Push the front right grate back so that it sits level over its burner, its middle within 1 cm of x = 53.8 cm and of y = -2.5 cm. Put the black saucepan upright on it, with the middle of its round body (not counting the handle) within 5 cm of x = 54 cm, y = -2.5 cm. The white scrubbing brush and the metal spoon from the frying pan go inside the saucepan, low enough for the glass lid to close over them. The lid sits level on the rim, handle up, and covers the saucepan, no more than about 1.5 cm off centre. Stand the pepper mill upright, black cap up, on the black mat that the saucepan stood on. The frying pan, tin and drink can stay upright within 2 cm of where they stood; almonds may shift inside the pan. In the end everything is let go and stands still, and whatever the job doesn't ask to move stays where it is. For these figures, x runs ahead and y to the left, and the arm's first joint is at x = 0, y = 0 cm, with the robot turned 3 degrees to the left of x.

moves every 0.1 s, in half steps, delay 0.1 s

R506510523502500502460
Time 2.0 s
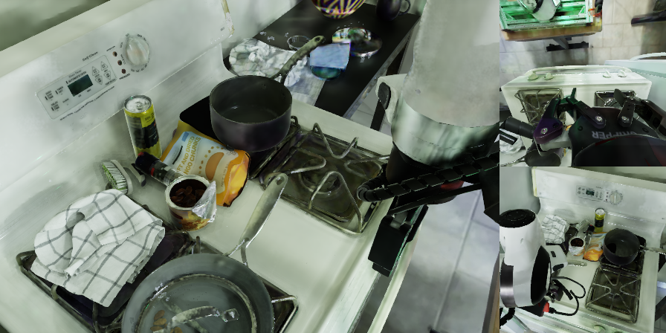C546 R546611319502600495441497419088e662524304

R510520545504498504460
R517530572506498505460
R521534591507496507470
R525534597507496507480
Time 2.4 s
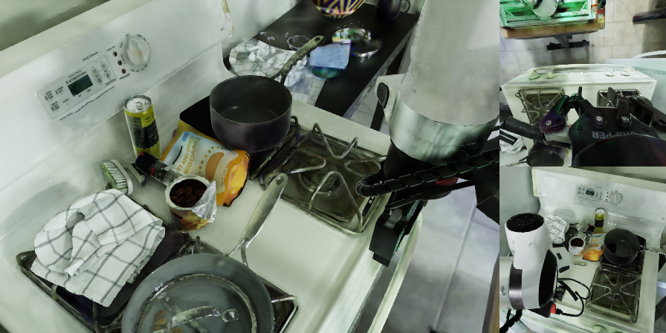C546 R547615326501600496441497420054e662524305

R529534597507496509490
R529532595509496509500
R531532596509494509500
R525520569509496507500
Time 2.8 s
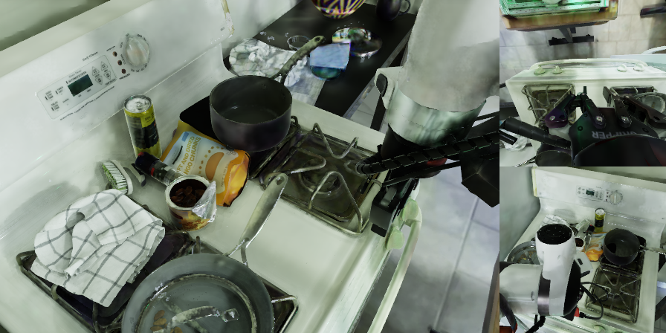C546 R550621340497600498441497419044e662524305

R525520569509496507500
R525520573509494509500
R528526585509494509500
R524518567507496507500
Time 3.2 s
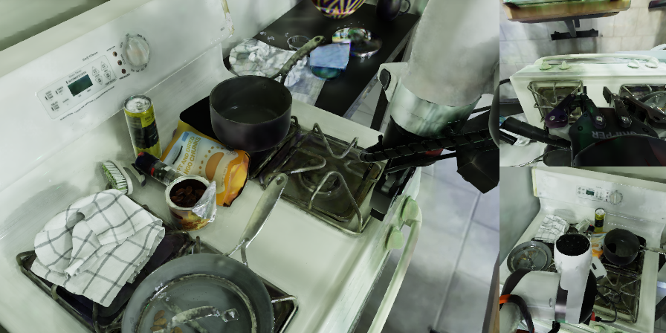C546 R552625350494600501442498418044e662524306

R523520569507496507500
R523522575509494507500
R524530587509494507500
R521524568508496505500
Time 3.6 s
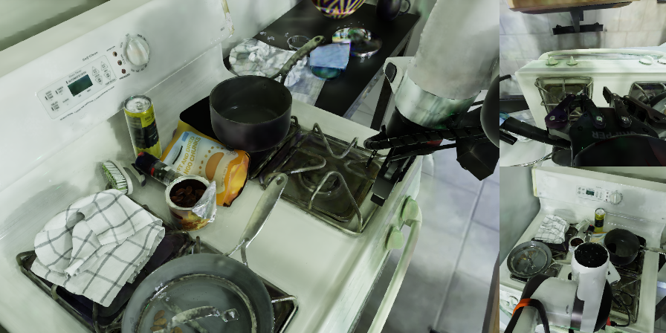C546 R555629360491599504443498418044e662524306

R519528570506496505500
R517530576508494505500
R519536588508494505500
R517528570506496503500
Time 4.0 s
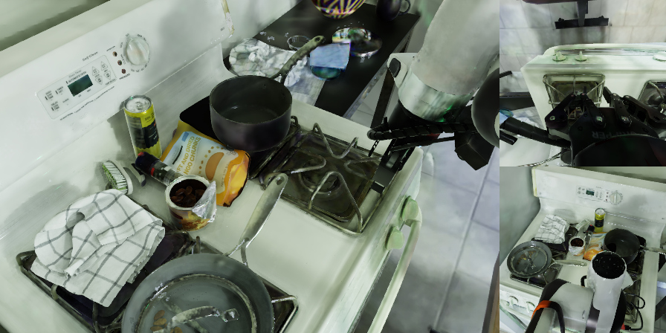C546 R558633370488599506444498417044e659523308

R512542561506496503500
R507548553506496503500
R505554549506496501500
R506552545504496500500
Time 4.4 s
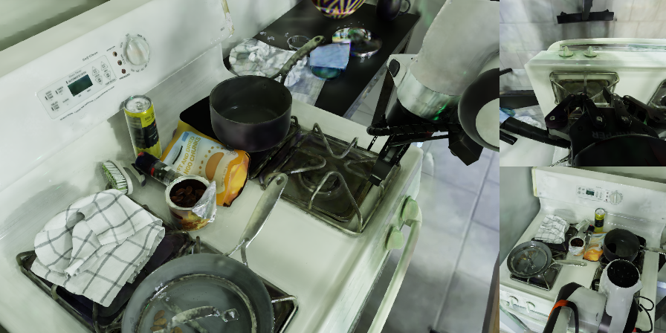C546 R559640378486599508444499417044e655522312

R504538537504496500500
R501532526
R500528520
R500526516
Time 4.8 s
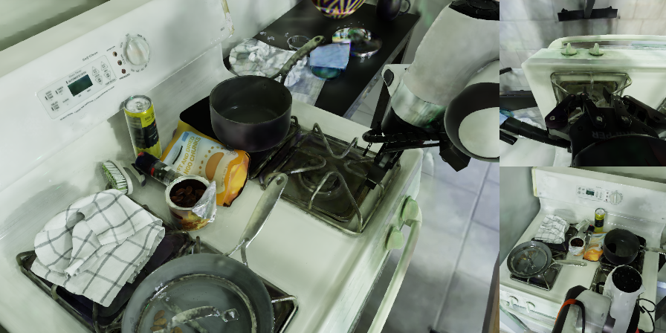C546 R559645381486599508444499417044e650522316

R501524514
R501522512
R501520512
R501518512
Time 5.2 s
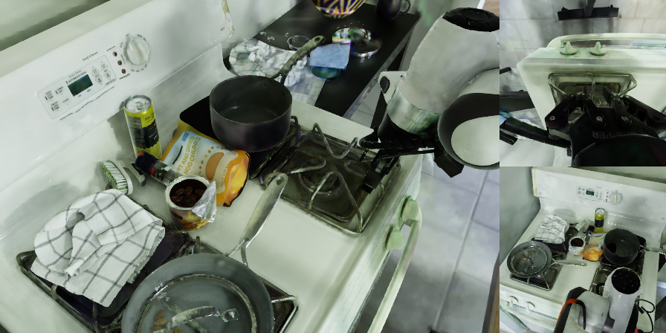C546 R558649381486599509444499417044e647521318

R501518512
R501512510
R503506510
R503502510
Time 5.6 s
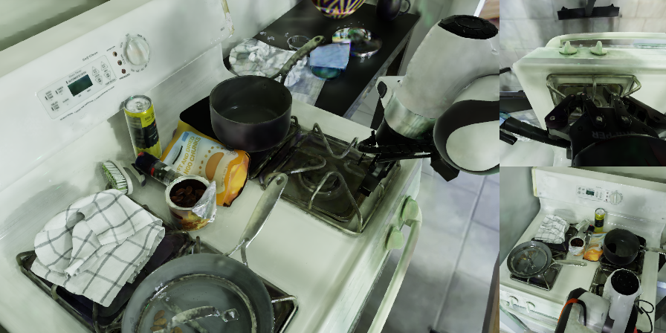C546 R558651382486599509444499417044e645521319

R503500510
R503498510
R503498510
R503500508
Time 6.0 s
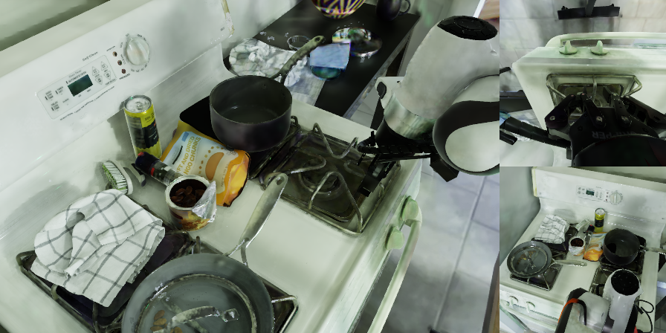C546 R558651382486599509445499417044e645521319

R503500506
R502500504
hold
hold
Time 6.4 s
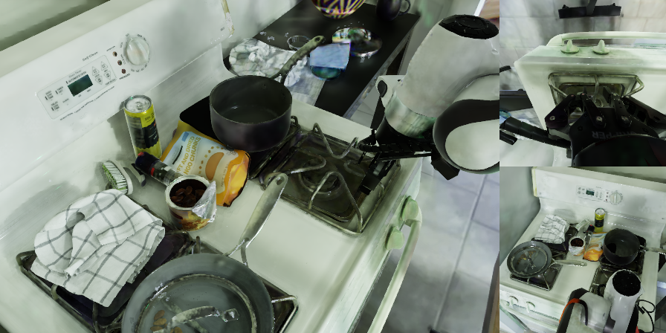C546 R558651383485598509445500416044e645521319

hold
hold
R500500500500500500460
R500500500500500500460
R500500498500500500460
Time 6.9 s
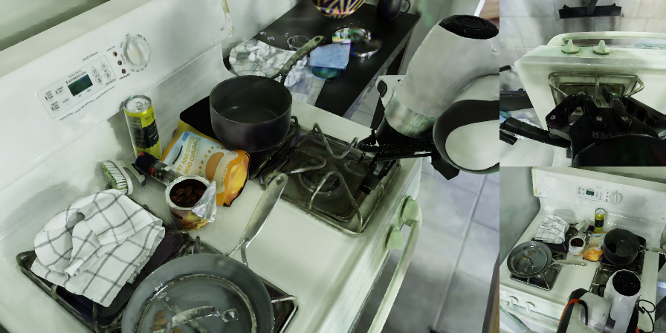C546 R558651383485598509445500416030e645521319

R500500500500500500470
R500500500500500500480
R500500498500500500490
R500500498500500500492
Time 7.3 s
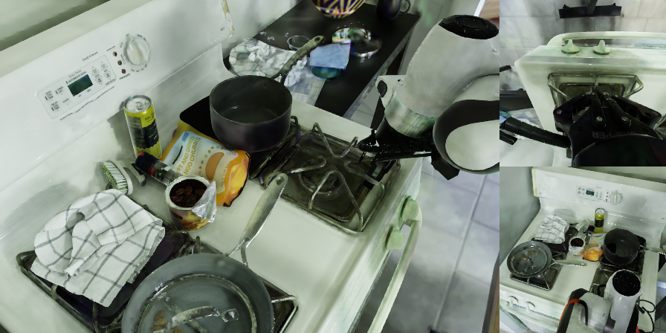C546 R558651383485598509445500416008e645521319

R500500498500500500492
R500500498500500500492
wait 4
R494500503
R489502509
R489502509
R483502512
R478502516
R478502516
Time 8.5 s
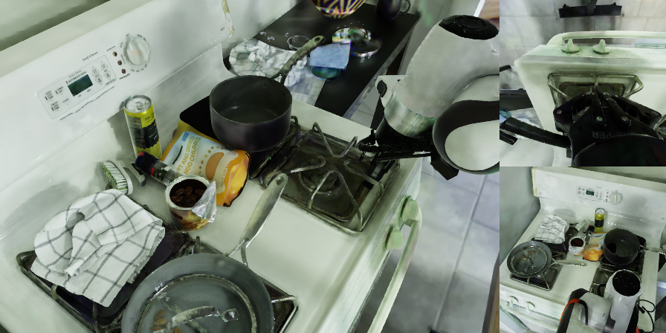C546 R558651383485598510445500416008e645522320

R474502518500502500491
R472500519
R472500519
R476498518
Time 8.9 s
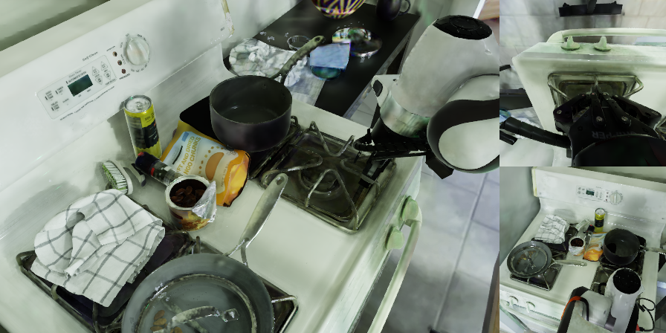C546 R556652385485598510445500416008e643522321

R479496514
R483496510
R485494509
R485494509
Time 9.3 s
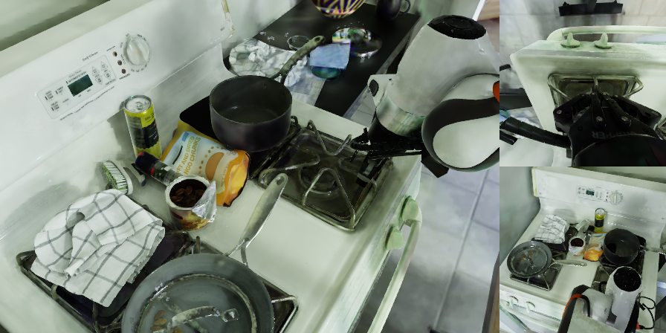C546 R555652386485598510445500416008e641522322

R485494509
R487494509
R489494507
R492494503
R496492500
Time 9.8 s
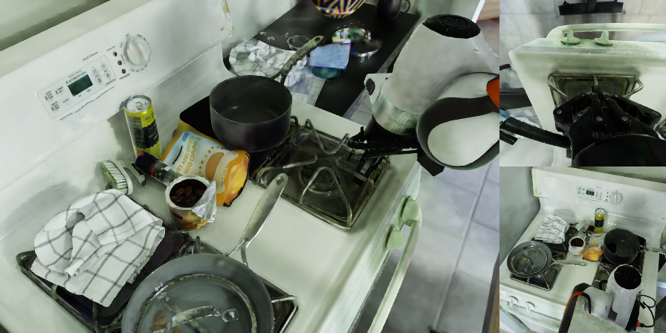C546 R554652387485598510445500416008e640522323

R498492498
R498494498
R498494498
R500494498
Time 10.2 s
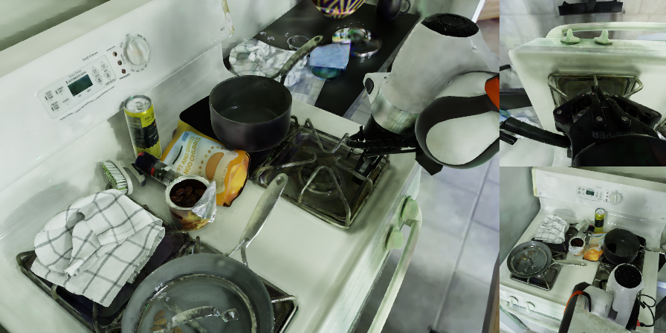C546 R554652387486598510445500417008e640522323

R500496498
R500496498
R500496498
R500496498
R500496498
R500496498
R500496498
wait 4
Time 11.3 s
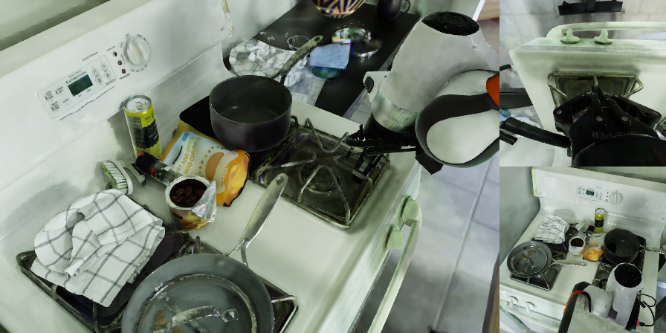C546 R554651387485598510445500417008e640522322

hold
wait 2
R502502498498500498518
R502502498498500498518
R502502498498500498518
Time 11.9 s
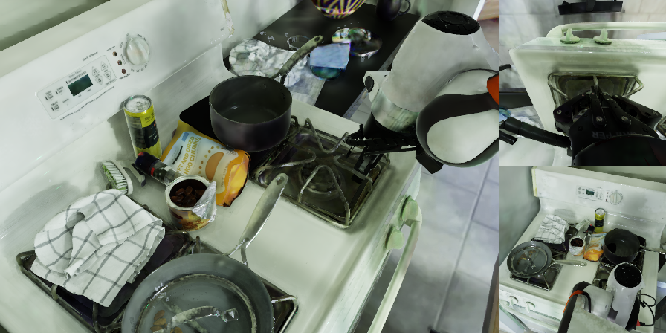C546 R553651387485598510445500417018e641522322

R506508497498500498508
R506512497
R506514499
R506512499
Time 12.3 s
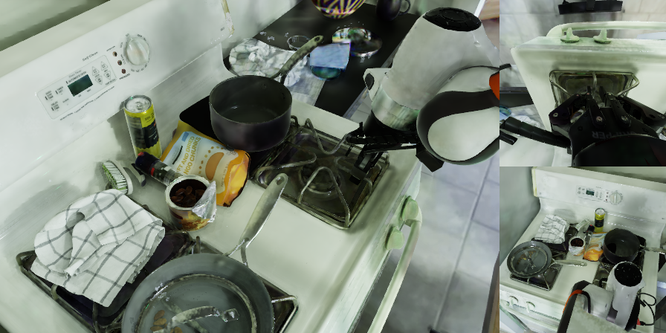C546 R553650387485598510445500417026e641522322

R504512500
R502510500
R502508502
R500506502
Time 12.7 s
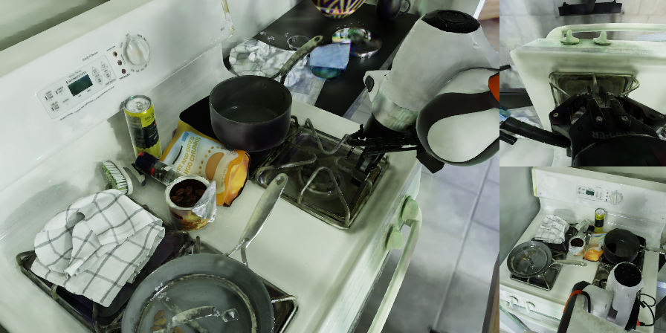C546 R554651386486599509445500417026e641522322

R500476502500498500500
R500446504500494500500
R476414524500482498509
R454390542500470496509
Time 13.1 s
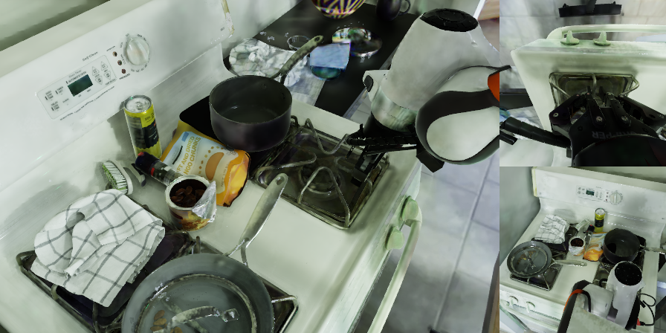C546 R553648387487599509447500415028e641522322

R432382560499464494506
R419386570499460492500
R408396575497458492500
R400406576497458490500
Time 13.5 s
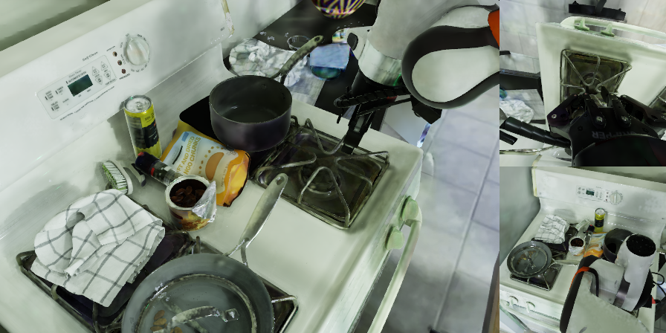C546 R545630395488599507463502407034e640522323

R402428575495460489500
R405444569495464489500
R409454565495466491500
R411464568495468491500
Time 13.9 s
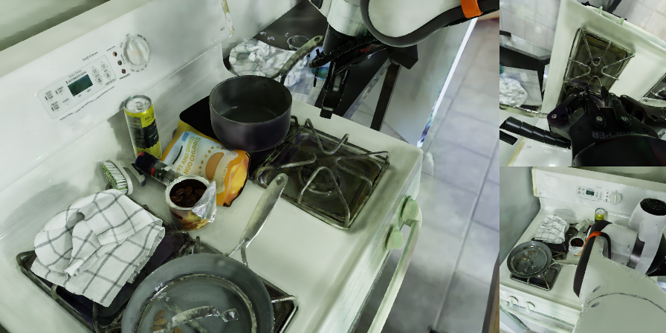C546 R533619405491600505481503402034e630524330

R409470567497468492500
R408474571497468492500
R407484571497470492500
R406494575497470494500
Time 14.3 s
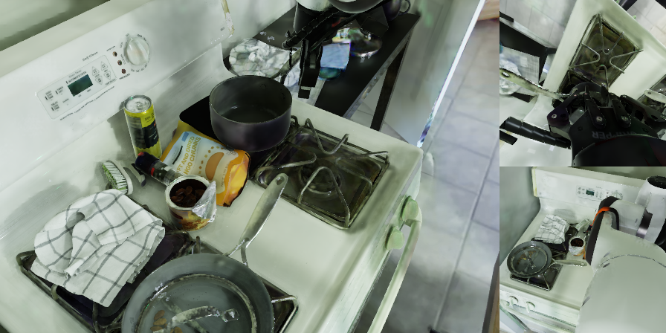C546 R522615413495600503496503400034e619530338

R406500577497470494500
R408506577497472494500
R412508574497474494500
R419508566496476496500
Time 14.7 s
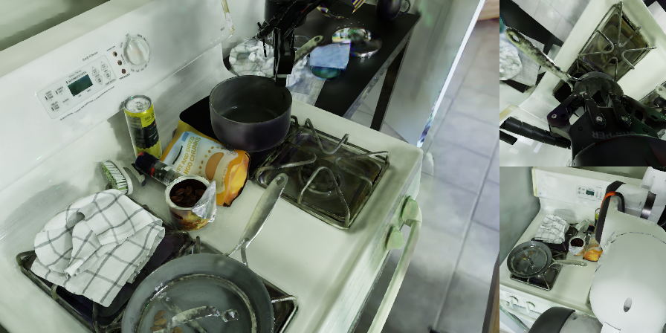C546 R511616422498600502510502400034e607539346

R430506557496480498500
R445502545498486500500
R454500538498490500500
R461500530498492502500
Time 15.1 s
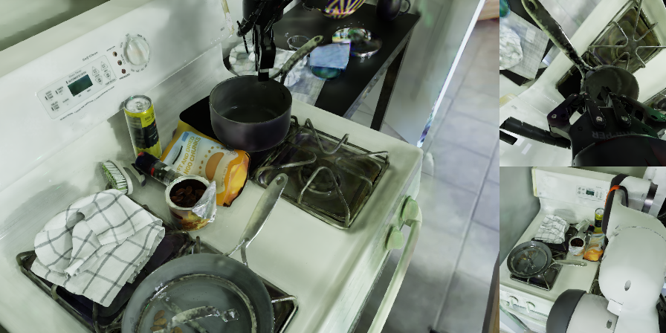C546 R504618428501600501517501401034e598548353

R465500527498494502500
R468502523498494502500
R472502521498494502500
R472502519
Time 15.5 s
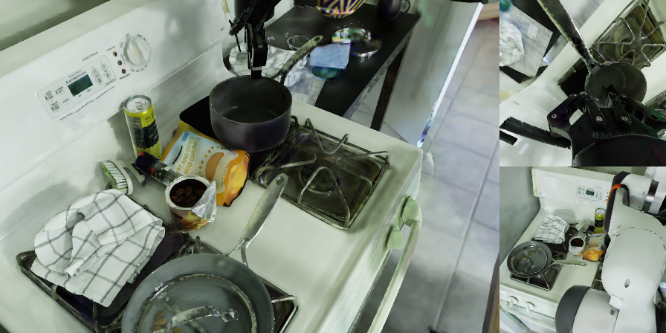C546 R501619431501600501519500402034e594554356

R474502520
R476502518
R481500514
R485498511
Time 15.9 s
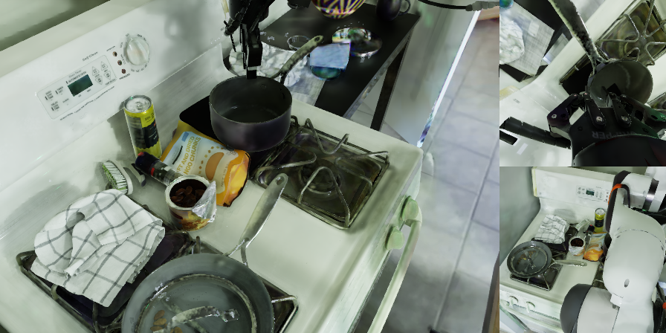C546 R499620433501600501520500402034e592559358

R487494507
R489492505
R492492503
R494494503
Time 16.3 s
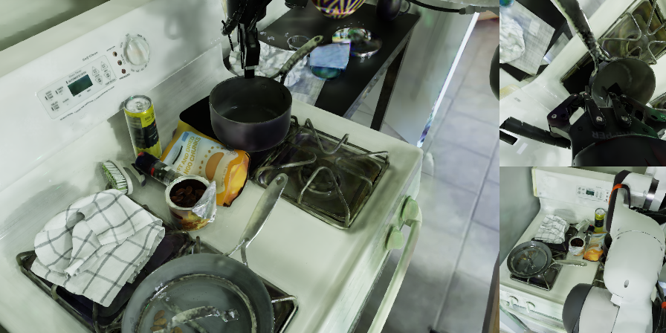C546 R498620434501600500520500402034e591561359

R496498502
hold
hold
hold
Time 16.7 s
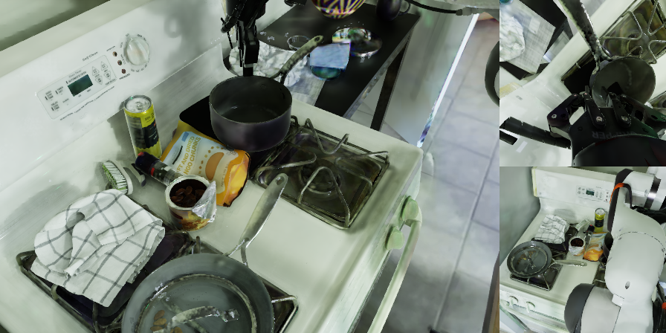C546 R497620434500600500521500402034e590562360

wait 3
R502522498
R502544498
R502564498
R500576498
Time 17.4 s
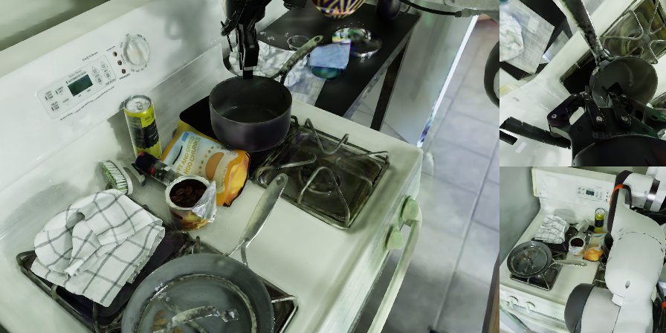C546 R497624434500600499521499402034e590563360

R500558498
R502534496
R502512496
hold
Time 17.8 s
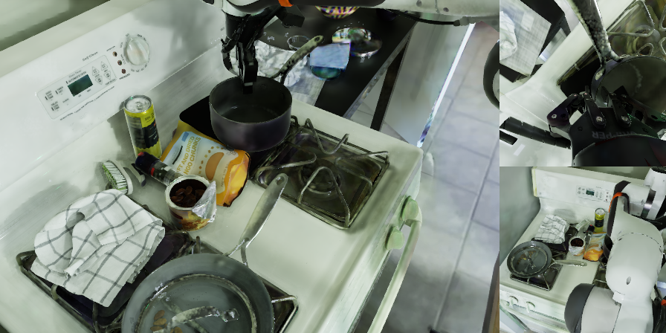C546 R497631434501600499521499402034e590563360

R502500498502498500465
R502500496502498500465
R504500496502498500469
R506500497502500500479
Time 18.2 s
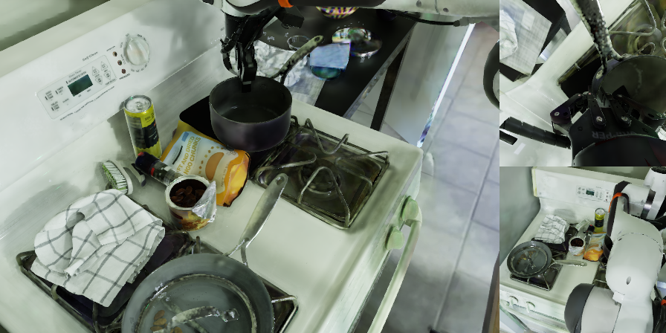C546 R496631434500600499521500402010e590562360

R509500495500500498489
R508500497500500498495
R508502497
R508502497
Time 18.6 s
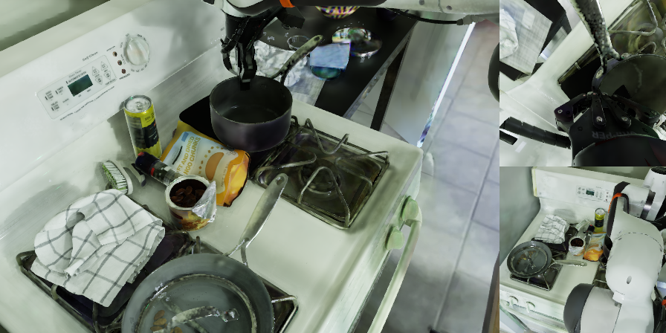C546 R496631434499600500521500402004e591561360

R506502497
R506502499
R504502498
hold
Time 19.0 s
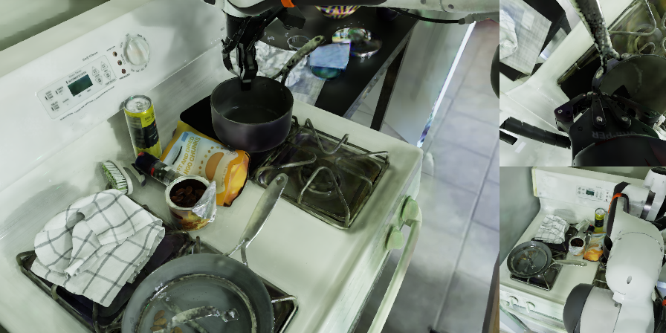C546 R497631434499600500521500402004e591561359

R504474500
R504448500
R502422500
R495398506
R491410509
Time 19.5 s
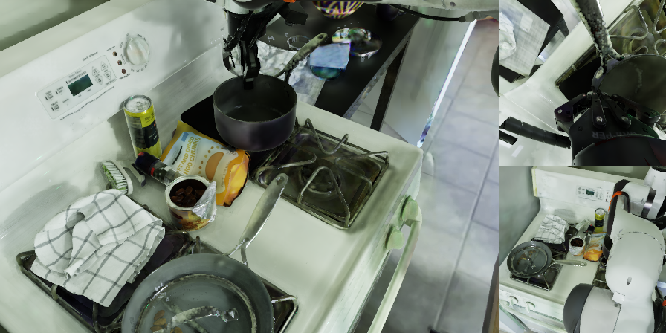C546 R498626432502600498521497402004e591561359

R489434513506500505496
R488462515506500503496
R491476513
R491476513
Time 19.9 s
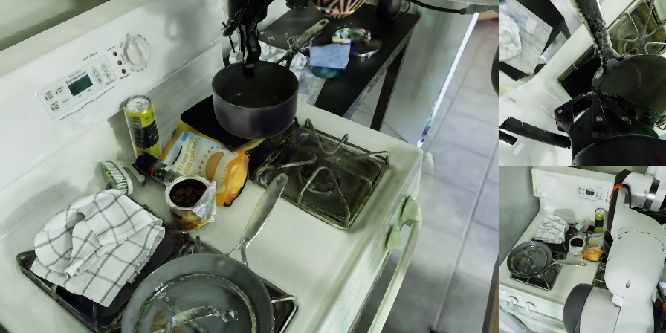C546 R498621432502600498522498402004e591561359

R489476513
R487476513
R485478513504500504496
R487478511504500504496
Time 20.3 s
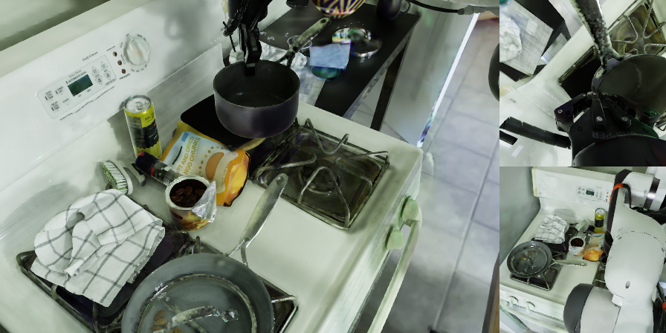C546 R498620432502600499522498402004e591562360

R489480509
R493486505
R496492504
hold
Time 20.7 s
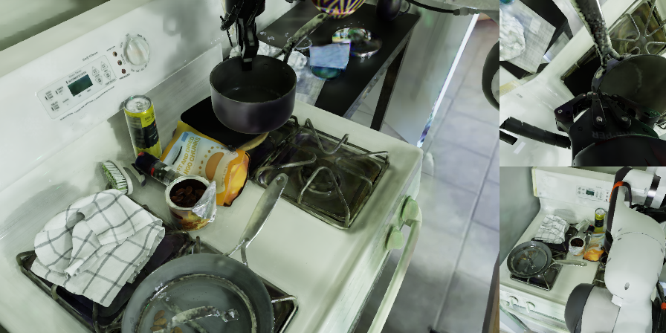C546 R497618434501600500522500402004e590563360

hold
hold
hold
hold
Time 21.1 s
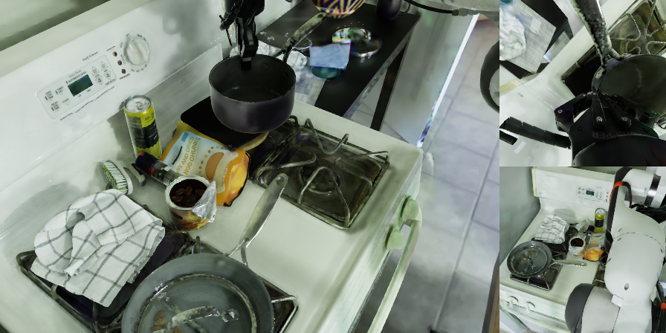C546 R497618434501600500522500402004e590563360

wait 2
R527498493500510500496
R552498485500520500496
R579498474500530500496
R602496462500536500496
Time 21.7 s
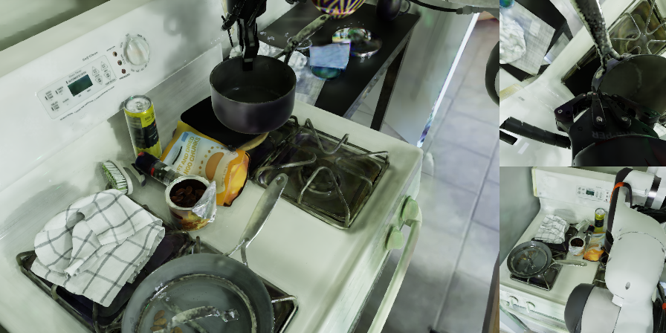C546 R499619434501600501515501401004e593559359

R613494451498536500496
R620498442498536502496
R623504438498538502496
R621508436498538502496
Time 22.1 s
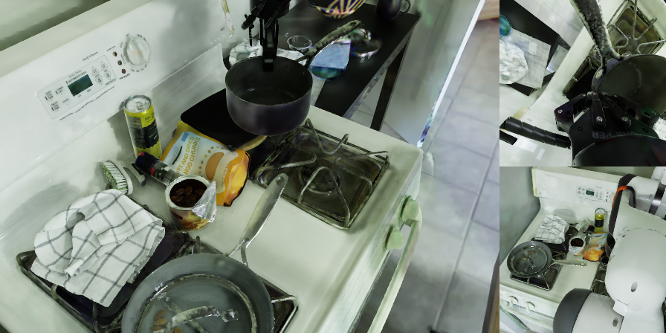C546 R512618432501600501498501400004e602545353

R621514436498538502496
R617518435500538504496
R615522435500538504496
R611528435502536504496
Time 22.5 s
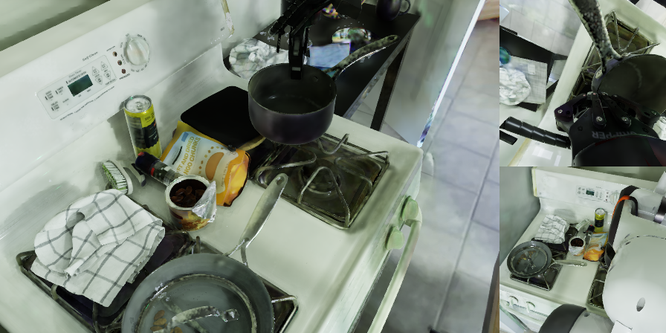C546 R526620426502600500479500402004e612535346

R607534436502534504496
R598536439502532504496
R579528450502526504496
R564530458502520504496
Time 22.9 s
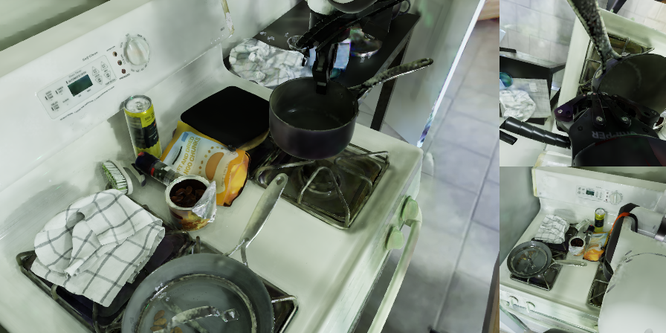C546 R539625420502600499464500407004e620530340

R550530465504516504496
R541530470504514504496
R535524475504510504496
R528520481502508504496
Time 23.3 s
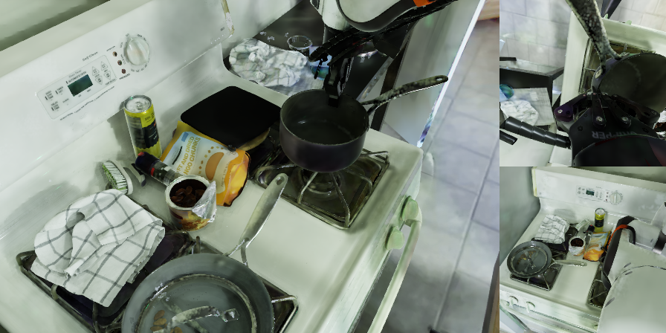C546 R543630417502600499459500409004e623528338

R522516484502506504496
R518514486502504504496
R515516487504504504496
R513516487504504504496
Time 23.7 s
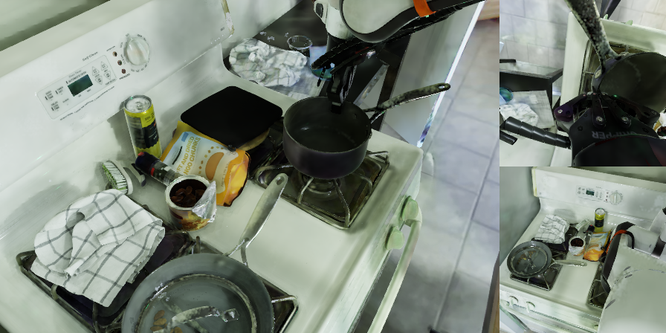C546 R544633417502600499458500409004e624527338

R513516489
R513514487
R513514487
R513512487
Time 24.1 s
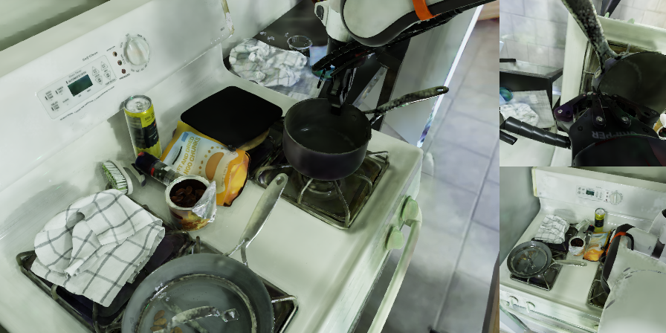C546 R544634417501600500458500409004e624527338

R513510487
R514510485
R514510485
R513510487
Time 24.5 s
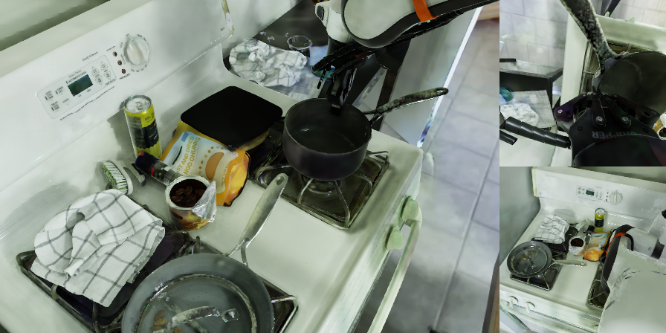C546 R545634417500600500457500410004e624527337

R511508487
R509506491
R505506492
R502506496
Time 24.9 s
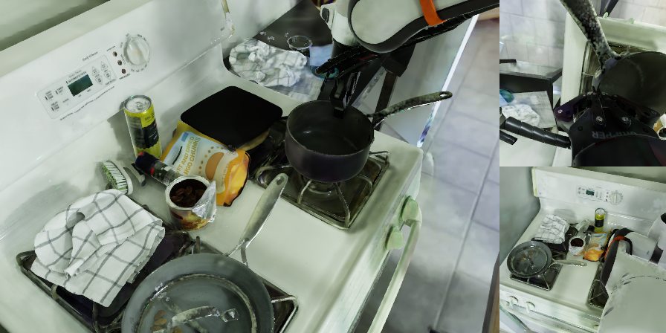C546 R546634416500600501456500410004e626526336

R500504498
R500504500
R498504500
R498504500
R498504500
R498504500
R498504500498500498525
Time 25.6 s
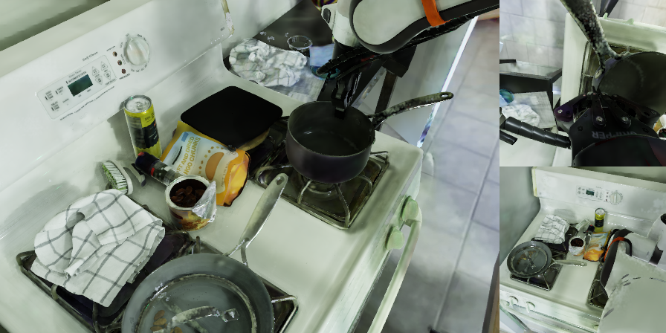C546 R546635415500600501456500410004e626526336

R498504500498500498525
R498504500498500498523
R499502506498500500513
R499498508
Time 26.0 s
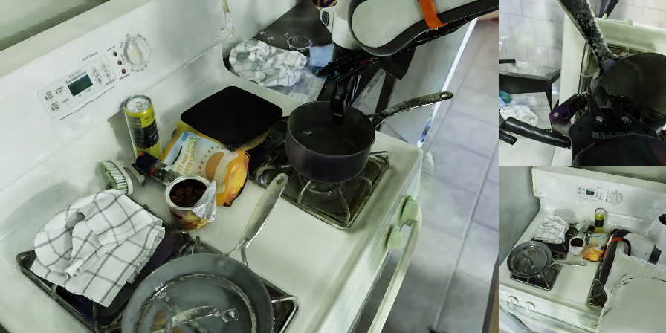C546 R546636414500600500457500410029e626526336

R499496508
R497494506
R495494506
R496496504
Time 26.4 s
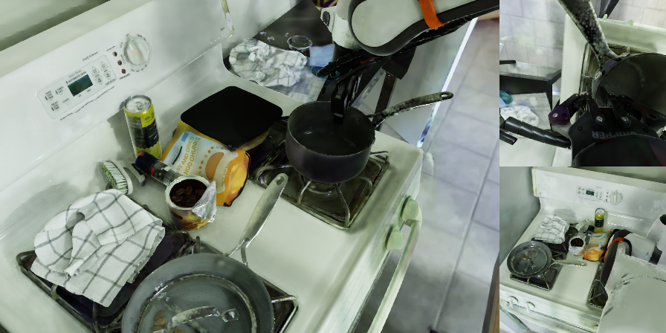C546 R546635415500600500457500410029e626527336

R496498504
R498502502
hold
R500472500
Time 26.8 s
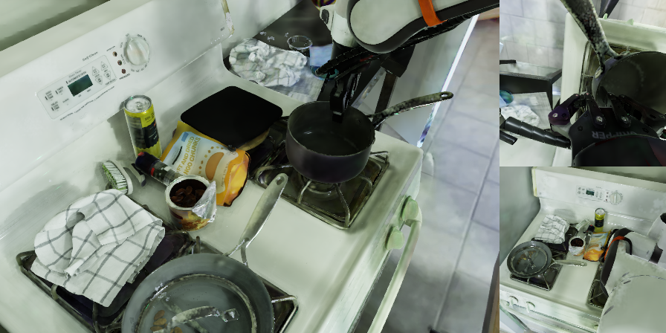C546 R546635416501600500457500410029e625527336

R500442500
R493402487500496502515
R489374473502494502515
R475394445502488502511
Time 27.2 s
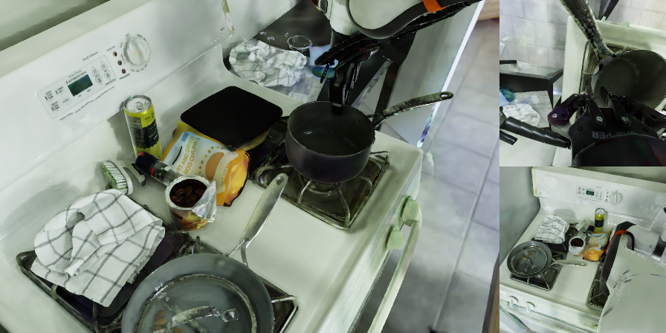C546 R545626416501600499457500410042e626526335

R466426422502484502500
R459460409502482500500
R471484429502486498500
R473494429502488498500
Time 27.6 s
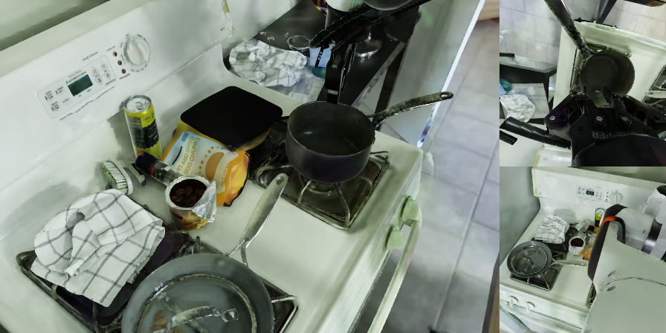C546 R538616405500600499465499406044e629525331

R473498427502488498500
R468496416502486500500
R477496431504490500500
R477494427504490500500
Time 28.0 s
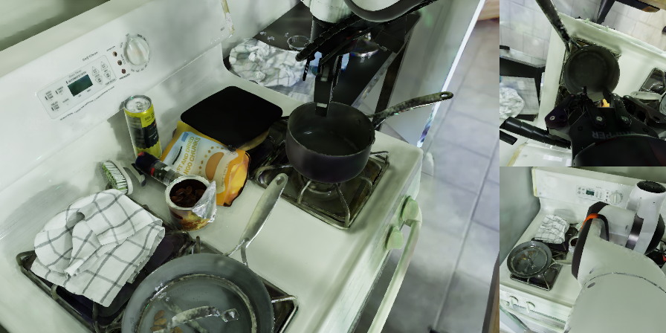C546 R531616396500600498473498404044e628525330

R477494423504490500500
R472494413504488500500
R483494428504492500500
R481494426504490500500
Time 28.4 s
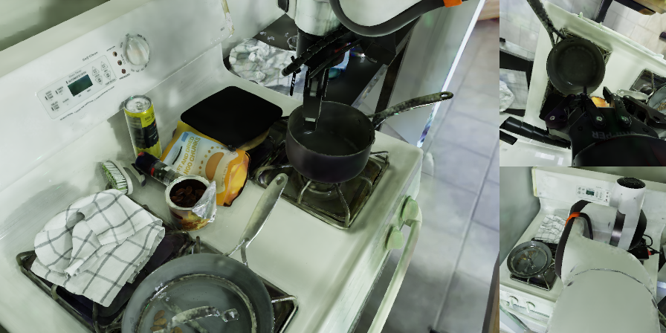C546 R525616385500600498480498402044e627525328

R481494426504490500500
R474494415504488500500
R483496432504492498500
R479496430504490498500
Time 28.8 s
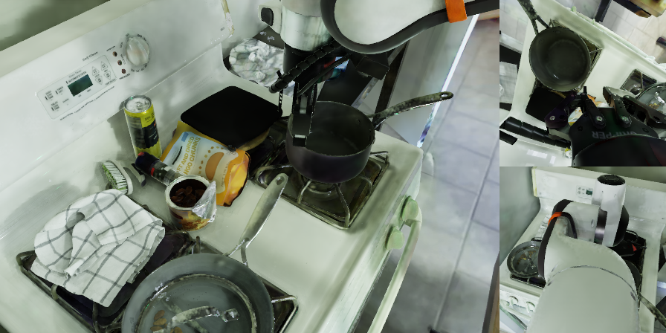C546 R520615375500600498487498401044e627524327

R475496429504490500500
R468496422504488500500
R474496437504490500500
R468498437504490500500
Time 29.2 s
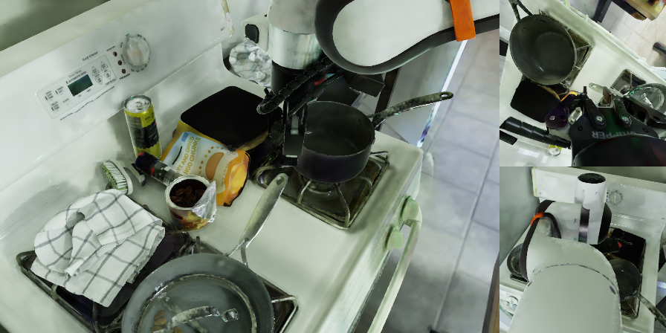C546 R515615364500600498494498400044e626525325

R462502434504490500500
R455504425504488500500
R462504442504492498500
R460506440504490498500
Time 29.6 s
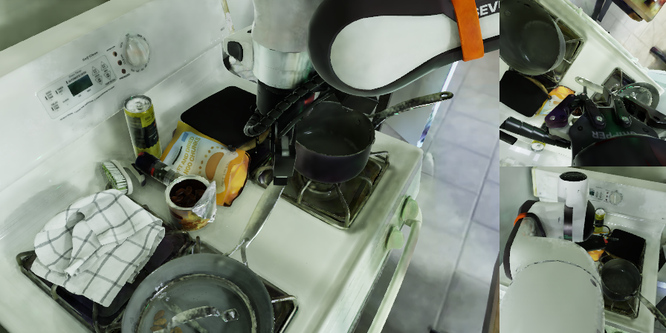C546 R510615353500600498501498400044e624525324

R458508438506488499500
R453508429506486499500
R463506444506490501500
R462506442506490501500
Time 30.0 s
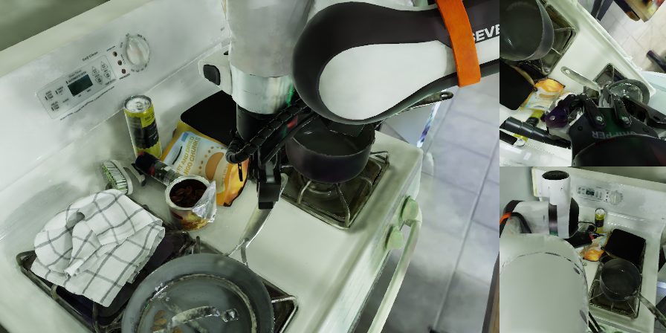C546 R504617343500600497508497400044e620526324

R460508440506490501500
R453508431506488501500
R459508444506490501500
R458510442506490501500
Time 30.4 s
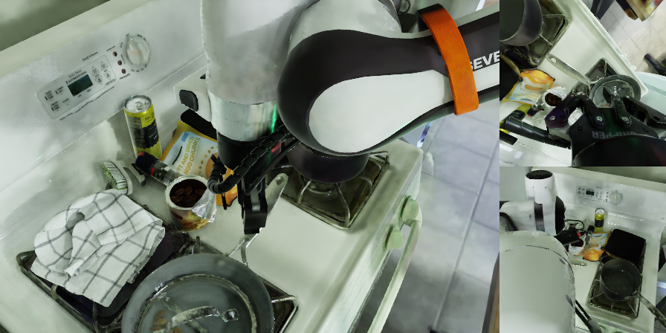C546 R499618333500600497515497401044e616528323

R454510439506490501500
R449512429506488501500
R459510444506490501500
R457518444506490499500
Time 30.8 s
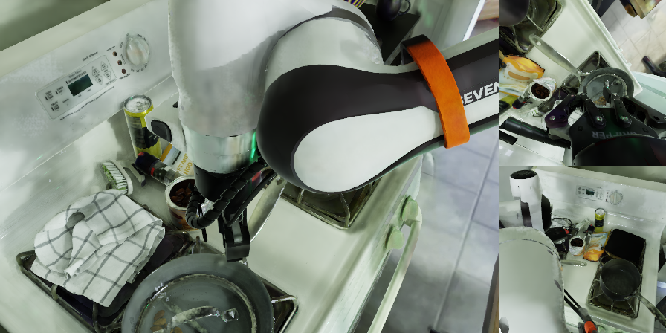C546 R493619323500600497522497403044e611530322

R459522446506492499500
R459524446506492501500
R461524450506494501500
R469518465506496501500
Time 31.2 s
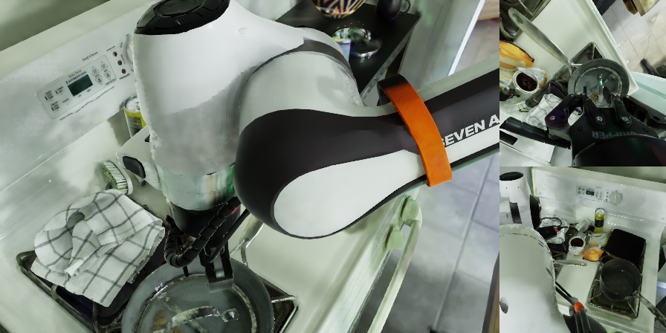C546 R488623315501600498527497404044e606533322

R473516473506498503500
R476514478
R478514480506500503500
R480512480506500503500
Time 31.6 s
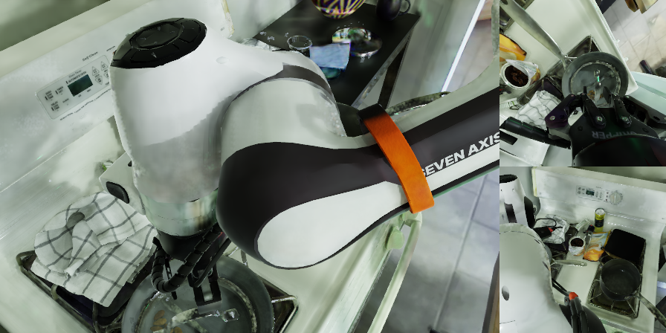C546 R486626312502600498529497404044e602535321

R480512482506500503500
R482510482506500505500
R482510482506500505500
R482510482506500505500
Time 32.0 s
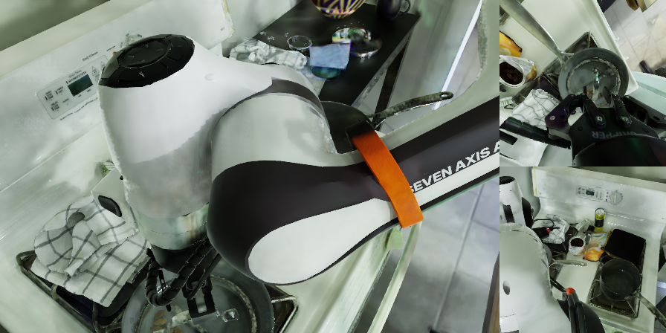C546 R484628309502600498530497405044e600536321

R483506486506500505500
R485504490506502505500
R486502495506502505500
R486500495506502505500
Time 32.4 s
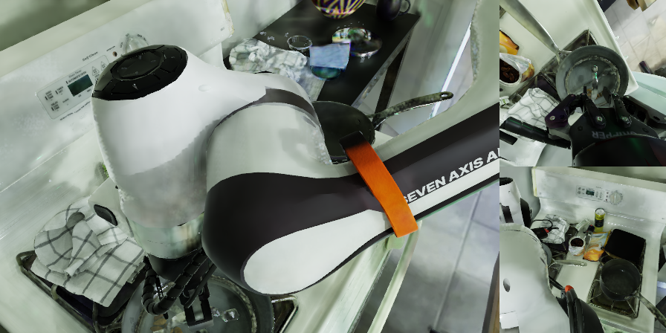C546 R484629308503600498531497405044e599537321

R488498495506502505500
R490498495506502505500
R491498493504502504500
R494500495
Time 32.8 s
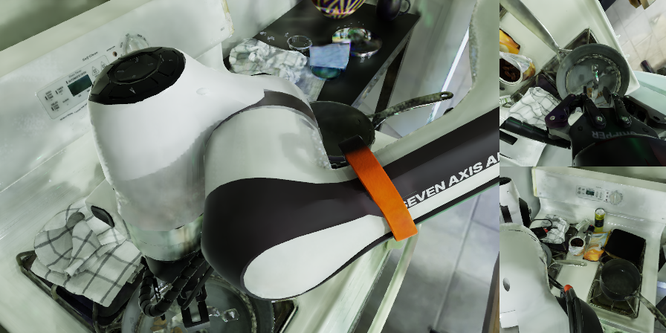C546 R483629308501600500530499405044e599537321

hold
hold
hold
hold
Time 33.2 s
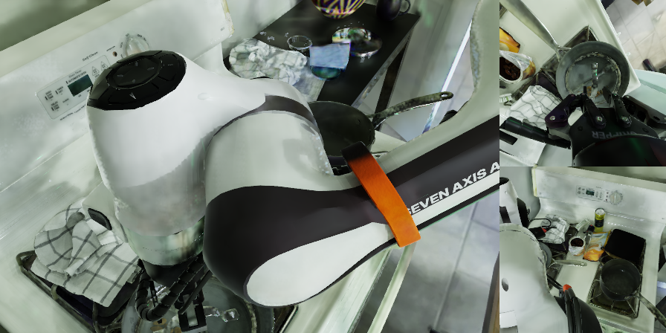C546 R482629308500600500530500404044e598537321

hold
R502516500
R502530498
R502544498
R504552496
R504538498
R506522499
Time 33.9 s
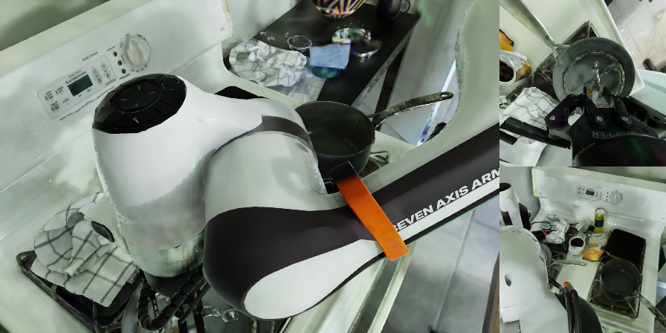C546 R481635307500600500530500404044e597538321

R506506499
R506500501
R508498501502500500460
R508498501502500500460
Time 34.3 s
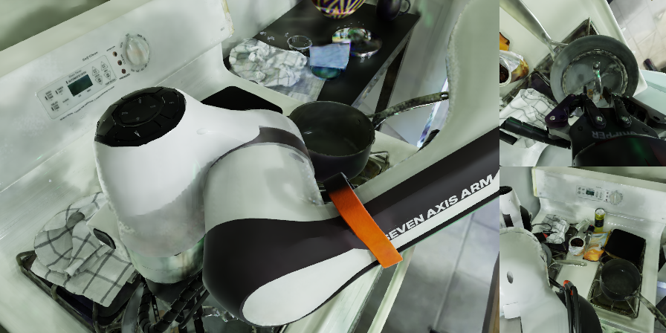C546 R481636307500600500530500404040e596539321

R508498499502500500460
R508498499500500500470
R508496501500500500480
R506496501500500500484
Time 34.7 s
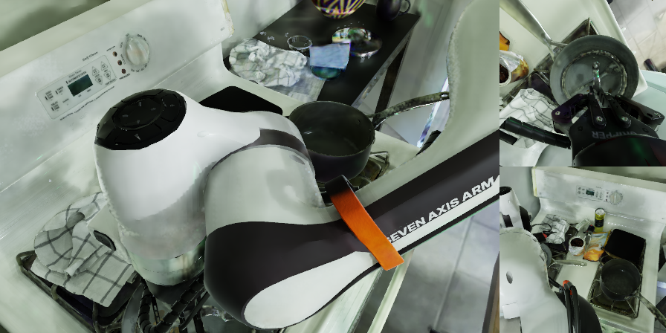C546 R481637307500600500530500404016e596539321

R506496501500500500484
R506496501500500500483
R506498501
R504498500
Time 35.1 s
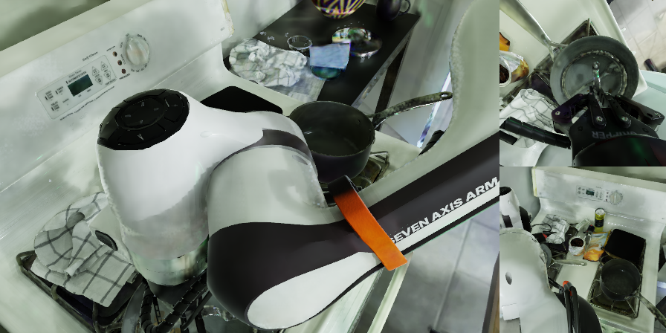C546 R482636307500600500530500405016e597538321

hold
hold
R498478500
R498460500
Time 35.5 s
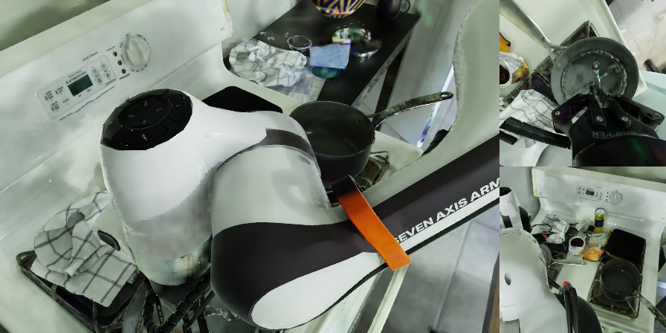C546 R482636307500600500530500405016e598538321

R498426500
R500398500
R496392498
R494400495
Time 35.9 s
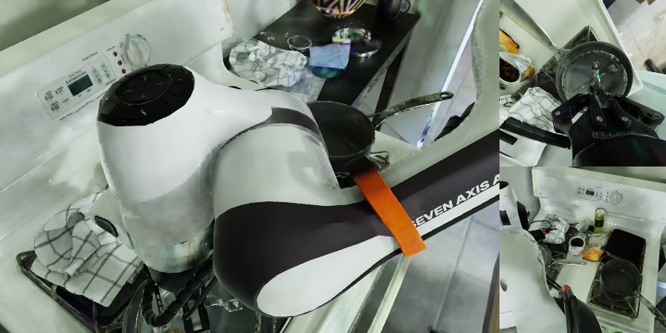C546 R483627308499600502529502404016e600536320

R493434491
R491464489494498497490
R491484487494498497490
R489492489494498497490
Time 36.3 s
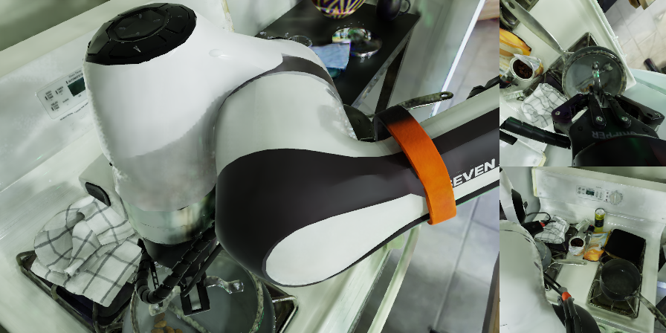C546 R483619309499600503529503404016e602534320

R489492489494498497490
R489492489494498497490
R489492491494498497490
R487494493
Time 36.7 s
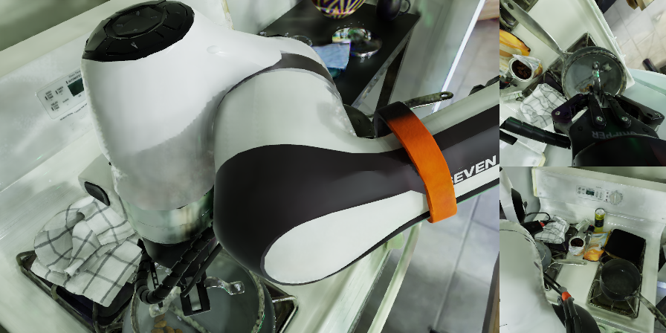C546 R483618308500600501529501404016e602535320

R488500497
R492502499
R496504500
hold
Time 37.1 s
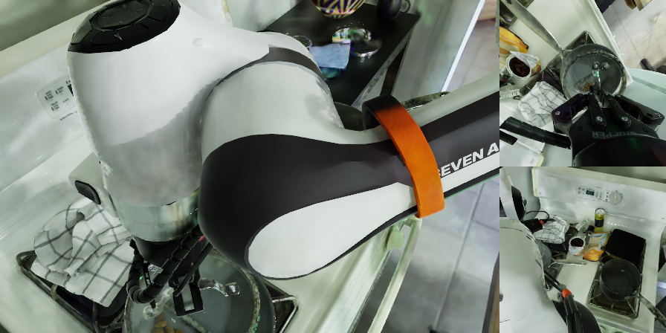C546 R482618307500600500529500404016e600536320

hold
R504498502
R504498502
R504498502
R504498502
R504498502
R504498502
R504498502
R504498502
R504498500
R504498500
R504498500
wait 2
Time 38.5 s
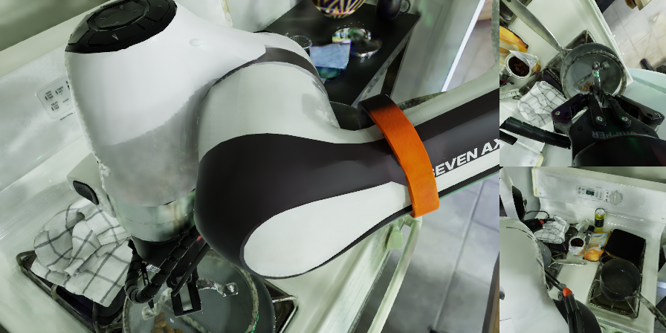C546 R482618307500600500529500404016e600536320

hold
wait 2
R501490528500506500490
R500478556500512500490
R501478554500512500490
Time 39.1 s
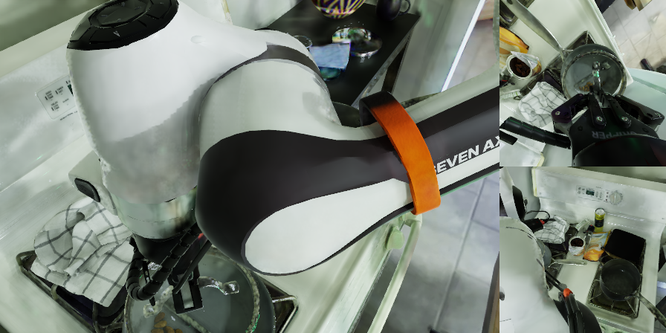C546 R482617310500600500528500404016e601536321

R499476566500516500490
R499476572500518500490
R496474582500522500490
R493478568500518500490
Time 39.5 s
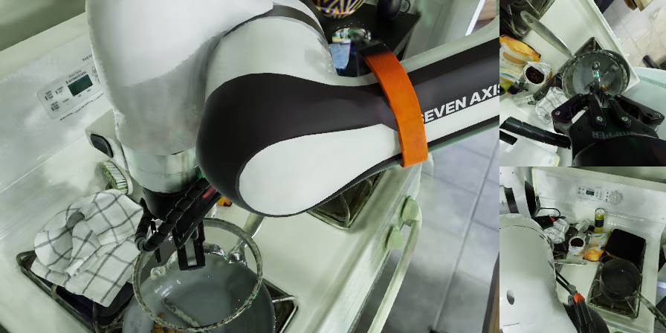C546 R483614321501600500521500402016e602535323

R493484570500520500490
R493492574500522500490
R494496584500524500490
R493496570500522500490
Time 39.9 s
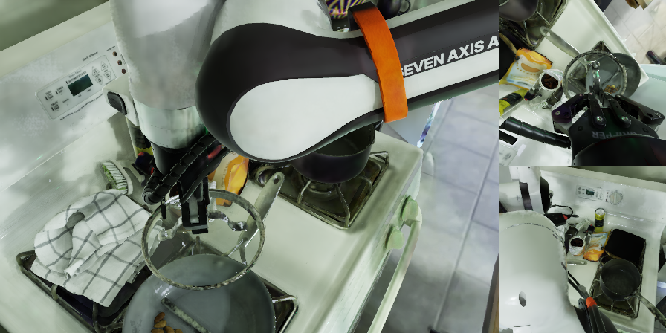C546 R484613333501600500512500401016e603534326

R493498572500522500490
R493498574500524500490
R492500584500524500490
R491500569500522500490
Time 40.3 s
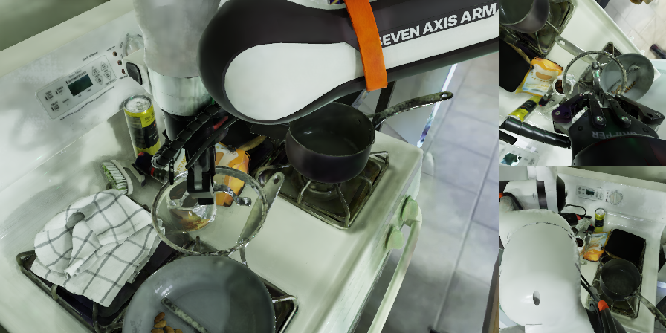C546 R485612345501600500503500400016e604534328

R489502573500522500490
R486504577500524500490
R486506585500526500490
R481506570498522500490
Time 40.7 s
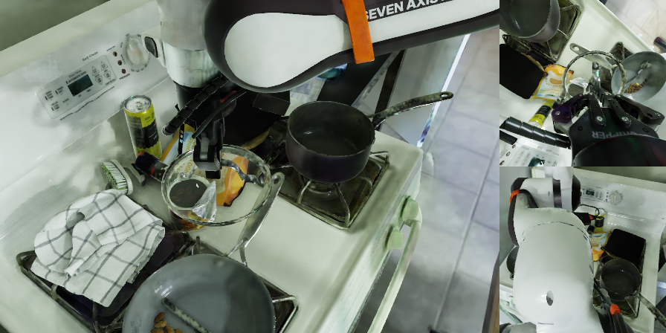C546 R487612357500600501493501400016e604535331

R481508574498522500490
R478510578500522500490
R479510588500524500490
R479510574500522500490
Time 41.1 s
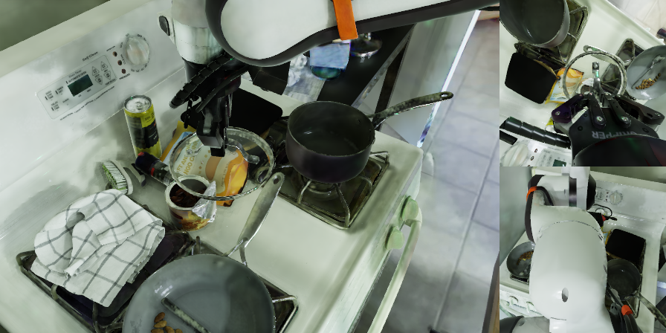C546 R488612369500600500484500401016e603536334

R480510576500522500490
R480512580500522500490
R483512589500524500490
R481512574500520500490
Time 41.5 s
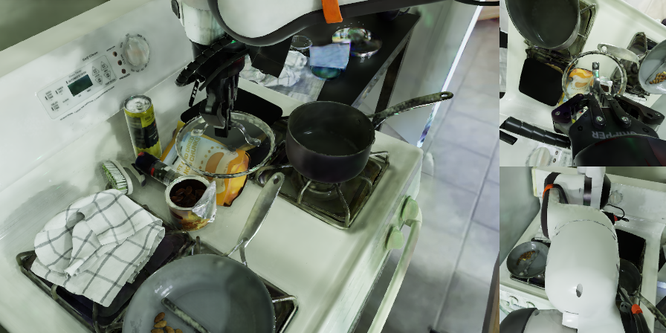C546 R489613381500600500475500403016e601538338

R482514579500522498490
R484516583500522498490
R483516591500524500490
R482516577500520500490
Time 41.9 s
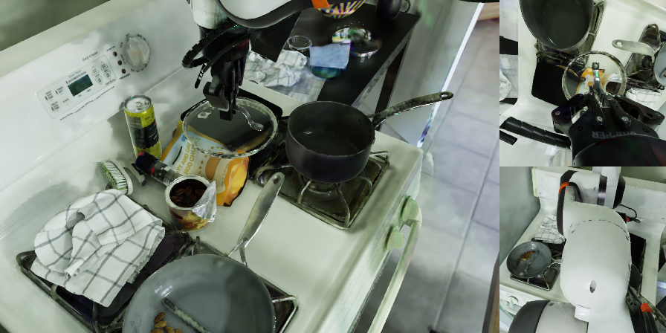C546 R491614393500600500467500406016e599541342

R484518579500520500490
R486522581500520500490
R489524589500520500490
R486522577500518498490
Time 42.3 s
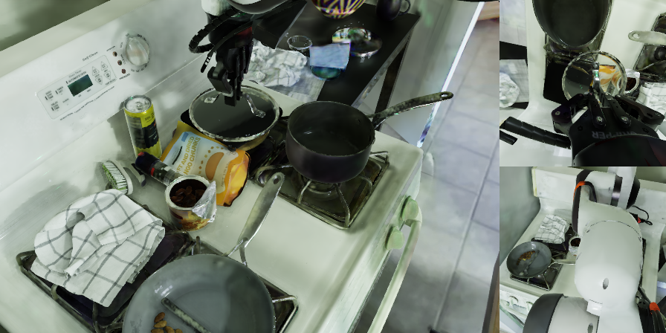C546 R492615404500600500460500408016e597545346

R488524579500518498490
R488526583500518498490
R491528592502520500490
R488526577502518500490
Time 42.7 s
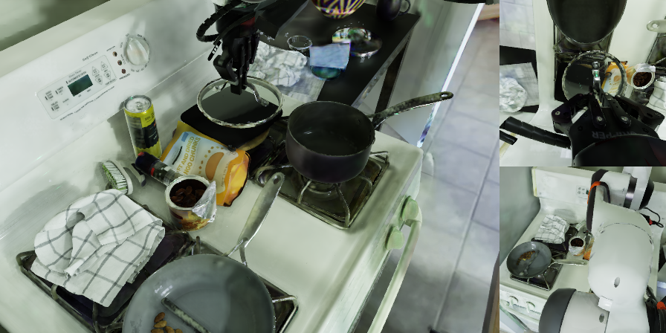C546 R495617416500600499453499412016e595550351

R487542571502516500490
R486556561502516498490
R484564557502514498490
R483558547502512500490
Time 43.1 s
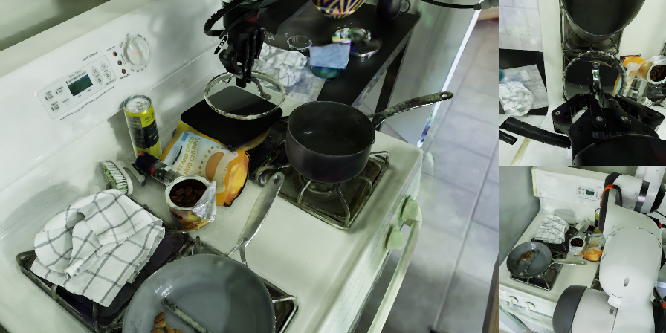C546 R497623426501600499448499414016e594555356

R479556532502510500490
R476552520504508502490
R473548511504506502490
R475544508504506502490
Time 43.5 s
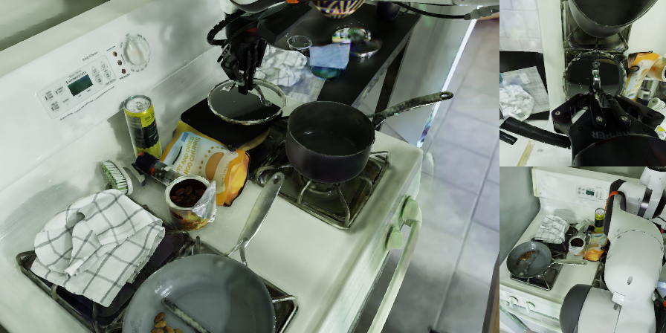C546 R496629429501600498447499416016e592558358

R480536504504506500490
R481534504504506500490
R482532502504504500490
R484534502504504500490
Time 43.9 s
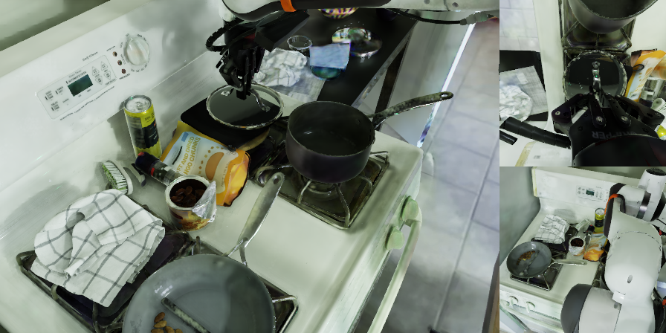C546 R496632429501600498446499416016e592559358

R484536502504504500490
R484538502504504500490
R484532502504504500490
R484526502506504501490
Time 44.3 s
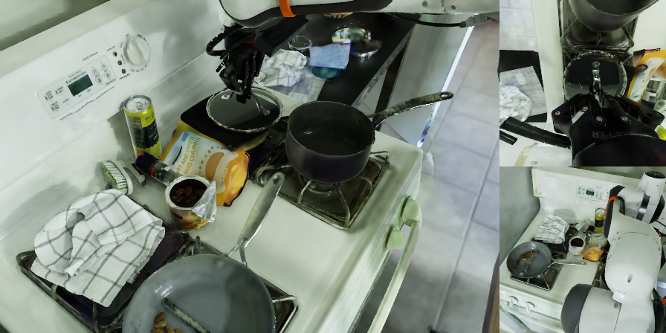C546 R496635429501600498446499416016e591559359

R484520502506504501490
R484518502504504500490
R486516503504504500490
R486516503504504500490
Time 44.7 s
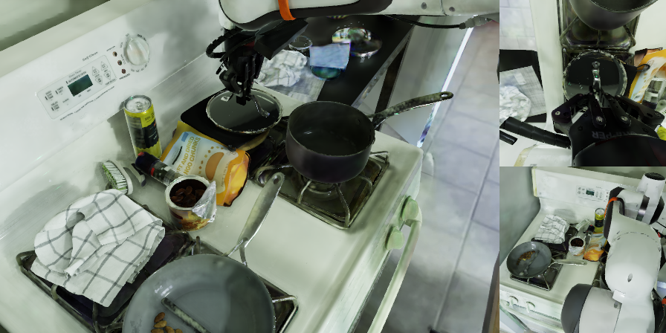C546 R496636429500600498446499416016e591560359

R486516501
R490512501
R494508501
R496508504
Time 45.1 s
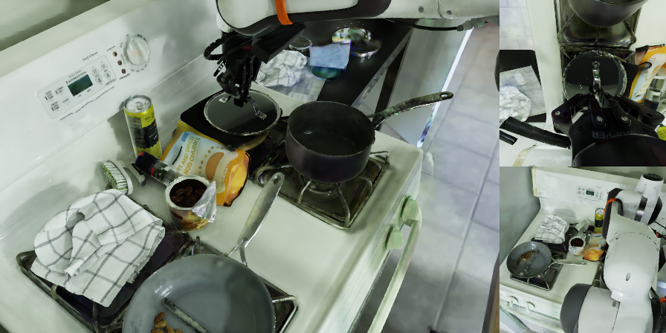C546 R494637429500600499445500417016e591560358

R496506504
R496506504
R496506504
R496506504500500500519
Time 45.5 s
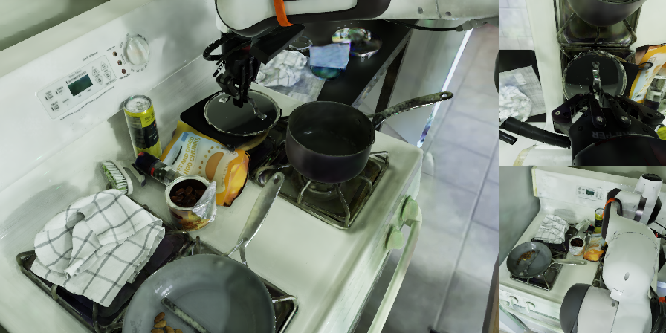C546 R494637429500600500445500417016e590560358

R498504504500500500519
R498504504500500500519
R502500502500500500510
R504496500
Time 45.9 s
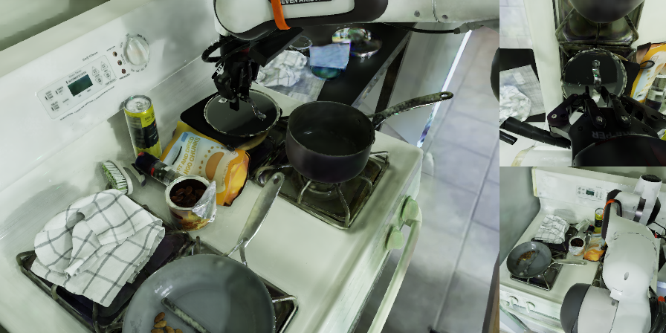C546 R493638429500600500445500417036e590561358

R504492498
R506492499
R506494499
R506496497
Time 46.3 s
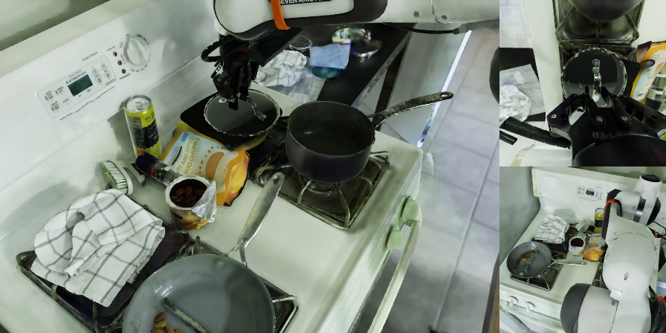C546 R493638430500600500445500417036e590561358

R508496497
R508496497
R508496497
R506468497500502500500
R508442497502504500500
R488414479503508506507
R470400459507514513507
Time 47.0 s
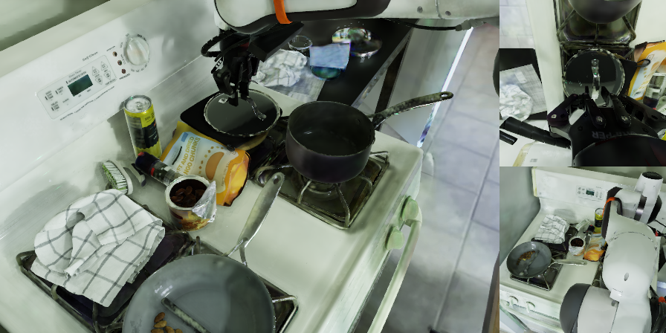C546 R493632430498600501443500418037e591559357

R450428439507516515505
R439464422507516515500
R434500417507516515500
R454516437505512511500
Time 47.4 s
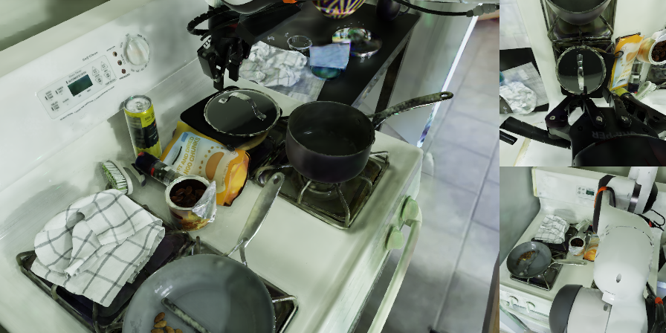C546 R484621421491599506437498423043e592554352

R458520442505512511500
R455516443507512513500
R448512437509514515500
R463508446507510511500
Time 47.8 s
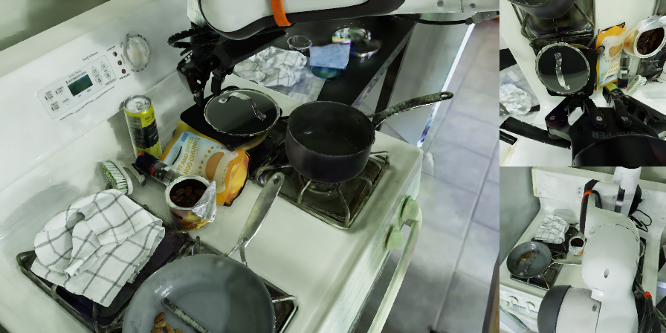C546 R475624412484598508432495427043e591552348

R461510444509510509500
R457510444509512511500
R446512438511514513500
R461512452509512509500
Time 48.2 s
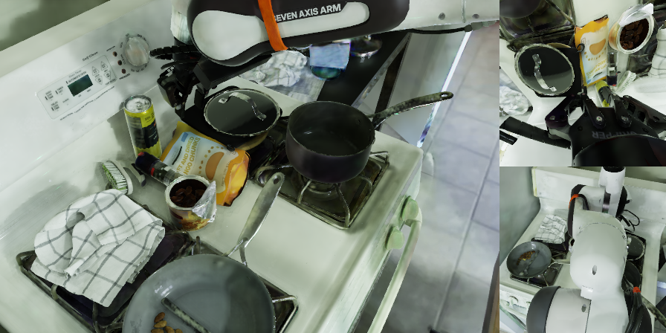C546 R467625403479597512428493431043e590551344

R458516454509512509500
R450520457511512511500
R438524452511514513500
R451524463509510511500
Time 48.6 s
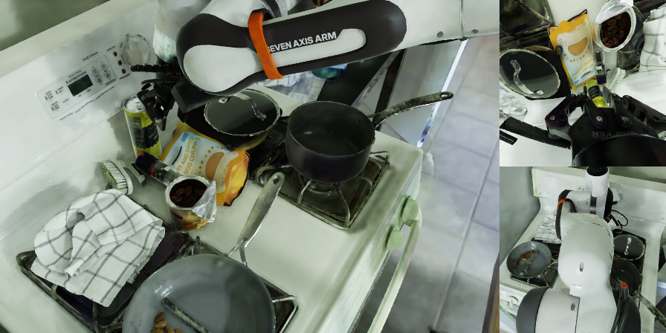C546 R460626395475595517424491436043e588551340

R443532464509510511500
R435538469511512511500
R425544466511514513500
R434536473509510509500
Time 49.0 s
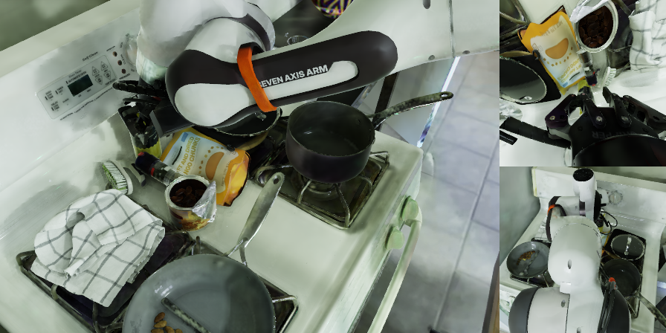C546 R453629389471593521421489440043e585554337

R430544481509508509500
R426546493509506509500
R426550499509506509500
R430550501509506509500
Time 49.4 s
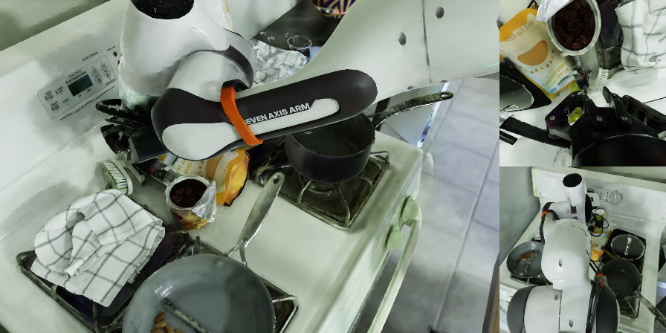C546 R446635385469592524419487443043e580560335

R441538502509504507500
R451532507507502507500
R459528510508500505500
R464526515506500505500
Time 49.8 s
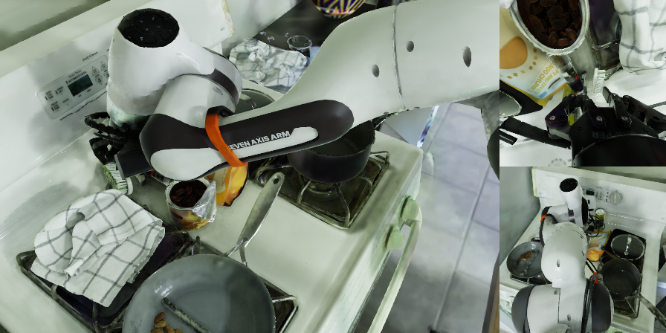C546 R441640385467591526418486445043e576566335

R467526513506500503500
R469526511
R471526511
R475526512
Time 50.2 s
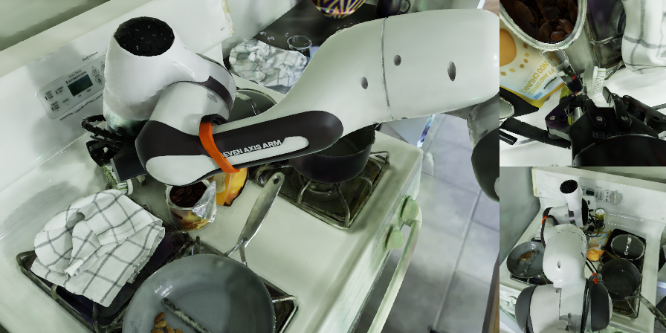C546 R438642386467590527418486445043e574570336

R477526512
R481522508
R485516507
R489512505
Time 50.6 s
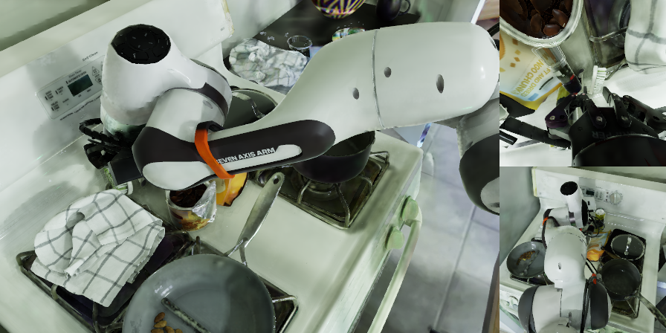C546 R436644387466590527418486444043e573574336

R491510505
R493510505
R494512503
R494510503
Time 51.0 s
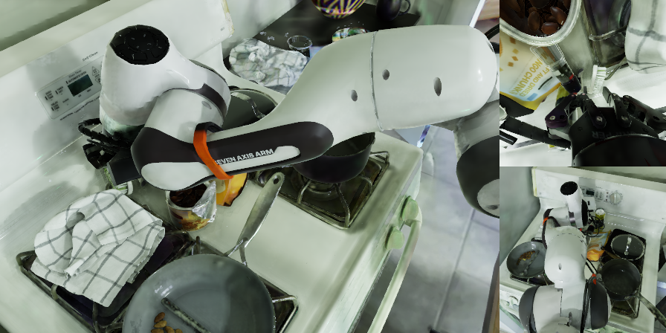C546 R436645387466590527418486445043e572575337

R494508503
R496504502
hold
hold
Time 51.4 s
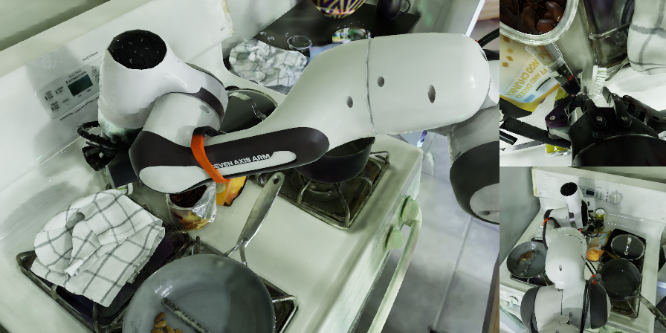C546 R435646388466590528418487444043e572577337

hold
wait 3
R498510502
R494520503500502500500
R487526505
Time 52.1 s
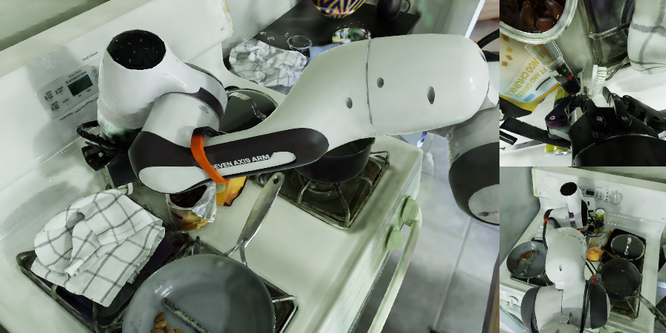C546 R435646388467590528418487445043e571578337

R483528504
R483526506500502502500
R485516505
R487514505
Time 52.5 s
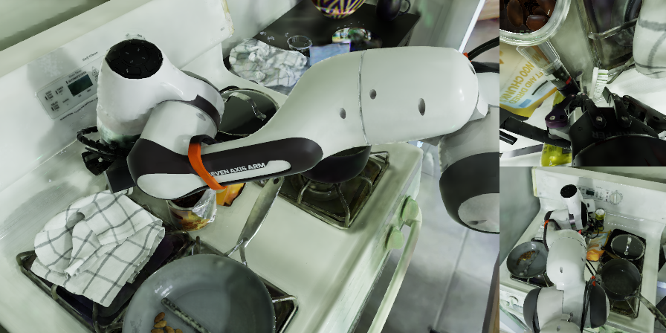C546 R434650388467590528417487445043e570582337

R487514505500502502500
R485516505
R485516505
R488512503
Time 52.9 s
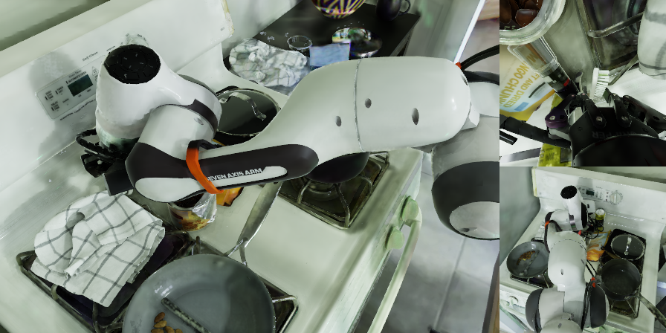C546 R433652389467590529417487446043e569586338

R490508503
R492502501
R494500499
R494500499
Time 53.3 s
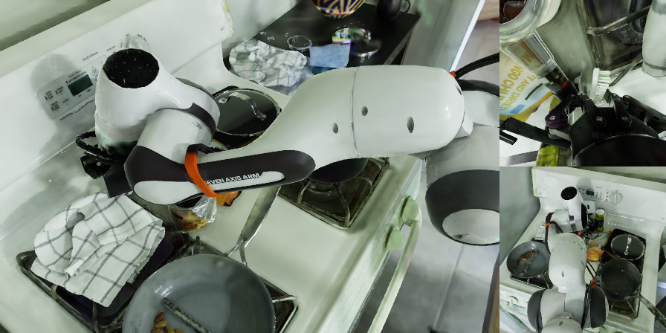C546 R432653389467590529417487446043e569588338

R496500500
hold
hold
hold
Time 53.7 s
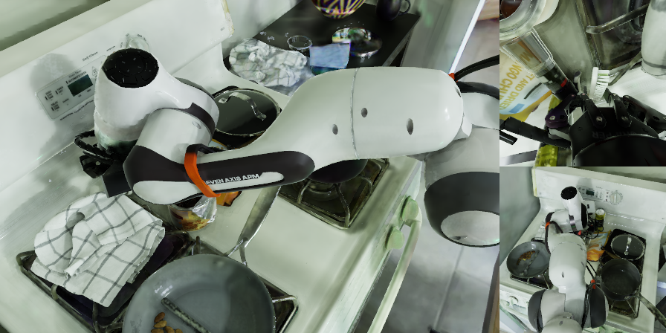C546 R432653389467590529417487446043e569589338

R498502498498502500460
R500500498498502500460
R498500498498500500461
R500500498500500500470
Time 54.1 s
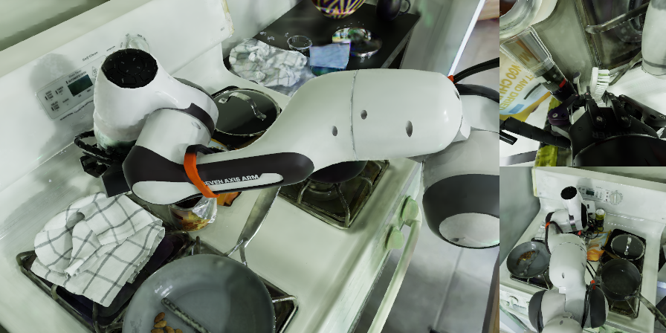C546 R431653389467590529416487447026e569590338

R500500498500500500474
R500500498500500500475
R500500498500500500475
R500500498500500500475
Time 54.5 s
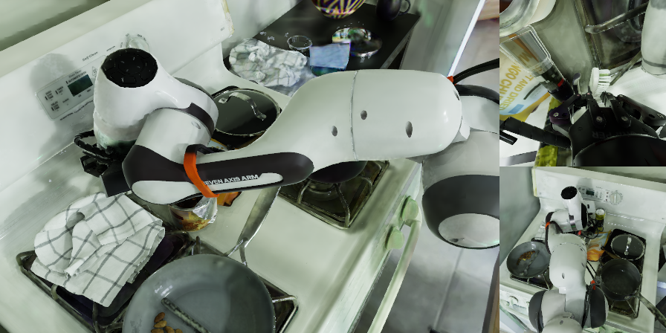C546 R431653389467590529416486447024e569590338

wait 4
R499490494
R499480492
R501460488
R505440488
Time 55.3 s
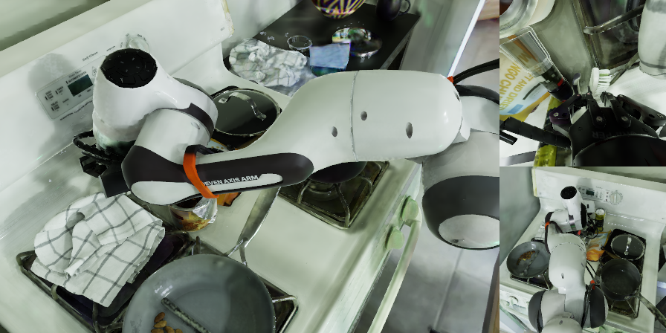C546 R431652389466590529417486447024e569589338

R518420484
R531408475
R548412465
R562418458
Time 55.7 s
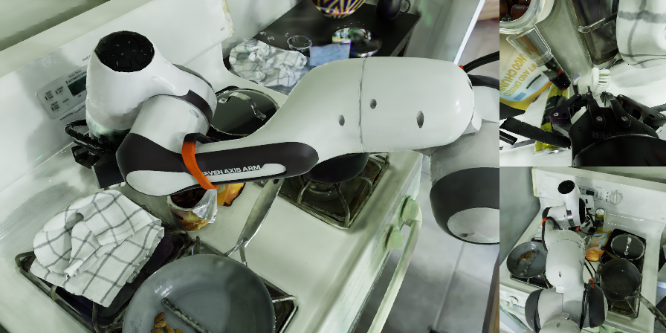C546 R431641386465589529417485446024e570582336

R560444466
R550468479
R539488490
R529498495
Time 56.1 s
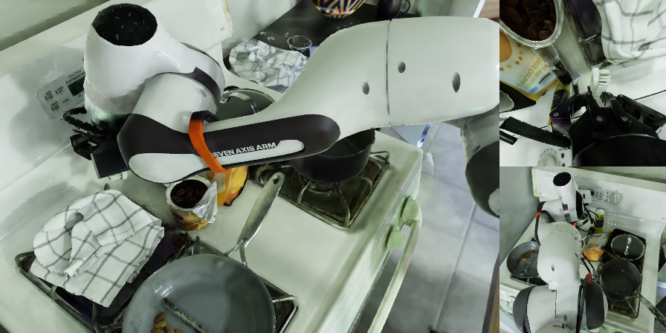C546 R436635382467590528417485447024e573571334

R520500496
R515496495
R517496496
R516502498
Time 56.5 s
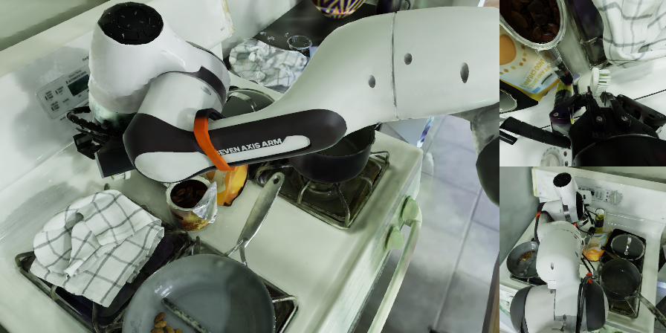C546 R436633382466589529417485447024e575568333

R512510499
R506514501
R502512500
R498506500
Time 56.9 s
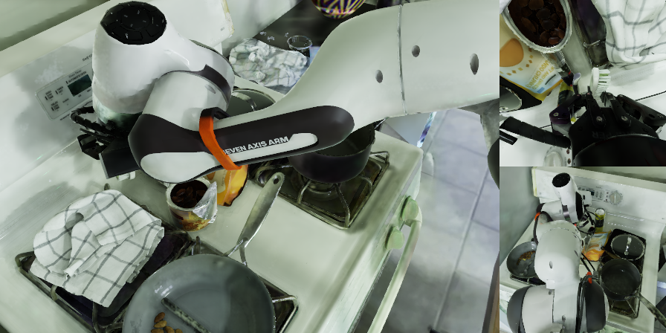C546 R439634382467590529416487447024e576566333

R496500500
R494498499
R494498499
R494498499
R494498501
R494498501
R496498502
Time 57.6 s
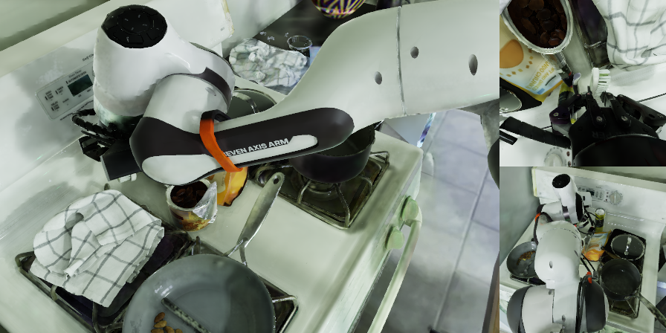C546 R439635382467590529416487447024e576566333

R496500502
hold
hold
R498504500
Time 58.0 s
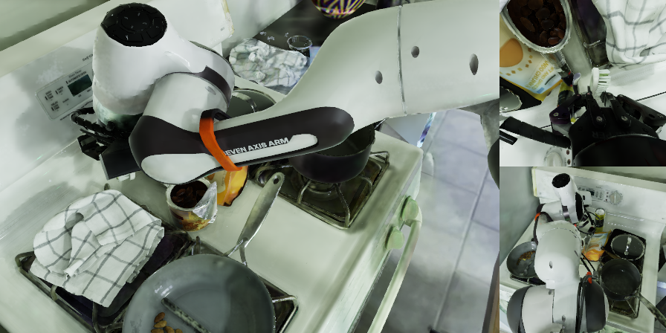C546 R438634382467590529416486447024e576566333

R498504502
R498504502
R498504502
hold
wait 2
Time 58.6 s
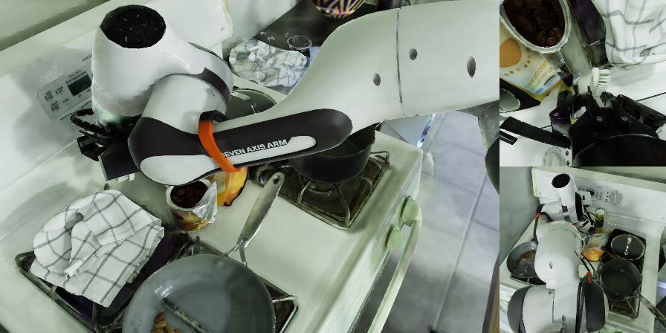C546 R438635382467590529416486447024e575566333

hold
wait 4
R517480492500502500490
R534460483498504502490
R563428474498508504490
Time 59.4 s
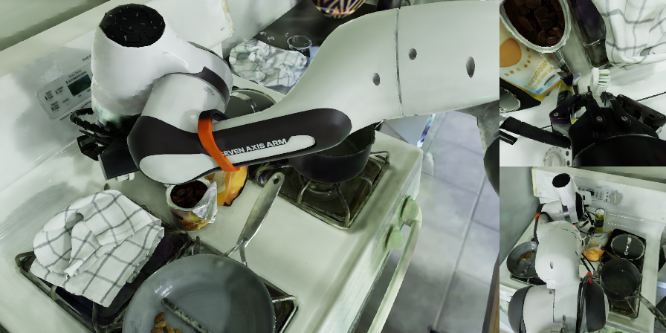C546 R438633382467590529416486448024e577564333

R592404463495512506490
R614408465495514506490
R627426474495516506490
R634446485495516506490
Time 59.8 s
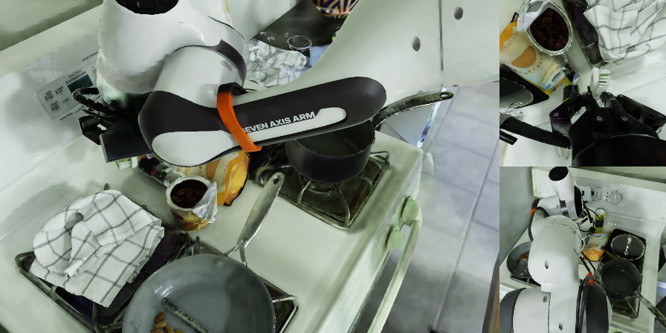C546 R446620379465589529414482453024e584553331

R639472500495518508490
R640486510493520507490
R639494514493520509490
R637494516493520509490
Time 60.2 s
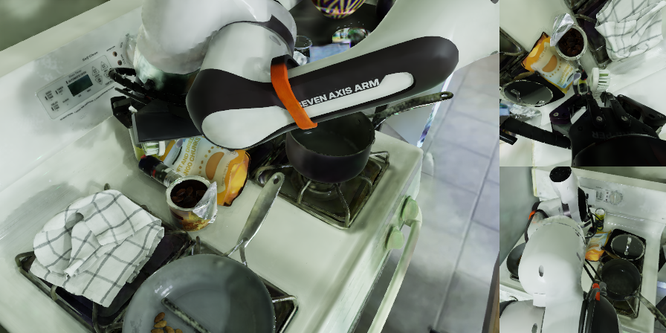C546 R460615381465589530410478462024e596540329

R637494516493520509490
R635494513493520511490
R633494513493520511490
R633494513493520513490
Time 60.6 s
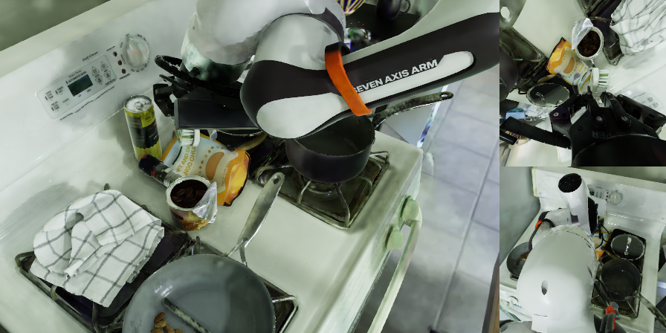C546 R475614386465588532408473472024e607533328

R631496513493518513490
R602498504493512509490
R602498504493512509490
R604498506493514511490
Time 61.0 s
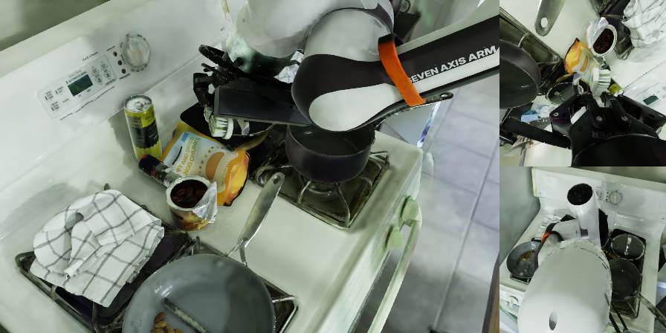C546 R488613389465588532407470480024e618527327

R613498513493518513490
R623500516493516513490
R625500514493516511490
R627502513493514511490
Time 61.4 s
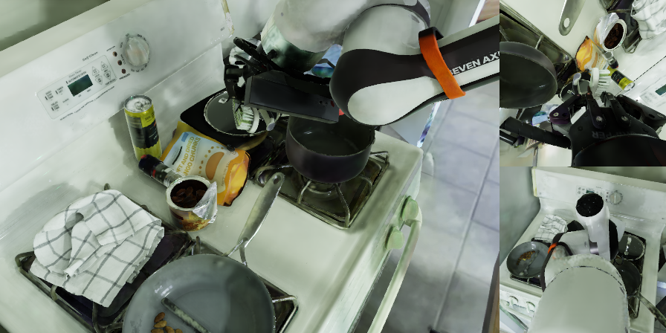C546 R501613394464587533407466489024e627525327

R596502502495510510490
R595506499495506510490
R596510502495506510490
R608514507495506510490
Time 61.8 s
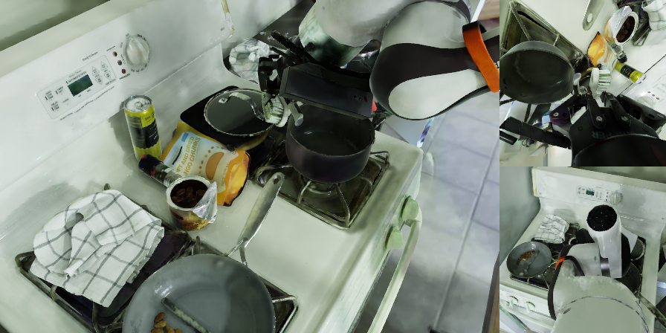C546 R513613397464587534407464494024e636523326

R588512503497504508490
R583530498497502508490
R577548494497502508490
R575564495497502508490
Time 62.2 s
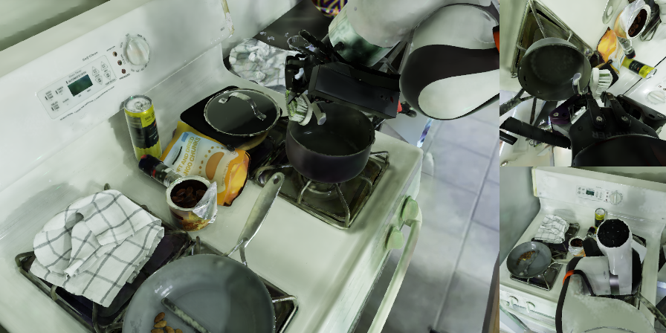C546 R523616400464587534407462497024e642522325

R559580494497500508490
R539582490497500508490
R523578488497500506490
R513572489
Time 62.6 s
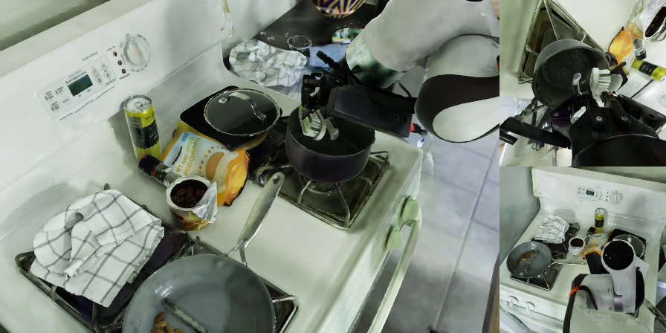C546 R529627400463587534408461497024e642522326

R509554493
R505544494
R502536496
R500532496
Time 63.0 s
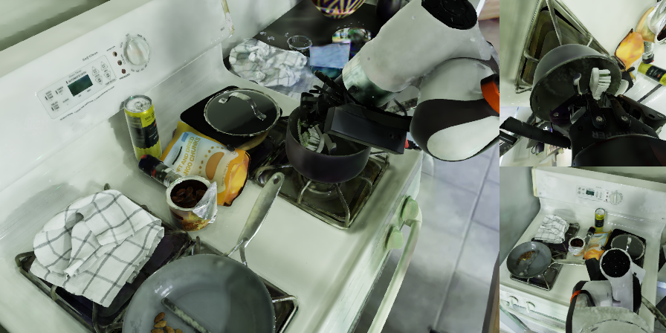C546 R528634400463587533408462497024e637523328

R500528496
R500526496
R500524498
R498522498
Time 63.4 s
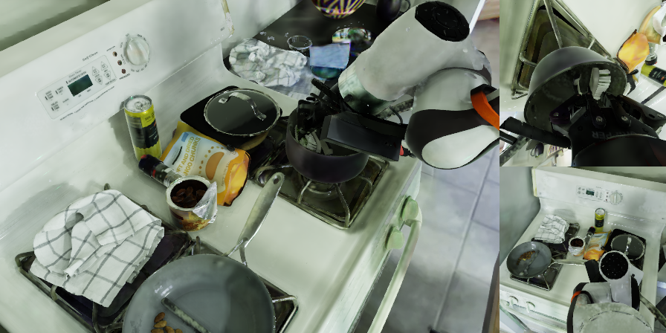C546 R527637400463587533408462497024e634523329

R498520498
R500514498
R502508498
R502502500
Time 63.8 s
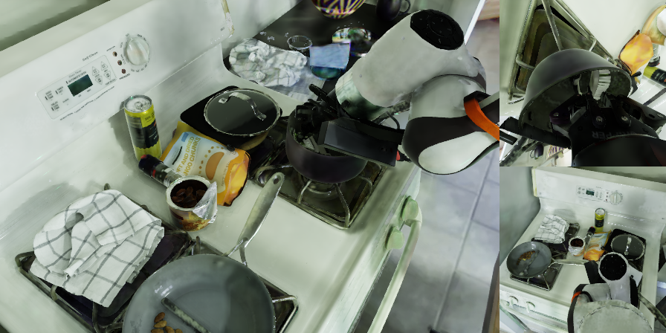C546 R527640400463587533408462497024e632524329

R504500498
R504502498
R504502496
R505502494
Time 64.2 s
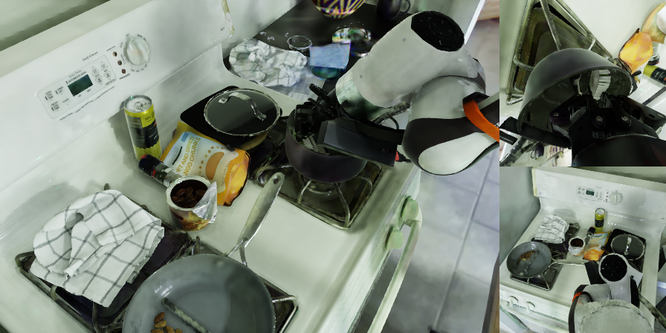C546 R526640400462586534408460498024e631524330

R505502494
R505502494
R504500496
R504498498
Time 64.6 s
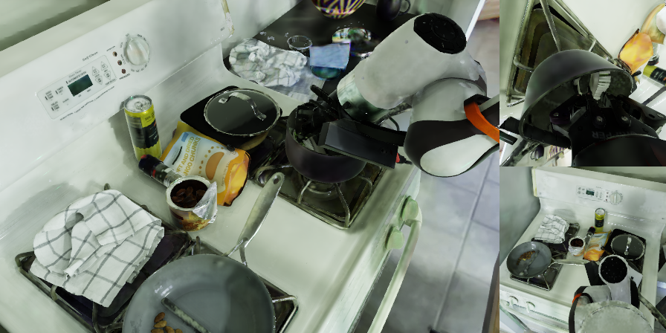C546 R527640400461586533409460498024e631524330

hold
hold
hold
hold
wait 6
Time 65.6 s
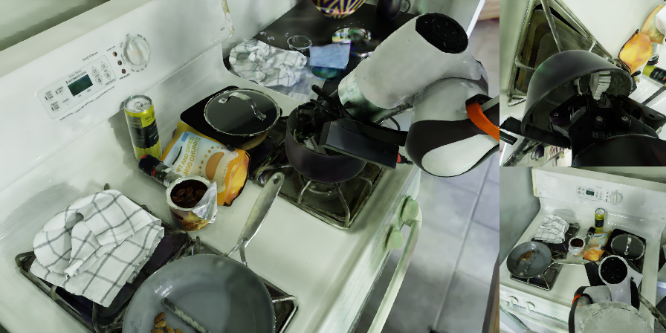C546 R527640400461586533409459498024e632524329

hold
hold
R500502500500500500514
R500502500500500500511
R500502500500500500511
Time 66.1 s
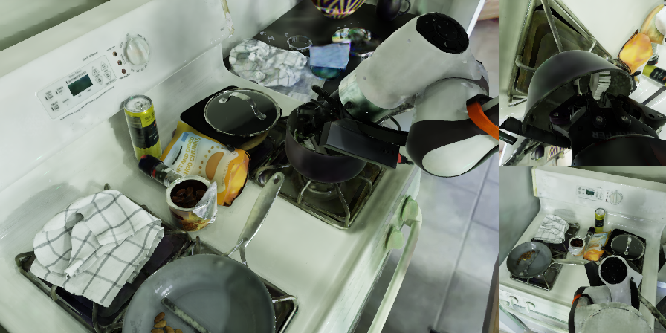C546 R527640400461586533409459498031e632524329

hold
hold
hold
hold
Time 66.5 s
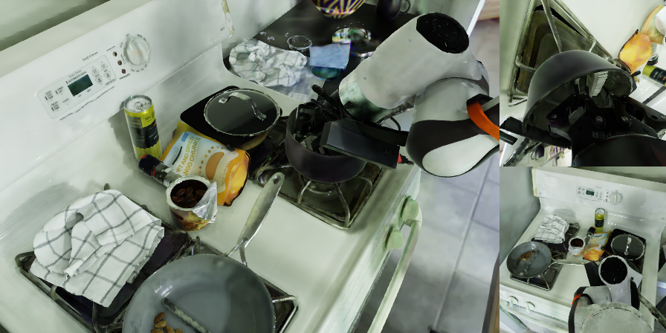C546 R527639400461586533409459498036e634523329

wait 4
R511476491
R522450482
R527406475500494496500
R527370469499486492500
R502368442495474485486
R472382415492464481486
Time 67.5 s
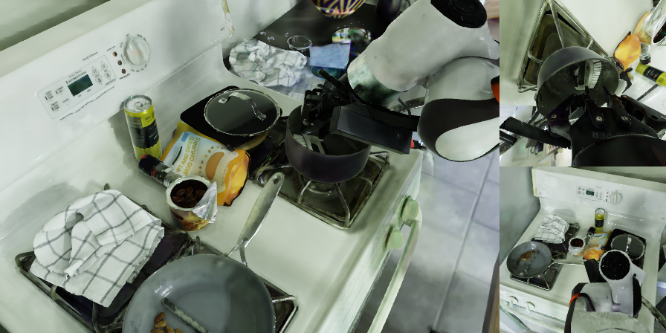C546 R530626397463587532407463493032e643522326

R451424403492462479490
R439464404492466479500
R434490411494468479500
R446502436495478485500
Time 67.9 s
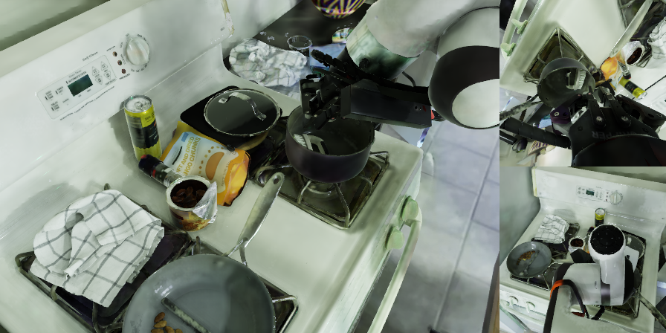C546 R525615383466591523407471477022e650522323

R444506440495478485500
R440506438494476483500
R433504427494474481500
R439502442495480485500
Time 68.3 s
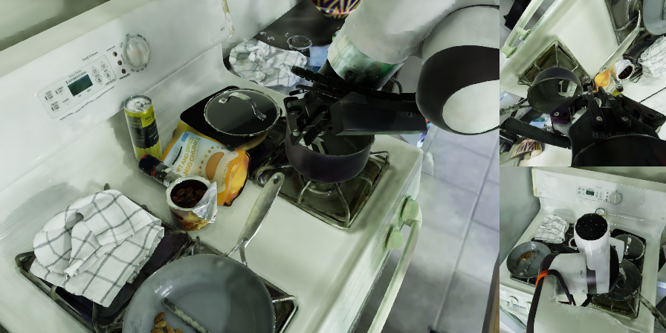C546 R519616373470594518409477467022e646522323

R438504438495480485500
R436508433494478483500
R433508423494474483500
R440506440495480485500
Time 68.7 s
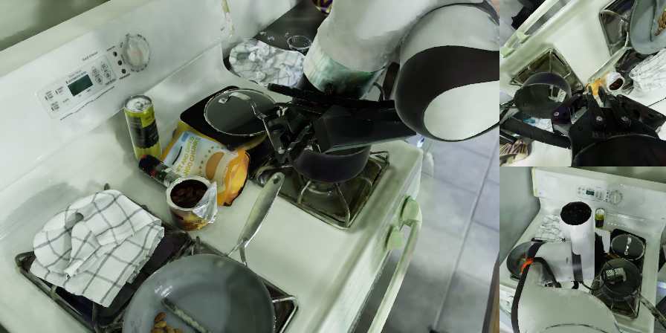C546 R513616363474596513411482457022e640522323

R438510436495480485500
R438512432495478485500
R433512421494476483500
R442510436495482487500
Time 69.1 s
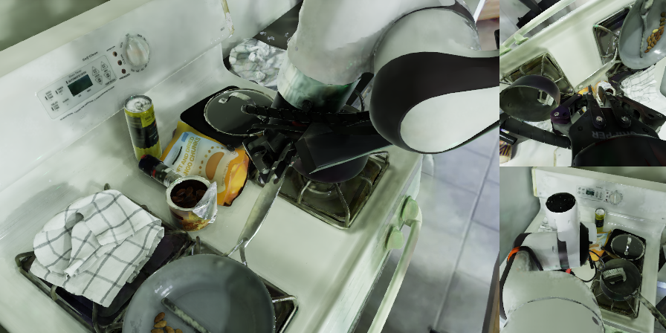C546 R507617353479597510416487448022e634523322

R438512434495482485500
R437514429495480485500
R432516417494476483500
R440514432493482487500
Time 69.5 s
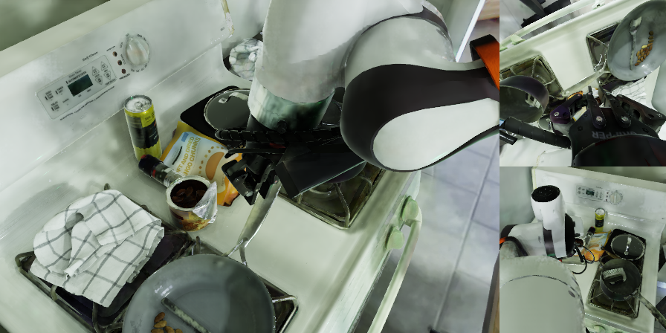C546 R501618344484598507421492440022e626524321

R439514430495482487500
R439516428495480485500
R434516417494476483500
R443514430493482485500
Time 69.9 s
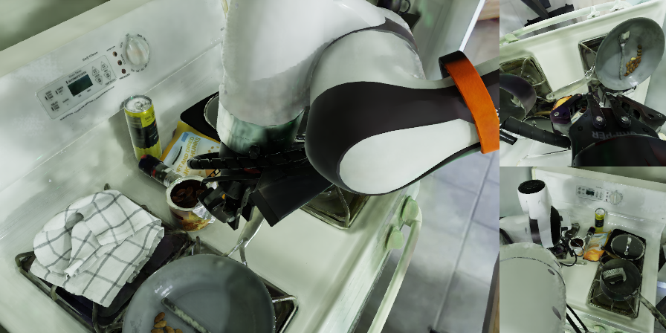C546 R495619334490599504427495432022e619526320

R439520430495482487500
R437528427495482487500
R434532417495478485500
R444528432495484487500
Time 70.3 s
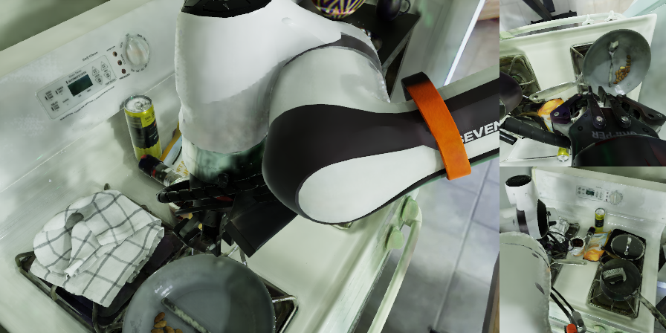C546 R489622324495600503433498426022e610530318

R446546438495488489500
R453558449495490491500
R457564451497492494500
R460560454497494494500
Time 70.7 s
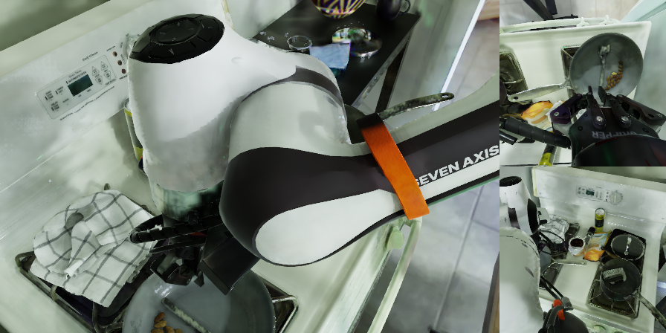C546 R484628318499600502437500422022e603534316

R464544462496496496500
R467538469
R470534475
R474532475
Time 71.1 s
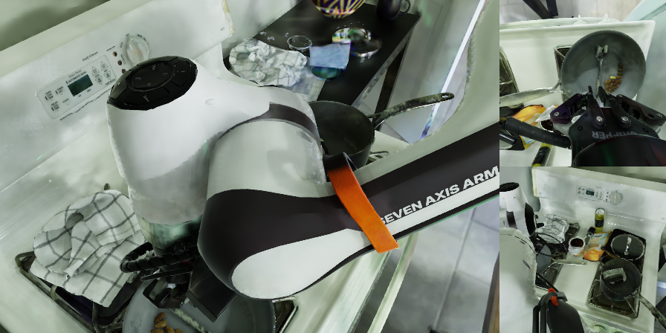C546 R482634315501600501439502421022e599537316

R474532475
R474530475
R474528475
R474528475
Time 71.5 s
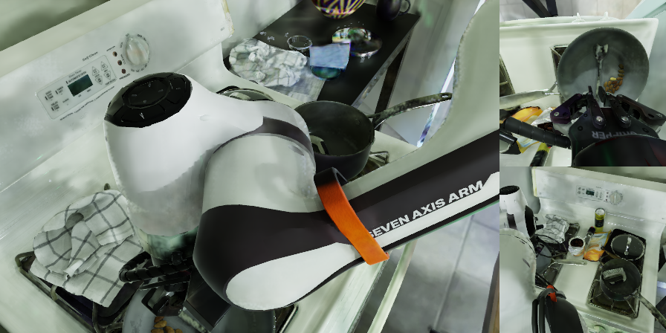C546 R482637314501600501439502421022e597538315

R476528476
R476524478
R478518480
R480514480
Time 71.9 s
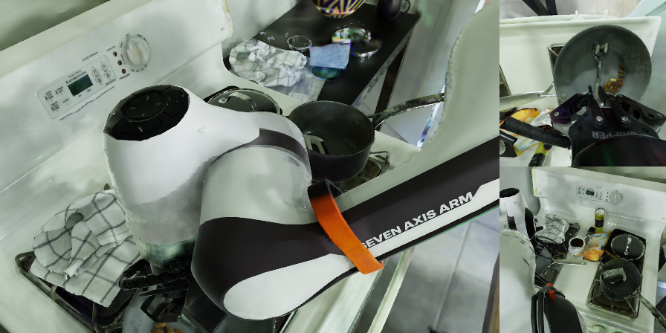C546 R481639313501600501439502421022e596539315

R480510482
R480510482
R483510484
R487508491
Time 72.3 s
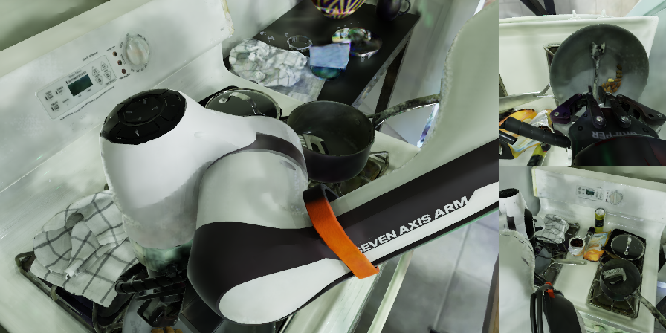C546 R480640311501600500439500421022e595540315

R492506497
R496500504
R500498504
R502496502
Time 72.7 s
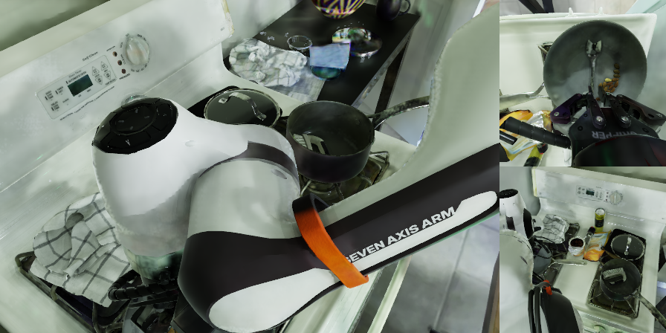C546 R478641311500600500439500421022e594541314

R504498500
R506498501
R506498501
R506498501
R506498501
R506498501
R506498501
R506498501
R506498501
R506498501
R506498501
R506498501
R506498501
R506500501
R504500500
hold
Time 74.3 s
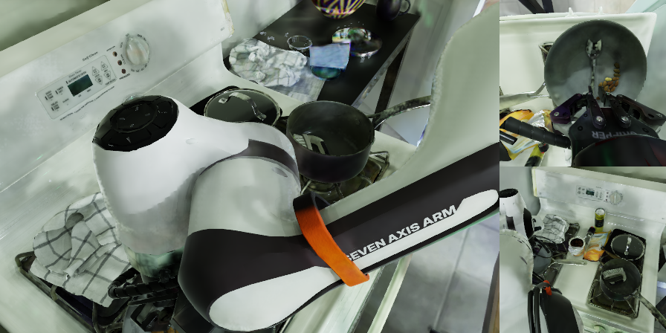C546 R478641311500600500439500421022e594541314

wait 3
R495508506
R493518511500496500500
R488524515
R484530519
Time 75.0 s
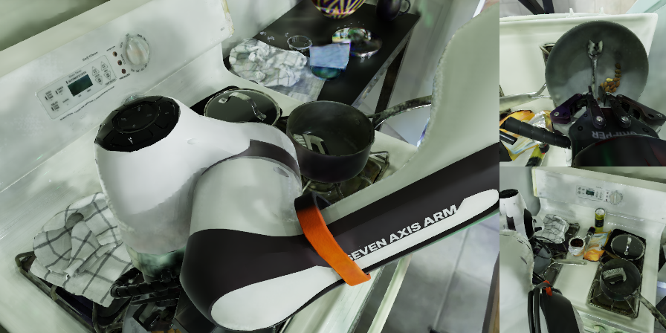C546 R479641311501600500438501421022e594541314

R480530516500494502500
R479530512500494502500
R477528508500494504500
R477526506500494504500
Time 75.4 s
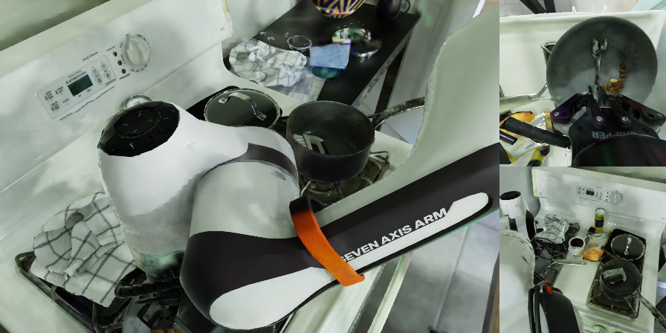C546 R480644313502600500439502421022e593541314

R477524506500494504500
R479524506500494504500
R479524506500496504500
R479524506500496504500
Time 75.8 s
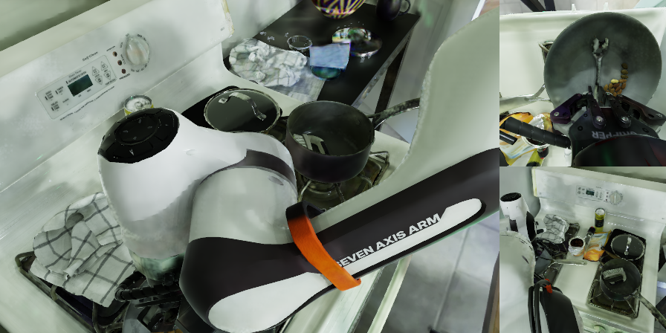C546 R479645313502600501439502421022e592542314

R479522506500496504492
R479520506500496504492
R479516506500496504494
R481514506500496504500
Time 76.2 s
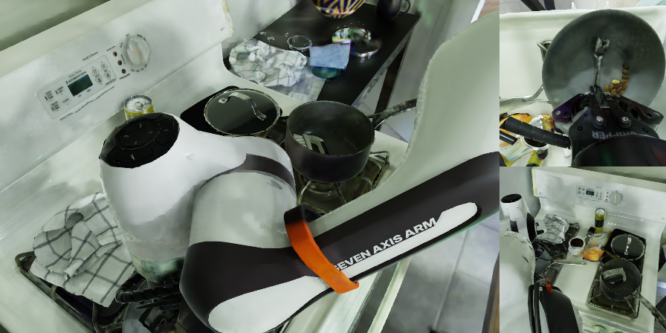C546 R479647313502600501439502421014e592542314

R483514506
R487512505
R490512501
R492512501
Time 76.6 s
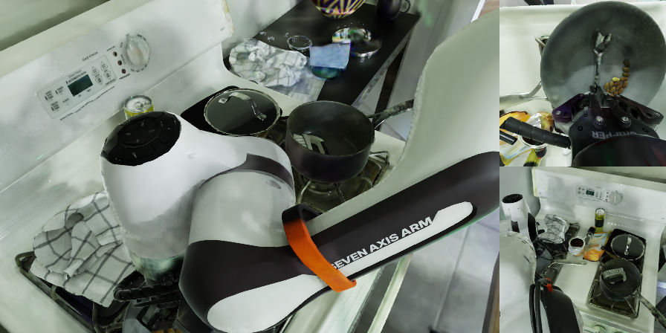C546 R478647313500600501440500420014e592542315

R494512499
R494512499
R494512499
R494512499
R494512499500500500486
R494512499500500500486
R494512499500500500489
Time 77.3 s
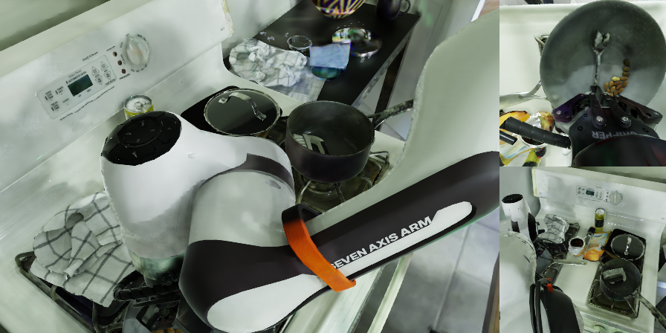C546 R477647313500600500440500420011e592543315

R496512500500500498489
R496512500500500498489
R496512500
R496512500
R496512500
R496512500
R496492500
R496470500
R496434500
R498400500
R502386498
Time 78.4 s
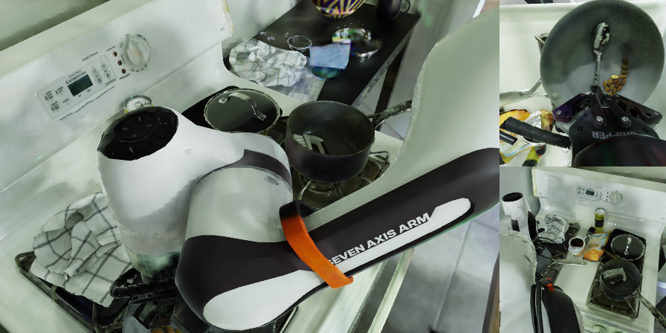C546 R476643314500600500440500420010e592542315

R508386499
R512414497
R514444497
R514466497
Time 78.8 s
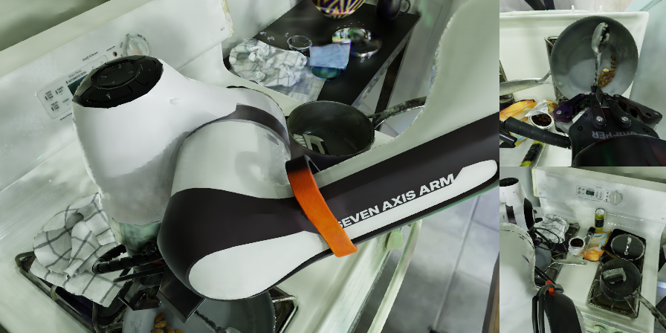C546 R475632314499600500440499420010e593541315

R514478499
R514478499
R512478501
R510480501
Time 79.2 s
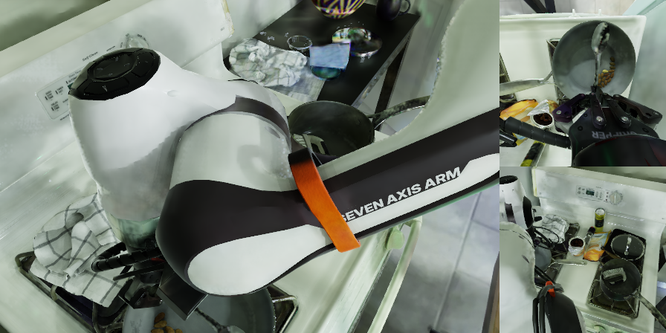C546 R476630313501600500440500420010e594541315

R506486501
R504494500
hold
R502506500
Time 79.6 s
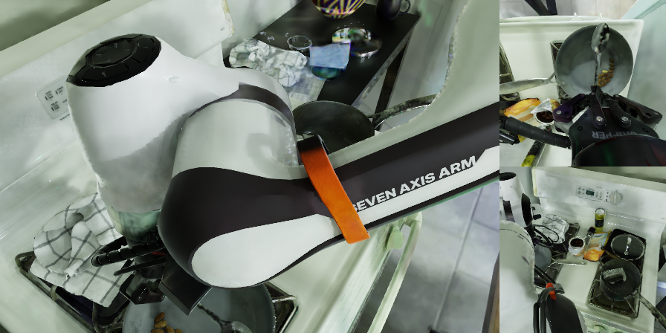C546 R477628313501600500441501419010e595540315

R500506500
R500506500
R500506500
R500506500
R500504500
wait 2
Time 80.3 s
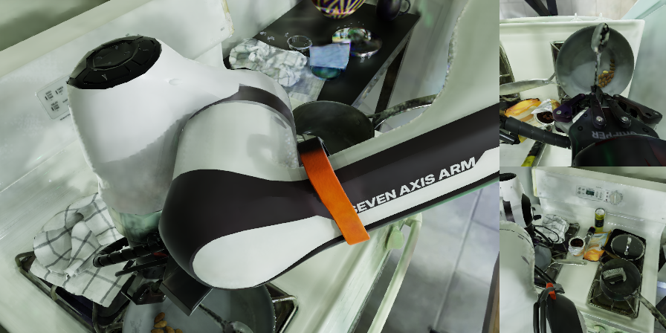C546 R477629313501600500440501420010e595540315

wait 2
R508482517502500504490
R519462534503500508490
R538434562507500513490
R556412582510498517490
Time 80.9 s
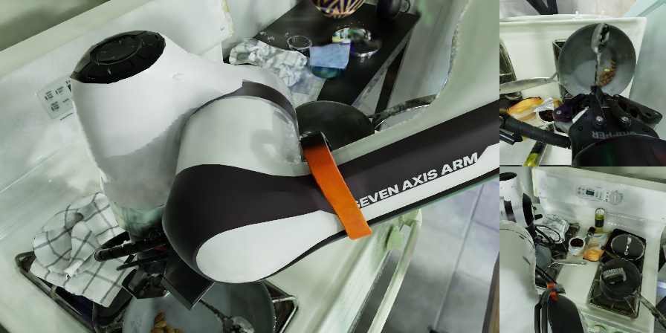C546 R477626317499600502440501420011e598537316

R566416589512498519490
R570432587512496519490
R568452583510496517490
R555474558507494513490
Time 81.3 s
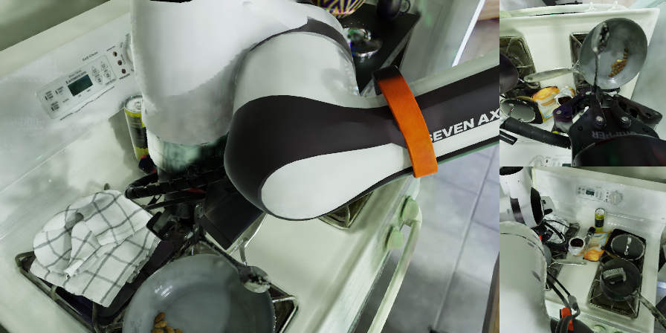C546 R484614331490599510439501421011e609531319

R550484559507494513490
R548486567509494515490
R548486579510494517490
R542486562507494513490
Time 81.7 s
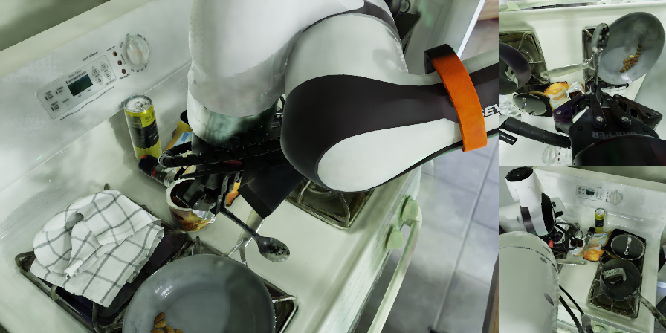C546 R489612341483598514439501421011e618527320

R546484565507494513490
R545482569509494515490
R548482579510496517490
R542486560509496513490
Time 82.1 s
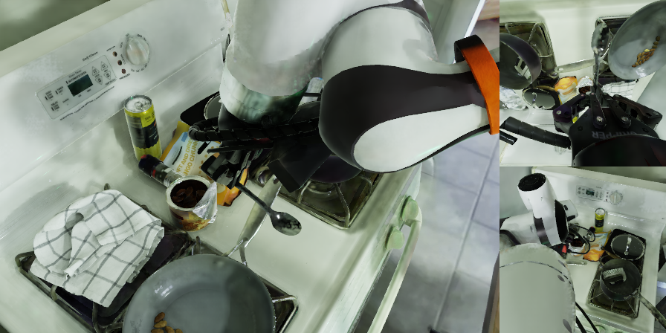C546 R494611352477595519439501421011e625524321

R544484563509494513490
R544482567509494515490
R546480579510494517490
R540484562509494513490
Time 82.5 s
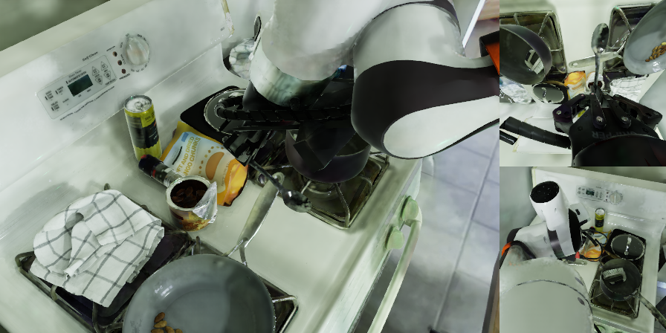C546 R499609362471593524439501421011e632523322

R542484564509494513490
R544482567509494515490
R546480579510496517490
R540484562509496513490
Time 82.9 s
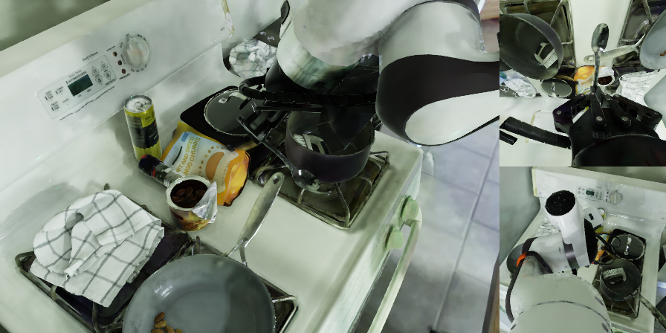C546 R504608372464589528439500421011e638522323

R542486562509496511490
R544486567507494511490
R548488579509494513490
R540488564507496509490
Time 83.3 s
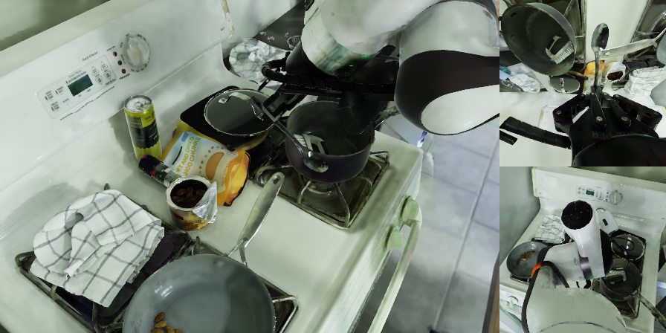C546 R509606382460586531439500421010e642522323

R544492565505496507490
R544494565503496506490
R549496575503494506490
R540496560503496506490
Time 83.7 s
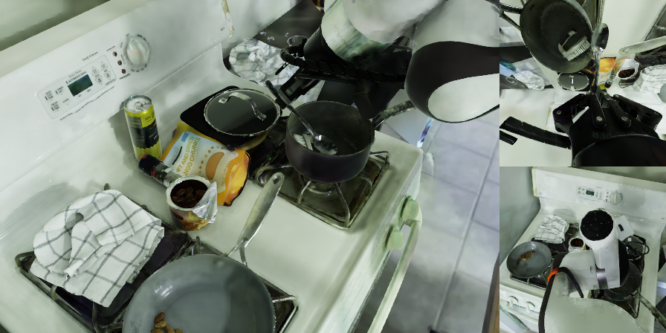C546 R515607393458584534439501421010e645522324

R542502558502496504490
R542510558
R549516569
R537510554
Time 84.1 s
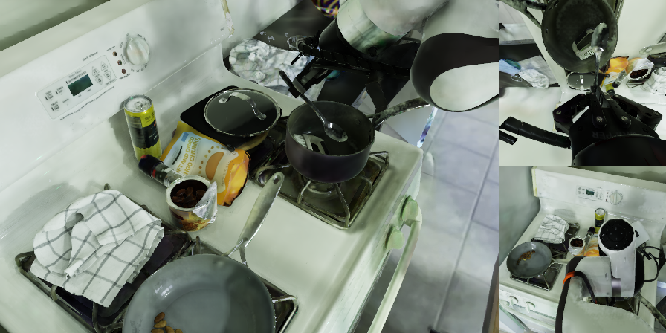C546 R522609402457583535439502421010e646522325

R526534537
R516556522
R512580517
R508588517
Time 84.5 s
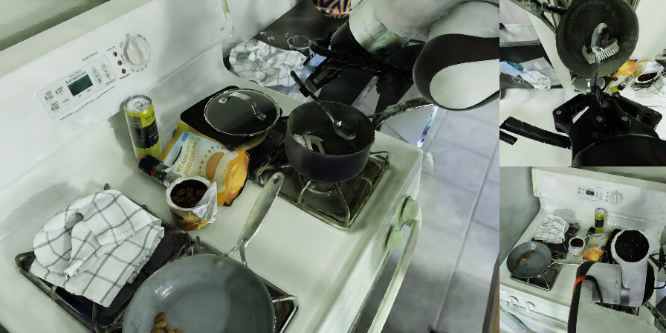C546 R526615406457583534439501420010e645522327

R504582517
R499566514
R497552512
R497534512
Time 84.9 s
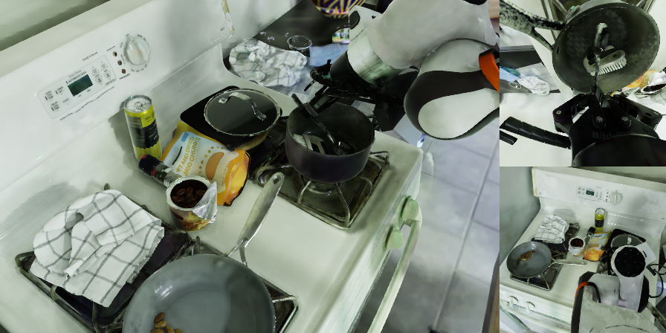C546 R527627406457584534440501420010e639523328

R499526510
R503518506
R504516504
R504512504
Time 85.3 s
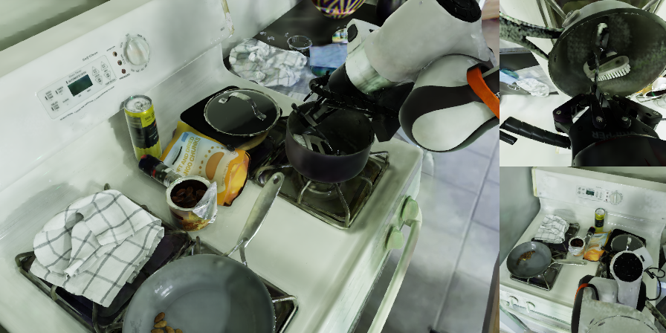C546 R527631406456583534440501420010e636523329

R508512503
R510514503
R514516501
R514516501
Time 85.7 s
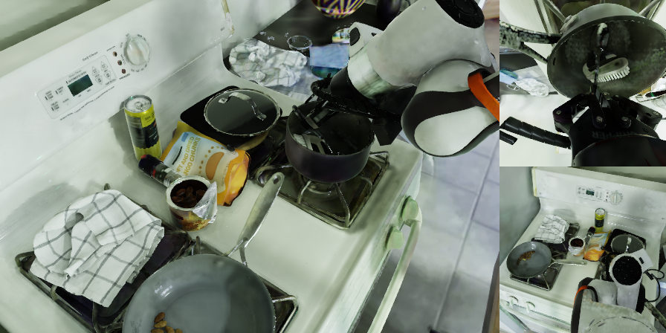C546 R528632405456583534440500420010e636523329

R512512503
R507504507
R505500511
R505500511
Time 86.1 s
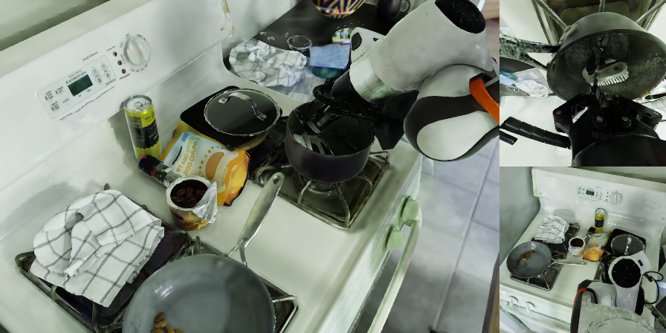C546 R529633405456583533440500420010e636523329

R505500511
R505500509
R501500506
hold
hold
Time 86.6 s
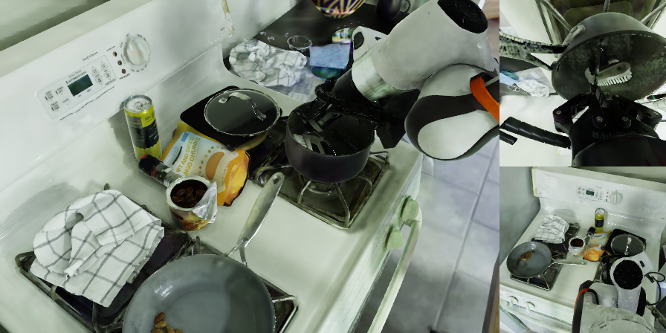C546 R530633406456583534440501420010e636523329

R496500498
hold
hold
hold
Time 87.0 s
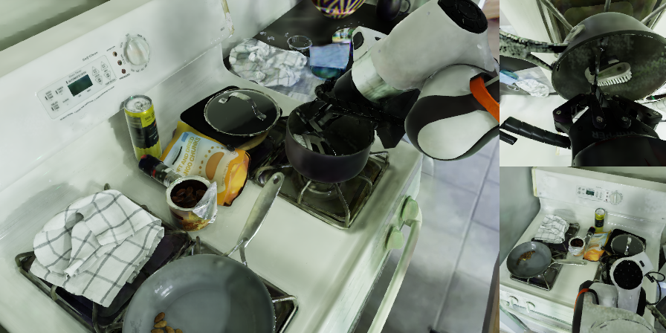C546 R529633406456583534440501420010e636523329

hold
hold
hold
R500500502500500500514
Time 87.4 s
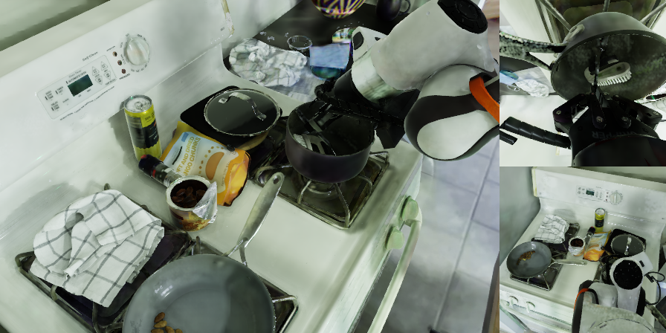C546 R529633406456583534440501420010e636523329

R500500502500500500511
R500500502500500500510
hold
hold
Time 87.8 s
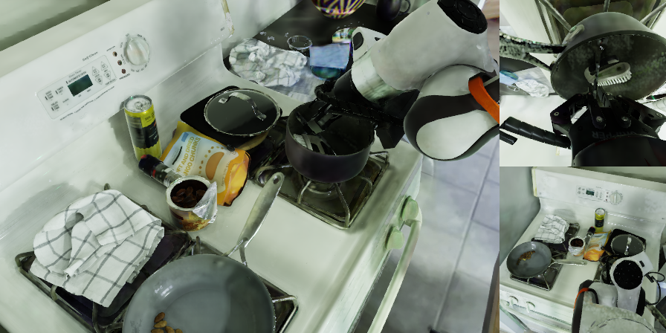C546 R529634406456583534440500420021e637523329

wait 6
R511472491498500498500
R524446480
R509410491489498485523
R491382505480498474523
R463398526479498470520
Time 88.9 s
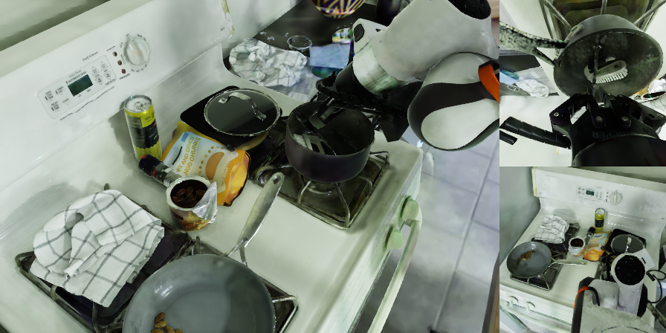C546 R530626405460587530441501419033e639523329

R438432538479496472510
R425474549481496470500
R435504550486498475500
R428520557489500473500
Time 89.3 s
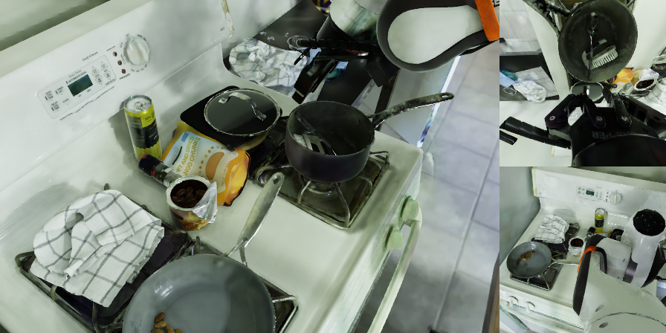C546 R522615409469593519443498418044e634524329

R426524561489500471500
R419520566485500468500
R434516562488500475500
R435526566488500475500
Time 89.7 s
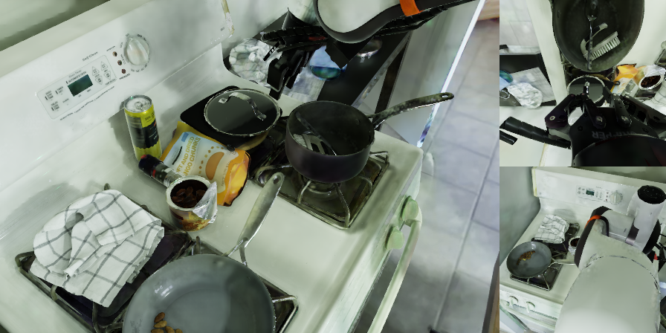C546 R511618414480597512444498417044e616530333

R439536566488500475500
R441540565488500477500
R446538559490500479500
R461532548492502483500
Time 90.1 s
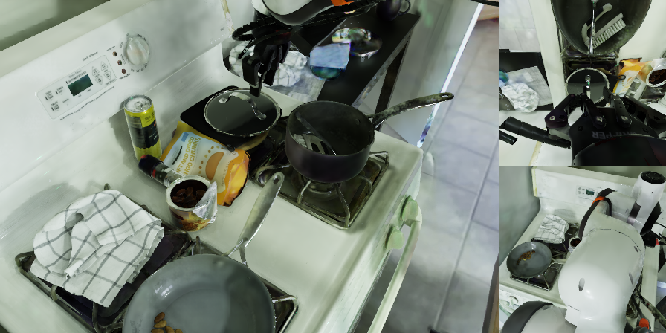C546 R503622420489599506445500416044e601539338

R470528543493502485500
R478522538493504487500
R483518534493504489500
R487516533493504491500
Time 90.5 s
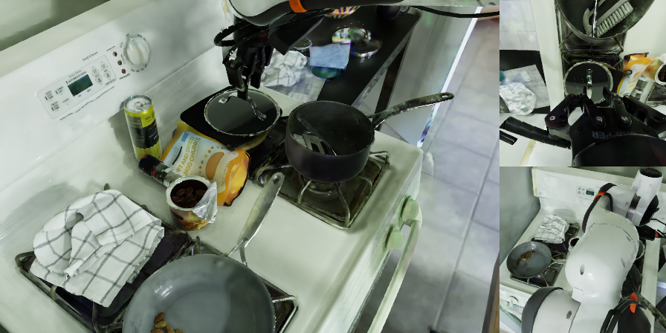C546 R498626424495600504446501416044e592548343

R491514531493504491500
R493514529495504491500
R495514528495504493500
R495514528495504493500
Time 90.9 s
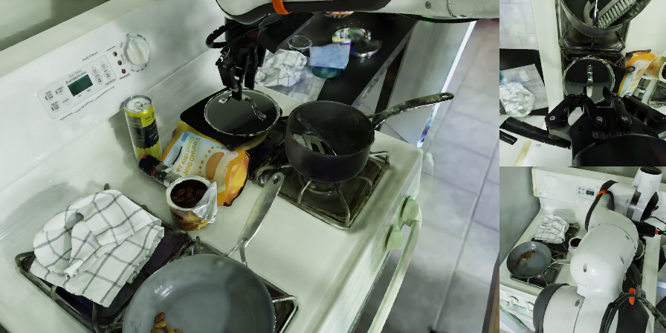C546 R495628425498600502447501415044e588554346

R500510524495506493500
R504506524496506496500
R508504521496506496500
R510502519496506498500
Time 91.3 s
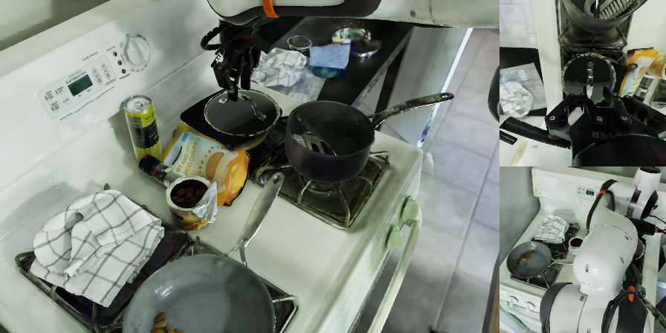C546 R493629426499600502447501415044e586558348

R513500515496506498500
R515500516496508498500
R513500515496506498500
R509502511498506498500
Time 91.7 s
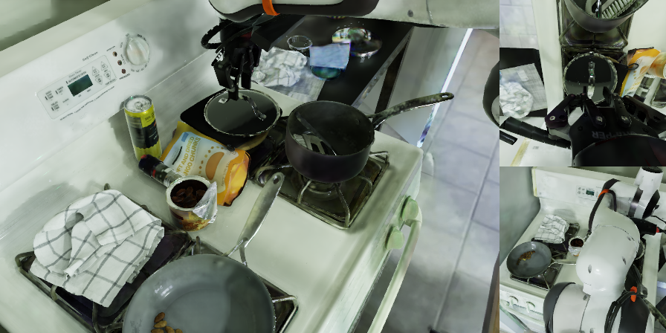C546 R495629428500600500446500416044e586559350

R504502504
hold
R498500496
hold
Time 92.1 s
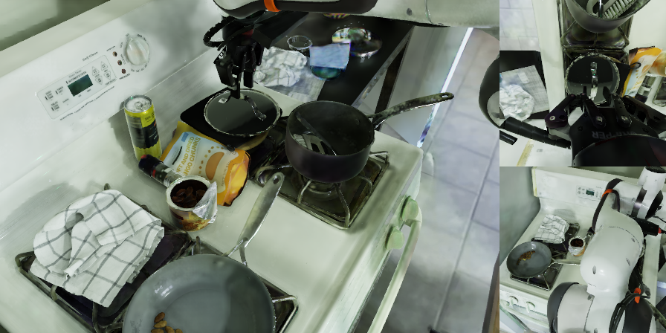C546 R495629428500600499445499417044e586560351

hold
R504500500
R504500502
R504500500
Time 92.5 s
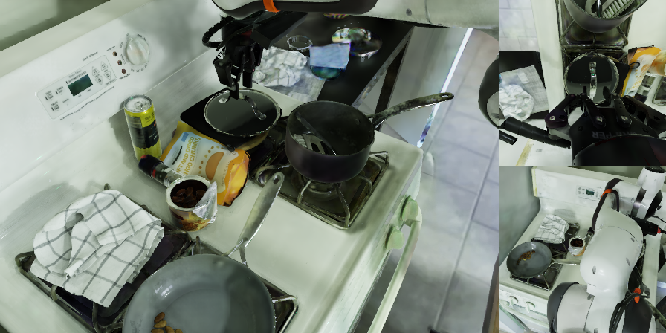C546 R495629428500600499444499417044e586560351

hold
hold
hold
hold
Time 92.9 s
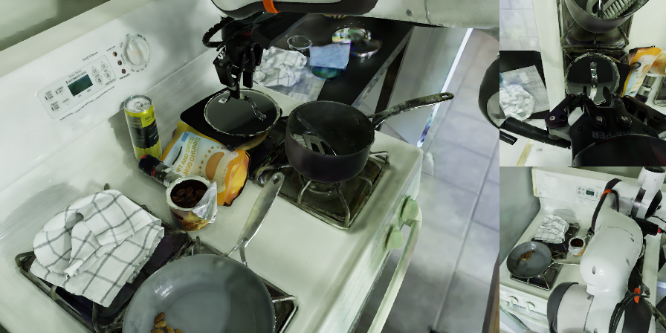C546 R495629428500600500445500417044e586560351

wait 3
R502514500
R502530502
R502544502
R500552504
R496542504
R496526504
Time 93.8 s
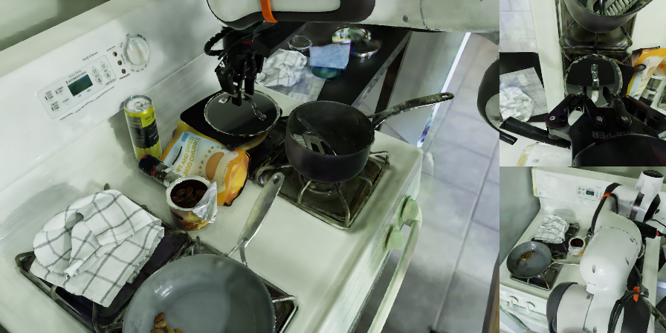C546 R496635428502600499444500417044e586560351

R494512503
R494502503
R494502503502498504460
R494502503502498504460
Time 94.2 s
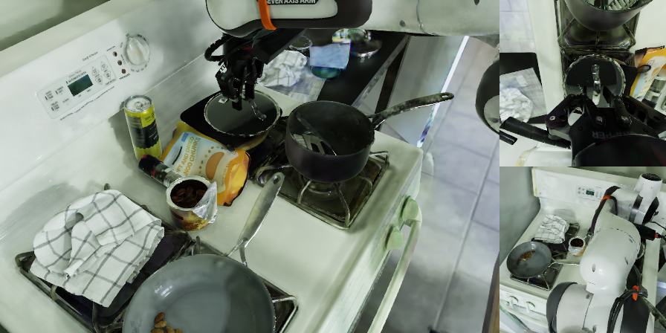C546 R495637428502600500444501417040e585561351

R496502502502498504460
R498502498500498502470
R500500496500498502480
R502498496498498502483
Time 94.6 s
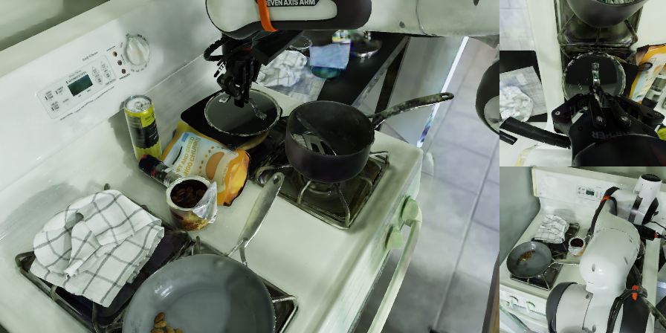C546 R495637429501600501444501417016e585561351

R502498496498498500483
R502498496498498500483
hold
hold
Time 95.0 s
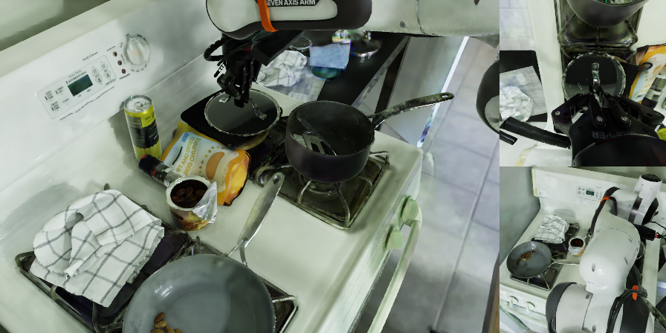C546 R495637429501600501444501417016e586561351

hold
hold
R500480498
R500460498
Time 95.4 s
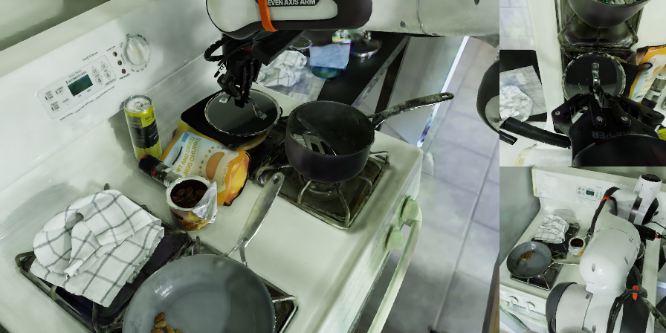C546 R495637429501600501445501416016e586560351

R500426498
R500396500
R497388506
R497396510
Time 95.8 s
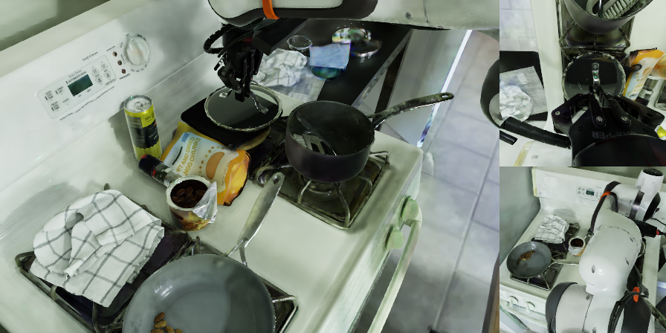C546 R495628427501600499446499416016e587559351

R497428512
R495460512
R495482512
R495490512
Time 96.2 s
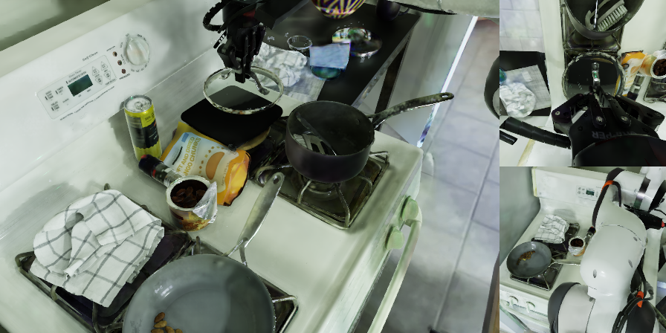C546 R496620427500600498446498416016e588558352

R495490512
R495490514
R493488513
R487486511
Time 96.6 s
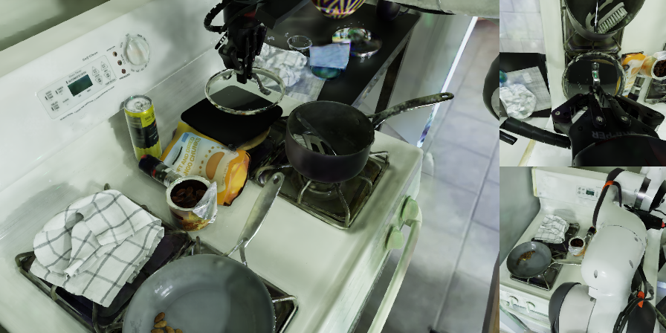C546 R497621428502600498445499416016e587559352

R485484509
R488484503
R492488501
R498494500
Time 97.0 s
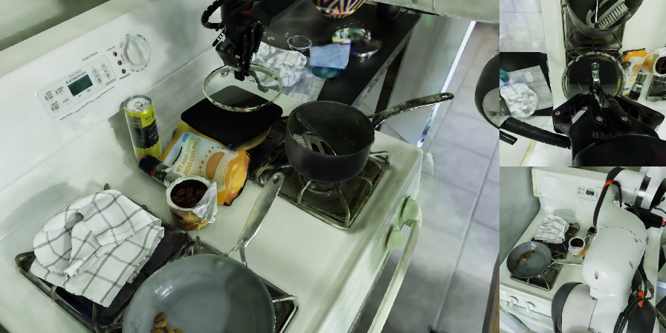C546 R495619429501600500445500417016e587561353

hold
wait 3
R519482488
R537462476
R560454458
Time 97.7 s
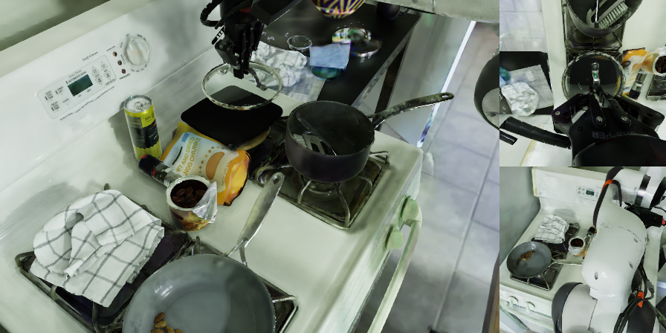C546 R496618429501600500445501417016e588559352

R576452439
R588456426
R575472435
R581488432
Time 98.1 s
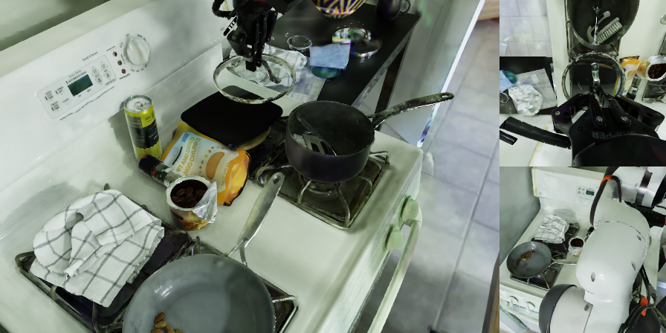C546 R503610424502600501445502417016e594548347

R587502430
R596508427
R581508436
R583506432
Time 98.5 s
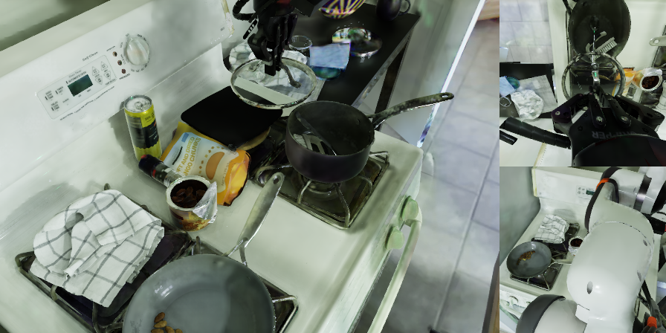C546 R513610417503600500445502417016e603538340

R587504430
R594504425
R579504435499500506490
R579510431499500506490
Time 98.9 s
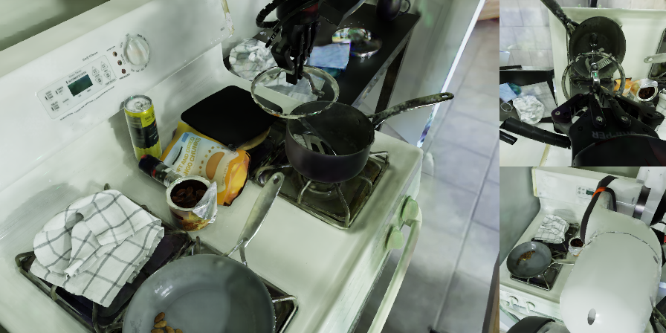C546 R523610410503600500445502417016e614531335

R577514433499500506490
R575518435499500506490
R568518438499500508490
R551514449499498508490
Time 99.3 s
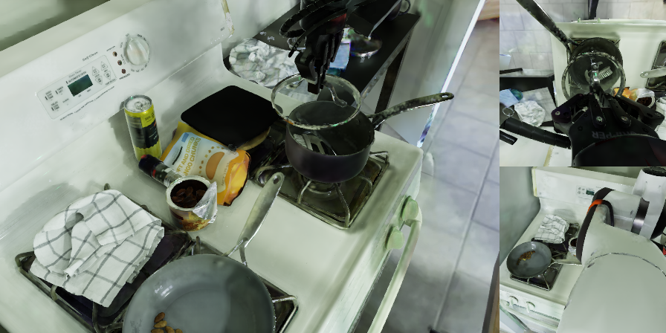C546 R532611404503600501445502417016e624526332

R536522459499498508490
R525528466499498506490
R517532474
R513532475
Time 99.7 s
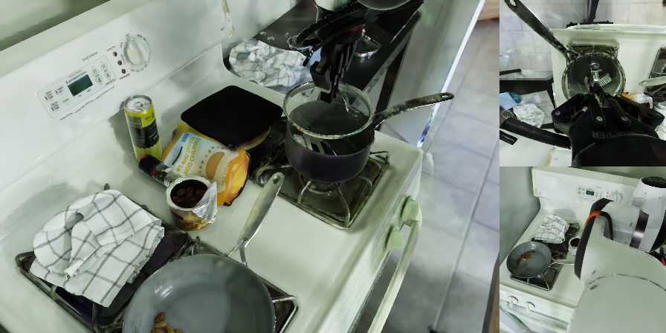C546 R536614401502600500445501416016e629524330

R510528479
R510524479
R512522481
R512522481
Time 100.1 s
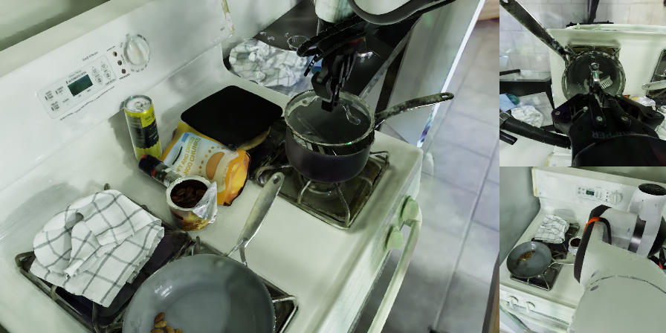C546 R537618401502600500445502416016e629524330

R510516481
R510510483
R508504483
R508504483
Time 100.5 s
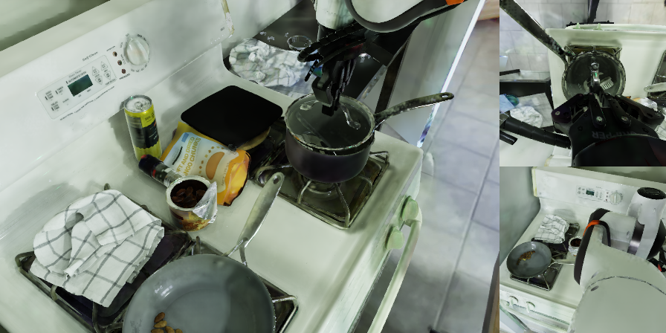C546 R537619400502600500445502416016e629524330

R508504483
R508504483
R508502485
R507502489
R507502493
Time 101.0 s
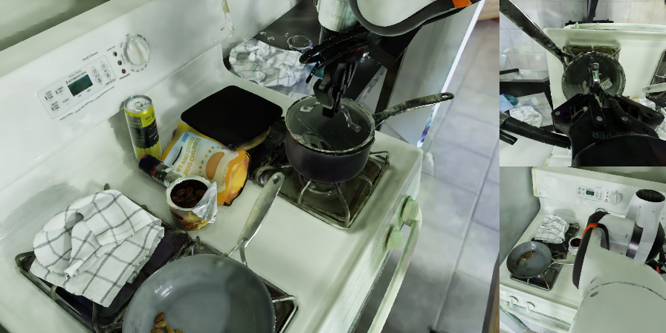C546 R537619398500600500445501416016e631524329

R504502500
R500500504
R497500506
R498500504
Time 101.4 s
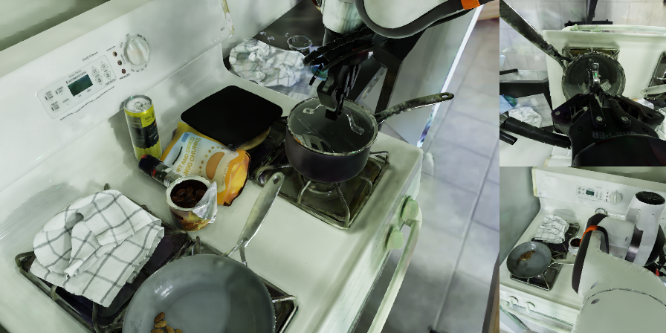C546 R538620398500600500445500416016e633524329

R498500504
R498500504
R498500504
R498500504
R498500504
R498500504
R498500504
R496500502
R496500502
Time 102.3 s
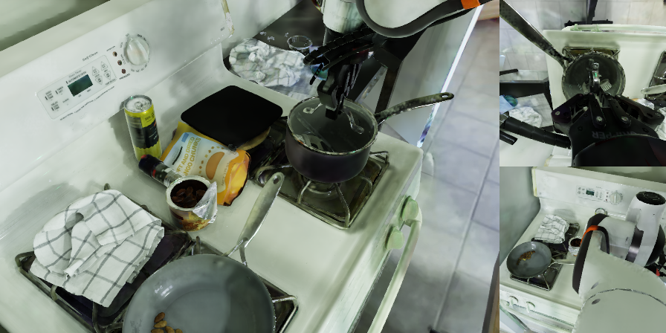C546 R538620398500600500445500416016e632524329

R496500502
R496500502
hold
hold
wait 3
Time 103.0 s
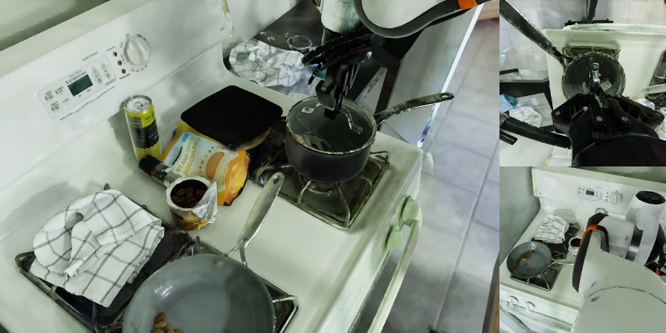C546 R538620398500600501445501416016e632524329

hold
R502500498498500500519
R502500498498500500519
R502500498498500500519
R504502496498500500510
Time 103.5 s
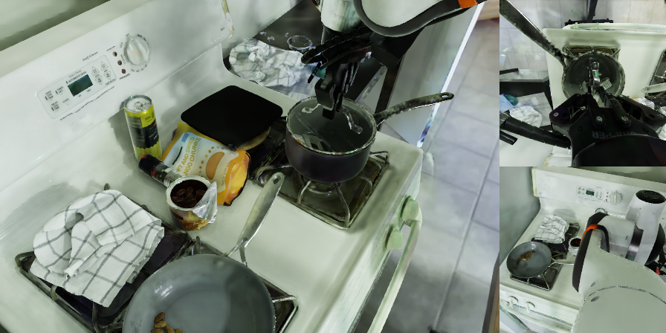C546 R537619399499600501445501416034e632524329

R507506495
R507508495
R504506496
R504506496
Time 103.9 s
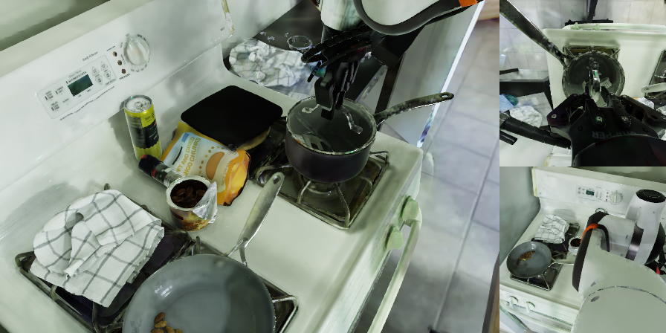C546 R537619399500600501445501416035e632524329

R502506498
R502506498
R502504498
R498472498
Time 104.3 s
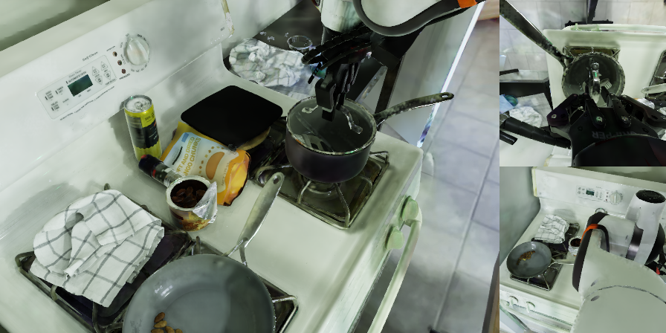C546 R538619398501600500445501416035e632524329

R496442500
R468434497504500502517
R438436496506502503517
R416450492510502503514
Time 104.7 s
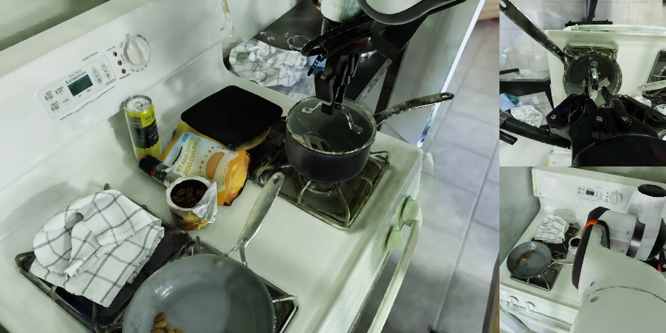C546 R535613398499600501446501416048e631524329

R402470490510504501505
R394488493512504499500
R390498497512504499500
R411502501510504499500
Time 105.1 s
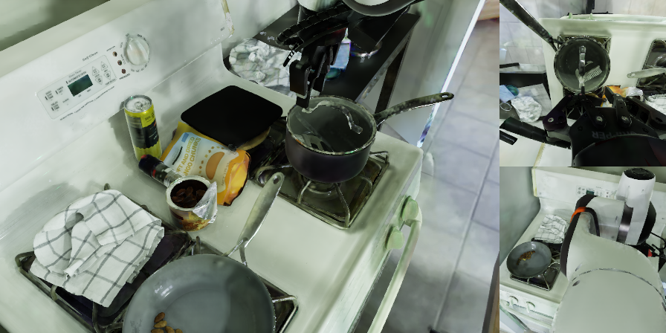C546 R522610396498600505446503416052e625525329

R409502505512504499500
R405500507512504501500
R393496505514506503500
R411496505512504503500
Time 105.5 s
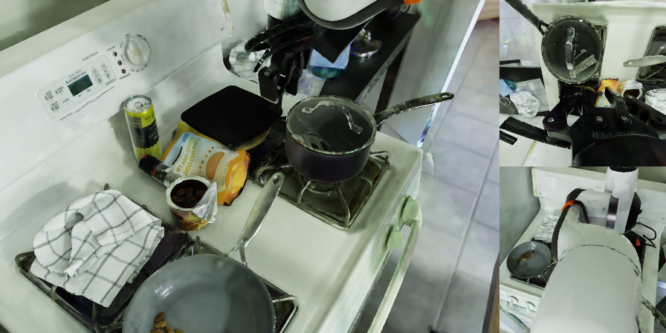C546 R511611395498600509445506416052e617528330

R407502503514504503500
R403508502514504503500
R393510501516504504500
R411508503514504501500
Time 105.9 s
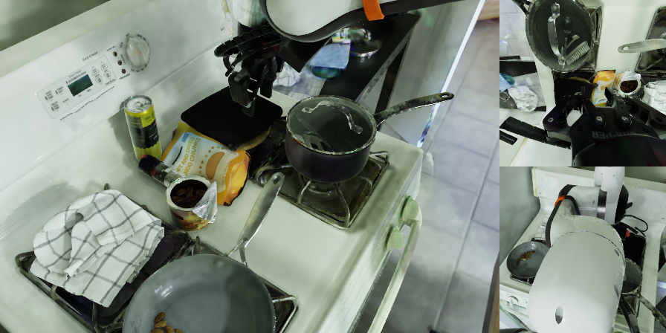C546 R500612394496599512445508417052e609532331

R409514503516504502500
R407520505518504502500
R397524502520504504500
R415518504516504504500
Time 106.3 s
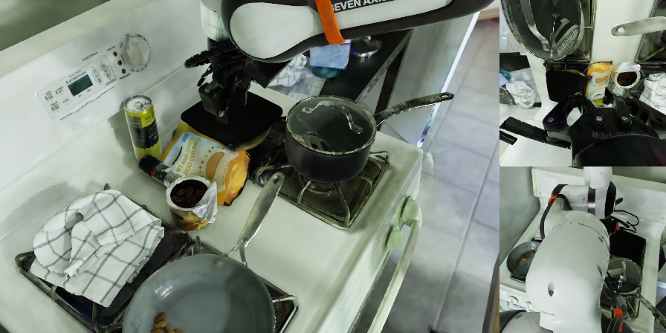C546 R488616392496598517444512418052e600537331

R413524501516504504500
R411528503518504504500
R403534500518504504500
R420528500516502504500
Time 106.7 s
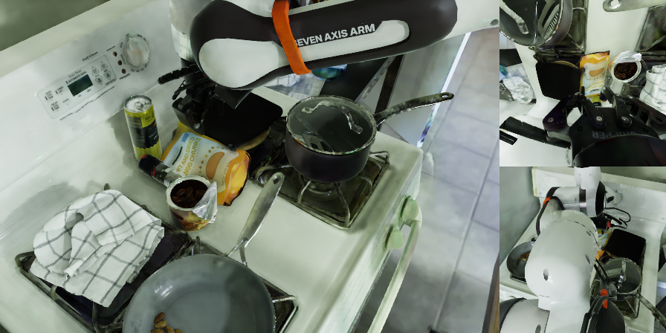C546 R478621391495598521443514419052e592544331

R418532500516502504500
R413534501518502504500
R406540499518504506500
R420530500516504506500
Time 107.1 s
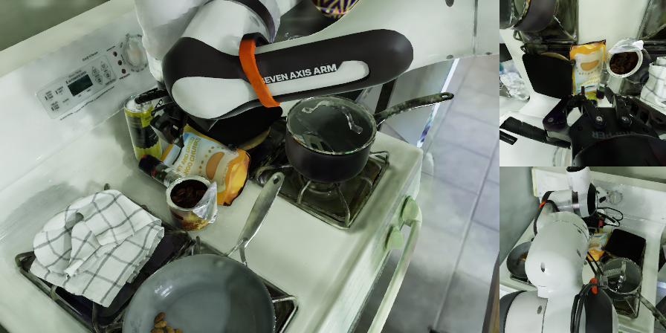C546 R469628389495597525443517420052e585551331

R421540504516502506500
R425544509516502504500
R429544511514502503500
R433542511514502503500
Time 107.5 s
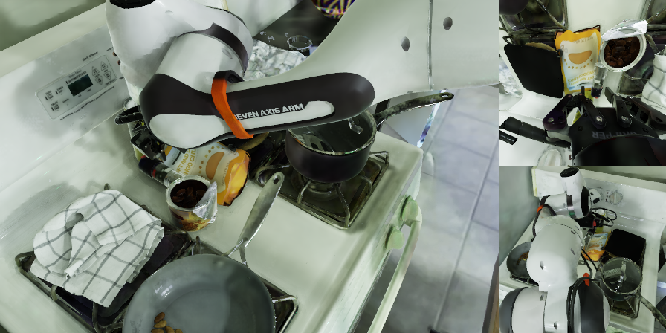C546 R460635389494596528443520420052e578560331

R449528511512502503500
R460522516510504503500
R470516517508504503500
R476512520506504503500
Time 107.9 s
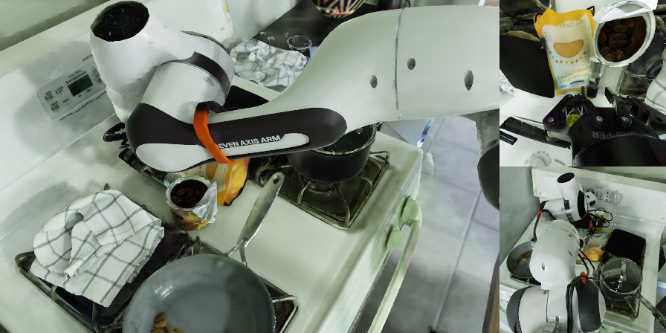C546 R455641389493595531443521421052e574568332

R478512516506502503500
R481510512
R481510508
R481510508
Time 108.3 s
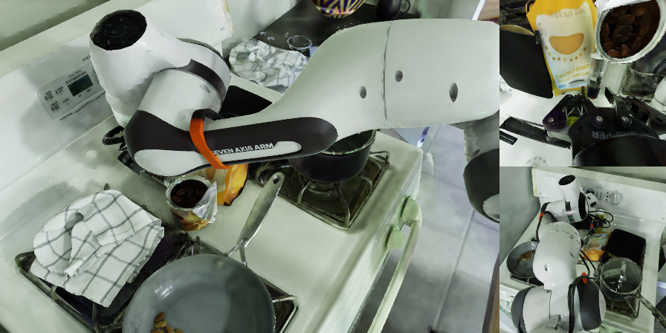C546 R454644390493595531443522421052e573572333

R479510508
R481506508
R483502506
R486496503
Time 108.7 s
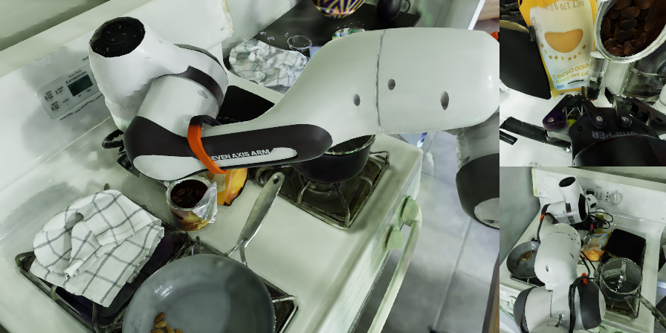C546 R453646391493595532443523421052e572574333

R488494503
R488492501
R490492501
R492496501
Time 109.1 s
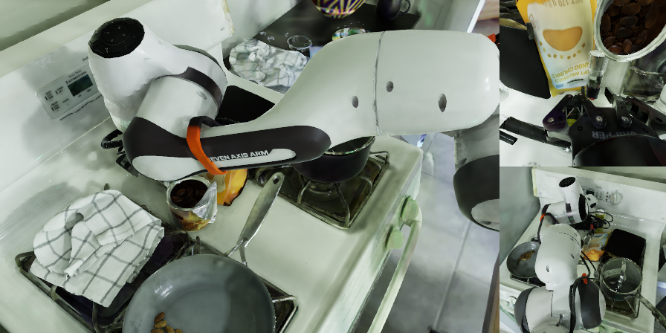C546 R452646391492594532443522421052e572575333

R496498502
hold
hold
hold
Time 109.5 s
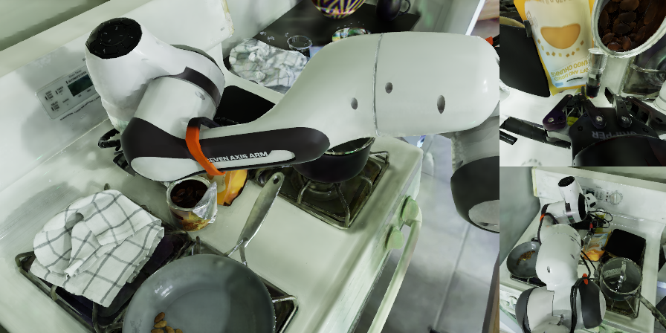C546 R451646391492594533442523422052e571576334

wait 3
R497512506
R495524510
R490534515500502500500
R488540517
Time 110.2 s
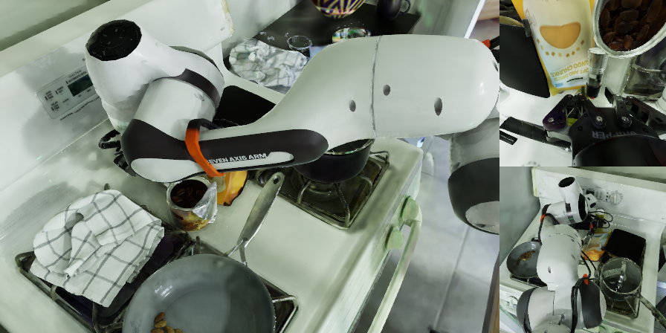C546 R451648392493594533442523422052e571578335

R488536515
R489530511
R489522507
R489518505
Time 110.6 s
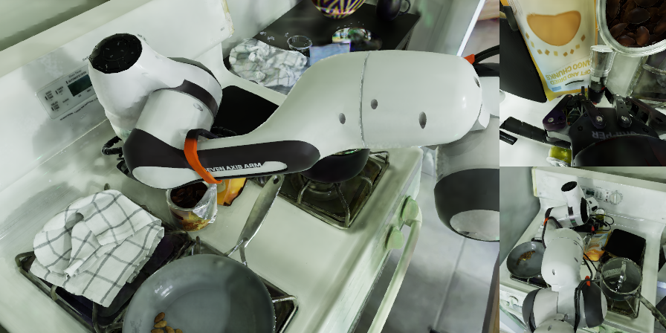C546 R451653395494594533441524423052e570583336

R492510503
R494506501
R494502497
R496500496
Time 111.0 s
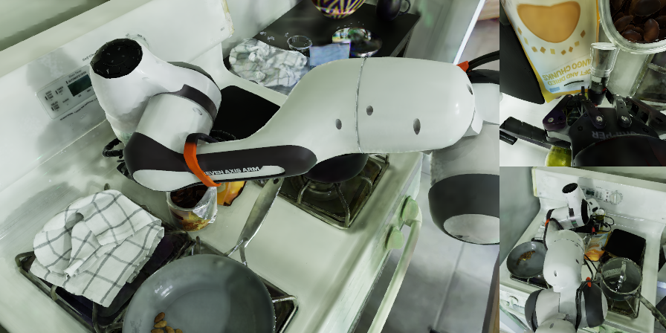C546 R450654396493594534441524423052e569585337

R496500496500500502460
R496502496500500502460
R496502496500500502460
R498502498500500502460
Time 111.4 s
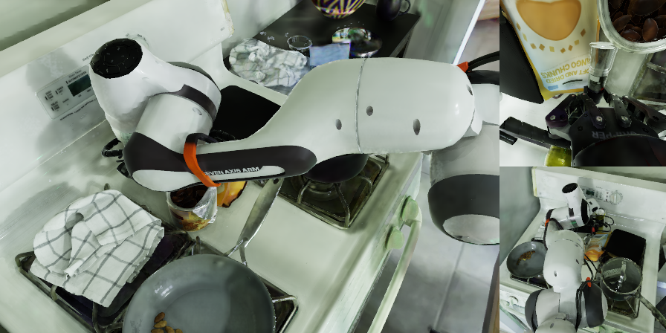C546 R450654395493594534441523423041e569585337

R498502498500500502460
R498502498500500502460
hold
hold
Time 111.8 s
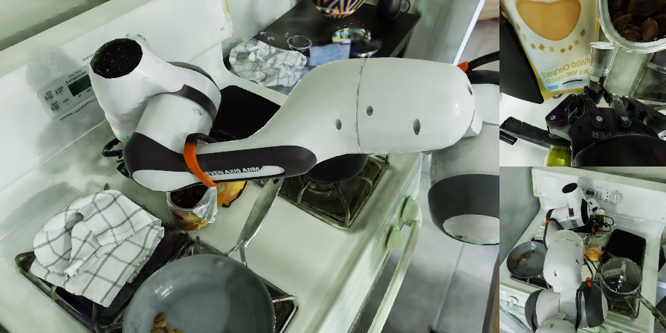C546 R450654395493594534441523423041e569585337

hold
hold
R498494496500492500490
R497486492500486498490
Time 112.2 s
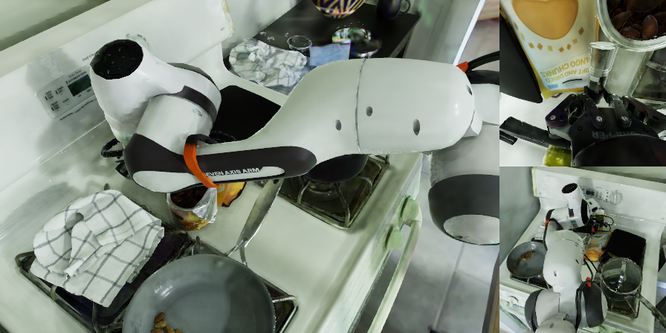C546 R449654395491594534441523423041e569585337

R495476489498474498490
R497464490498466498490
R503452490498458498490
R509440491496452498490
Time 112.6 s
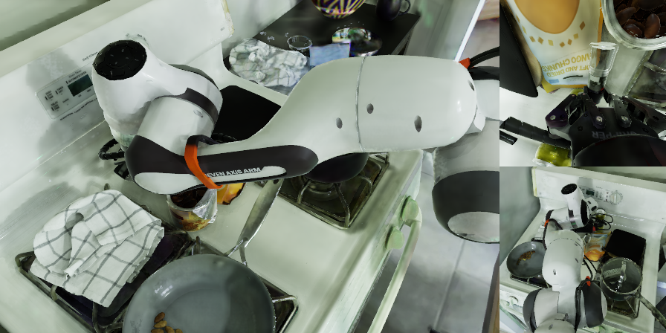C546 R446653394486593534451523416041e570581336

R521420490494450499490
R531406489492450501490
R537406490490454501490
R539410488490460503490
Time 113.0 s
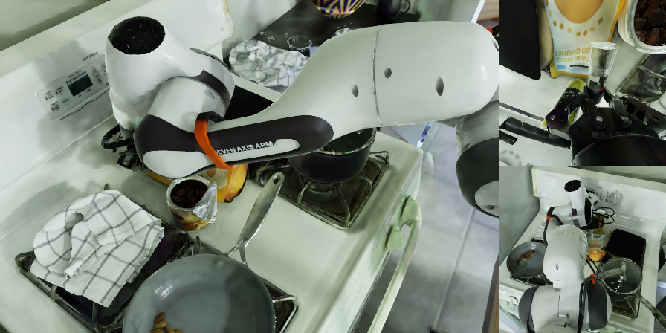C546 R447643394478593528470521407041e574571337

R533434487492472501490
R525458488496482500490
R517478488496488500490
R509488491498490500490
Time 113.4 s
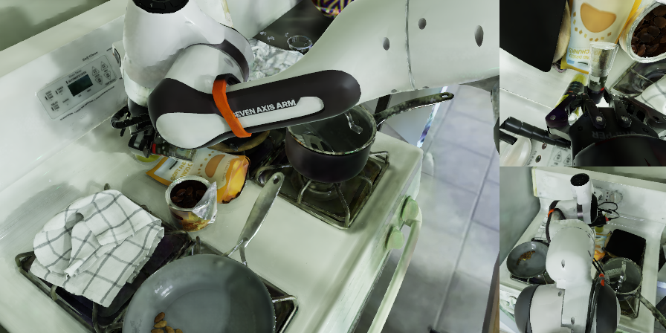C546 R450636393474594524479518404041e579562337

R507488495498492500490
R506484499498492498490
R504482500
R504484502
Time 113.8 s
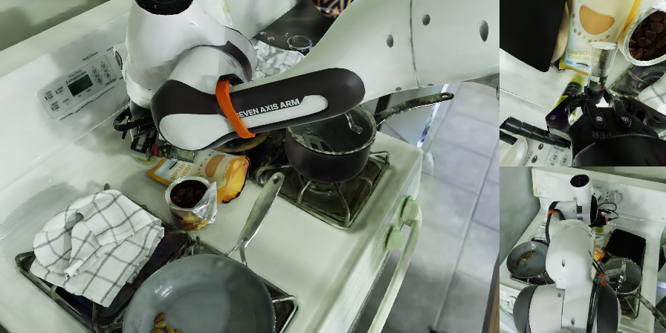C546 R450636392473594523482518403041e580561337

R506492501
R504500498
R502504498
R500504498
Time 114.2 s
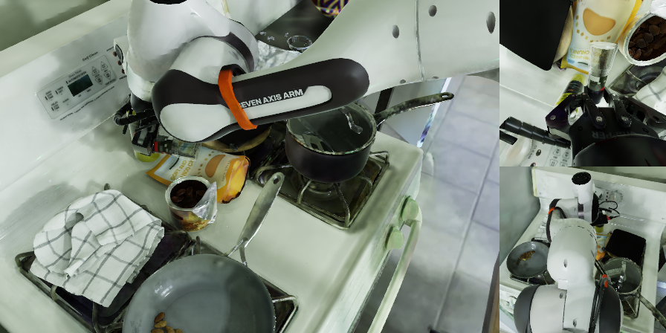C546 R451635392474594522483517403041e580560338

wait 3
R496500502
R496500502
R496500502
R496500502
R496500502
R496500502
R496500502
R496500502
R498502502
R498502502
R498502502
R498502502
hold
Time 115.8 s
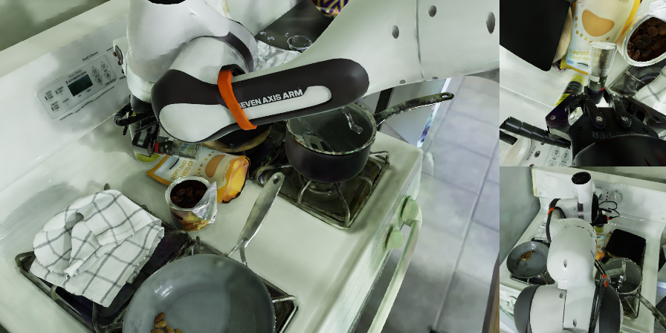C546 R451635392474594521483517403041e580560338

hold
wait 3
R510484503498494504490
R522466504493486507490
R537438508489472513490
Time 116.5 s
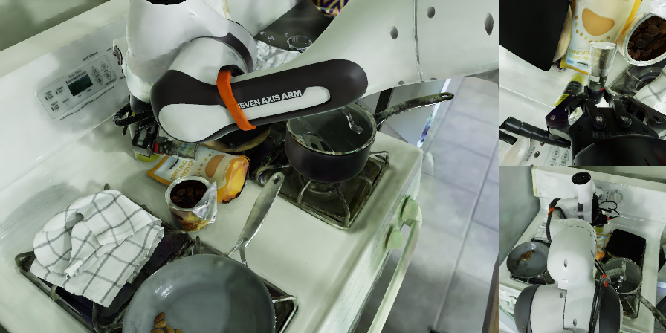C546 R451634392473594521484517403041e582559339

R556416506484460519490
R574404503482454522490
R585402498482452524490
R589412499481454526490
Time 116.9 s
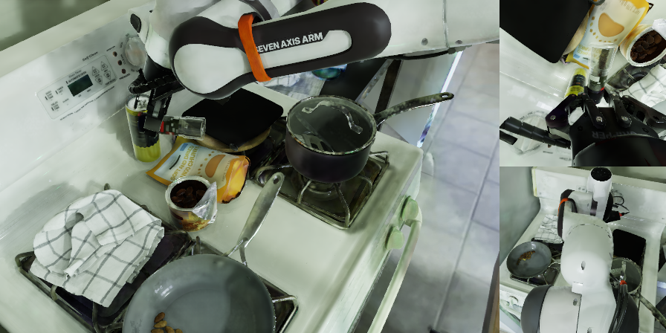C546 R456622397461592505501506400041e589552344

R590424501483456530490
R590440509484460535490
R589450517486464537490
R588462525488468539490
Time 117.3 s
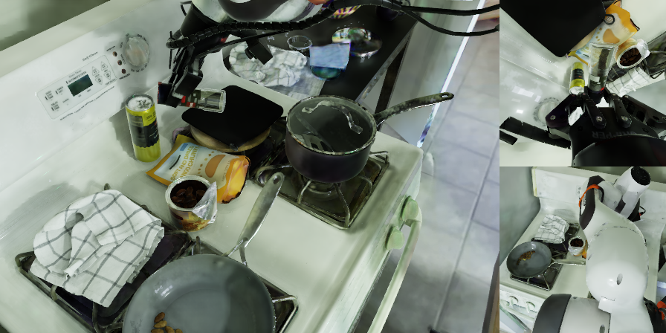C546 R466610402446583485521496402041e601543349

R586470529490470541490
R586476529488474541490
R583480530488476543490
R581480532488478543490
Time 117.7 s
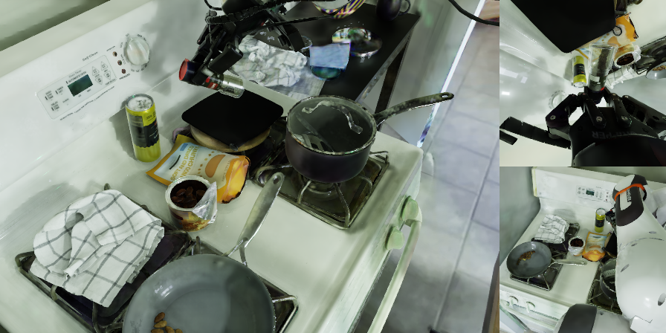C546 R476606410431567471534494406041e611540355

R579482534488478543490
R575484536486478543490
R569488537485480545490
R559496536484480545490
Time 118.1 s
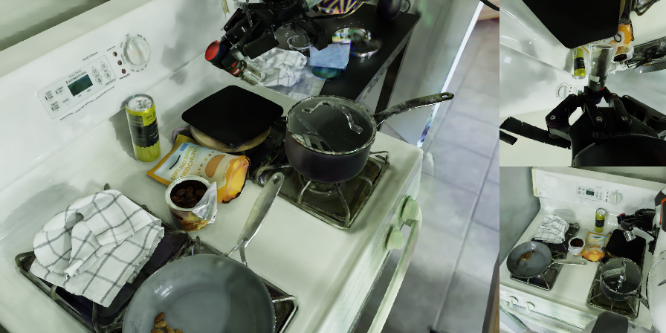C546 R487602418422547458545496411041e617542362

R551502537481482546490
R539510536479484546490
R532514537477486548490
R523524534475486548490
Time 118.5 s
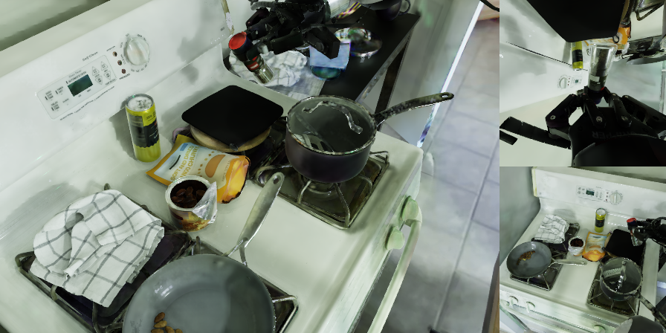C546 R496602425418524448553498415041e621548371

R519532532473488548490
R513538529471490547490
R509540527471490545490
R504536520476492536490
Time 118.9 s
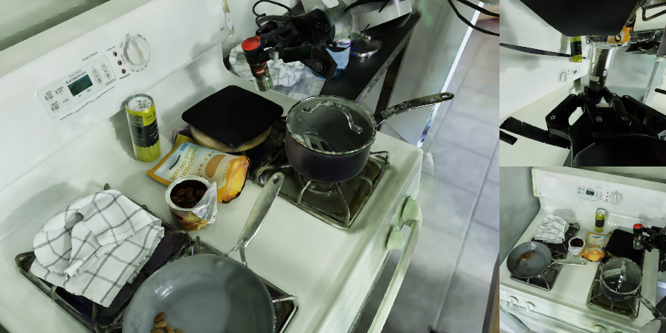C546 R500609429419498442558498419041e623561382

R500530516483494528490
R497524508490496519490
R496518504495498514490
R494516497497498508490
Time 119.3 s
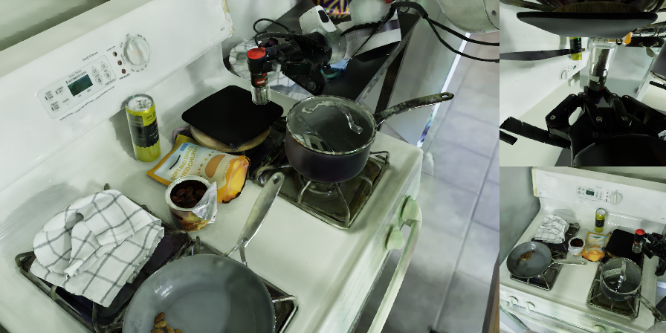C546 R501615432421485441560499420041e622572389

R494514495
R495514491
R495516489
R495518487
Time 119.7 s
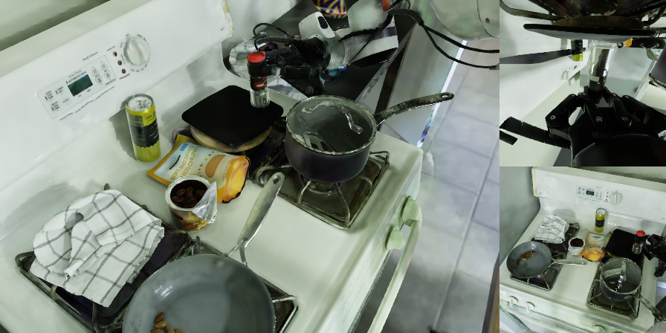C546 R501617433421483441560500420041e622576390

R495520487
R493516487
R493512485
R493506485
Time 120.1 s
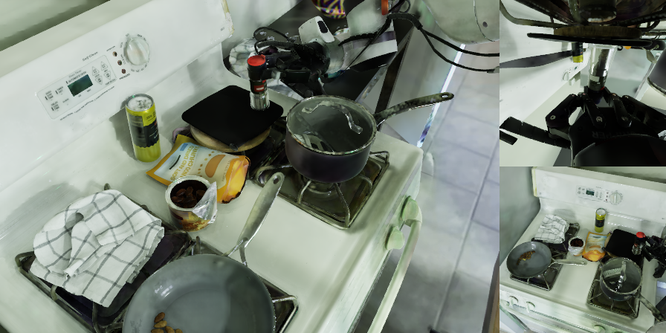C546 R502619433421482441560499420041e622577390

R493506485
R493506485
R494506483
R493506485
R497506488
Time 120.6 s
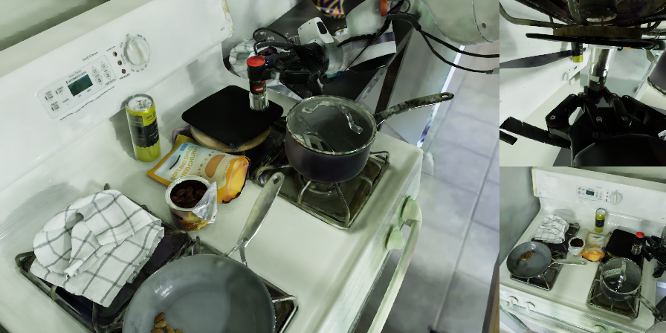C546 R501619432421481441560500420041e622578390

R499506492
R500506496
R502506498
R502506498
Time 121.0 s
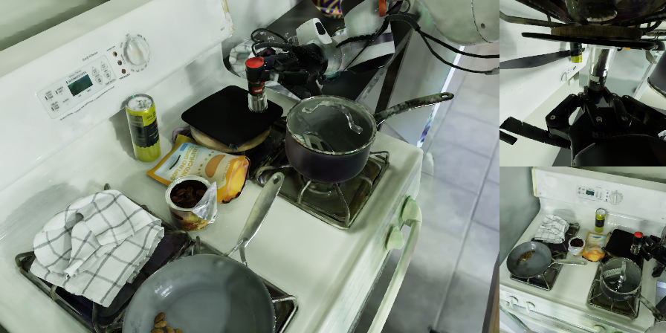C546 R501619432422482440561500421041e622578390

R502506498500500498525
R502506498500500498525
R502506498500500498525
R500502502498502500518
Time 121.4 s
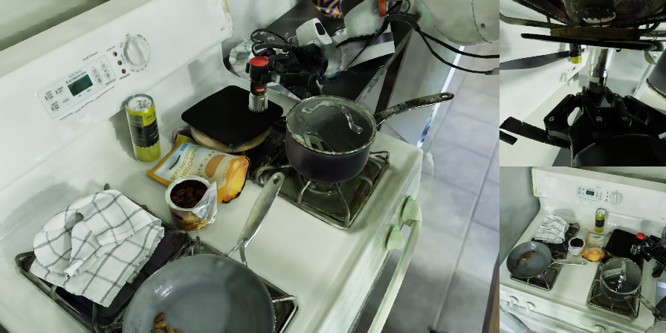C546 R501620431422483440561500421057e622578390

R500500502498502500509
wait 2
R500496504
R500496504
R500496504
R500494502
R500494502
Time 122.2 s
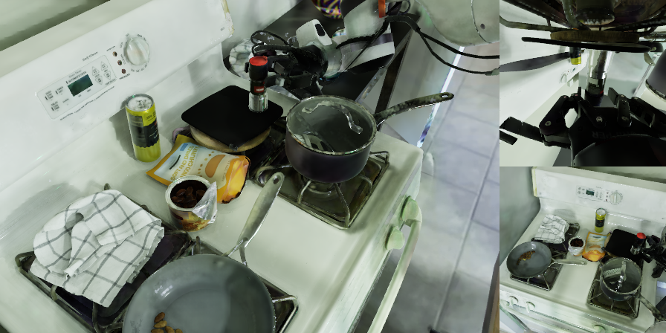C546 R501621431422483440561500421066e622578390

R511490509
R519486516
R524484518
R521484514
R519482510
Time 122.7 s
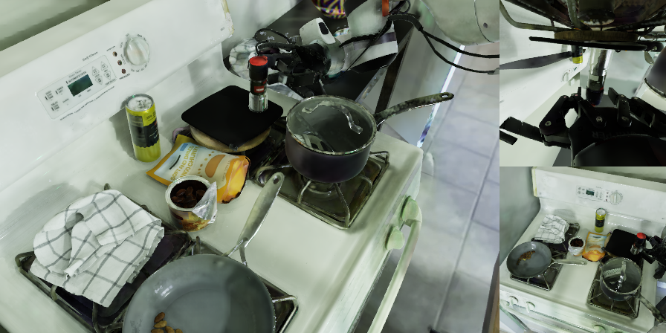C546 R503620434421483442559500420066e623578391

R518482506
R518480504
R520480506
R520480506
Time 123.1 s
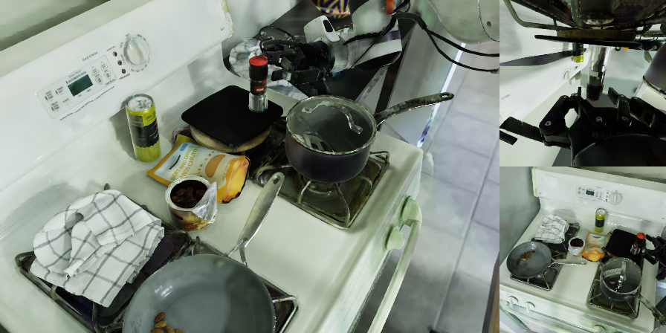C546 R505619436421482442559500419066e624577391

R520482506
R516484504
R510488499
R506490497
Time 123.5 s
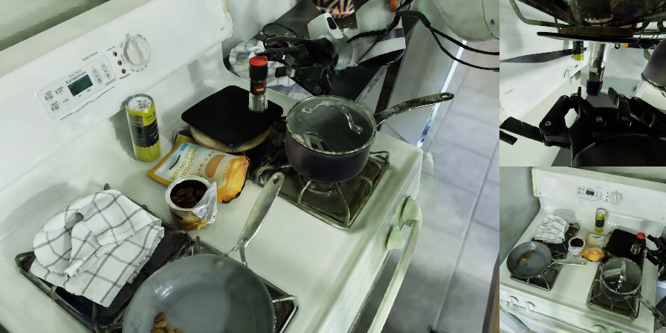C546 R507618437420482442559500419066e625577391

R505490494
R505490494
R505490494
R504492496
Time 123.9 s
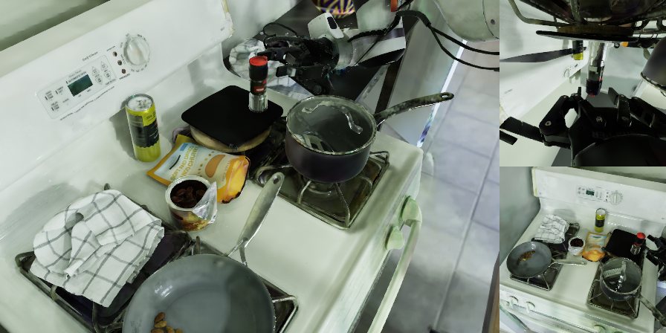C546 R507617437421481442559500420066e625577391

R504496498
hold
R502506498
R500508498
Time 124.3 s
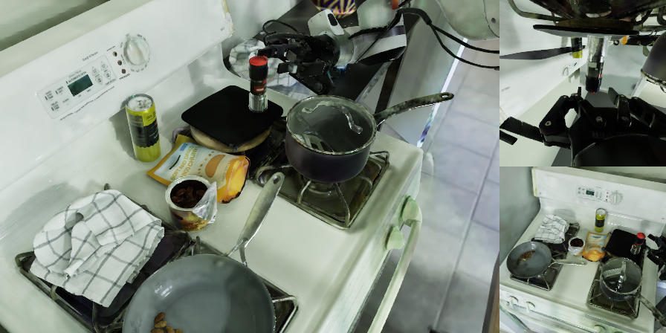C546 R508616437422481441560499420066e625577391

R498508498
R496506498
R496502498
hold
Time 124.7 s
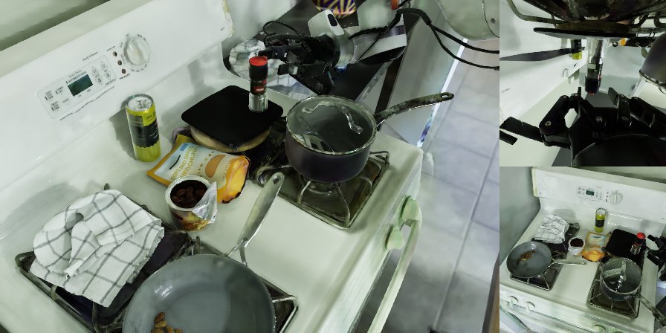C546 R507617436422482440561499421066e625577391

hold
hold
hold
hold
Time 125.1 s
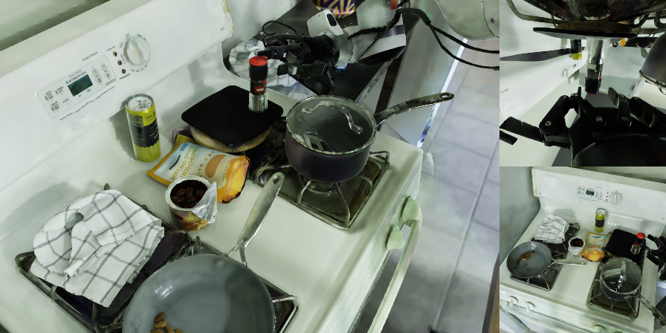C546 R507617436422482440561500421066e625577391

hold
hold
hold
hold
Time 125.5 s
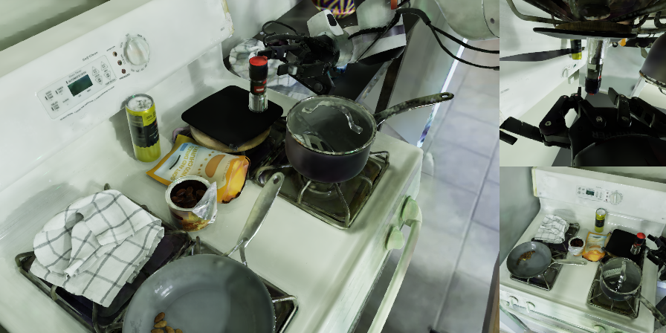C546 R507617436422482440561500421066e625577391

hold
hold
hold
hold
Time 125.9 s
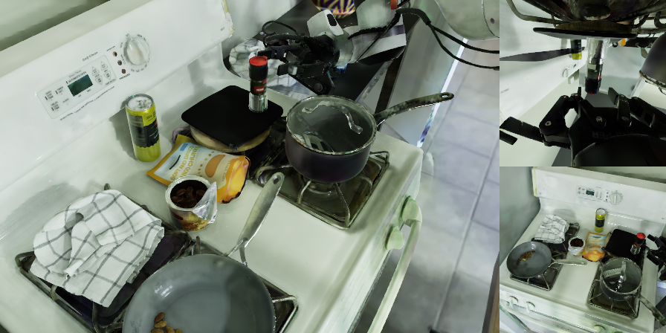C546 R507617436422482440561500421066e625577391

done
